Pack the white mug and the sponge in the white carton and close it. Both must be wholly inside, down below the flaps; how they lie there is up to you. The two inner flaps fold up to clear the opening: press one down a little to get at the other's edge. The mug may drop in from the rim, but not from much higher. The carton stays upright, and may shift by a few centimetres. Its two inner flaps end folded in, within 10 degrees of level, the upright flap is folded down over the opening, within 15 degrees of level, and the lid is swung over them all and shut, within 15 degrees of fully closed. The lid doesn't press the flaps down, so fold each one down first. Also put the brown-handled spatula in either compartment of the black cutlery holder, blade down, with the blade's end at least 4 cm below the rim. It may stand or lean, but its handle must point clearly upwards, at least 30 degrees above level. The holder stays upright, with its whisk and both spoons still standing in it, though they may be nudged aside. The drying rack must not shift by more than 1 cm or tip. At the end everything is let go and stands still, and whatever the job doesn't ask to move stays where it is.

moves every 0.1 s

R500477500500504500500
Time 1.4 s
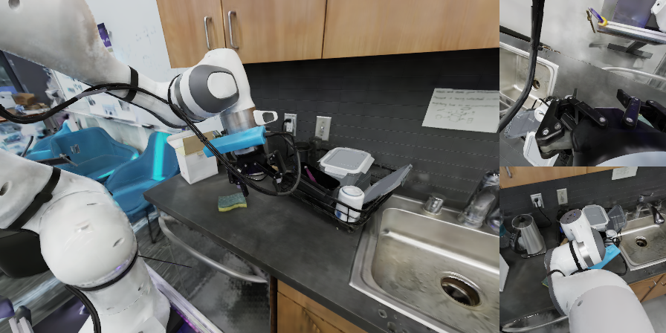C528 R504582357522595478409528529088e405482294

R500453500500509501500
R496433504501514501500
R491421510502518501500
R482437522502520501500
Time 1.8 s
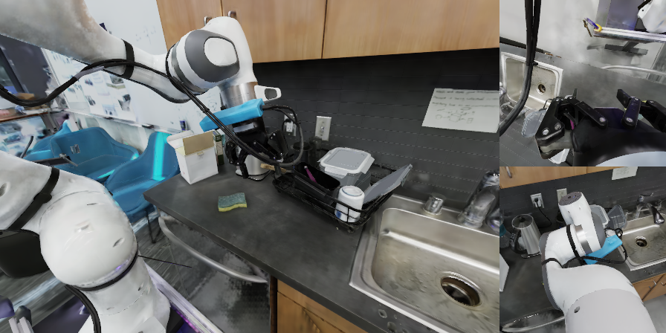C528 R504567358519595476413527540088e404483294

R474457531502522501500
R473477533501520501500
R471490536500520502500
R471495538500520502500
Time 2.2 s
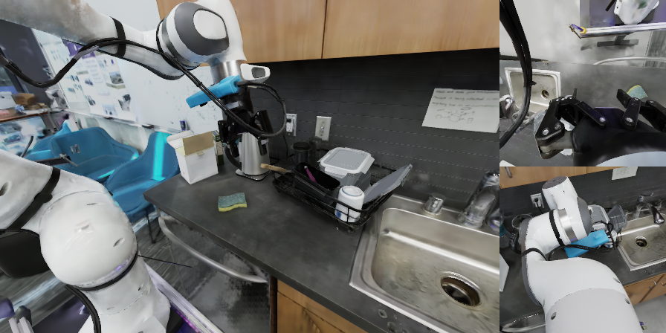C528 R496559367515596476422526556088e404482296

R472496537500520502500
R472496539501521502500
R471495540501521502500
R472495539501520502500
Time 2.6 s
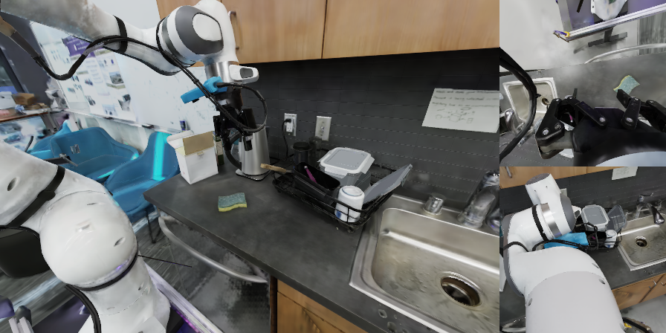C528 R488559378510597476433524571088e406480301

R471494540501520502500
R470494540500521502500
R471494539500520503500
R470494540500521503500
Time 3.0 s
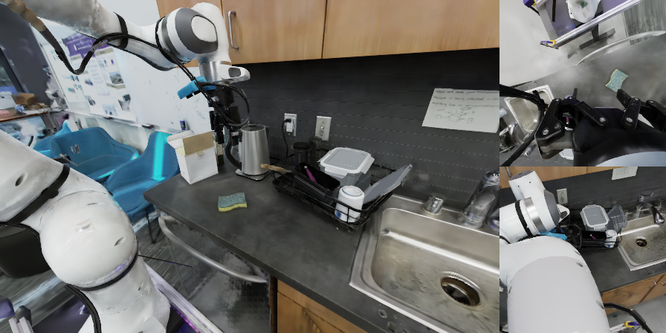C528 R480559389505597477447522582088e409479306

R470495541501521503500
R470495539500520502500
R470495540500520502500
R469494541500521502500
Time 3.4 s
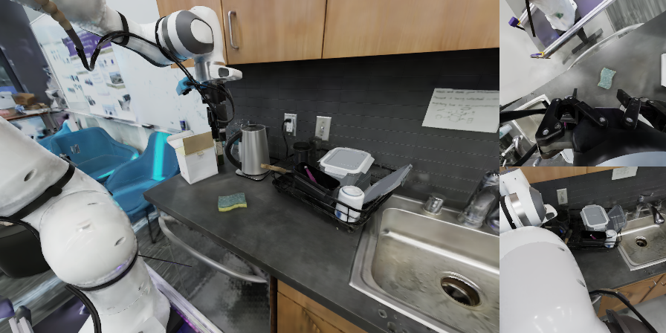C528 R472558401500598478464520591088e412478312

R469494540500520503500
R469494540500520503500
R469494540500521503500
R470495539500520503500
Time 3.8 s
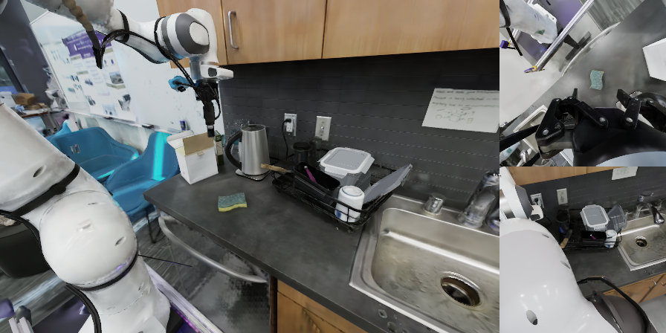C528 R463558412496598481481518597088e415478317

R469495540501520502500
R468495541502520502500
R470495539503519501500
R471495541504519501500
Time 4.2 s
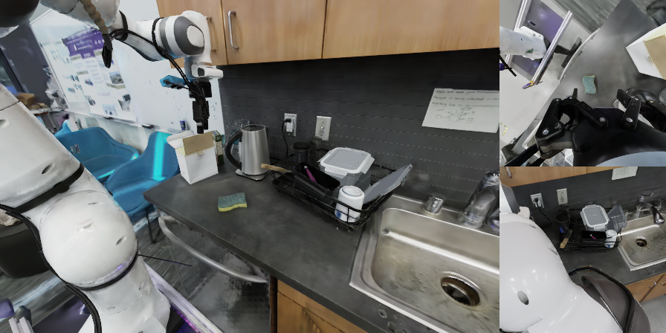C528 R455557422493598484499516599088e417477321

R471495543506520500500
R473496541506519500500
R472496542506519501500
R470497543505520501500
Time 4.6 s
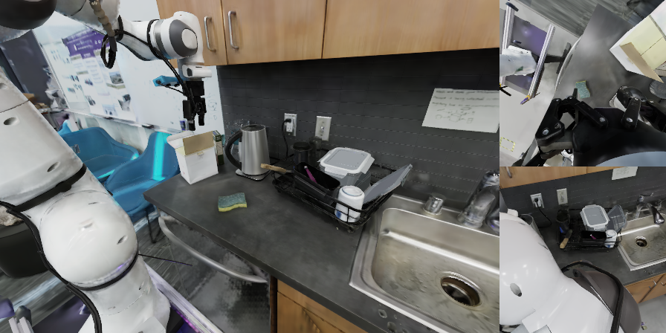C528 R447557433492599492517510598088e418478324

R471497542505519502500
R470497543503520503500
R469497544502520504500
R471496544501520505500
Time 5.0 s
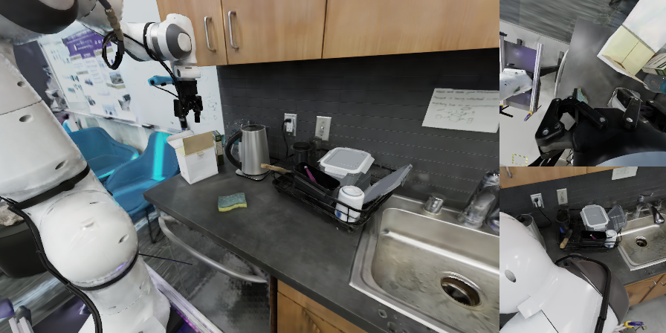C528 R439557444491600497534506594088e421478329

R470498546500520505500
R470499547499521506500
R474500542498518505500
R477509540499519504500
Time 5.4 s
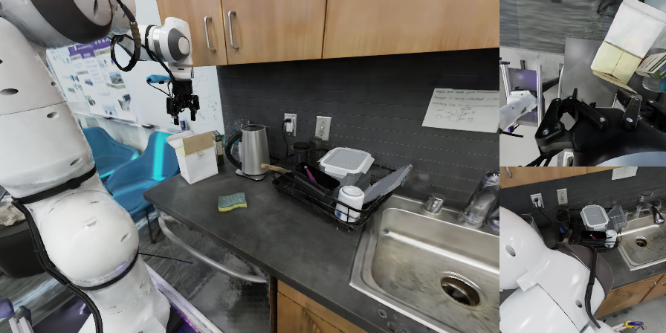C528 R430557454485599499551509586088e426480336

R480516537499520502500
R482520532500519501500
R485522526500516500500
R489520520500513500500
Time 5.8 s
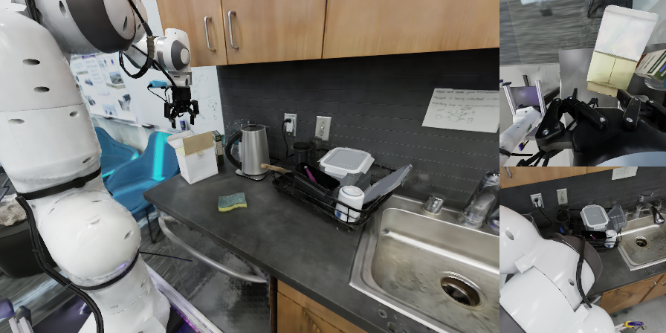C528 R424563462484599501564510576088e429482343

R492517516500511500500
R495514512500510499500
R496512510500508499500
R496510508500507499500
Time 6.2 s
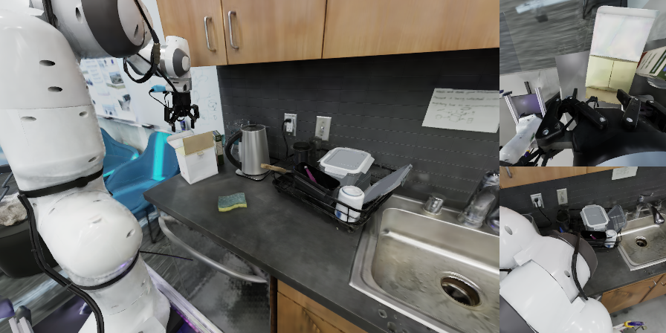C528 R423568466484599502570510571088e431483345

R496509507501506499500
R497509506501506499500
R497509505501506499500
R497508504500505499500
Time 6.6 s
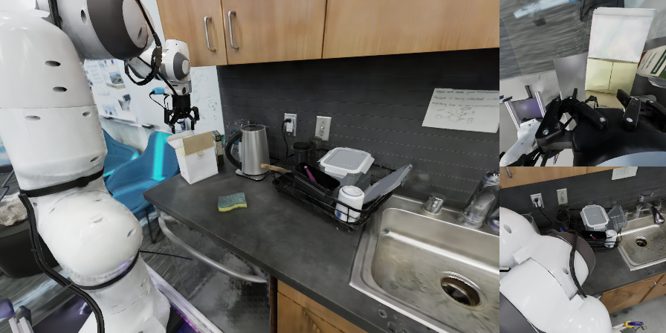C528 R422570467484599503573510567088e431483347

R498506503500504498500
R499504502500503498500
R500502502
hold
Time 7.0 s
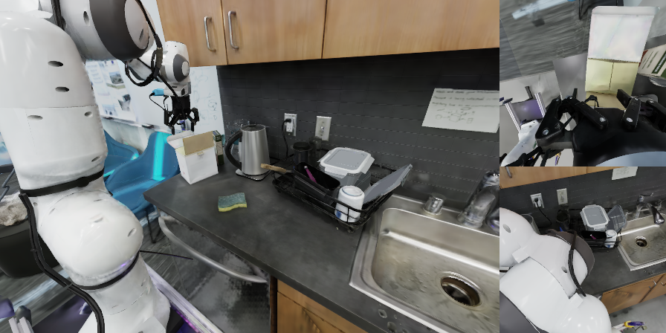C528 R421571467484599503574510566088e431483347

hold
hold
hold
hold
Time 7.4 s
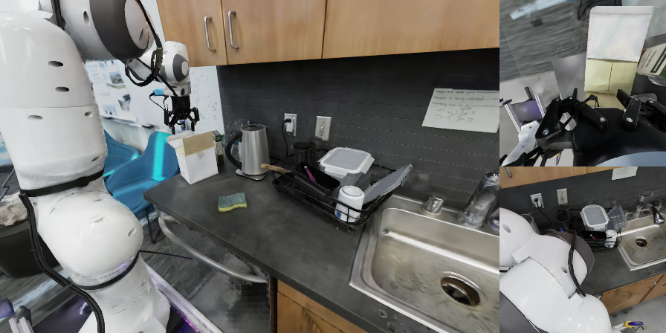C528 R421571468485599503575509565088e431483347

hold
hold
hold
hold
R500513508502501500500
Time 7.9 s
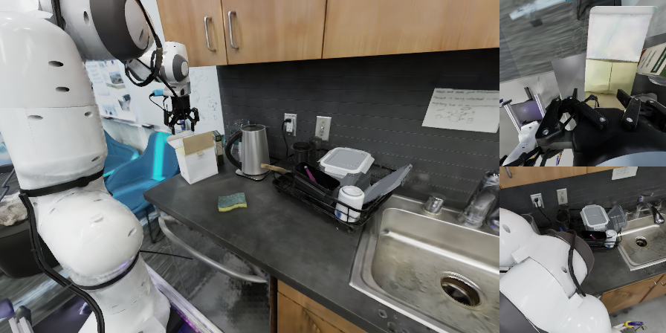C528 R421571468485599504576509565088e432484348

R501525516504502500500
R501537522505503500500
R501534519503502500500
R496537516503501503500
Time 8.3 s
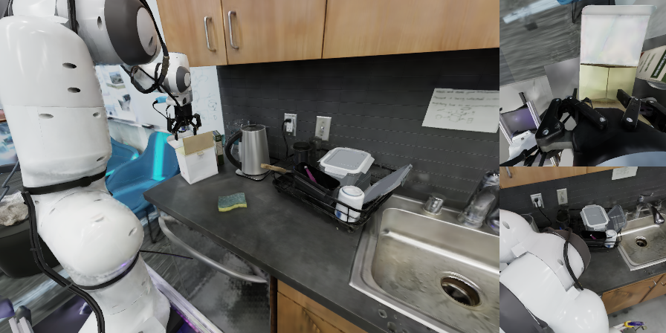C528 R421580473486599509577506564088e434485351

R492538513504500507500
R490538511505500508500
R490536504502499509500
R491533498499498510500
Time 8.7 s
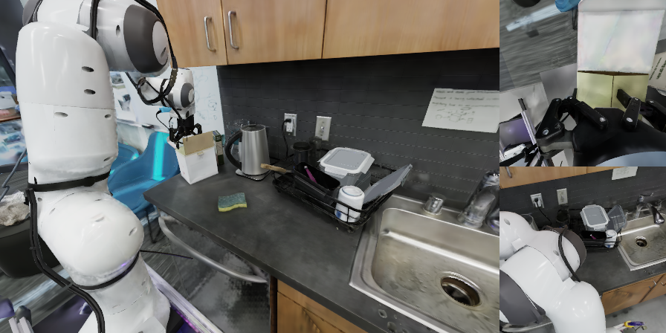C528 R418592476480597512577508563088e437488356

R492523496496496510500
R495514495496496511500
R496504496496496509500
R496496495497496508500
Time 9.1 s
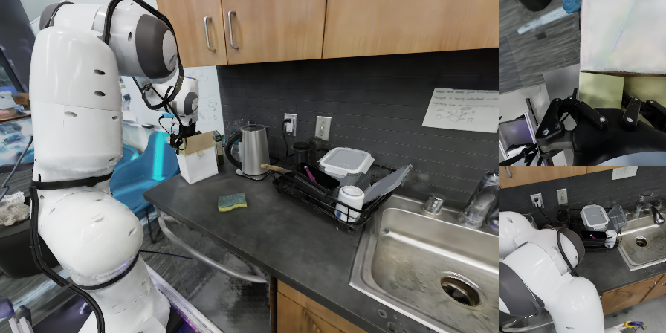C528 R417598475473596508576516563088e439490358

R494484495499497504500
R492474495501498501500
R490465491500498500500
R489458486498498500500
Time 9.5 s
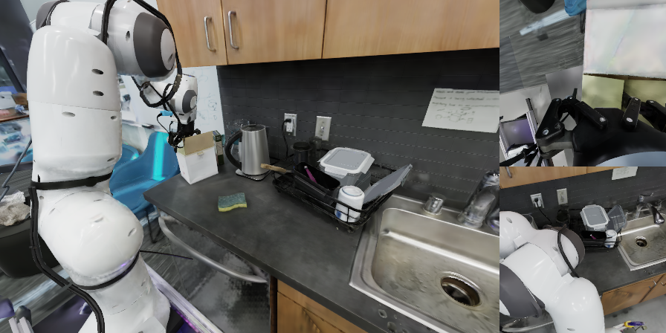C528 R415594475473596509575515564088e438489357

R487455480494498500500
R485455477492499501500
R480459473490500499500
R476464470489500497500
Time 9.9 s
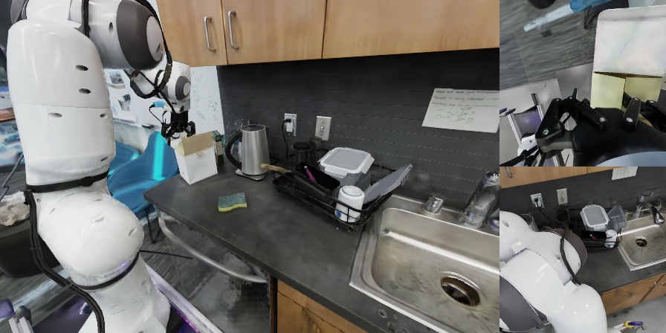C528 R410584470474597503574518564088e434486353

R470472465490500494500
R467478463492500492500
R478485470494500493500
R480495468495501491500
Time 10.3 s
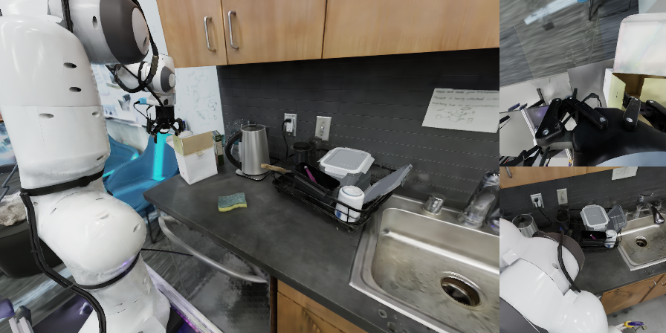C528 R400579463480598496575518563088e429484350

R481505465495501490500
R485507468496501491500
R501486483501497488500
R520463500506495484500
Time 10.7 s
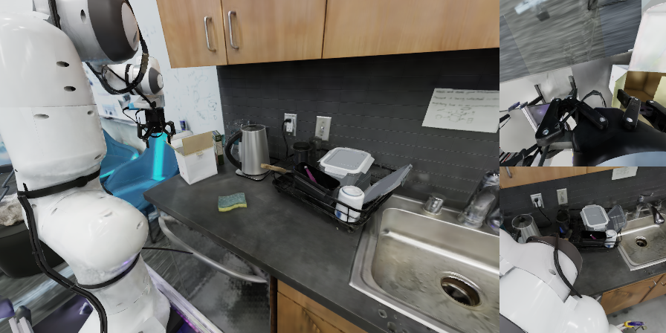C528 R396581457489599495576512564088e426483347

R535456514509493483500
R540458520509493484500
R541466522508493486500
R533478516505495490500
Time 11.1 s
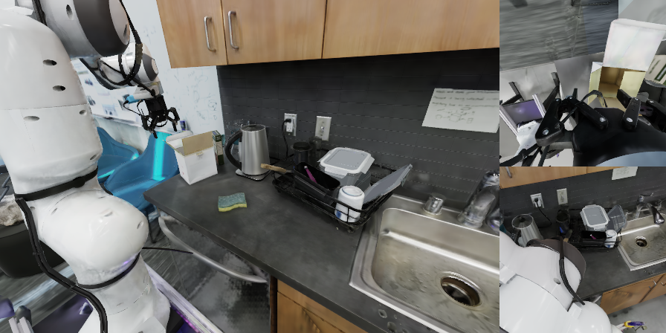C528 R405570464506600506572492569088e424482344

R534486519505494490500
R535491523506492489500
R538493528507491488500
R537504530507490487500
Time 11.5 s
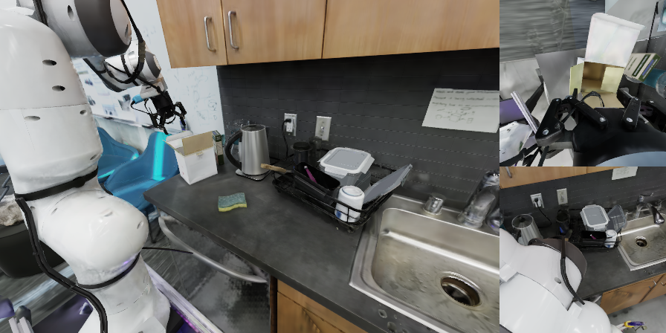C528 R416568470518597514567478571088e425482345

R536514531507489486500
R531521528506490487500
R527531523506490488500
R524537519505492488500
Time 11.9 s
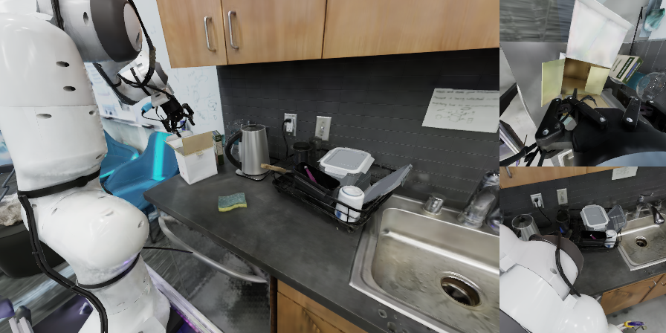C528 R425574479529593524555464575088e428484349

R521536515505493489500
R518539512503495492500
R516541511501498496500
R514535509
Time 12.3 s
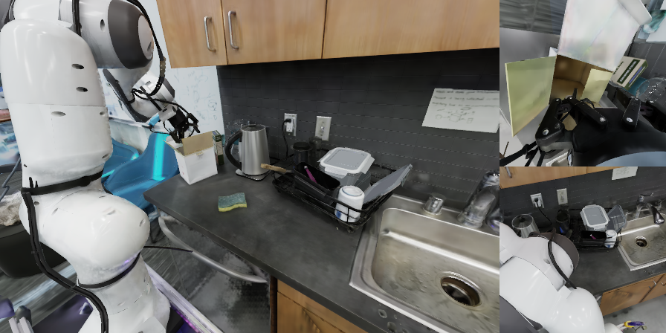C528 R429586482535589528548457576088e430487354

R515532510e502510518
R515530511e500510518
R517516513
R519503515
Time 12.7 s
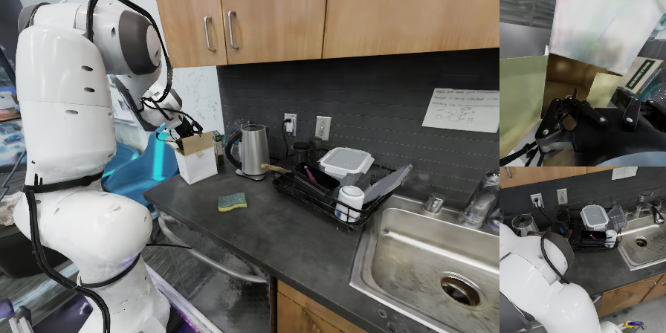C528 R432595484534590528549458576088e431489359

R519487516
R519475517
R518467515
R518462512497499501500
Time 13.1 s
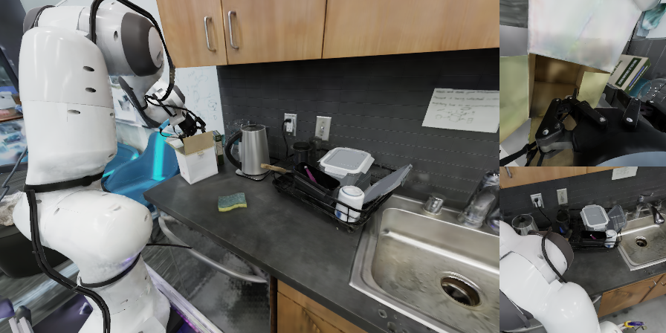C528 R436589489535589530549455575088e431490360

R524459513497499500500
R529455515497499499500
R532462516498499498500
R530472514497499498500
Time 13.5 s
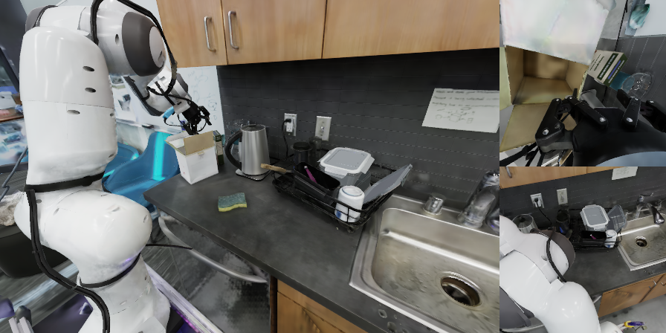C528 R443578495536588532548454574088e432490360

R526482512497499499500
R519492509496499500500
R517498509497499499500e499506510
R516501508497499499500e499506510
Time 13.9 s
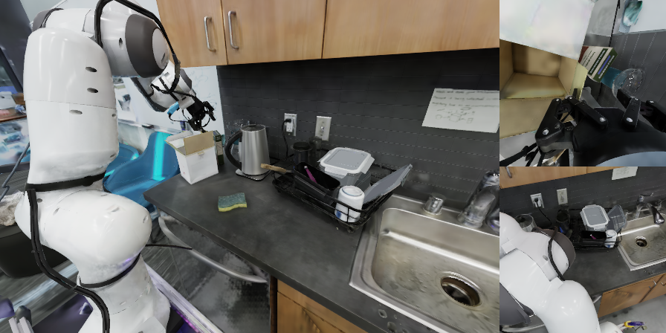C528 R448575498538587532548452574088e433491361

R514501508498499498500
R512500508
R511500509
R512499510499498498500
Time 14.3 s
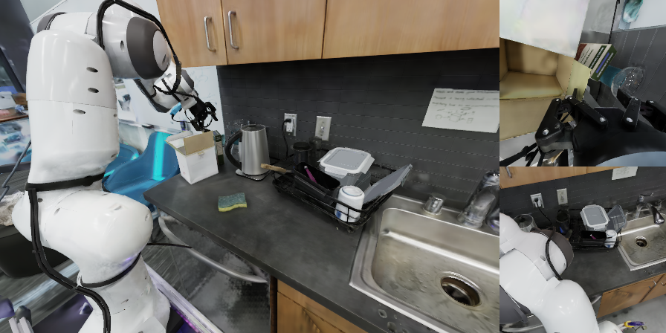C528 R450576499539587532548452573088e433492362

R513499510
R512499509500498497500
R510499508500498498500
R508498506
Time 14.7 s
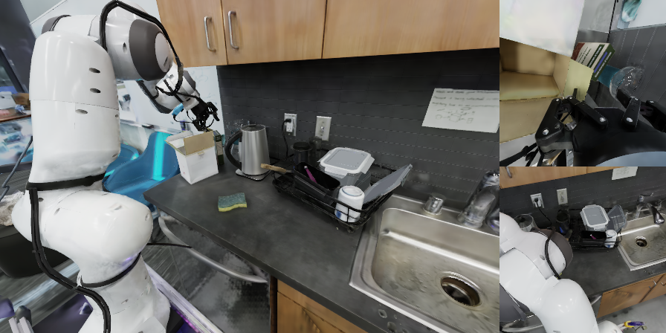C528 R452576500539586532547451573088e433492363

R507498505
R507497504
R506497504
R506497503
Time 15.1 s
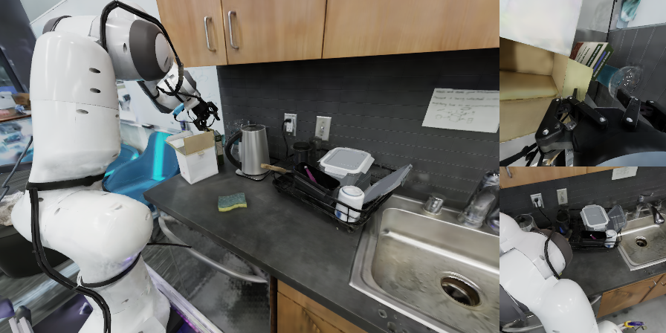C528 R453576501540586533547450573088e433493364

R504499502
R502500501
hold
hold
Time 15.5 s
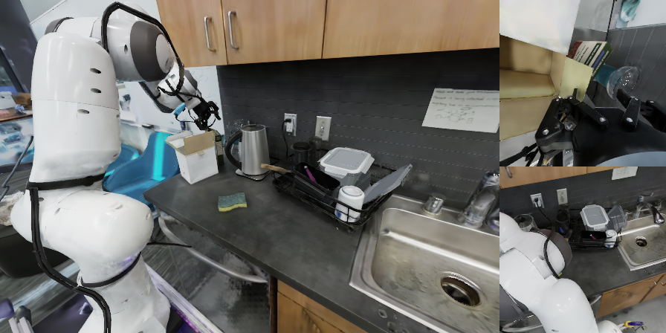C528 R454575502540586533545450574088e433493364

hold
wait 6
R495478492501500500500
R491456485502499500500
R494454470500499503495
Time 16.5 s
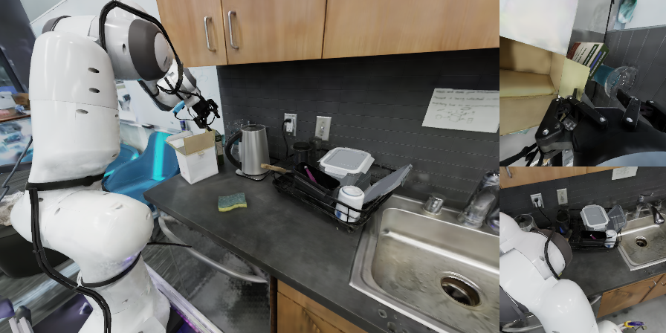C528 R453571502539586534545450574088e433492362

R499460455496500505495
R505474444494501508500
R507488451494500506500
R510497450496501505500
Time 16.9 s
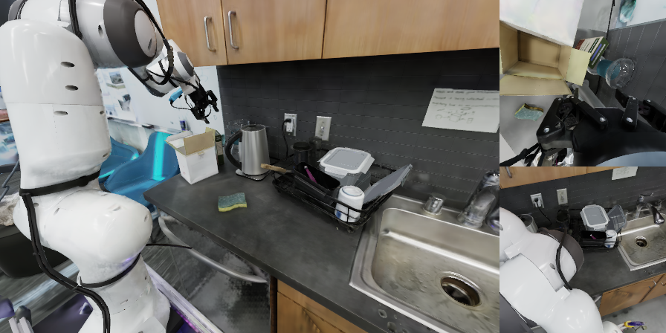C528 R454561492533589530549456575083e431486353

R510502448497501504500
R510504443498501504500
R508502452499501503500
R510500451500501503500
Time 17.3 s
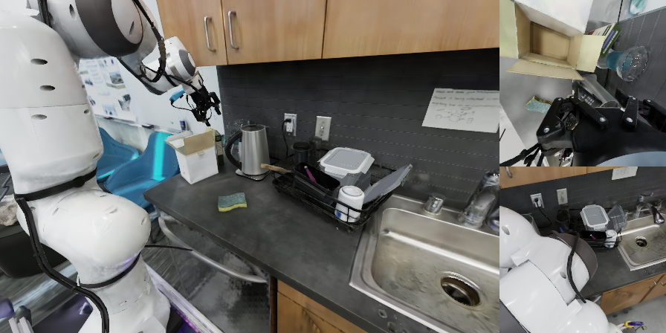C528 R457562480530592526552462576083e430482345

R512500450501501503500
R516500446501501504500
R515500455502501503500
R518500454502501503500
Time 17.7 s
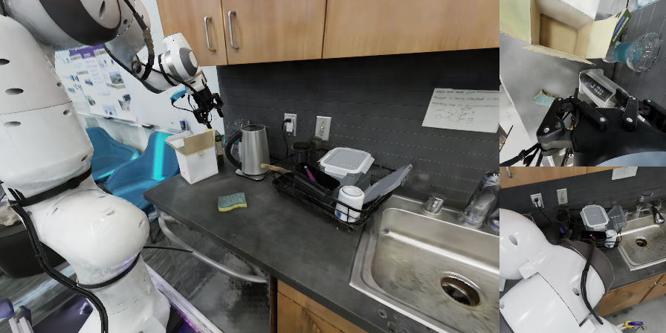C528 R461562469526594524555465576083e427480336

R520500454502501503500
R524502451502501503500
R520501459502501502500
R523501459502502502500
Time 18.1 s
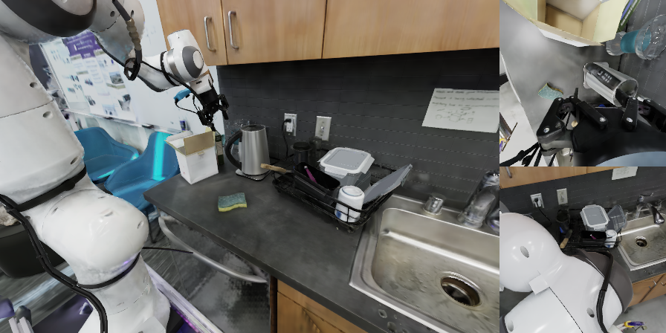C528 R467562458522595523557468575083e425478328

R524502459502502503500
R529502457502502503500
R525502465502501502500
R527502465503501502500
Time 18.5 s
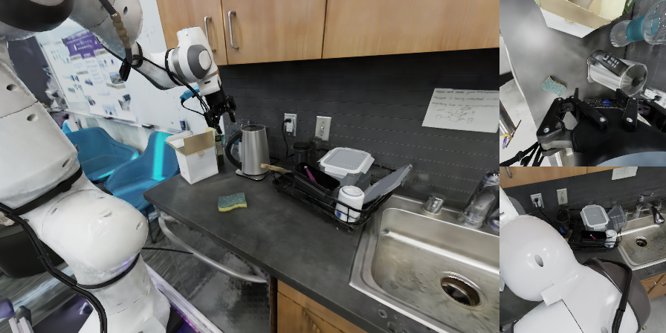C528 R475563449519596523560471574083e424477323

R528502466503502503500
R533503463502502503500
R528502469502502502500
R529503468502502502500
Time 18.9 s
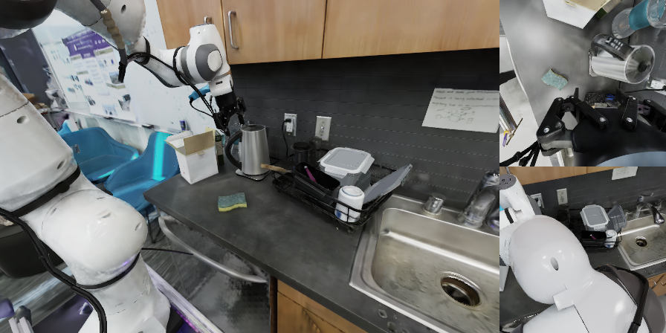C528 R484563441515596523562473573083e424477319

R528503468502502503500
R532503464502502503500
R527502469501502502500
R528502468501502503500
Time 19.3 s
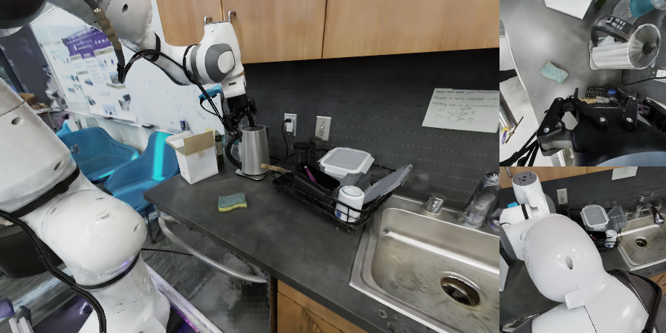C528 R494564433512596524564474572083e425477317

R527503467501502503500
R531503463500502504500
R524503467500502503500
R525502467500502504500
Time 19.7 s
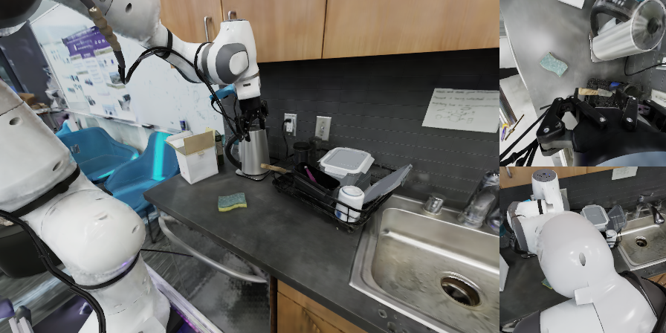C528 R503565426510597524566476571083e426477316

R526502467500502504500
R530502464500502505500
R526501470500501503500
R528500470500502504500
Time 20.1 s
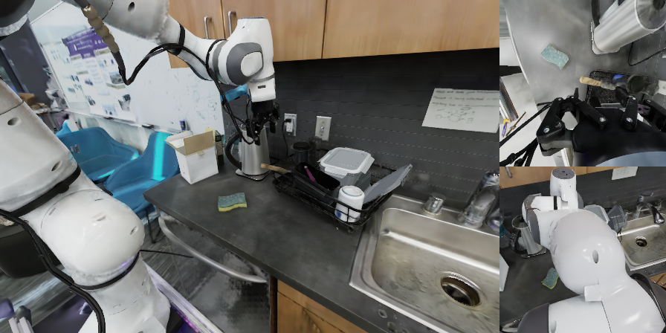C528 R511566417506597524568478570083e427477315

R529500471499502504500
R534501469499502505500
R529502475499502504500
R532503474499502504500
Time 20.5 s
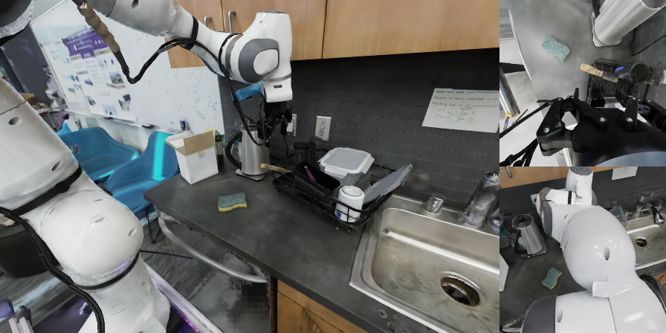C528 R519565409503597524570481569083e429477315

R533504474499502504500
R537505470499502505500
R532504475499502504500
R533504474498502504500
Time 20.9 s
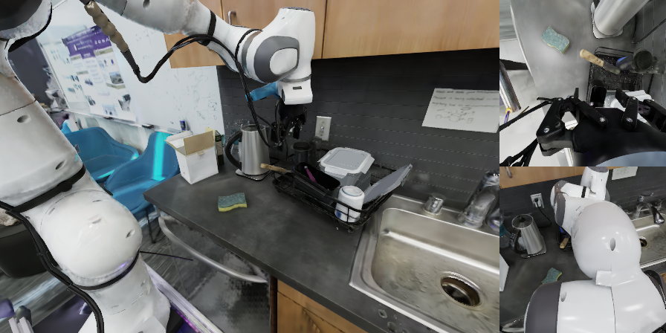C528 R528566401499597525572483568083e433478317

R534504474498502505500
R538504471498502505500
R533504476499502504500
R535505474499503504500
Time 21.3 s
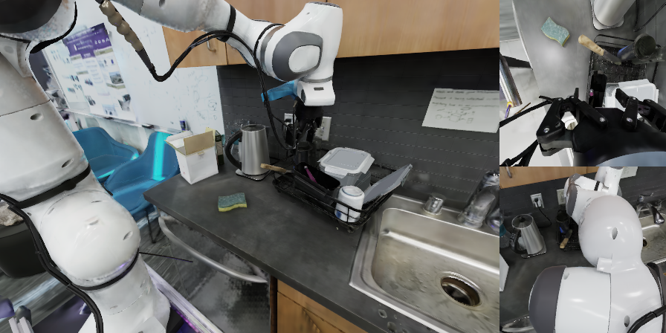C528 R537566394496597524573486567083e437478320

R535505473499503505500
R538505470499503506500
R533504475498502505500
R535506475498502505500
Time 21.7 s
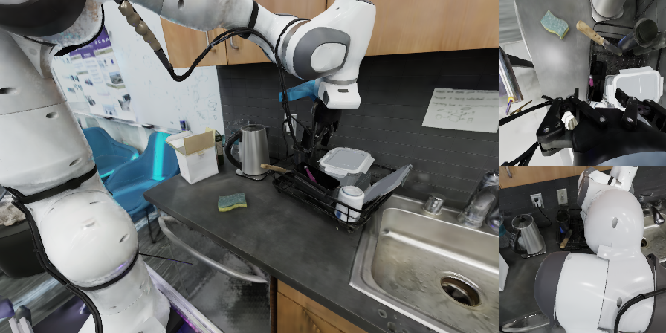C528 R546567387492597524575489566083e442480324

R537508475498502505500
R541509472499502505500
R535509475498502504500
R537511475498503505500
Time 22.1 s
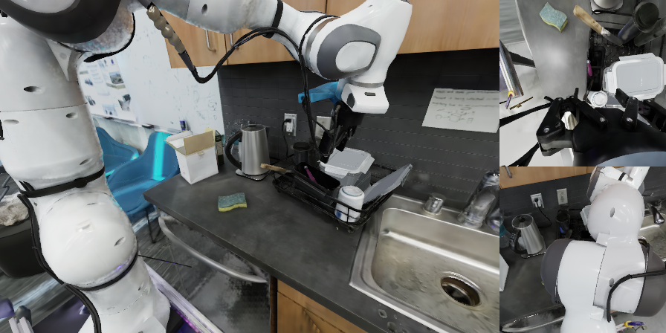C528 R555568380489596524576492565083e449482329

R539513476498503505500
R542515476499503506500
R537514478499502505500
R534516481499502504500
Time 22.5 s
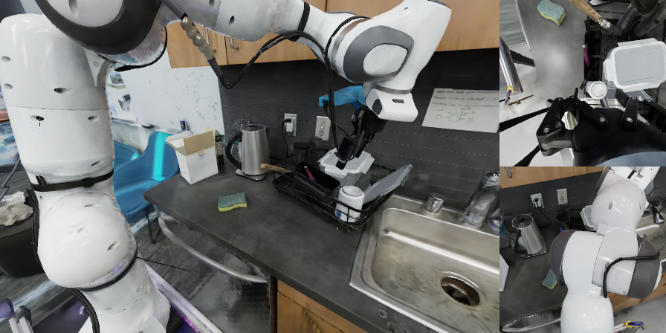C528 R565571375485596525577495564083e458487333

R530516484498502504500
R527514487498502504500
R524512488499502503500
R521511488499502503500
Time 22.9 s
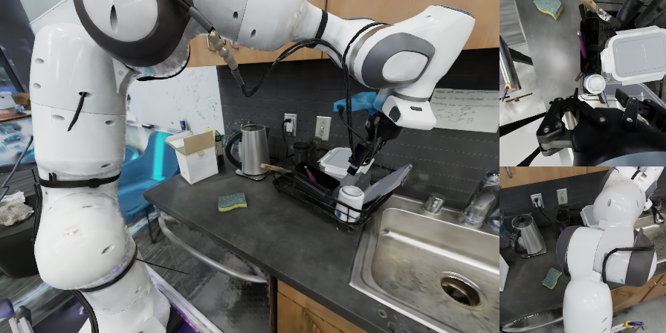C528 R571575373483595525577497563083e465491336

R517509488499502503500
R515508489499502503500
R514507489499502502500
R513507490499502502500
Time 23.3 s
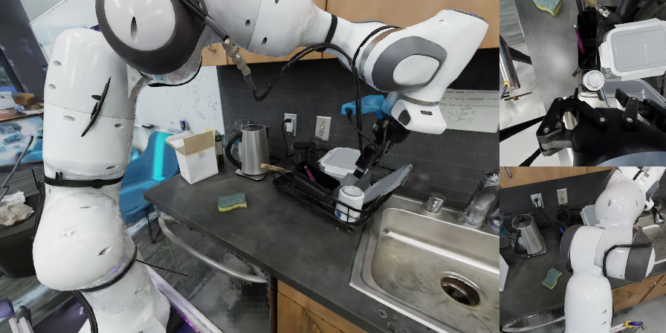C528 R574577371482595524578499563083e469494338

R512507490500502502500
R510506490500502502500
R508505491
R505504492
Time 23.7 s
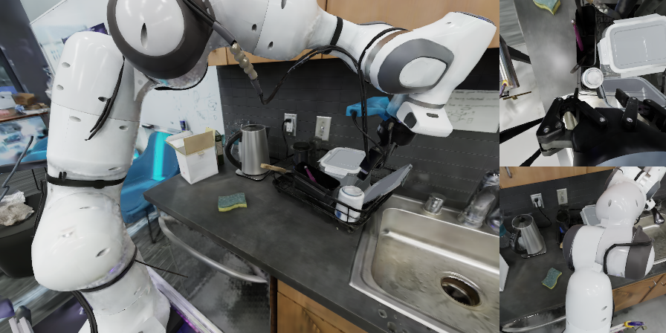C528 R576578370482595524578499563083e471496338

R504503493
R503503493
R503503493
R502503494
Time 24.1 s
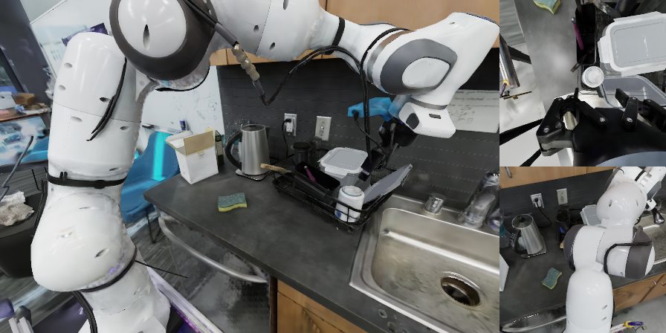C528 R577578369481595524578499562083e471496338

R501502496
hold
hold
hold
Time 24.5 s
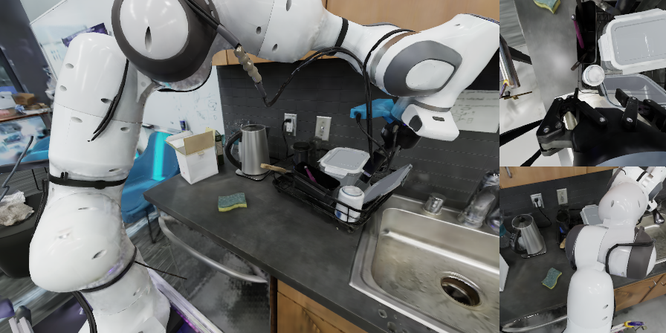C528 R577579369481595525578500562083e472496337

hold
hold
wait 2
R497511505
R494522510
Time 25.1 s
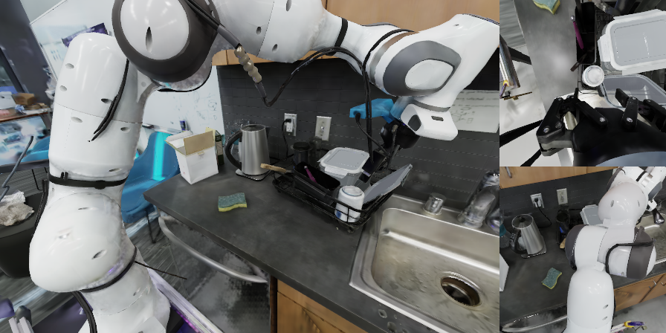C528 R577579369480595525578500562083e472497338

R491533514
R491540517
R493532513
R494530510
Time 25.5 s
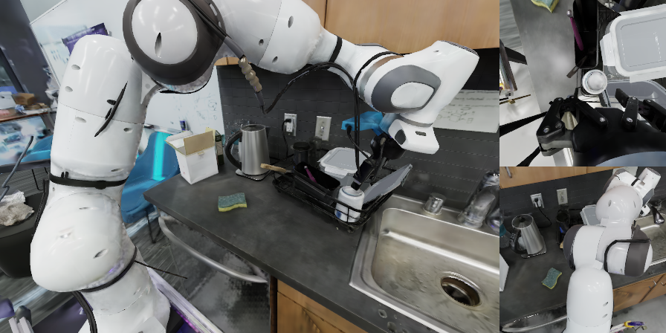C528 R575588373479595524578502563083e473498339

R495526508
R495524506
R495522506
R496520505
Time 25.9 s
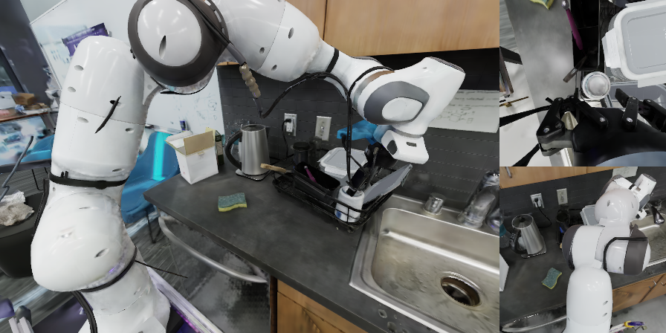C528 R573594375479595524578502562083e473498340

R497517505
R497515504
R498511503
R498511503
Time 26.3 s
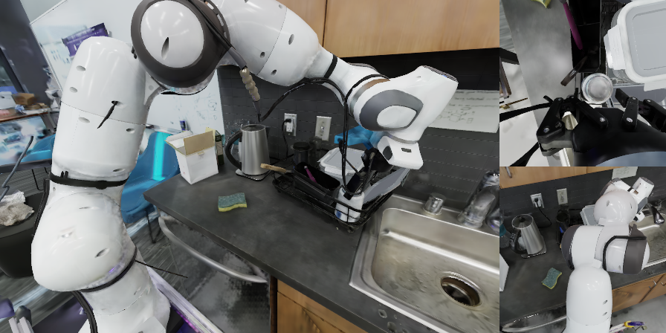C528 R572598376479595524579502562083e473499341

R498511503
R498513504
R499511503
R499509502
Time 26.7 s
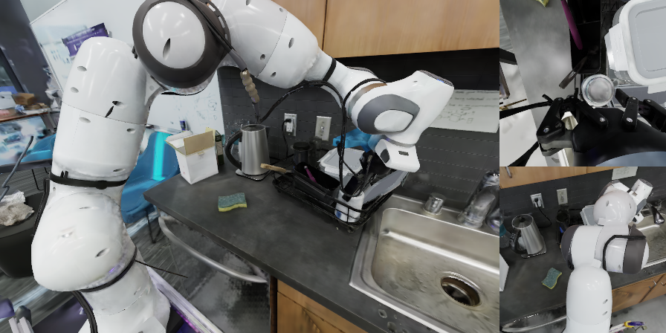C528 R572600376479595524579502561083e473499341

R500506502
R500505501
R500504501
R500504501501500497460
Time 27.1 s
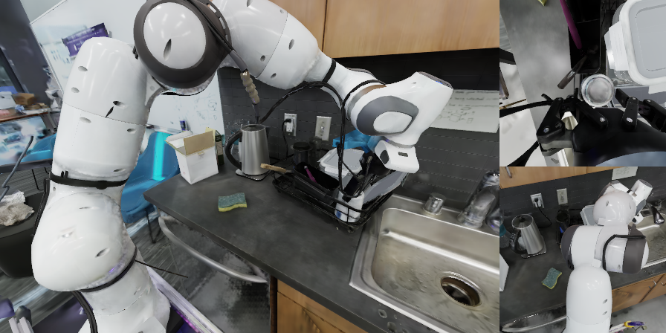C528 R572600377479595524579502561082e473499341

R499503501501500498460
R498501500501499499460
R498499499500499499460
R498499499500499499460
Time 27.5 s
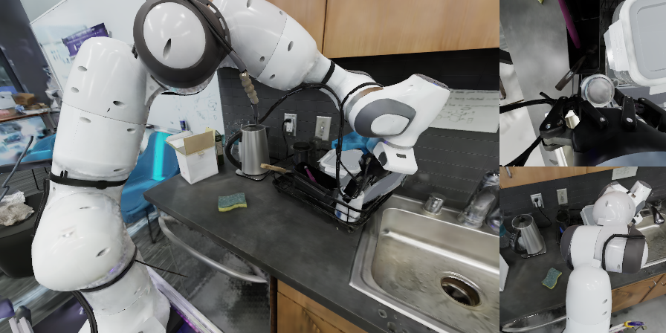C528 R573601377481595524579501561072e473499342

R498499499500499499460
R498499499
R498499499
R498500499
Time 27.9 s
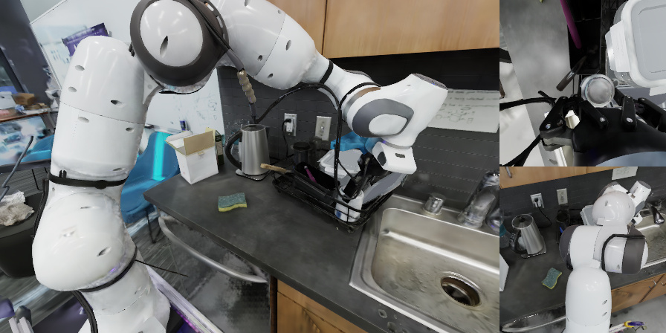C528 R572601377481595524579500562072e472498342

R499500499
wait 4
R501489495500508501490
R503478491500516501490
R503458489500521501490
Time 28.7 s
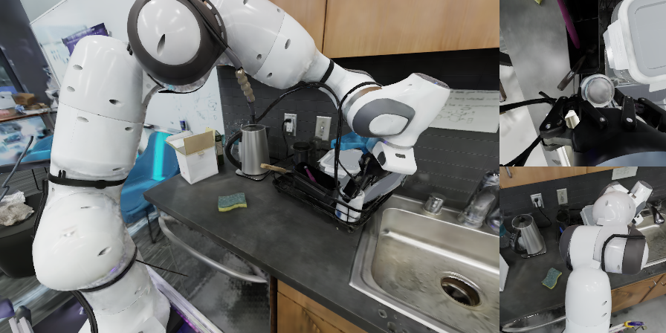C528 R573600376482595526583500556072e471497341

R503440489500524500490
R500423491500518500490
R496412494500512501490
R491411495505506497490
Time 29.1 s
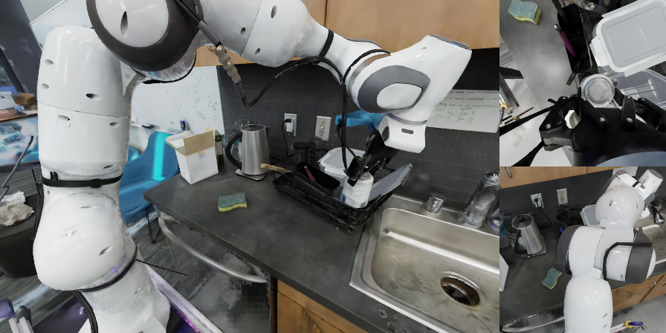C528 R574581373488595530590498543072e465491336

R490414496510503493490
R481418496508500493490
R471420496505499495490
R461436504503498497490
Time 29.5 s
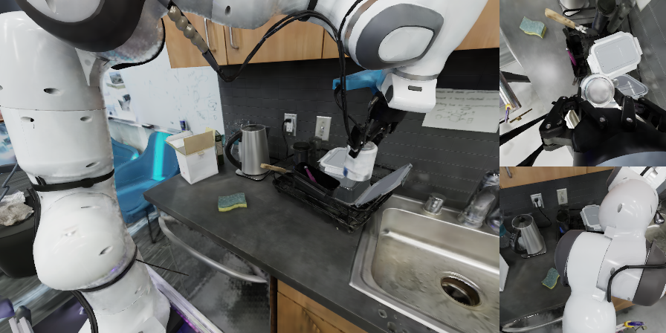C528 R570559372494592538589488543072e455485329

R457452511502498497490
R454466518501499498490
R463478516
R465485518499501498490
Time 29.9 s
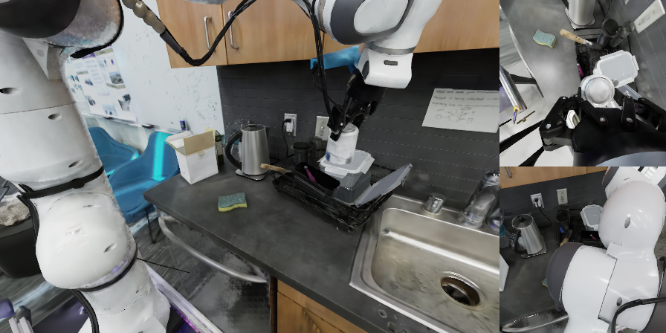C528 R557549376493591540587486547072e445480322

R466489520499502497490
R463491523498502497490
R469490519498502497490
R468489520499502497490
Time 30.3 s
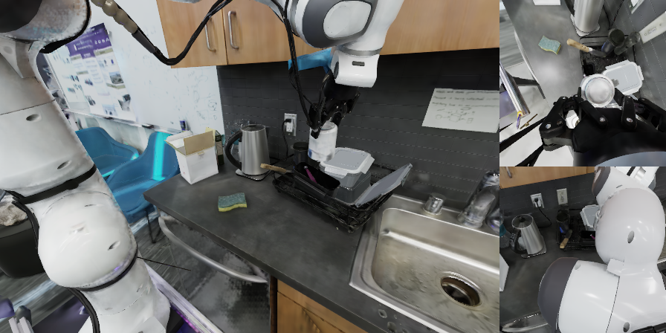C528 R547549383493592540586486549072e438478318

R468488520499503496490
R465489522499503496490
R471489518499503496490
R470489519499503496490
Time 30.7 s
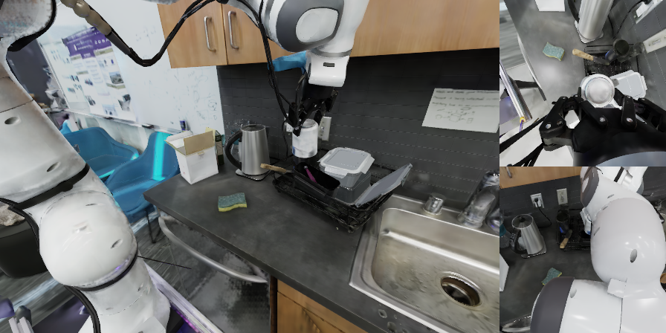C528 R536549389493592540585485550072e431477314

R469488520499503496490
R466488522498503496490
R473488519499503496490
R472488520499503496490
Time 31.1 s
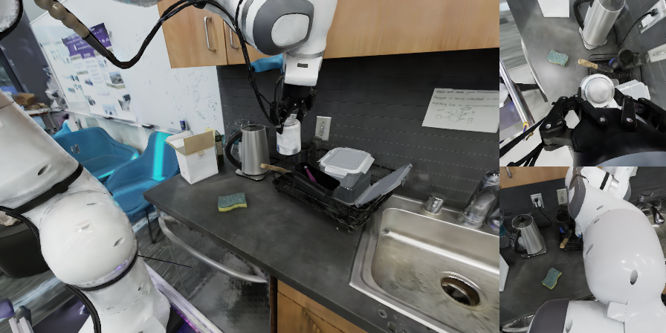C528 R525549396493592539584484551072e425477310

R472488520499503496490
R468488522499503496490
R475488519499503496490
R474487520499503496490
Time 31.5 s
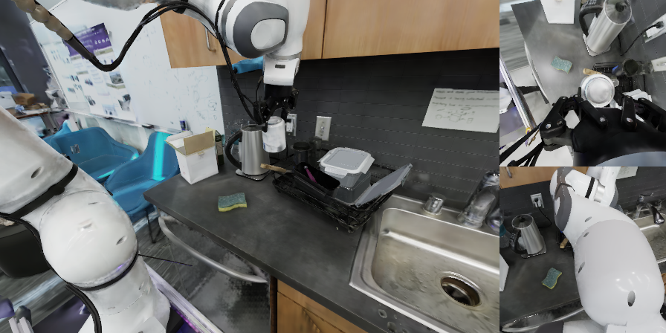C528 R515549402493592538583484553072e421478307

R473487521499503496490
R469487524499503496490
R475488520500504496490
R474487521500504495490
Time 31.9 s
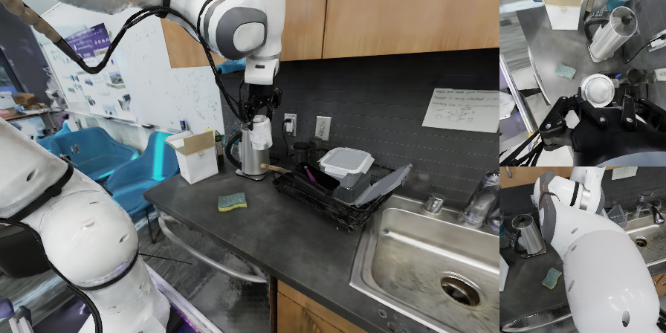C528 R504549408494592538583484554072e418478305

R473487522500504495490
R470487524500503495490
R476487521500503496490
R475487522500503496490
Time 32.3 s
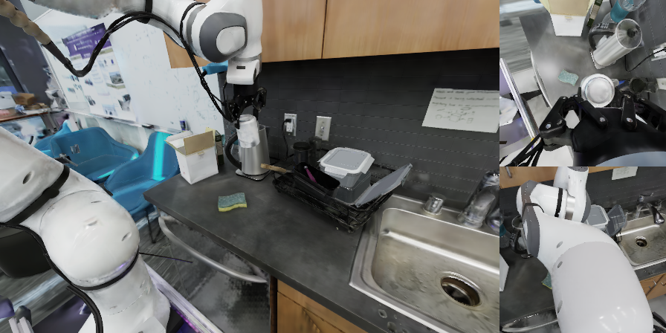C528 R494549414494593537582483555072e415479303

R475487524500503496490
R471487527500503496490
R477487524500503496490
R476486526500503496490
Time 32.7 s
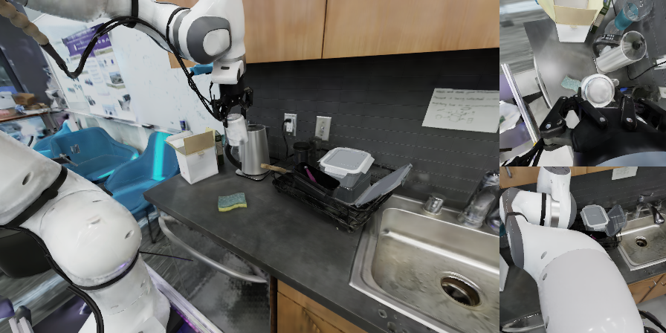C528 R484549421495593537581483556072e413479302

R475486527501503496490
R472486530501503496490
R477486526501503496490
R476486528501503496490e493500507
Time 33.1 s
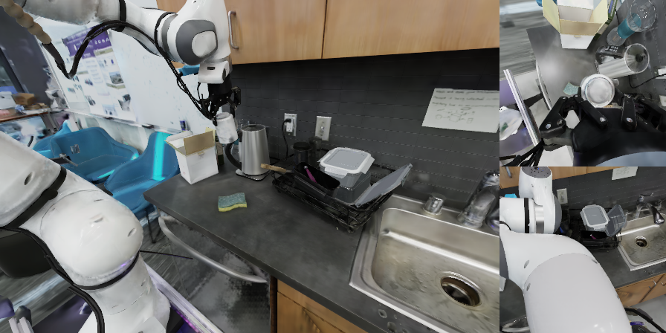C528 R474549427495593536580482557072e412479302

R475486530501503496490e493499509
R472486534501503496490
R478486530501503497490
R478486533501503497490
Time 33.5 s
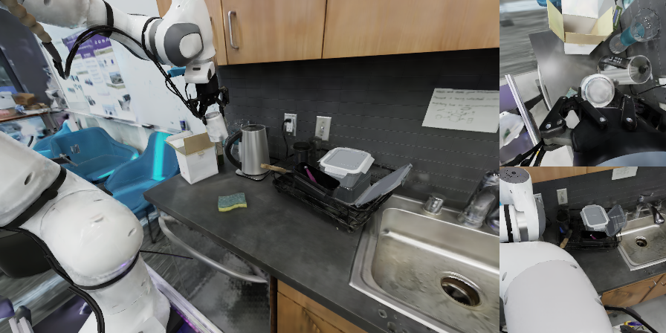C528 R464549433497593535579480559072e411479303

R478485536501503498490
R474485542502503498490
R479485540502502498490
R478485543501502498490
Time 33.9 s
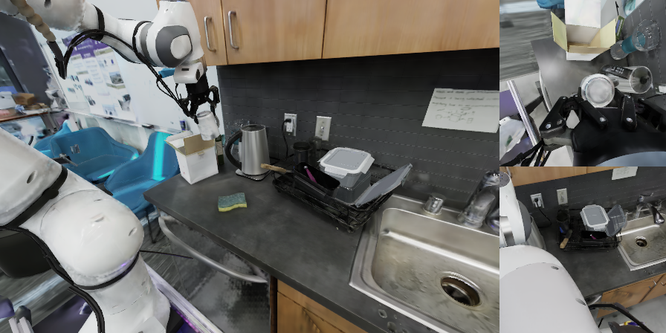C528 R455549439498593536578479559072e410479305

R478485545
R475485549501502498490
R480485545
R478486546
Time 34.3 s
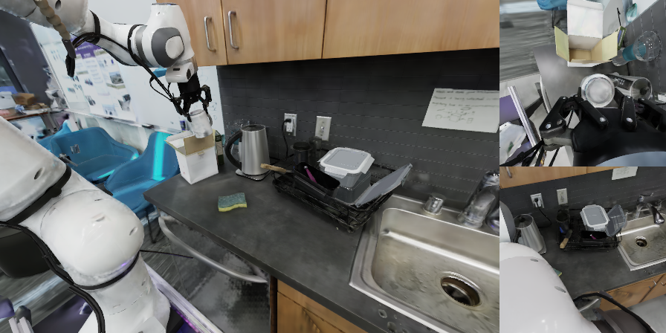C528 R446549447499594535577478560072e411478310

R477485548502502498490
R474485552502501498490
R478485547
R477485549
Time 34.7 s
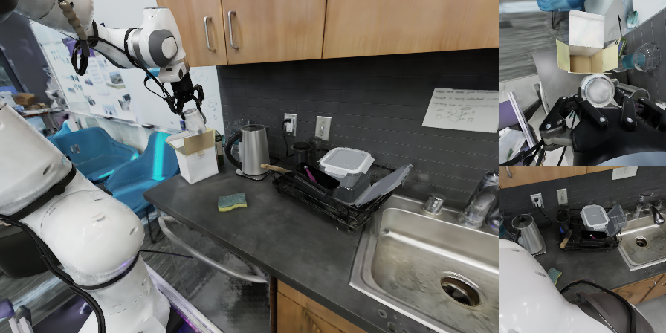C528 R438549456501594535576477561072e414478316

R477485550502502500490
R474485553502502500490
R477485548
R479486546502501500490
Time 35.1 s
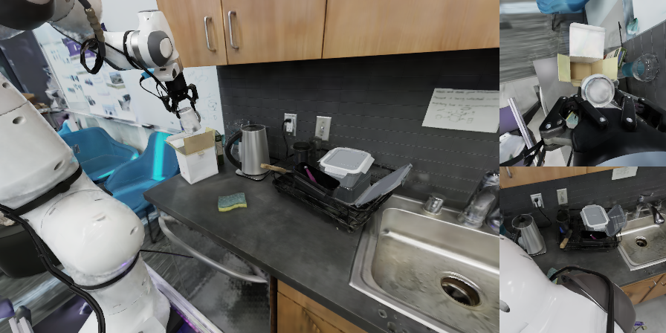C528 R430549464501594534575476562072e417478323

R483486542
R485485539
R487485536502502501490
R489485533502503501490
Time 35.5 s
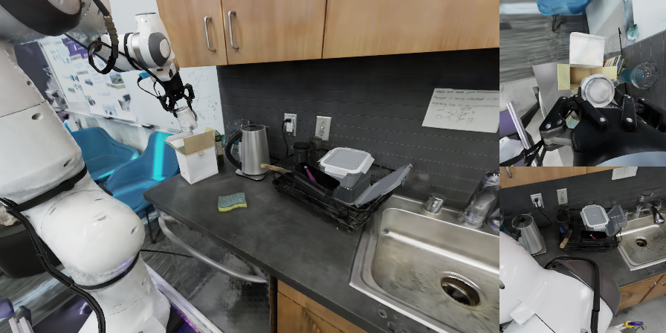C528 R426549471502594534573476563072e419478328

R492485529502503501490
R493485526502503501490
R494485524502503501490
R494485523502503501490
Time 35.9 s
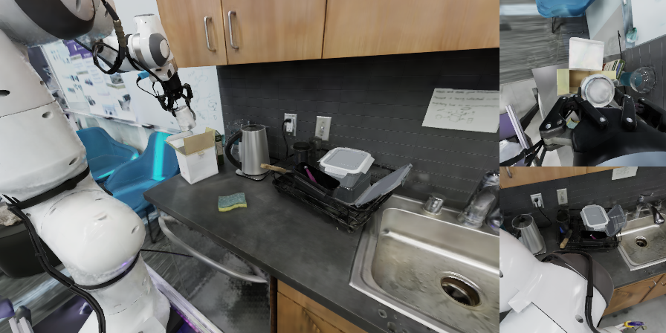C528 R423549474502594535573475564072e421478332

R494485523501503501490
R495485521501503501490
R497485519501503501490
R499485516501503501490
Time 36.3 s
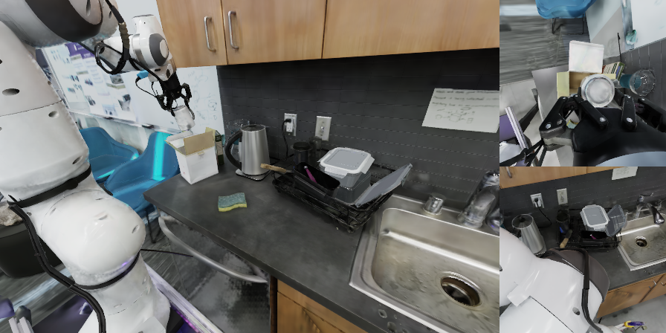C528 R421549476502594535573475564072e422479334

R501485514501503501490
R501485513501503501490
R501485513501503501490
R501486513501503501490
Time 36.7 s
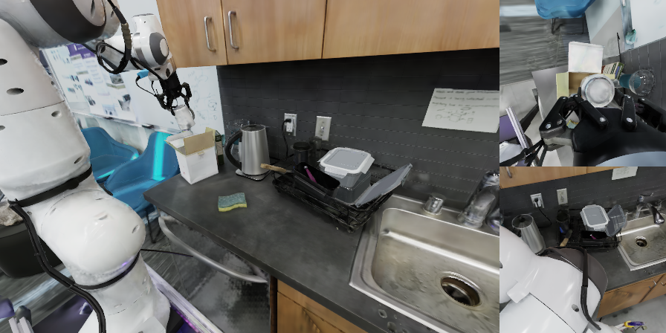C528 R421548477502594534574475563072e422479335

R501488511
R502491508
R502494504
R501498501
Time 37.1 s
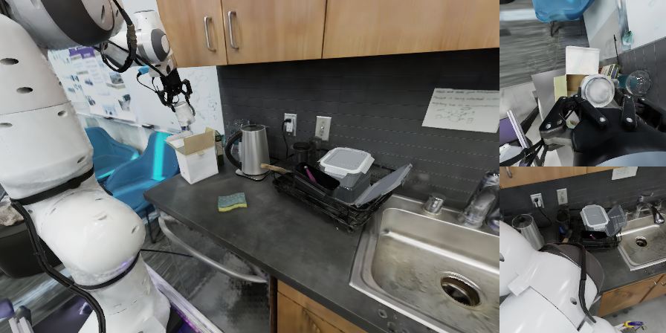C528 R422545480502594535575475561072e424480337

hold
R500501497
R500501497
R500501497
R501501497
R501501497
R501501497
R501501497
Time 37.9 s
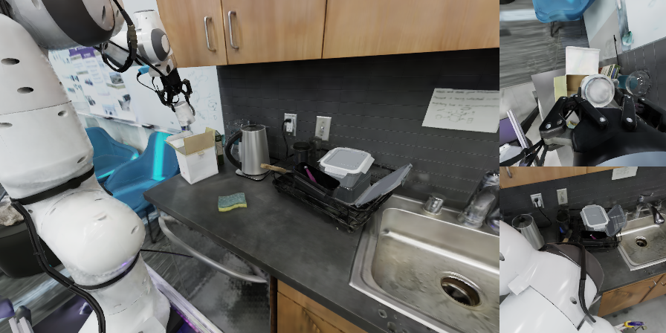C528 R422545480502594535575476561072e424480337

R501500498
R500500498
R500499498
R500499498
hold
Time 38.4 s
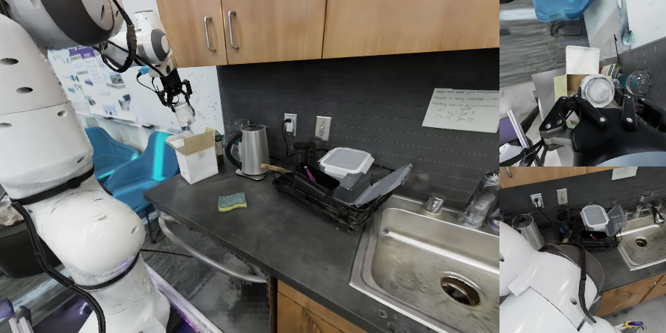C528 R422545480502594535575475562072e423480337

hold
hold
hold
hold
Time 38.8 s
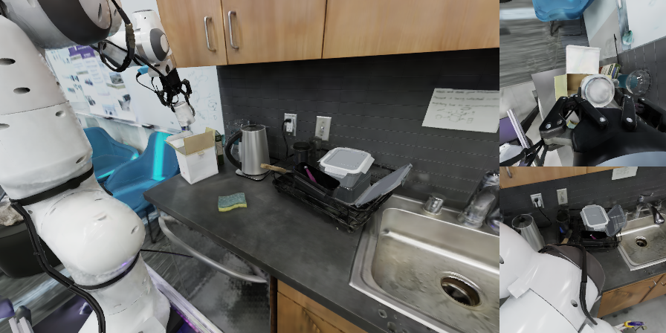C528 R422545479502594535575475561072e423479336

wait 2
R502515503
R504529504499499500490
R506540505
R507547506494499502490
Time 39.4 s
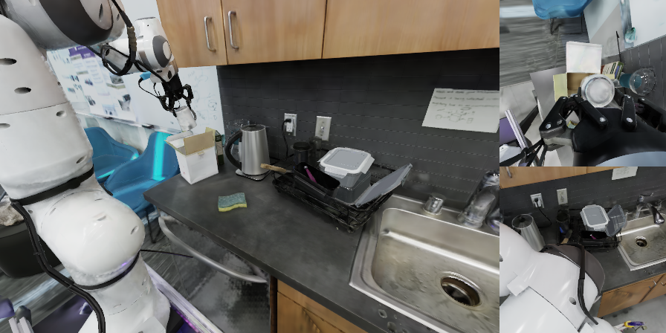C528 R423552478502594534575476562072e424480337

R507551508491499504490
R506541510492499504490
R505542510490499506490
R503543510488498508490
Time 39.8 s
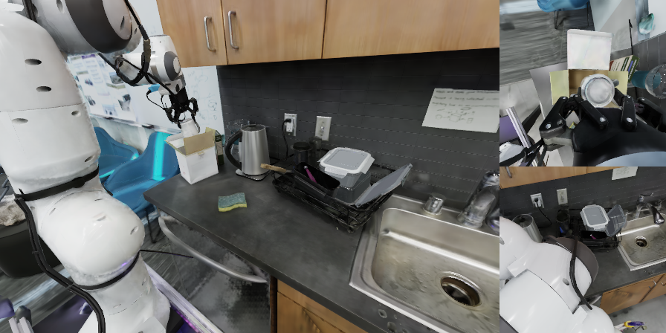C528 R425565478499597526576484563072e428482343

R501536510488498507490
R500539510489498507490
R499542510492497506490
R498541508493497504490
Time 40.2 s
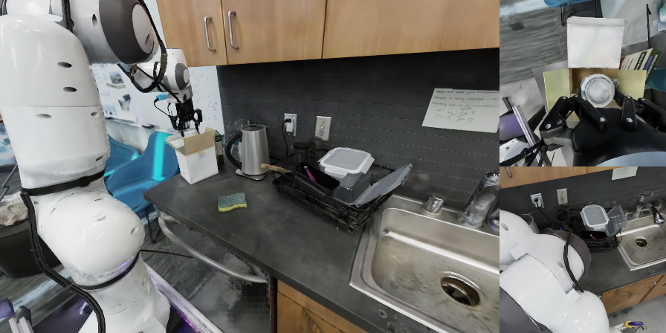C528 R426577478493598517577494564072e433485350

R498545507495497503490
R498546508497497502490
R498544509499497501490
R497542507
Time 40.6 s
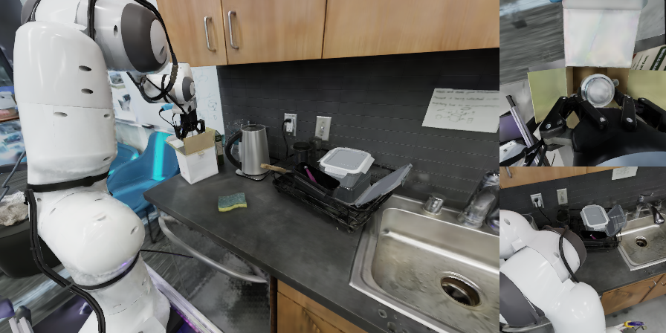C528 R426588479491599514577498564072e436488355

R497537506499498500490
R496532505
R496527505
R497523505499499500490
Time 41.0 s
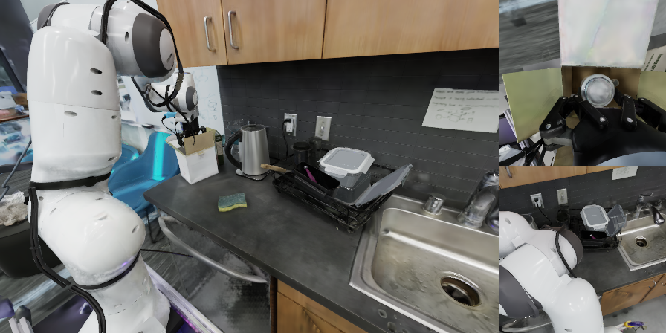C528 R426597479490599513576499565072e438490359

R497519504
R497517504
R497515505
R497513504504499504490
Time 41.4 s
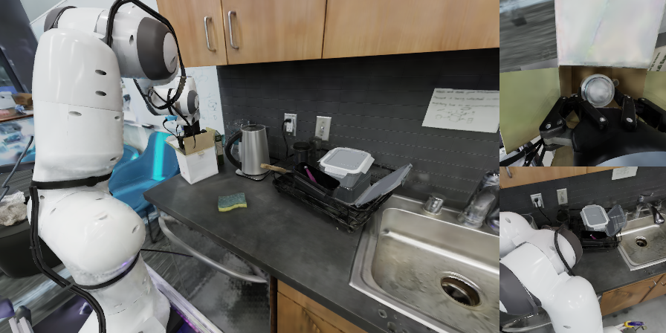C528 R426600479489599513576500565072e439491360

R498512503509499508490
R499511500512499511490
R501509495514498513490
R500505493510498509514
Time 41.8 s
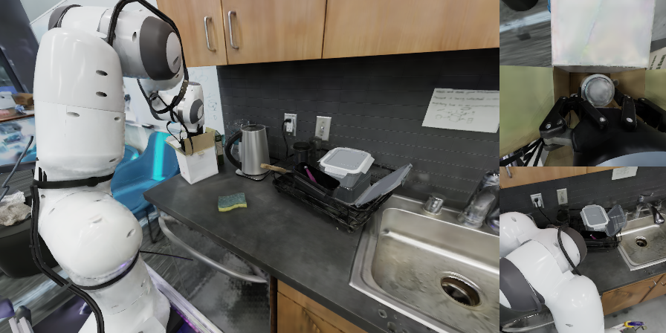C528 R427603481479595524577501564072e441491359

R498501492506498505509
R495498493502498501509
R491497495
R491500495
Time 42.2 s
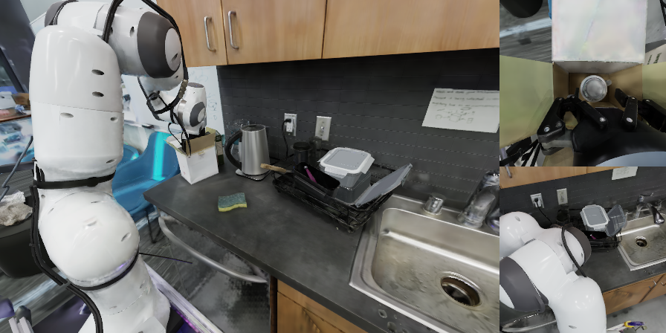C528 R428602481478593528577499564081e442490357

R492503495
R494504495
R497503497
R498502499
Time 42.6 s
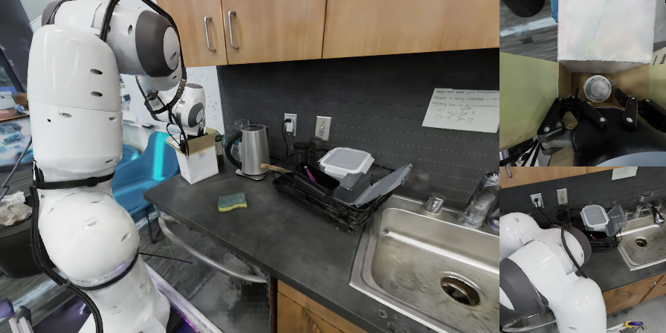C528 R426603479477594527576500565081e441490356

hold
hold
hold
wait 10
R502481500498500498500
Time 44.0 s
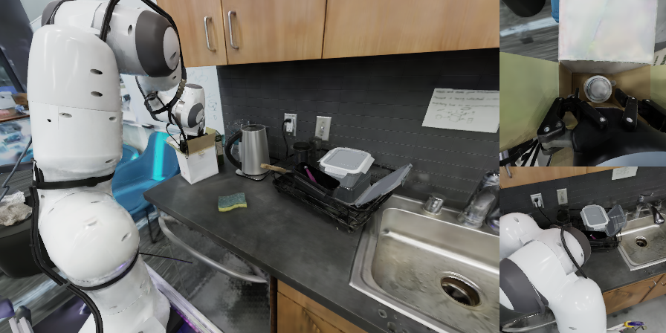C528 R426603479477593527575500566081e441489356

R503462499495500495500
R501442497493498494507
R500428495492496494507
R501423489493493494505
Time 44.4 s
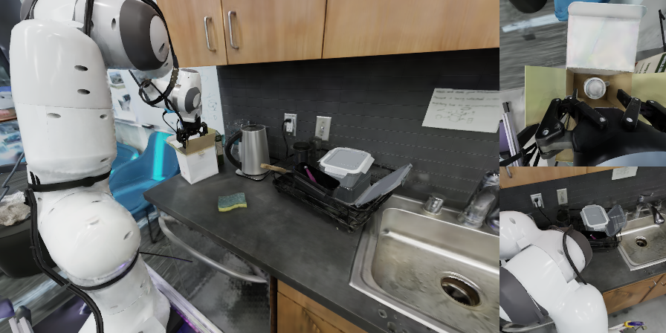C528 R425587480479595523573500569089e437486352

R502423485494491494500
R510437468495485495500
R516449454495480495500
R523470446495479496500
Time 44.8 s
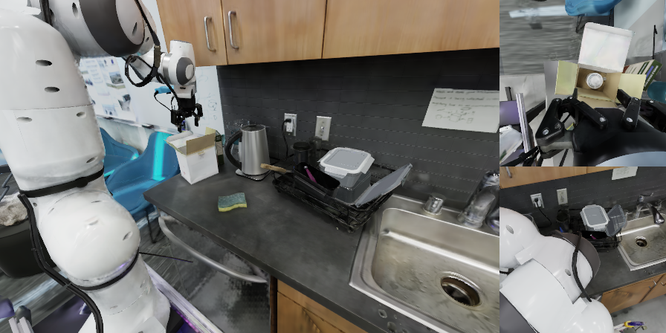C528 R426567473481597517562498578088e431482343

R527484443495481496500
R527496443496483496500
R520502455496488497500
R520506456496488497500
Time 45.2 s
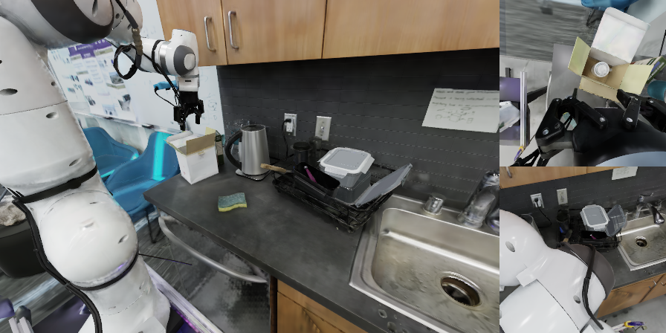C528 R433563460482598512549498587088e425479335

R521507454496487496500
R524508450496485496500
R520507459497488497500
R522511459497488497500
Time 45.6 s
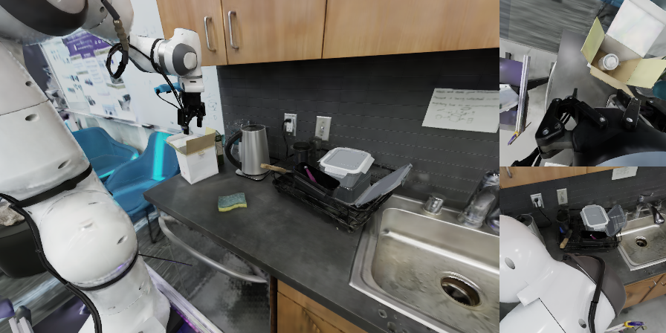C528 R438565450484598508537498593088e421478329

R524516459497487497500
R528521456497485496500
R523517464497488497500
R524520467498488497500
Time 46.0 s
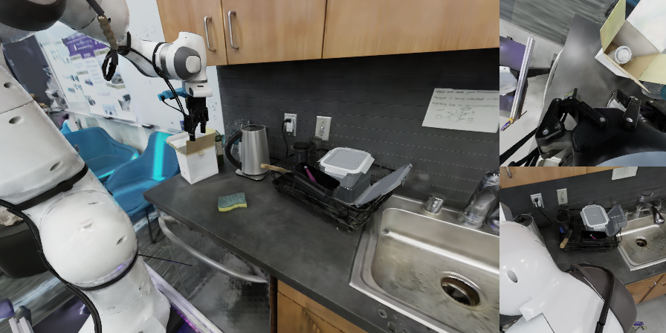C528 R445569441485599505524499597088e419478325

R526523468499487496500
R530528467499485496500
R525524474499489496500
R527525473499489495500
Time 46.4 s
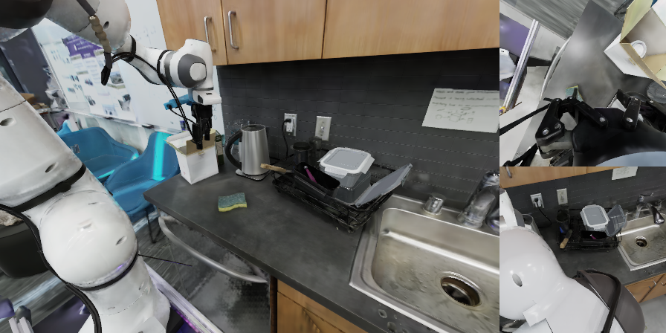C528 R451575433486599503513498599088e418477323

R529526472499487495500
R533530469499485494500
R529524473498488494500
R530525472498488494500
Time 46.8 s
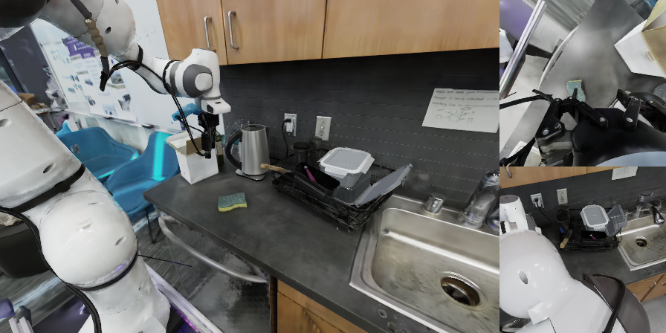C528 R458582427488599503501497600088e418477322

R531526472498486493500
R534529468498484493500
R528523473498488494500
R527525473498487494500
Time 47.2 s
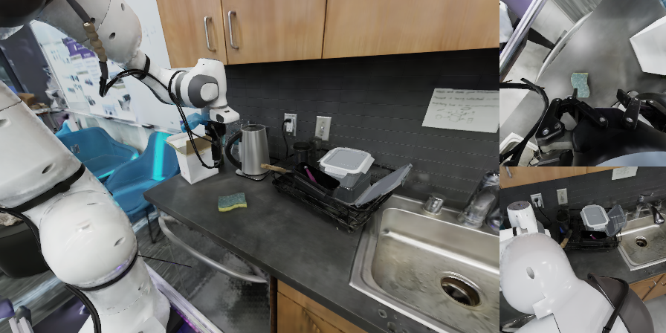C528 R465589421491600502489497599088e419477321

R528528473498486494500
R529530472498484493500
R525527476498487494500
R519527482498488495500
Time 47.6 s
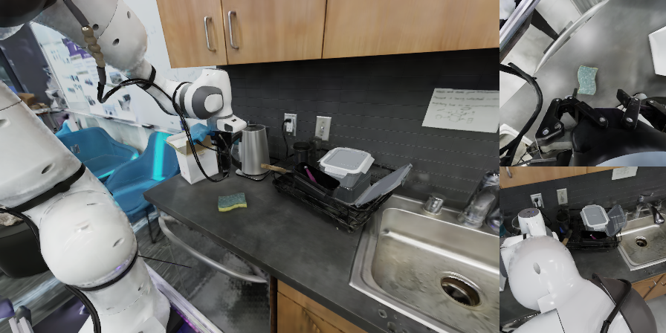C528 R471596415494600501477498597088e420477321

R514527488498489496500
R511527492498489496500
R510526494498491496500
R510523495498492497500
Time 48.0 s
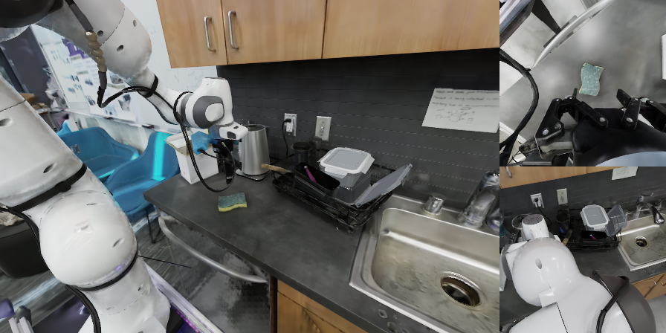C528 R472601413497600502469498595088e421477322

R509520495498493497500
R508518496498493497500
R508517496498494497500
R508517496498494498500
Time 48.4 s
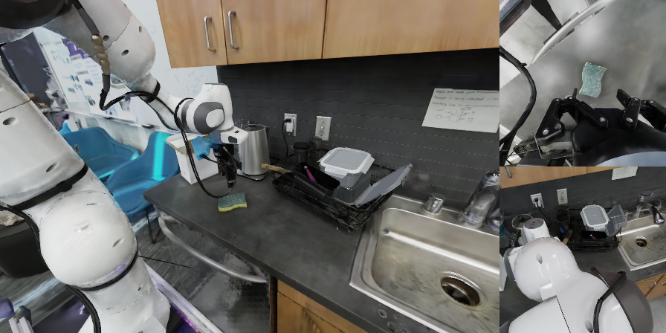C528 R473605412498600502465498594088e422477323

R508517496498494498500
R508514497498495498500
R507511497498496498500
R507508498498497498500
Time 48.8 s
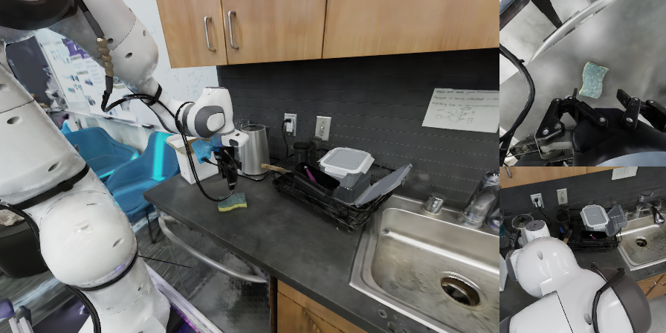C528 R473607412498600502463497593088e423477324

R506507498498497498500
R506507497497497498500
R506507497497497498500
R505506498498498499500
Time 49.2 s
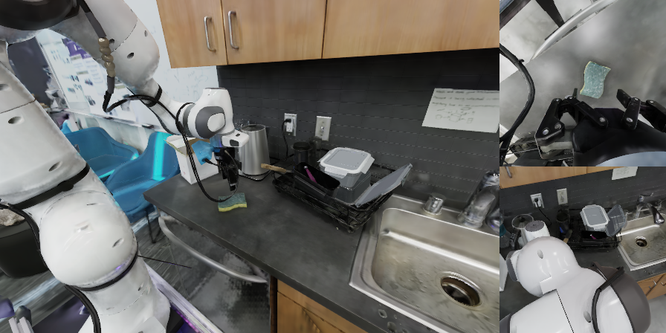C528 R474608411500600501461499592088e423477325

R504504500
R502502501
R501500502
R500499503
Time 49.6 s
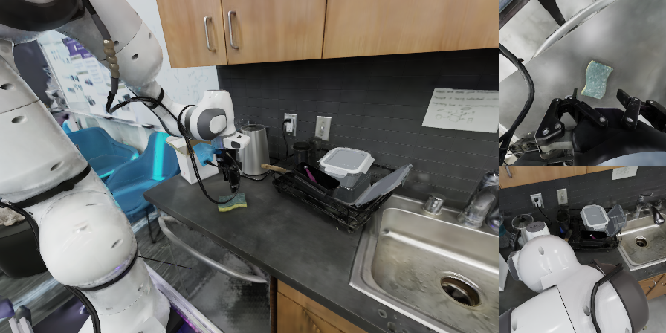C528 R475609411500600500461500592088e424478326

R499498503
R500498502
hold
hold
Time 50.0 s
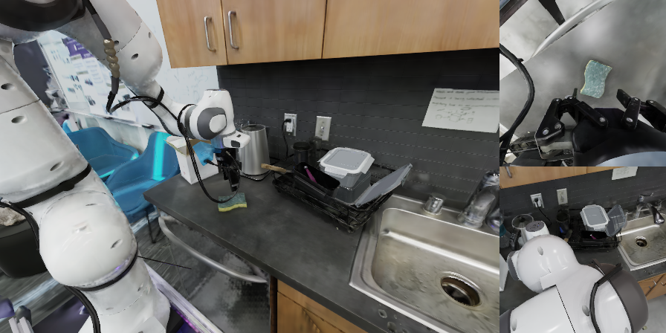C528 R475609411500600500461500592088e425478326

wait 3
R498515501
R497528503
R497537505
R497533504
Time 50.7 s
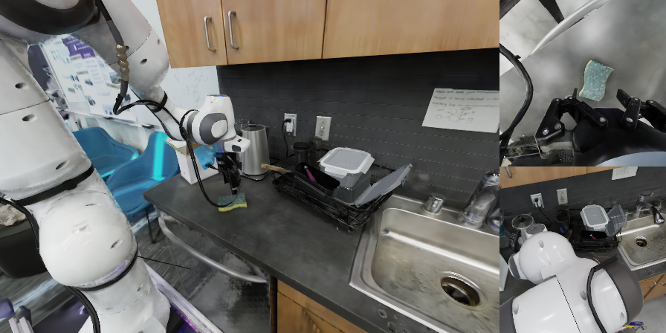C528 R474614412499600500459500591088e428478329

R498531502
R499526501
R500522501
R499519500
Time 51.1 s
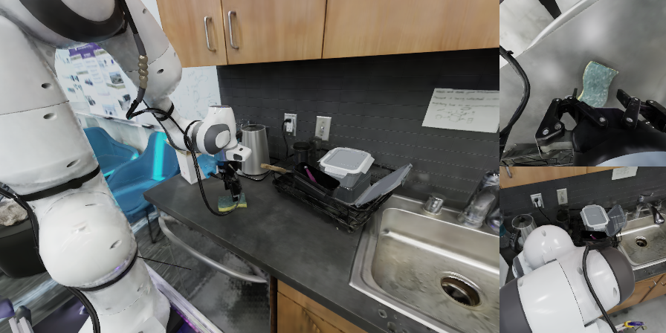C528 R474622413499600499459500591088e433480334

R499517500
R499514499
R499511499
R499510499
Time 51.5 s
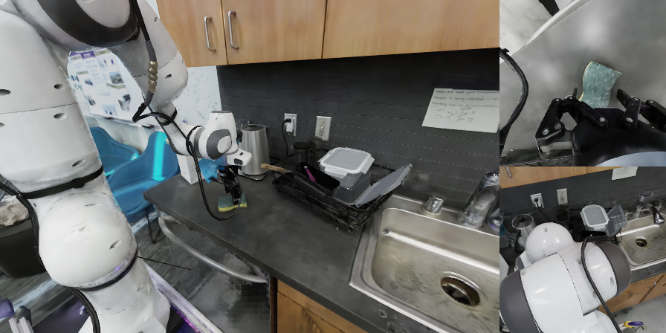C528 R474626413499600499459500591088e436481337

R499510499
R499510499
R499508498
R499506498
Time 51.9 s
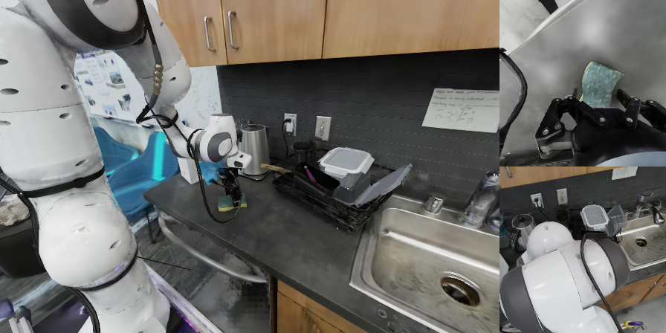C528 R474628413499600499459500591088e438481338

R499503498
R500501498
R500501498501502499460
R500501498501502499460
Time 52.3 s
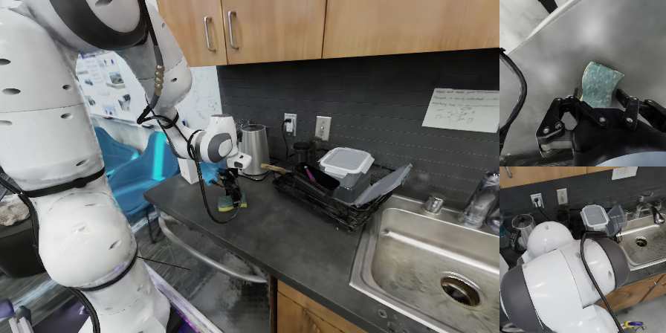C528 R474628413499600500459500591080e438481339

R499501497500502499460
R499501497500502499460
R499500498500501499460
R499500498500500499460
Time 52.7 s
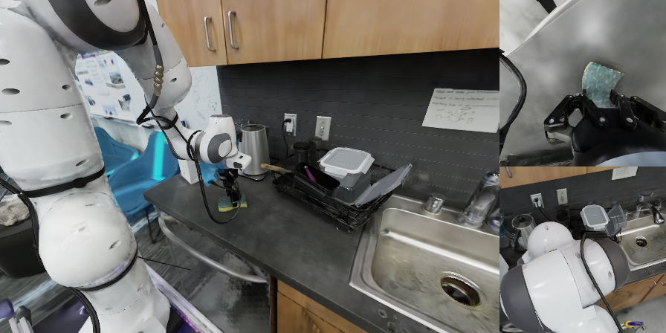C528 R474629413500600500461500592054e438481338

R499500498500500500460
R499500498500500500460
R499500498500500500460
R499500498
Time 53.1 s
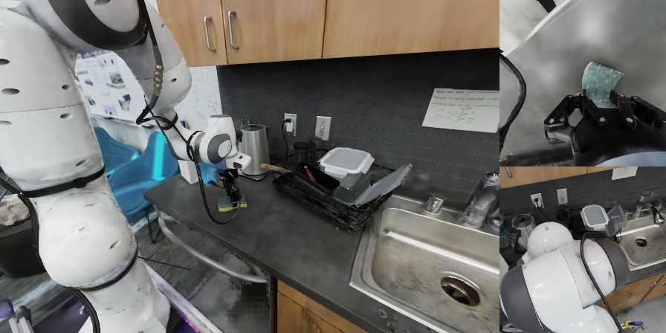C528 R474629413500600500461500592054e438481338

R499500498
R499500498
R499500498
R499500498
R499500498
R499500498
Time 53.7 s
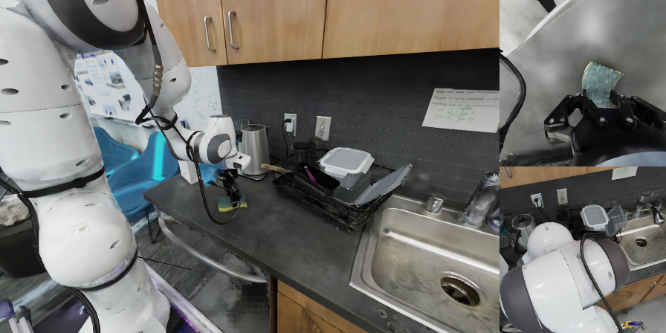C528 R474629413500600500461500592054e437481338

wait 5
R499478500
R499455500499499501490
R500433501500495500490
R501416505501491499490
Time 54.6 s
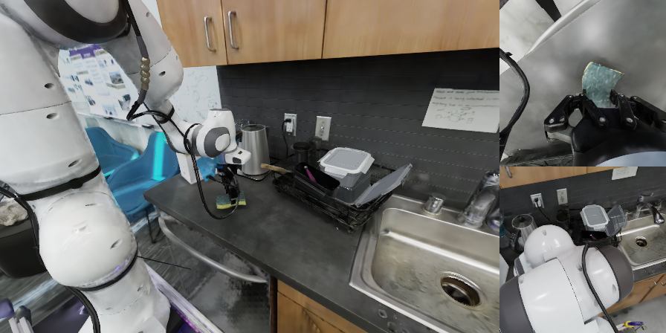C528 R474621411499600498461501592054e432479333

R497410513502489498490
R493410518502488499490
R484419529502487500490
R479427538502487500490
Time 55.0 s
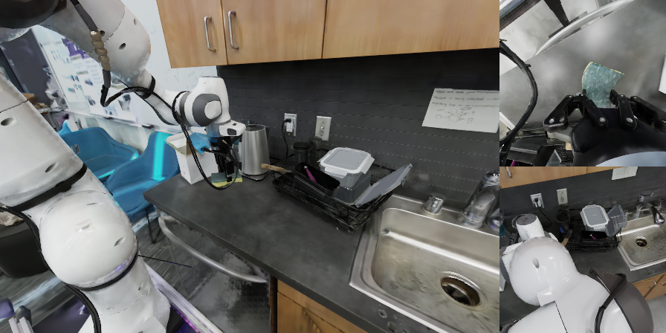C528 R471598415501600499452501588054e420477322

R474436547501487501490
R470442554501488501490
R468446558500488502490
R468448560500488502490
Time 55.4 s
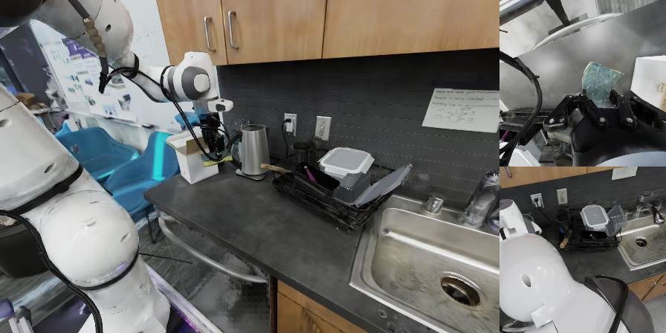C528 R461581427501600500442501582054e418477321

R468450562500489502490
R468452564500490502490
R472461562501491500490
R475468559502492499490
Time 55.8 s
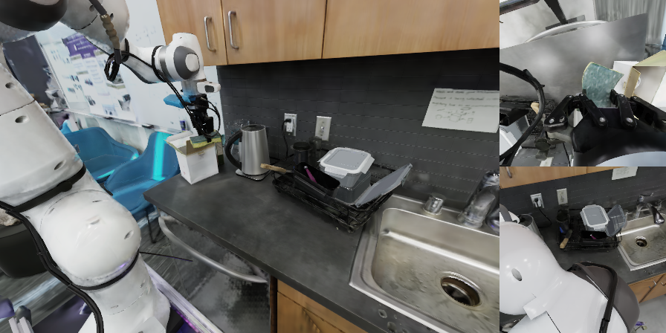C528 R451569441501600502434499575054e420478325

R478475555503493497490
R478481554504494496490
R478485554506494495490
R477487555508494494490
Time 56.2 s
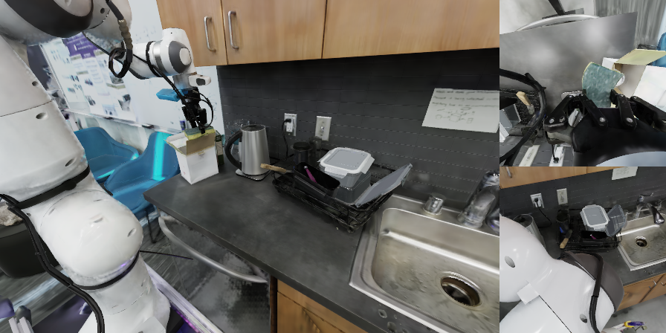C528 R443564453504600506429499570054e423478331

R476490557509494493490
R476492558510494493490
R477493557509494494490
R483494547508496496490
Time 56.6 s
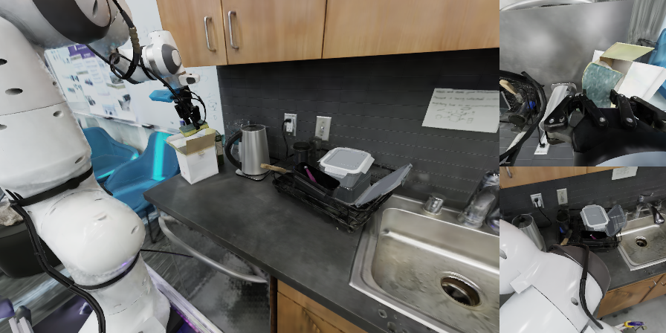C528 R435564464511598513424500565054e424479336

R486494543507497497490
R489493540507497497490
R490493538506497497490
R490493535506498497490
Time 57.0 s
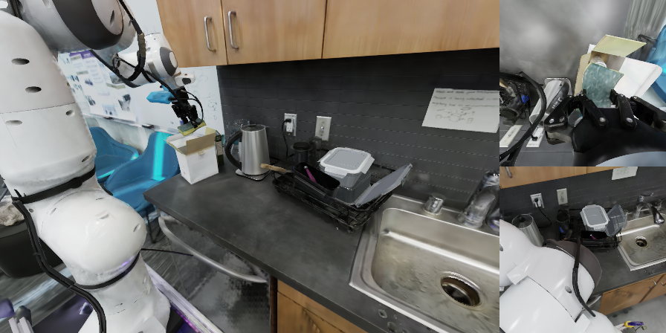C528 R431564471514597518422500562054e426480340

R491493532505498498490
R493493529505499499490
R494493528505499499490
R495493527505499499490
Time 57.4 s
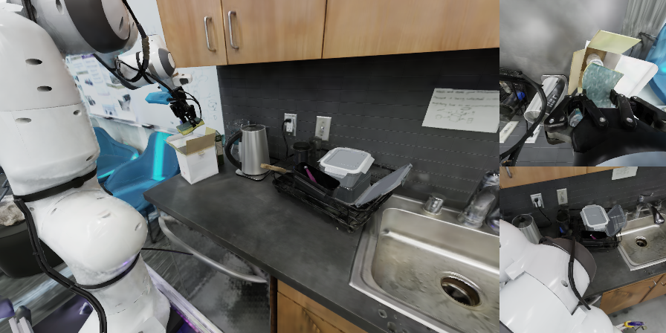C528 R429564474516597520421500561054e426481342

R495493526505499499490
R494493525505499499490
R496493523504499500490
R497493520504499500490
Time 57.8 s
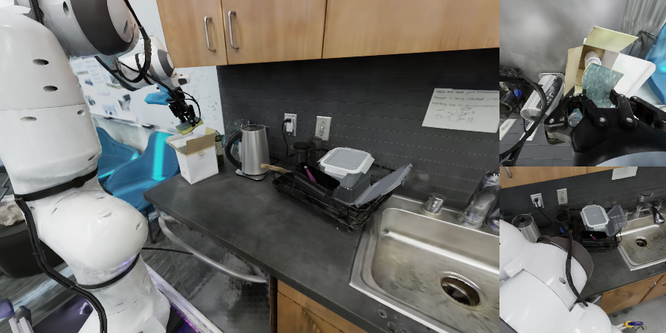C528 R428564477517596522420501560054e427482344

R499492518503500500490
R500492517503500500490
R500492517503500501490
R500493516503500501490
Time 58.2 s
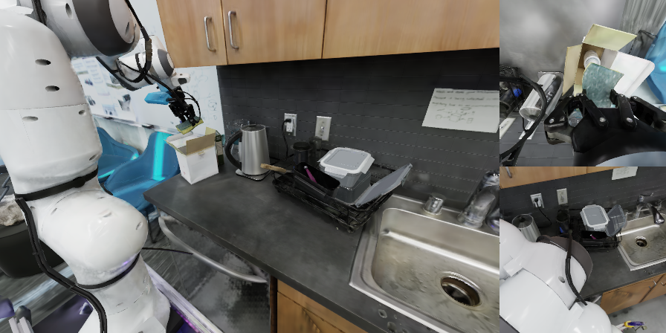C528 R427563478517596523420500560054e427482344

R500494514
R500497510
R501499506
R501500502
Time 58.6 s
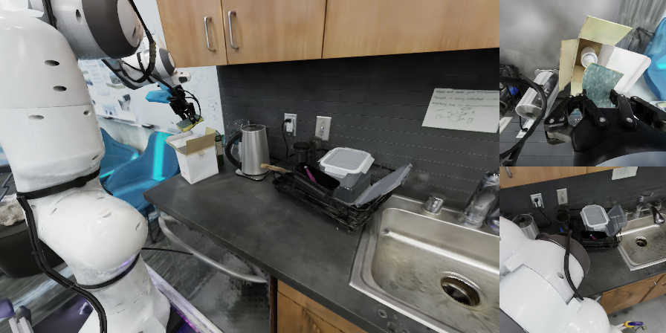C528 R427562481516596524420498560054e428483346

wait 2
R500499498
R500499498
R500499498
R501499498
R501499498
R501499498
R501499498
R500515498498500501490
R500530498496500502490
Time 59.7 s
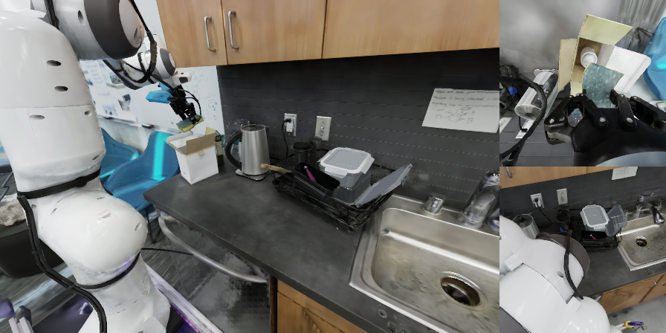C528 R427563481516596524420498560054e429483347

R499539498494500503490
R499549500492500505490
R500553501490500507490
R500551502490500508490
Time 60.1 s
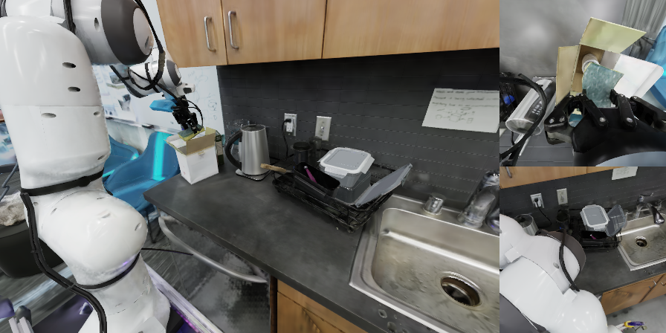C528 R427575480512598516420500560054e431485352

R500549503491500508490
R499543504492499507490
R498538504493499506490
R497527504495499505490
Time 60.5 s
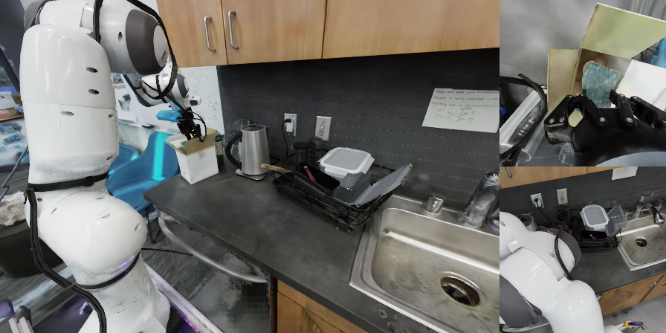C528 R428588479508599509421500561054e435489358

R498522504496498504490
R498519504497498504490
R498517504497498503490
R498517504497498503490
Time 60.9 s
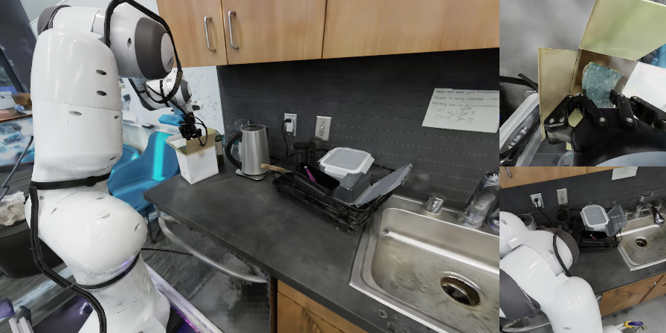C528 R428592479506600507421500561054e436491360

R499516504497498503490
R499515504498498502490
R499515504498498502490
R499515504498498502490
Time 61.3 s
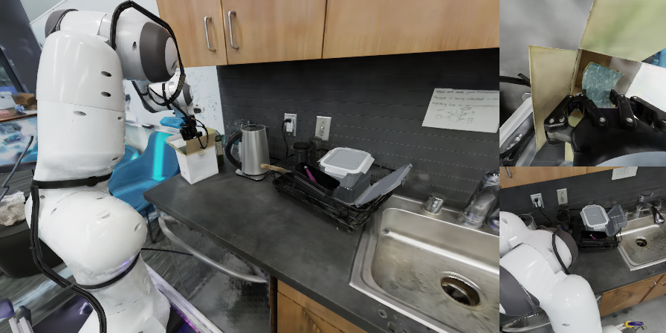C528 R428596479504600505421500561054e437492362

R498512504498498502490
R498510504499498502514
R498507505499497501512
R499505504499497501512
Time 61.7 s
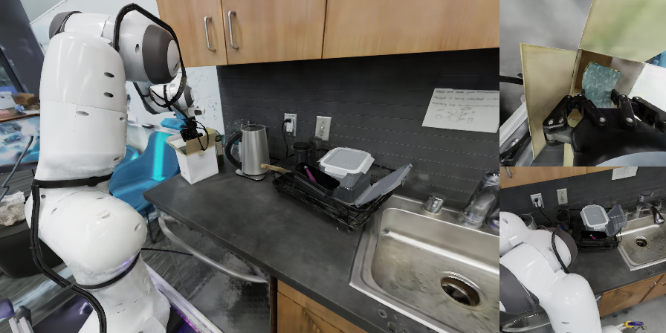C528 R428597479504600504421500562062e438493363

R499505504499497501507
R499505504
R498505503
R498504502
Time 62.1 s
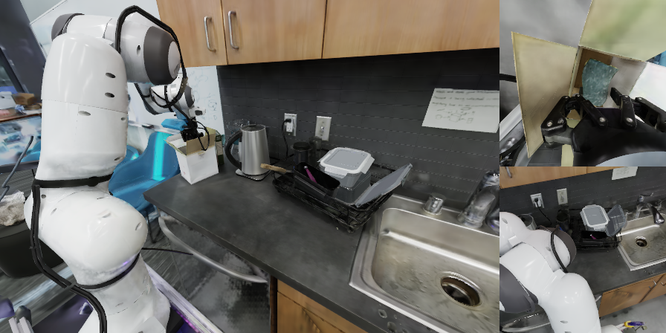C528 R428598480504600504420500560066e438494364

R498502501
hold
R499499499
R499498498
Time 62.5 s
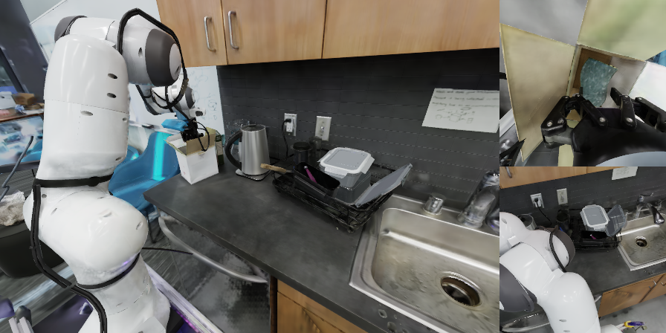C528 R427599481503600504419500559066e438494365

R500498498
R500499497
R500499497
R500499497
R500499497
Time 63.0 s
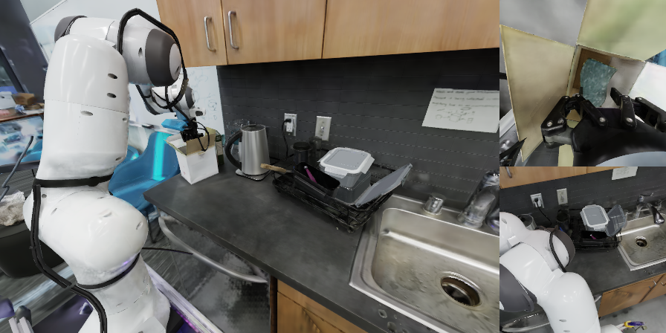C528 R427599480502600504420500559066e438494365

R500499498
R500499498
hold
hold
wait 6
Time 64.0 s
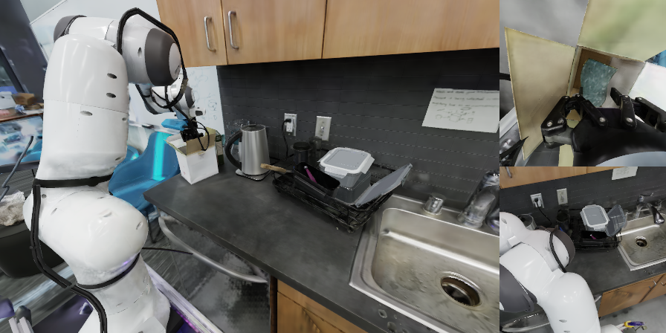C528 R427598480503600503420500559066e437494364

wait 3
R501478499507504496500
R501454500513508493500
R506434502519512490460
R511423502522514488460
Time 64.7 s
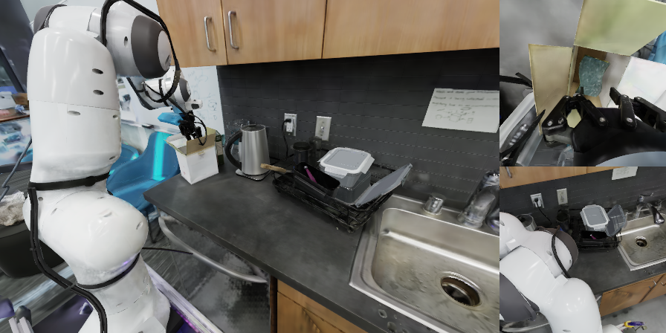C528 R427587482507599513423497564058e434489358

R525428508524513486460
R538438515525511485460
R545458522524509486460
R546475527522507488465
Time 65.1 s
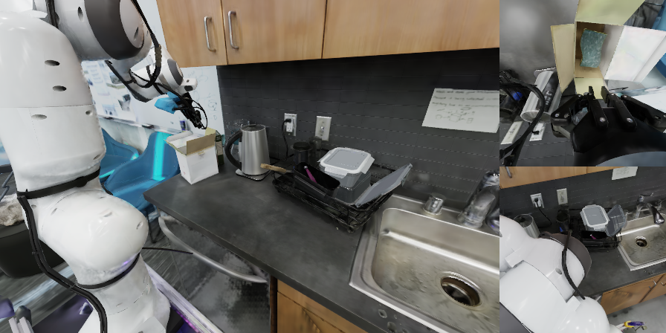C528 R437567486523591534430492571021e429483347

R541487528519505490474
R538496531517503491484
R537500533517501492493
R535504536517500492500
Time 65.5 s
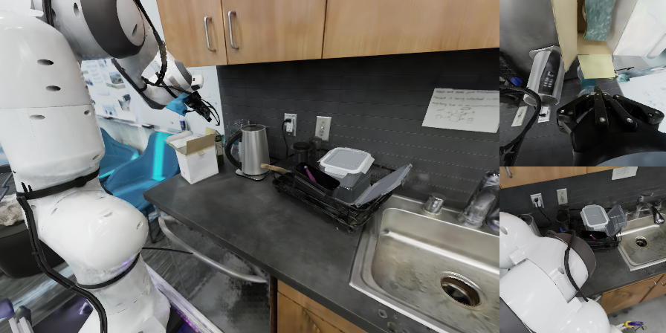C528 R450563492534581547431488572000e431483347

R530519535509500498500
R525533533500499503500
R520539534495499507500
R507543527491498509500
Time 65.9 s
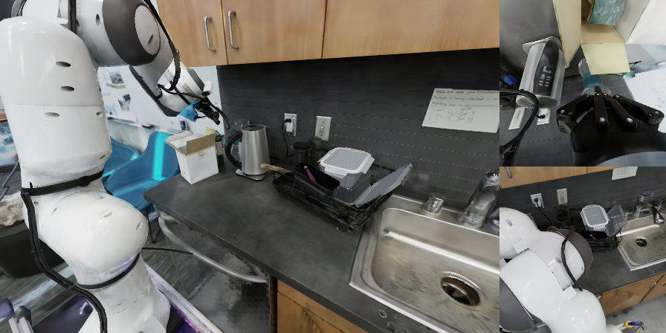C528 R458570497534581547433486573000e435486353

R497547516489498510500
R492536511491498508500
R480518502492498507500
R471500494491498507500
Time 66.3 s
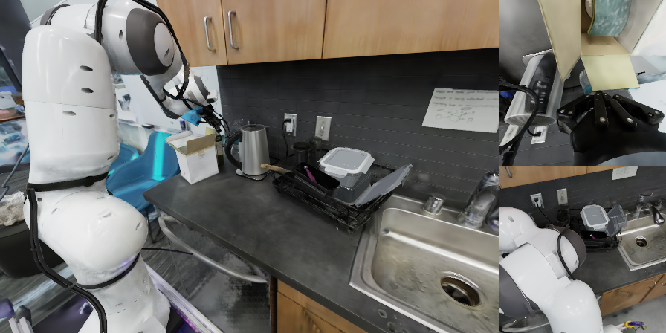C528 R456580497527588539434488574000e438490358

R474493494493498505500
R471487489493498505500
R470485484493498505500
R467496479491498506500
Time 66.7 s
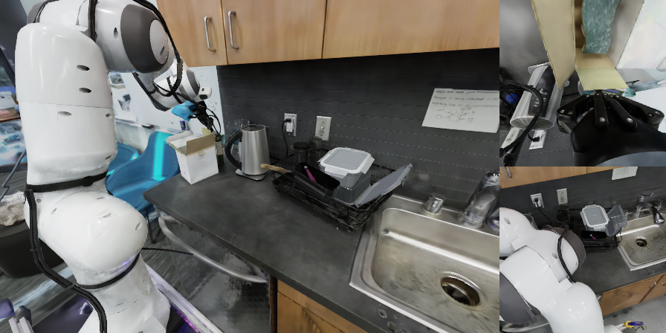C528 R447577493522592532434490574000e436488356

R465507477490498506500
R471515480491498506500
R473526482491498506500
R475533483490499507500
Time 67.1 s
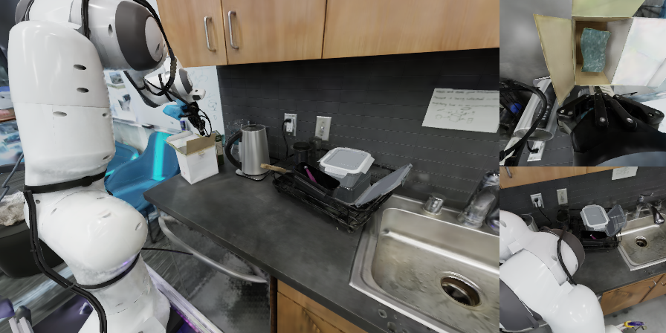C528 R438580486517596523434493575000e434487355

R477534486491499506500
R482534492491499507500
R487534498492498507500
R485503497491498508500
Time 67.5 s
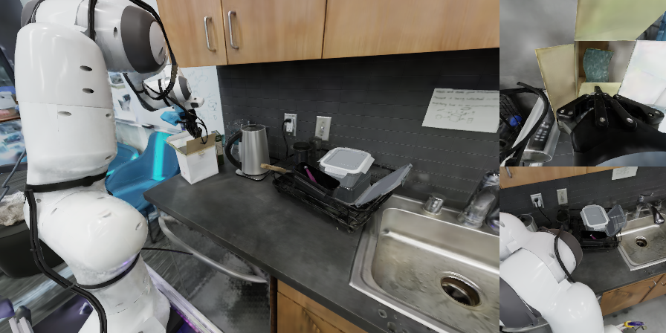C528 R433588480511598514435497576000e434488356

R481473494490498509500
R470450487491499508500
R462439479492499508500
R456441469493499506500
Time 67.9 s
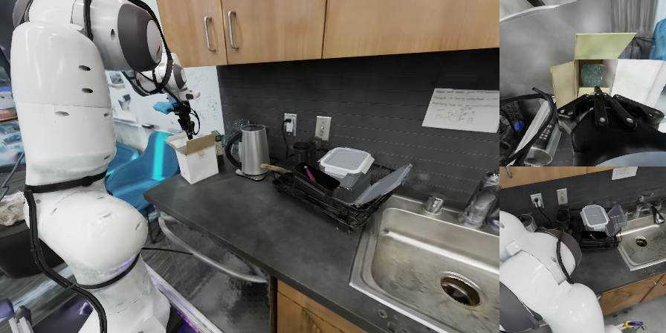C528 R423577475503600504435499576000e432487354

R453447462494498505500
R458464463496499503500
R462479465
R467492466
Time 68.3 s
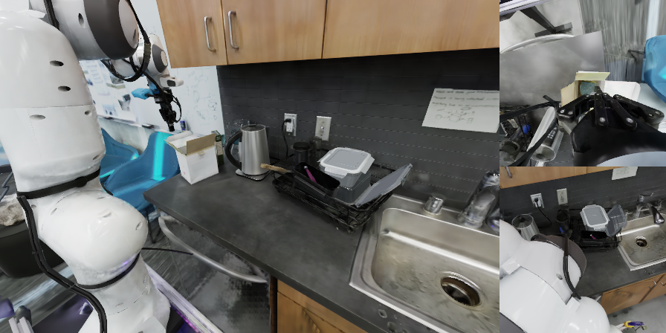C528 R409565464499600500434500575000e426483346

R476500474
R477508474
R476513475
R472517474
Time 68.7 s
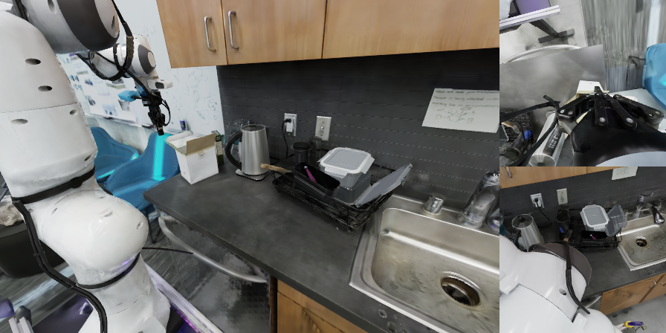C528 R401566455499600497433502574000e422480340

R477515481503502499500
R485525489504502499500
R494534497504503499500
R498545502503503500500
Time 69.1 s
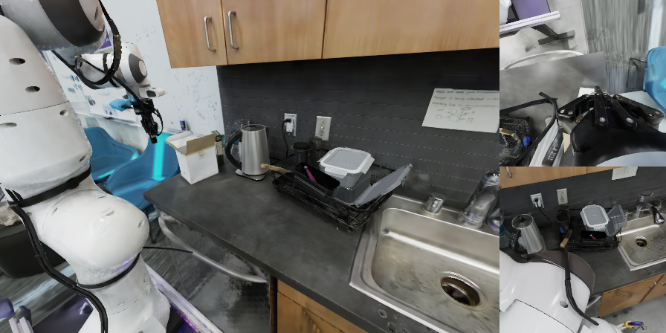C528 R395573449500600498432502574000e420479336

R499540505503503500500
R510527517503502500500
R521514530503502500500
R532505541503502499500
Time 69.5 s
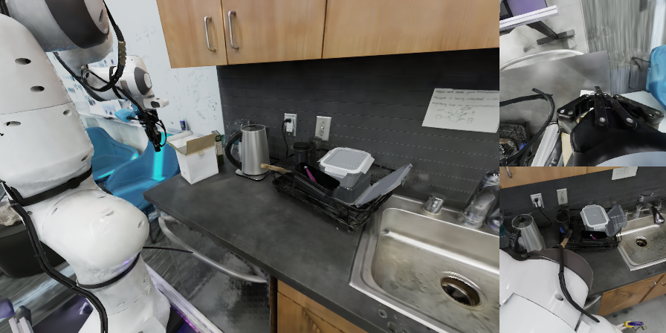C528 R398581449500600498433502575000e421480338

R529502539
R530498543
R530496544
R530493543
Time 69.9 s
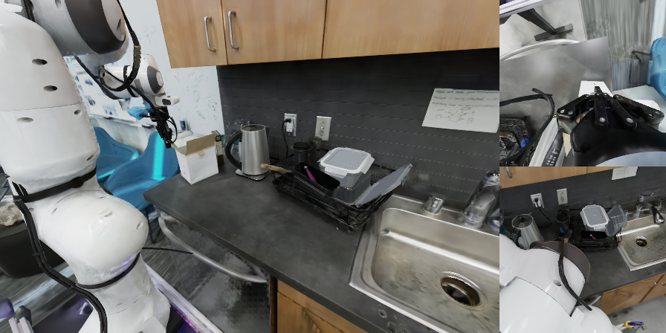C528 R407580457501600500435501576000e425481343

R534497544
R537501544
R532505540
R529517537
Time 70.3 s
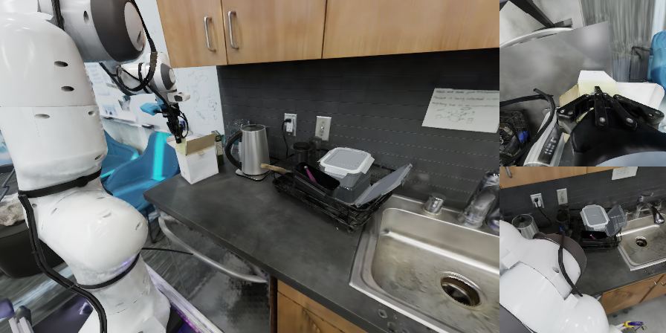C528 R416580466500600500435500576000e429484349

R527528535
R522529531
R517531527
R511531525
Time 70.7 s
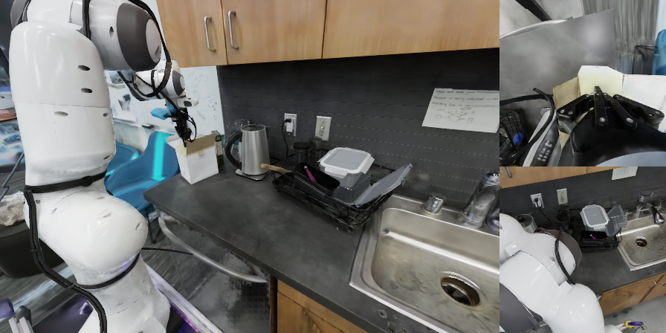C528 R421587470500600498435502576000e433487355

R512500525504498499500
R514469527506498498500
R513464525506498498500
R512471518504498498500
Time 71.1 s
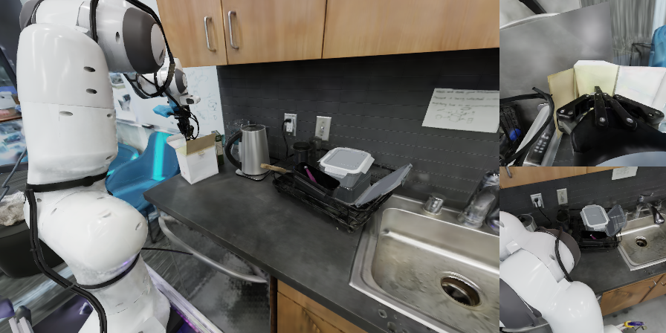C528 R423583475500600502435499576000e434488357

R509486510
R507497506
R506501506
R506502506
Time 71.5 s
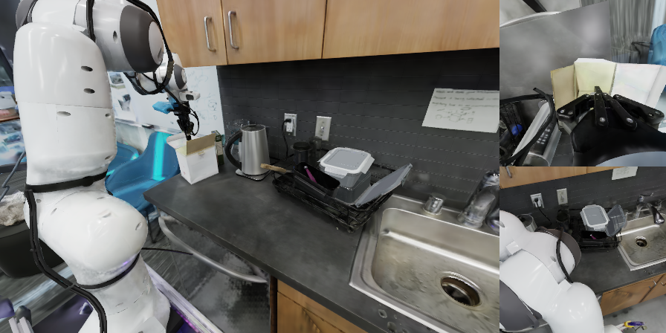C528 R424580475501600503434499575000e433488356

R506502506
R505502506
R503502505
R501501504
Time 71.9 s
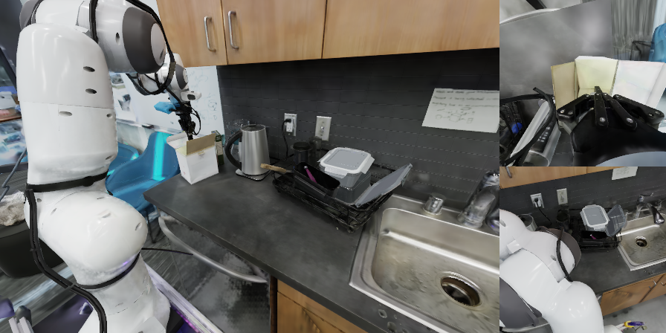C528 R425580476502600503434499575000e434488357

R499501503
hold
hold
R498499499
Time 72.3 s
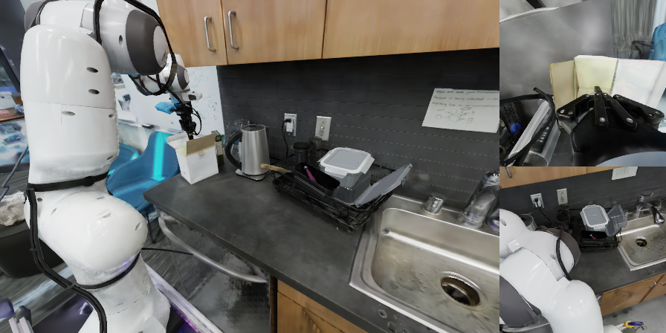C528 R426581477501600503434499575000e434489358

R498499499
R498499499
hold
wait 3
R508478491501501499500
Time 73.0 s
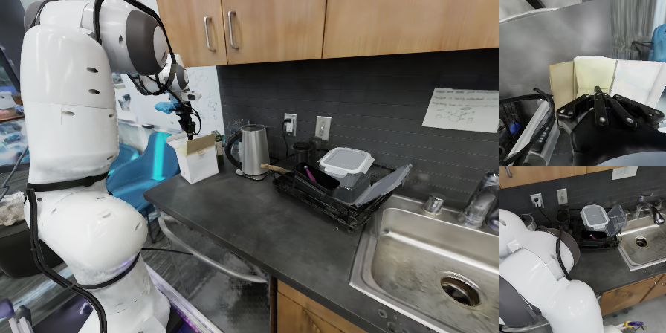C528 R425580477501600503434499575000e434488357

R516456483502501499500
R527445469508500502500
R535441456513500506500
R538458447513500511500
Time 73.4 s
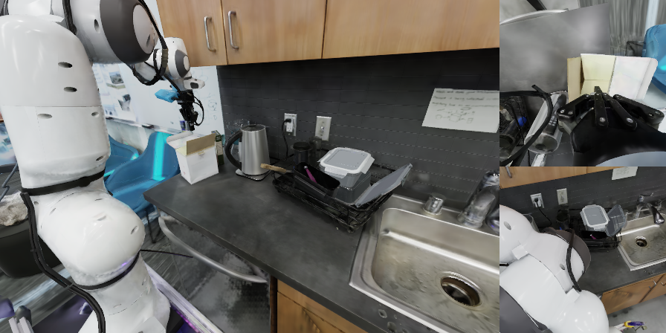C528 R431566472497600508433492574000e432484348

R539478444512501513500
R537494448510501513500
R534512455510501511500
R531523460511502509500
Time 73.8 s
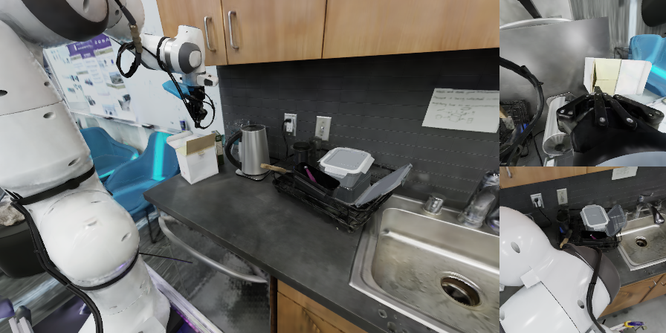C528 R442562459483597515435477572000e426479333

R529530463512502508500
R522526470510502505500
R516531478509503504500
R509536487510503504500
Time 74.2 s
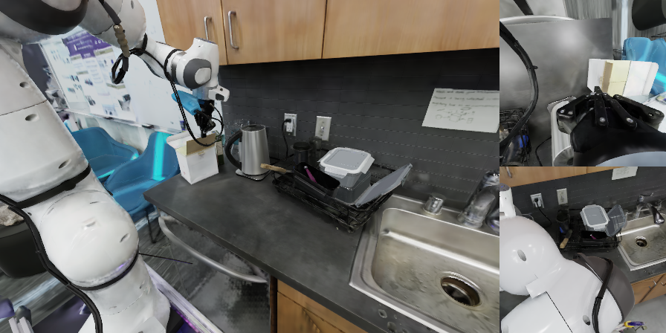C528 R447571452476594522437467570000e424478328

R505538492509503504500
R495528505507503502500
R486516519505503500500
R485505523504503499500
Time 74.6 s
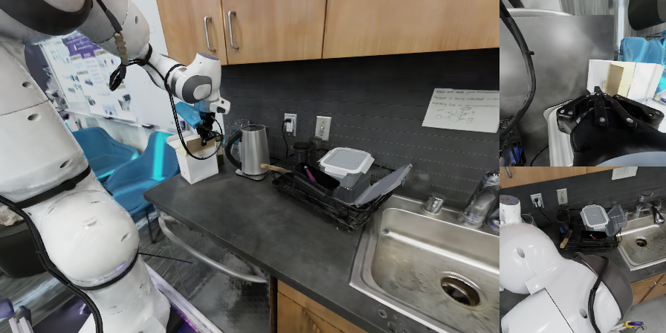C528 R445579453474593526437463568000e424478329

R479492530499503496500
R478481535493504492500
R476481541488504488500
R473486544485504487500
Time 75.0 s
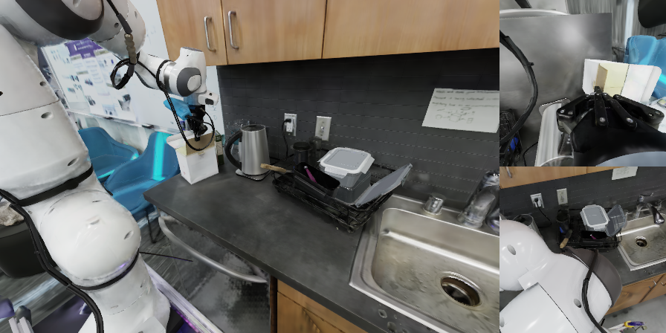C528 R437575460483597519433475570000e425479334

R478494539487505490500
R481509539488505491500
R483520538488505491500
R485524535489504492500
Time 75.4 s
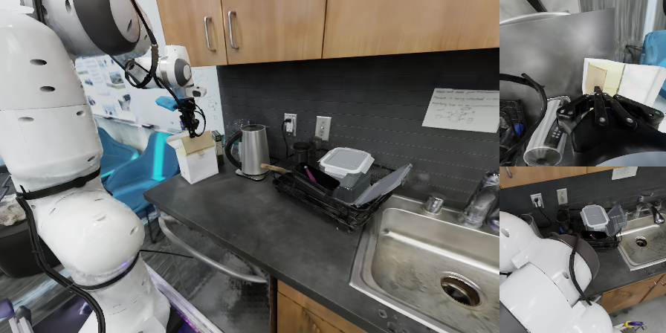C528 R430575468497600507431493572000e430483346

R483531533493504494500
R484536530496504497500
R489537523498504498500
R493535517499504500500
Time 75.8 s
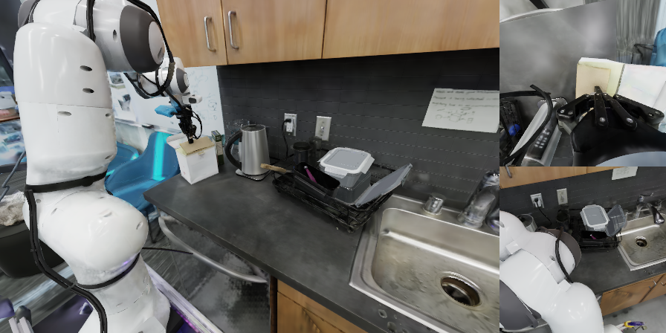C528 R426585474501600501432500573000e433488357

R490512515503503498500
R486490516506503495500
R481471516509503492500
R476461515511503490500
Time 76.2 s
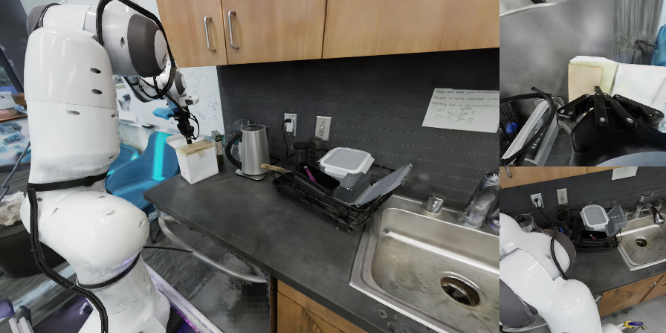C528 R422584478506600504432501573000e433490359

R483469509509503492500
R491480503506503495500
R499492500503503498500
R504499499501503499500
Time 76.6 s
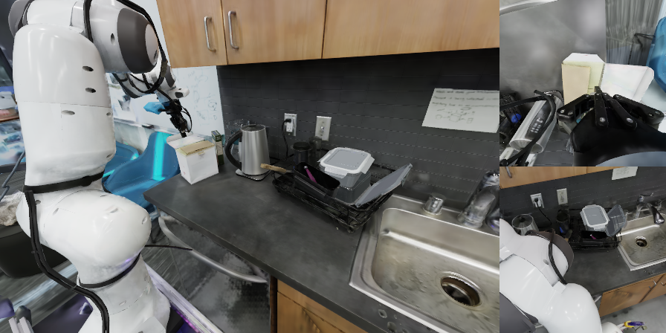C528 R417578480511599510432500573000e430488357

R505502498501503499500
R504502498501503499500
R503502498
R501501498
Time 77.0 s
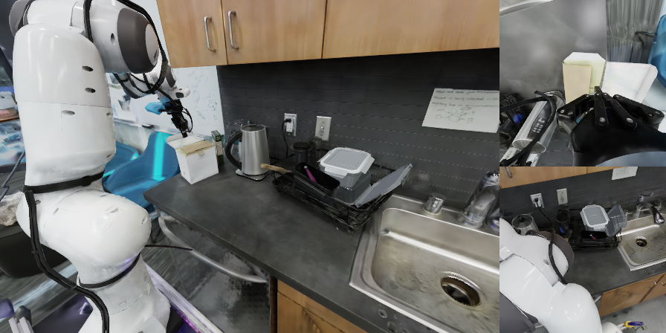C528 R419578480511599509434501575000e430488357

hold
hold
hold
hold
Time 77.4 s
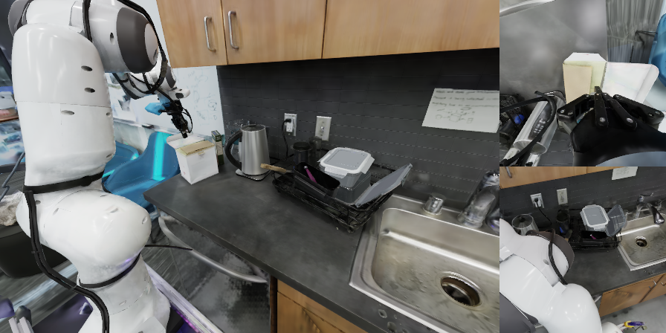C528 R418578480512599509434501575000e430488357

hold
hold
hold
hold
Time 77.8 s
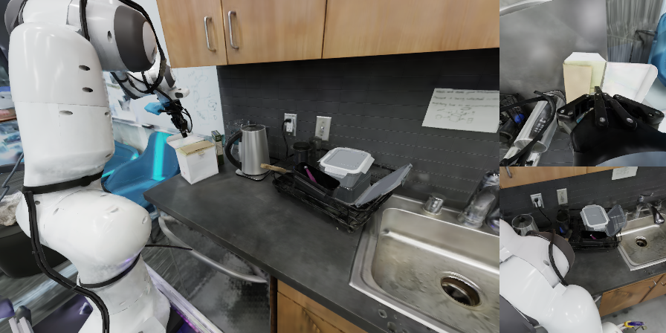C528 R418578480512599510434500575000e429488356

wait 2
R485502502504500496500
R470503503507500492500
R459504503510500489500
R452506501511500486500
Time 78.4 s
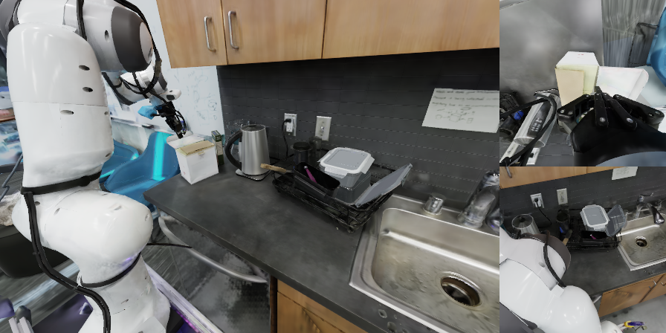C528 R411579481520597517434500575000e427488356

R453506501513501485500
R460506501512501486500
R463510502513501486500
R464514504513501485500
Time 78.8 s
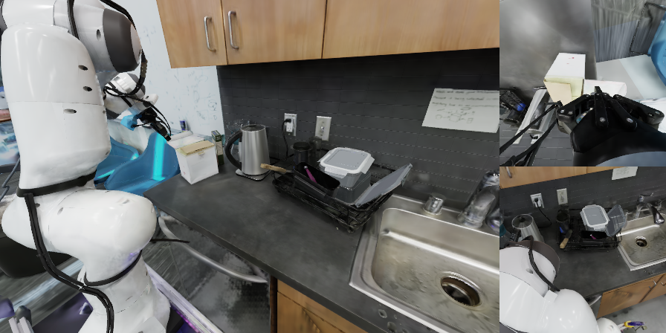C528 R397581481535589530434501575000e421488357

R471514506511501488500
R469521508512501487500
R470526510512501486500
R476524509510502487500
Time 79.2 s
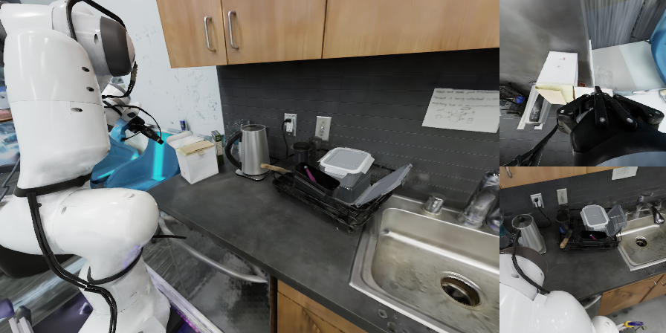C528 R387585482546578542433499574000e416490359

R487531515507502490500
R499535524506502491500
R507532528505503493500
R518530531503503495500
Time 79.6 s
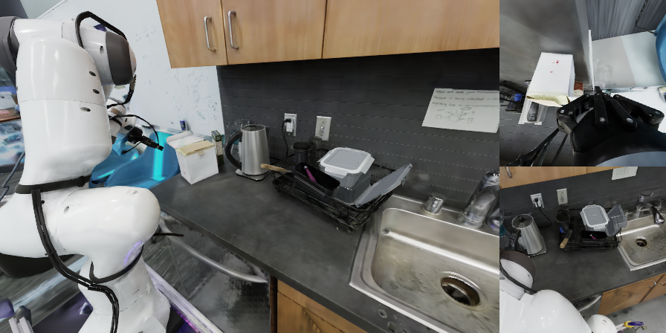C528 R386594485552571548433499574000e413494365

R525527530501503497500
R523511531
R517497531
R505479527
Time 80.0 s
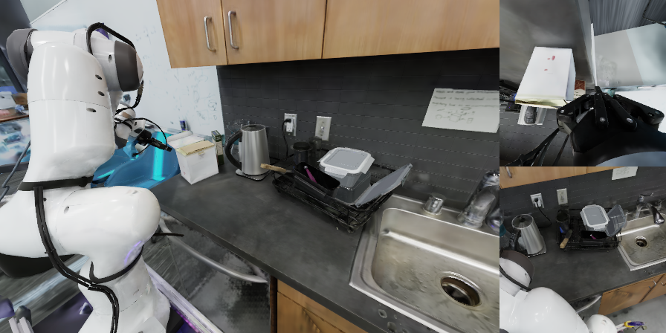C528 R393596491555569547435499576000e413497369

R496465523
R503455506
R512449488496499500500
R527447468494500501500
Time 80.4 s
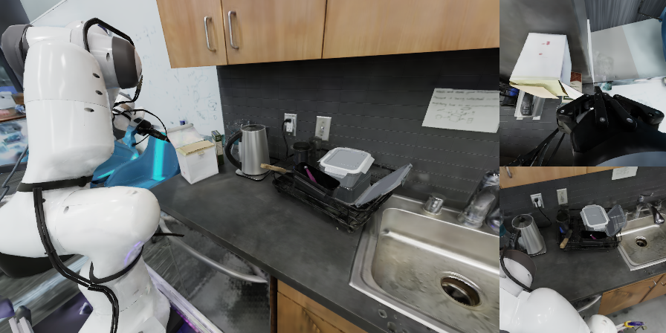C528 R393584495554569549434497575000e414494366

R539449454493500503500
R548453447490500507500
R552456446487499510500
R551476452485498512500
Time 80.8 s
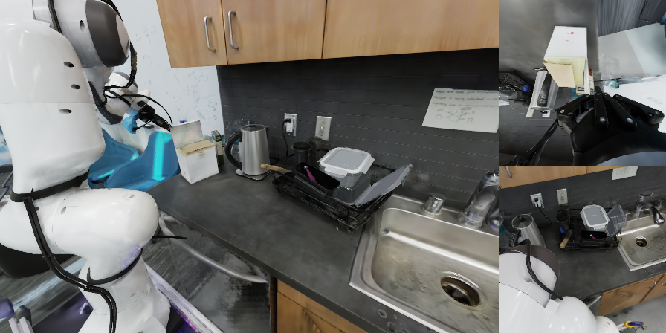C528 R406570483549576542436498577000e419485351

R547494460485497514500
R540510468486497514500
R535525476485497515500
R532532482485497515500
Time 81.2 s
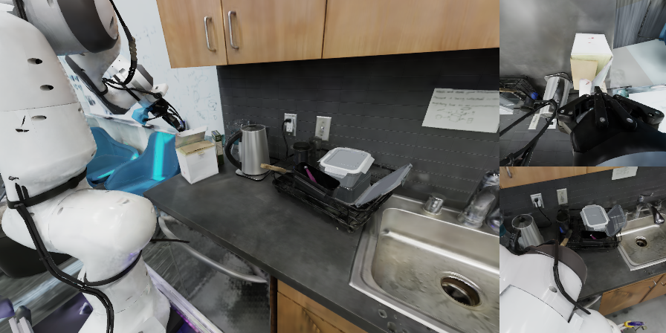C528 R420571474538587531437499578000e422481341

R526530487487496514500
R521533492487496514500
R517535496487496515500
R510535500488497515500
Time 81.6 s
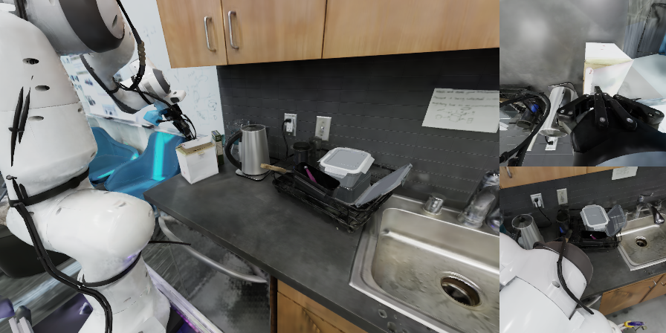C528 R428579469526594521437500577000e424481342

R506534504489497514500
R501524507492497510500
R497514510495496506500
R494484510497496504500
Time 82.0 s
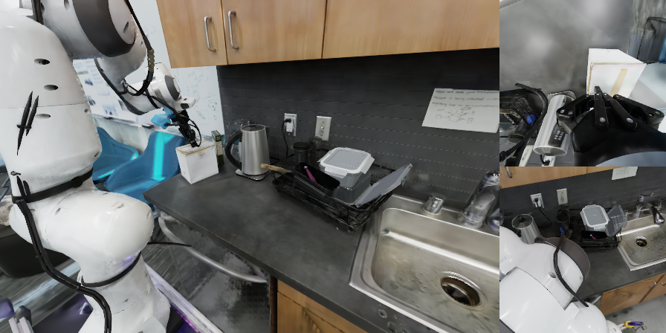C528 R430586469519597515436500577000e426482346

R493458509498497503500
R494461507497497503500
R494470503497497503500
R493485500496497502500
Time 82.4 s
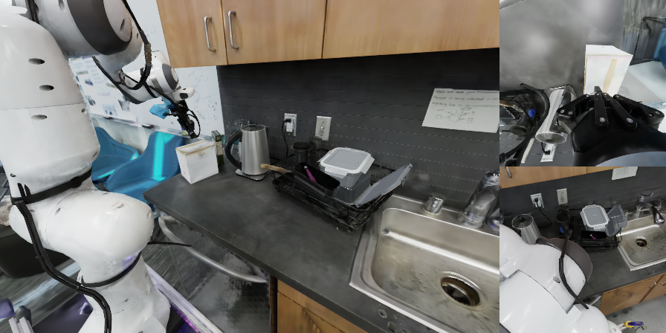C528 R430576471518597516436499577000e426482344

R493497499496497502500
R493501499496497502500
R494501500496497502500
R495500501497498502500
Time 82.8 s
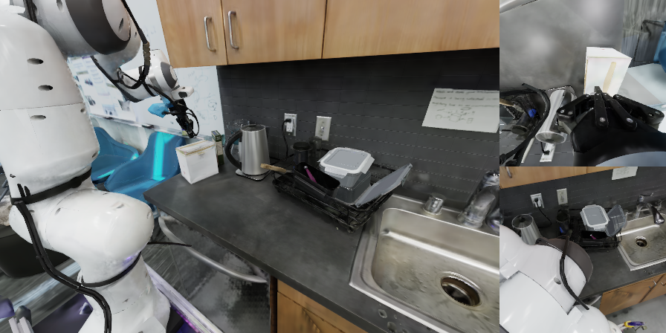C528 R429575470517597515435500576000e426482344

R497500503498499502500
R499501504
R501502503
R501502502
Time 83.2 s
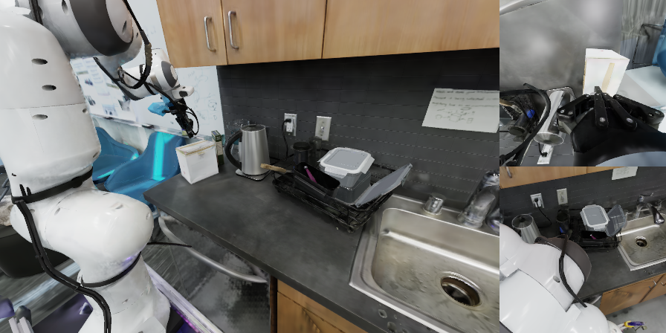C528 R429575470516598513434500576000e426482345

hold
hold
hold
hold
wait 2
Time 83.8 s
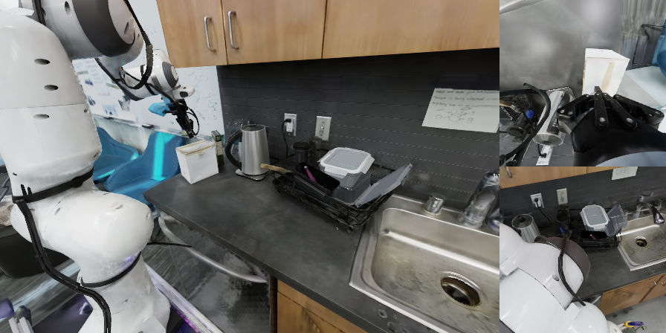C528 R429576471515598513434500575000e426482345

R513500490501501498540
R525500481502502497540
R536501473503503496540
R533500474503503496540
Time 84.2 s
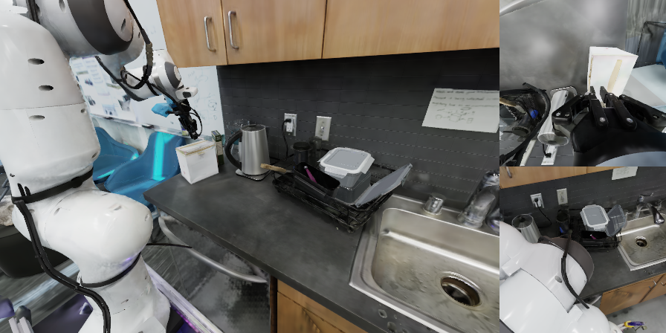C528 R434576468517598512436501577024e426482343

R535500471504502495531
R536500469505502494522
R540501467506502494514
R534501472505502494505
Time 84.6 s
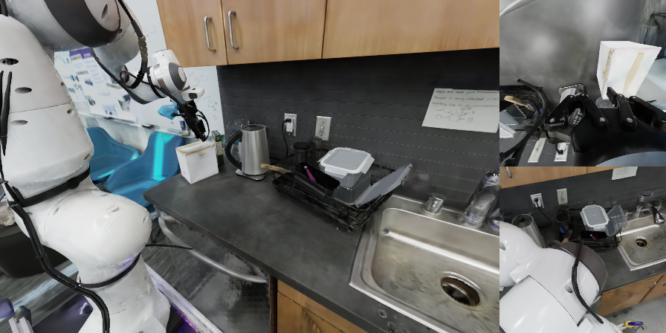C528 R444577461520597513440501580051e426480337

R535501470505502494500
R536500469505502493500
R541501467506502493500
R534500472505501494500
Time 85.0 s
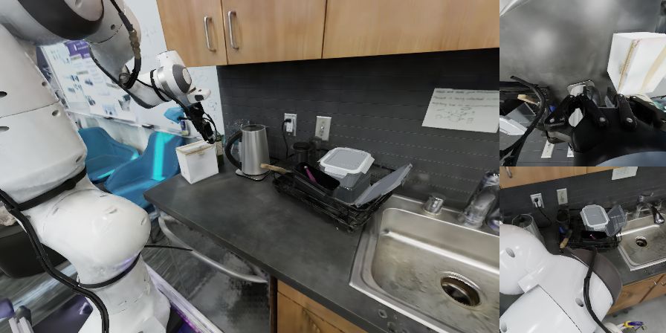C528 R454577454524596515443502582051e425478331

R535500471505501494500
R535500470505501493500
R539500468505501493500
R532500473505501494500
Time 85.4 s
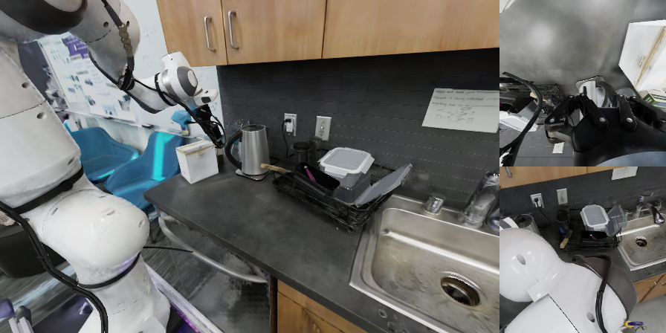C528 R464578447528595516445502584051e423478326

R533500472505501494500
R534500471505501493500
R538500468505501493500
R530500473505501494500
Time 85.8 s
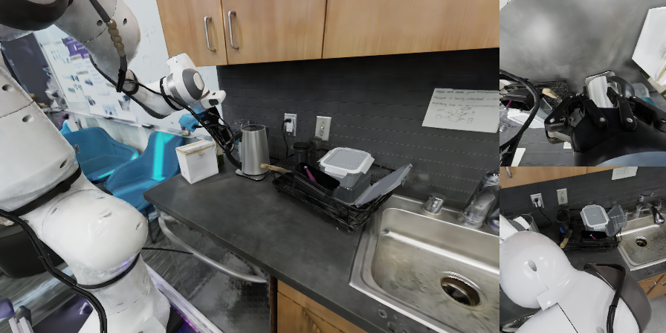C528 R474578440533593517448502586051e422477321

R531500472505501494500
R532500471505501494500
R536500469505501494500
R529500474505501495500
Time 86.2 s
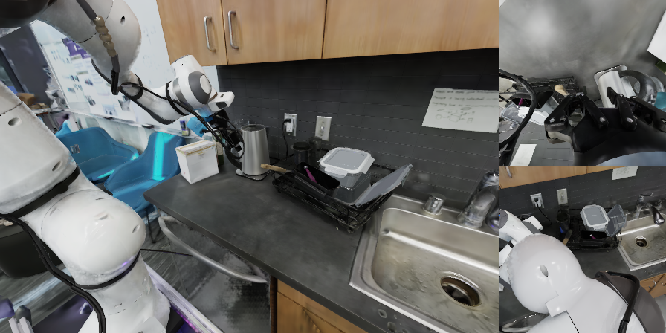C528 R484579433537591519451502587051e421477318

R529500473505501494500
R530500472505500494500
R532500471505501494500
R527500474504501495500
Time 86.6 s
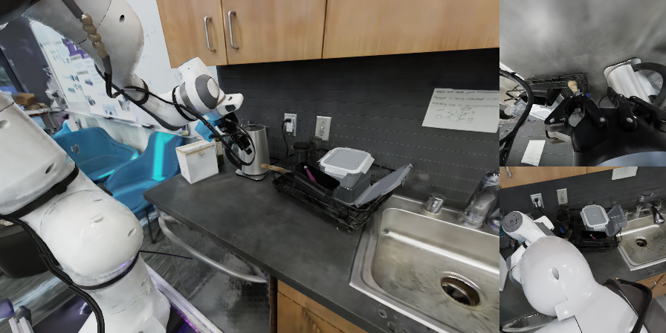C528 R494579426541589520454502589051e420477315

R523500477504500495500
R519499481504500495500
R516499483504499496500
R514500484504499496500
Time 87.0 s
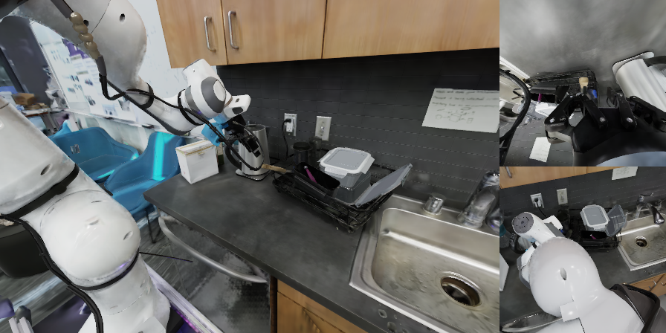C528 R501579421544587520456502590051e420477314

R511500486503499497500
R508500488503499497500
R506499490503499497500
R505499491503499497500
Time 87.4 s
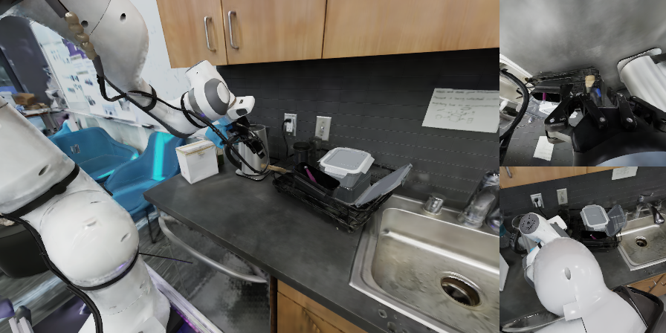C528 R505580419546587520457502590051e420477314

R505499491503499497500
R505499491503499497500
R503499493503499498500
R500499495503499498500
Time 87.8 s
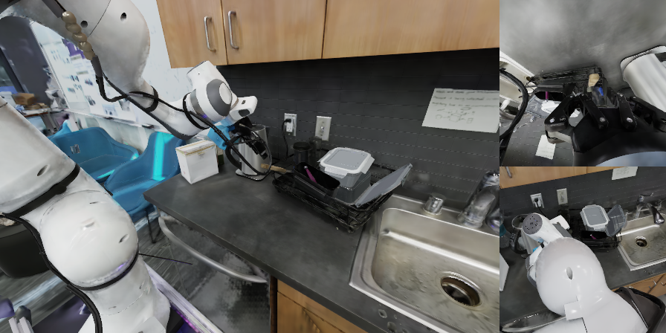C528 R507580417547586520458502591051e420477314

R498499496503498498500
R497499497503498498500
R497499497503498498500
R497499497503498498500
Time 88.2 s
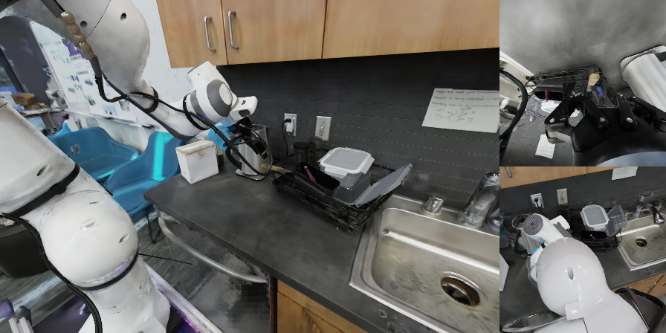C528 R507579417547586521457501590051e420477314

R497499497
R497499497
R498499499
hold
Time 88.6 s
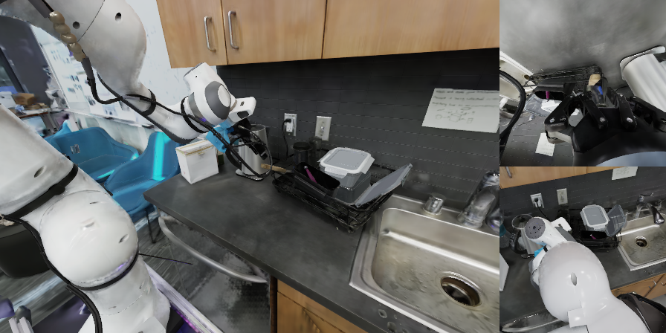C528 R507579416548585523456500590051e419477312

hold
hold
R500501502
R500501502
R500501502
R500501502
R500501502
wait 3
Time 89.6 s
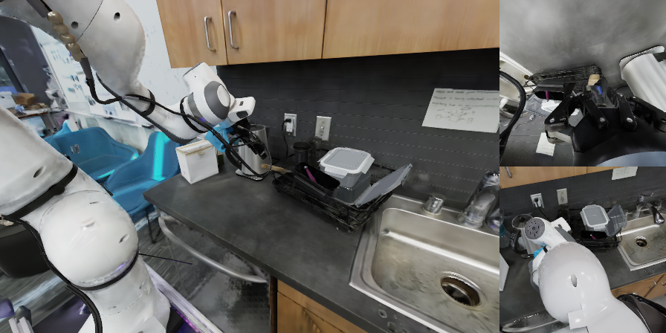C528 R506579416548585524456500590051e419477312

hold
R506513503
R509523506500499501500
R511528507
R514529508
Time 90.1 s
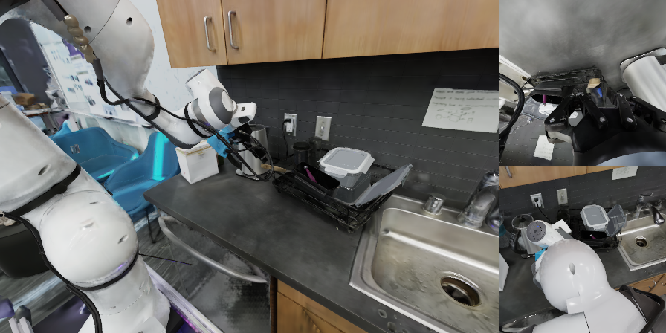C528 R507584417547585524455500589051e422477315

R516525508
R515519508
R513514508
R511510508
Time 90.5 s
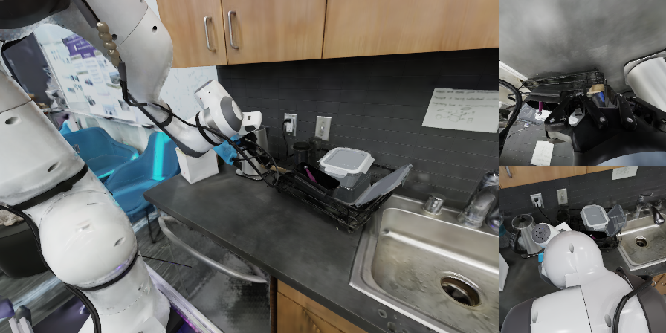C528 R510591418547585523455500589051e427477321

R509508507
R508507507
R507507507
R507507506
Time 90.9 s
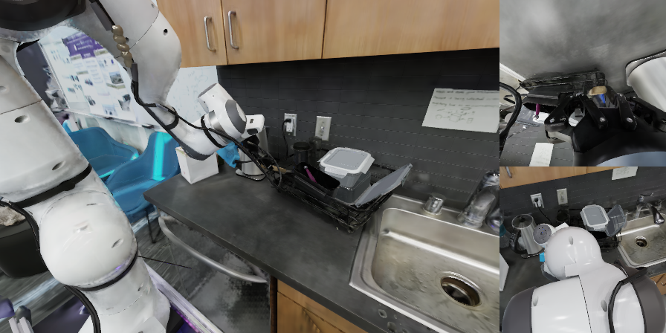C528 R512593419547585523455500589051e429478324

R506504506
R505502505
R504500504
R503499503
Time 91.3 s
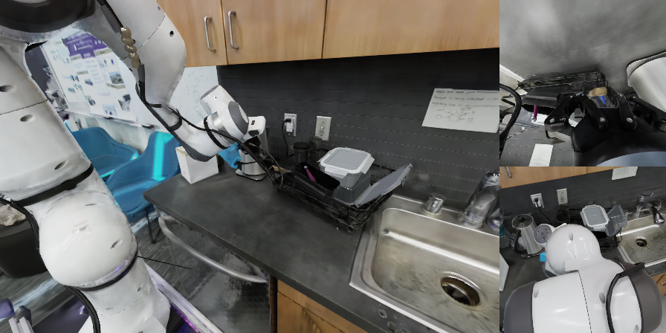C528 R513595419547585523455500590051e431478325

R502498503500499499460
R502498503500499499460
R502498502500499499460
R502499501500500500460
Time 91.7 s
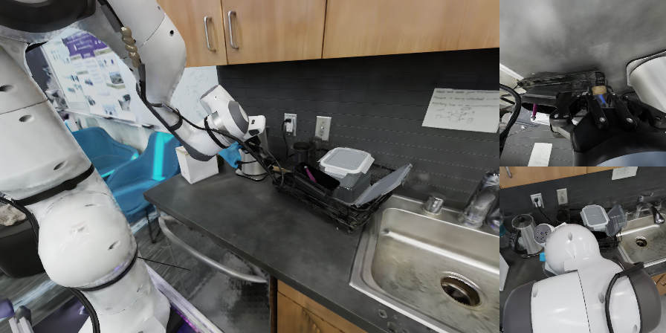C528 R513594420547585524455500589028e431478325

R501500501500500500470
R501500500500500500473
R500500500500500500473
R500500500500500500473
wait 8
R490495495
R480491490
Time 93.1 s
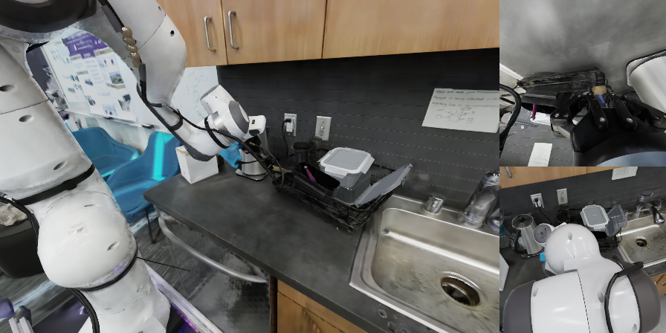C528 R513594420547585524455500589027e430478325

R472478486
R464465481499500502490
R466445480497499503490
R472429479496499505490
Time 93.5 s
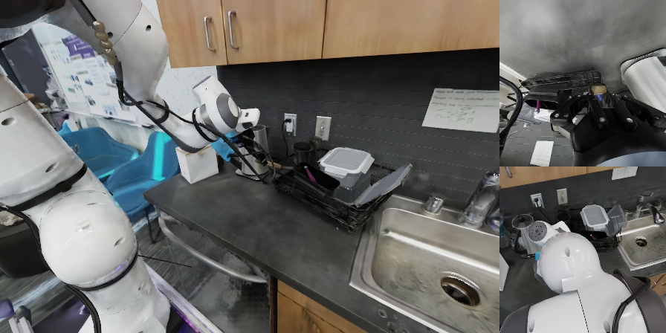C528 R507586419545586523456499590027e424477318

R480421476496500508490
R486419476496500512490
R494422475497502517490
R500426475497502521490
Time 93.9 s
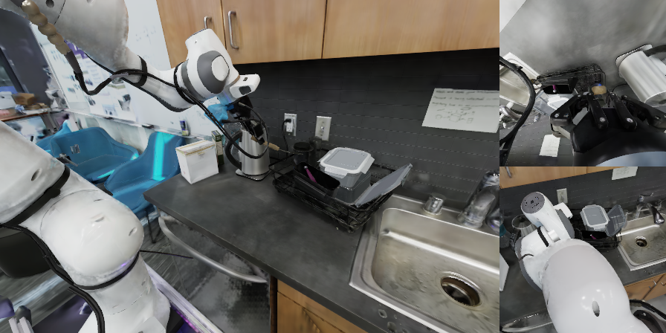C528 R506562413538591519460498592027e417478304

R505430476498503524490
R508433477498504527490
R509434479498504528490
R510434482499504528490
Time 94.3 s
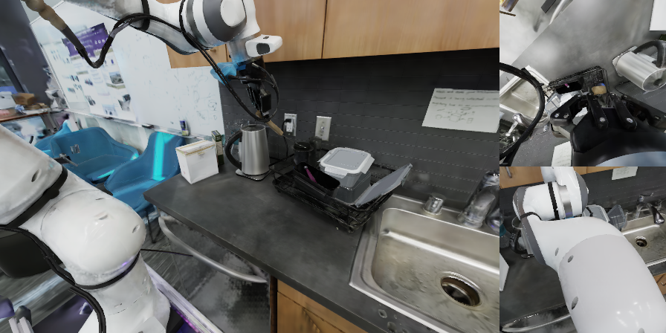C528 R510541403518597515470491595027e419479302

R507455493499501521490
R503475502499499514490
R497494508499497509490
R492502509499496506490
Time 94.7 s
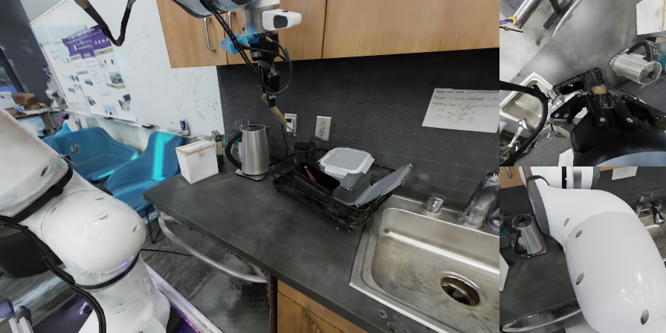C528 R513532402508599514475488596027e424478306

R491502506499496505490
R491500503500496505490
R493498501501497504490
R496498500501498503490
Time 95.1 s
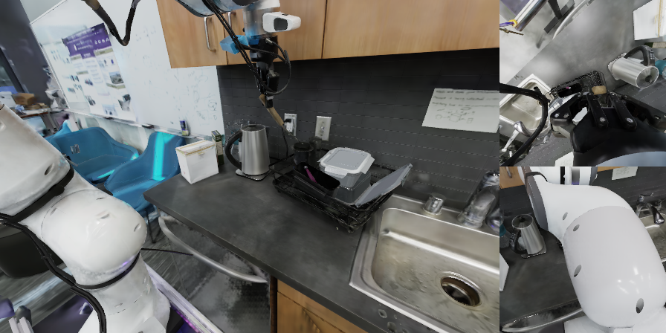C528 R511532403504599514473487595027e425478308

R498499499
hold
hold
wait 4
R508496488499503507490
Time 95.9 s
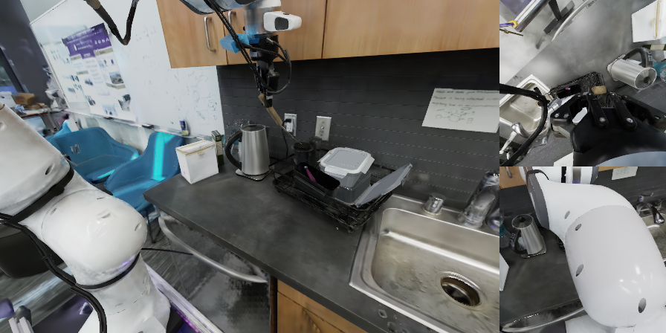C528 R511532403502599514472487595027e426478308

R515491477498506515490
R525490469497508522490
R534491466497509525490
R535509477497507519490
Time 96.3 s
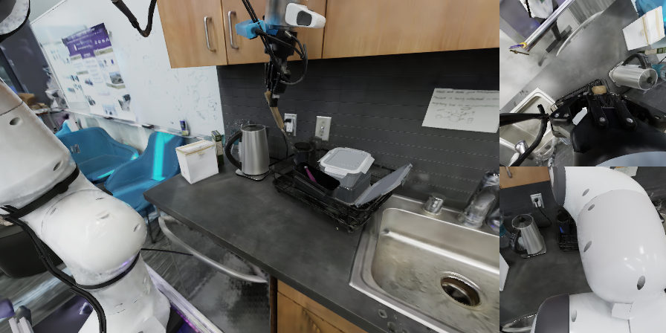C528 R515530393482597514482483597027e431478313

R533526490497504512490
R522526500497502506490
R516532506498501503490
R515534507
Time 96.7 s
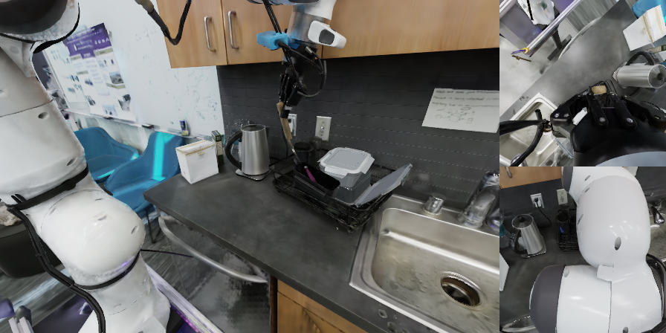C528 R521538392474596511486485598027e438478321

R518536506
R519537505
R517535503
R512525502
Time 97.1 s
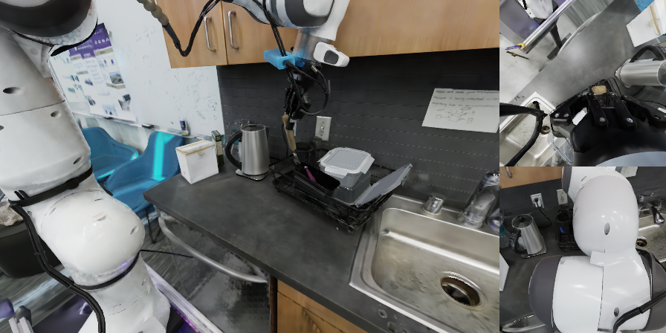C528 R525548394473596511486485598027e440479325

R510520501
R509517501
R508516501
R508515501
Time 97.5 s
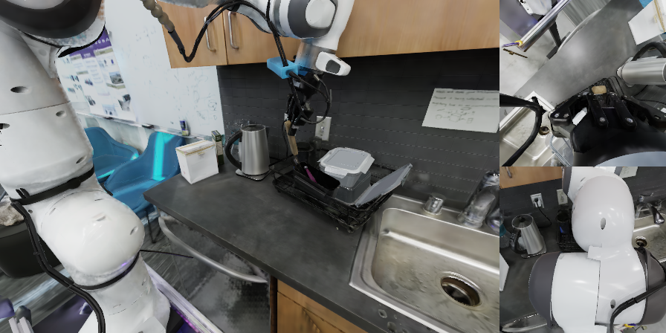C528 R527552395473596511486485598027e442480326

R507515500
R507514500
R507514500
R507514500
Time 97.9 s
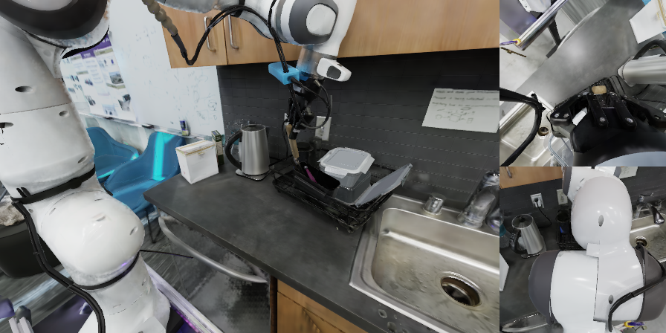C528 R528555395473596511486485598027e442480327

R507511500
R506509499501501499528
R505506499501501499528
R504504499501501499528
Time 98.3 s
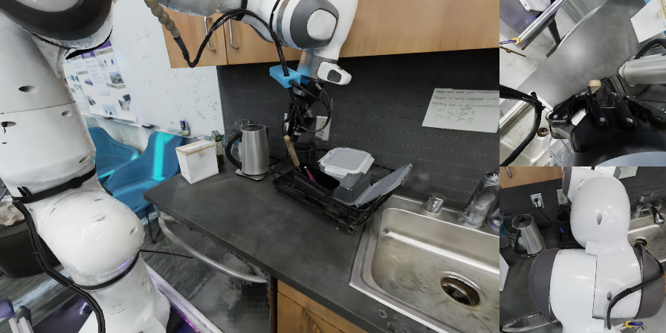C528 R528557395473596510486485598038e443480328

R504503499501501499521
R504503498501501498512
R504503499
R502503499
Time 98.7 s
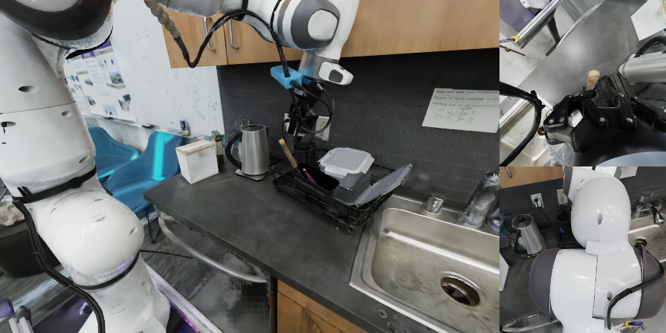C528 R530557395474596511486485598055e443480328

R499503499
R498502500
R497500500
R498499500
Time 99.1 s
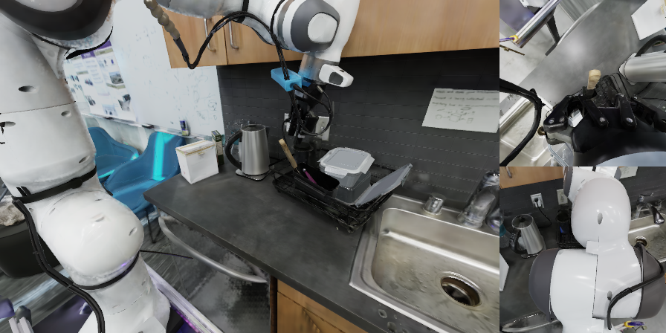C528 R530558395475596511486485598055e443480328

R498498500
R498498499
R498498499
R499498498
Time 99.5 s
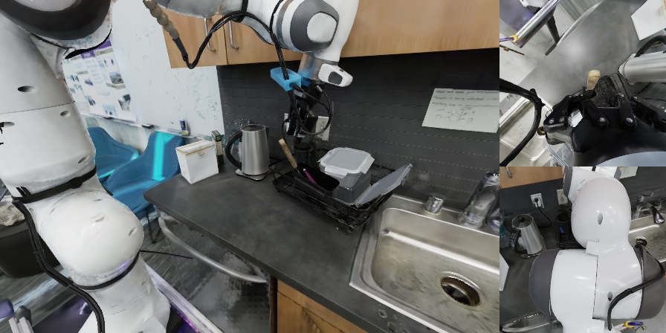C528 R530558395475596512486484598055e443480328

hold
hold
hold
R498487498
R496473497
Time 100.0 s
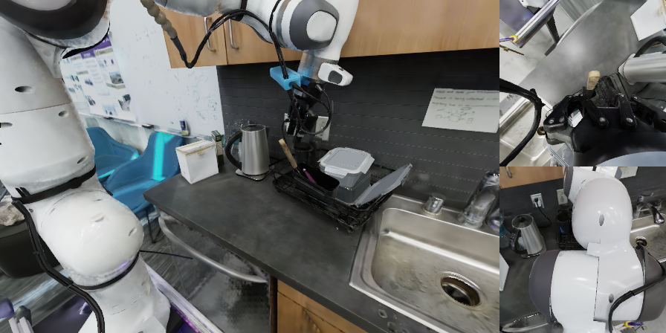C528 R529557395475596512486484598055e442480327

R492459495500500499533
R489448493499501498533
R485443490499502494530
R482441489499503491521
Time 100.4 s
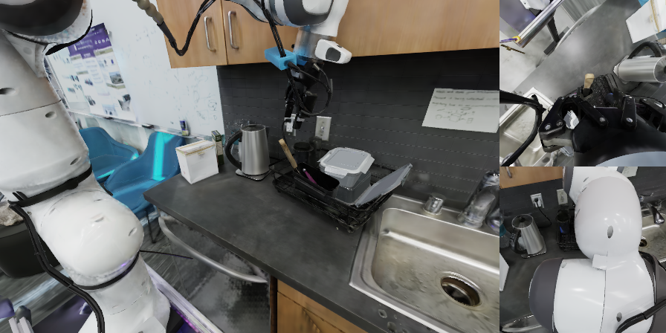C528 R527544394479597515484482597080e439479322

R485457491498503493513
R488474493498503496500
R493492495498503499500
R496503496497502501500
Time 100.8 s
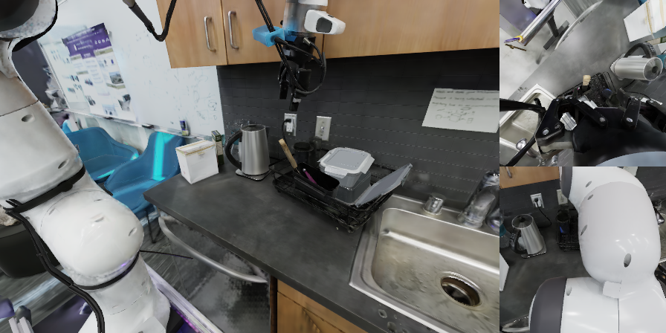C528 R524534393485598516484481597088e434478316

R499506498496502502500
R500505498497502501500
R500503500497502501500
R500501500
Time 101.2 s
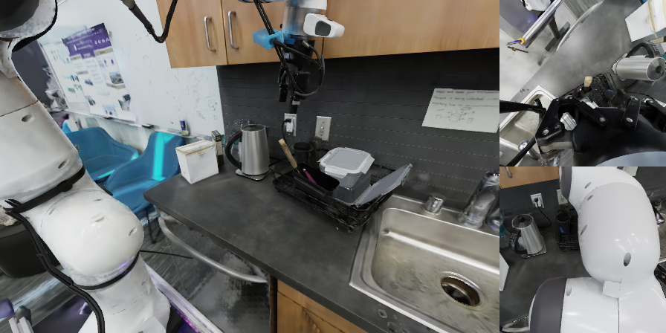C528 R523535392485598514486483598088e434478316

hold
hold
R502498500
R503497500
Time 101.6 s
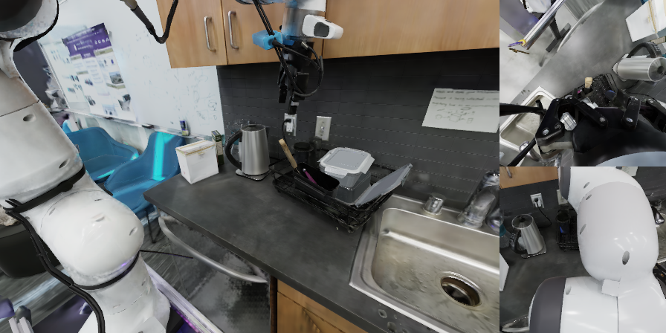C528 R523536392485598513486484598088e434478317

R503497500
R502498500
hold
hold
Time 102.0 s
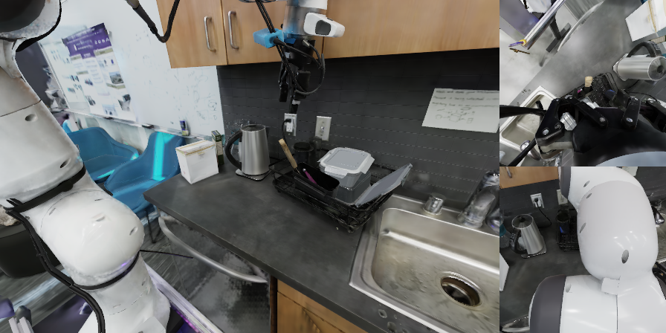C528 R524535392485598513487485598088e434478317

hold
hold
hold
hold
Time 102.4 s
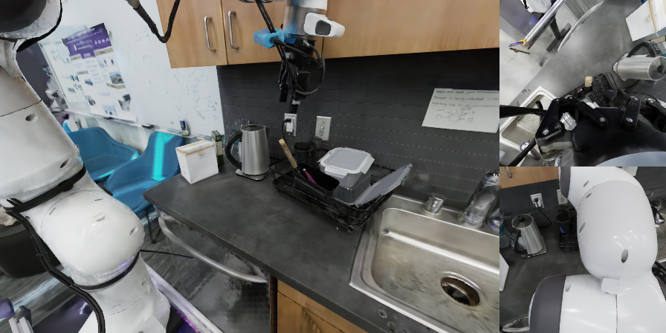C528 R524535392485598513487485598088e434478317

hold
hold
hold
hold
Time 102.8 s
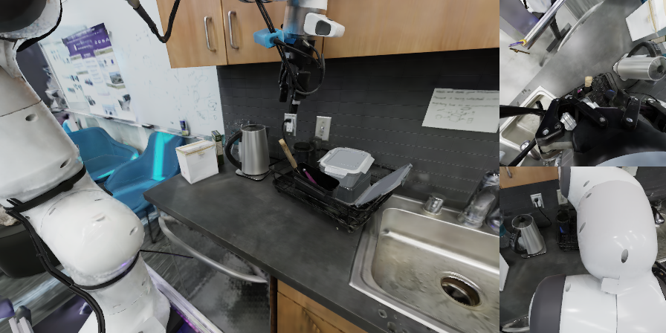C528 R524535392485598513487485598088e434478317

hold
hold
hold
hold
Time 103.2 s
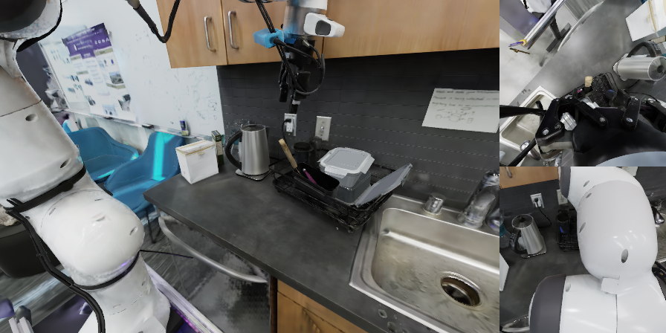C528 R524535392485598513487485598088e434478317

done
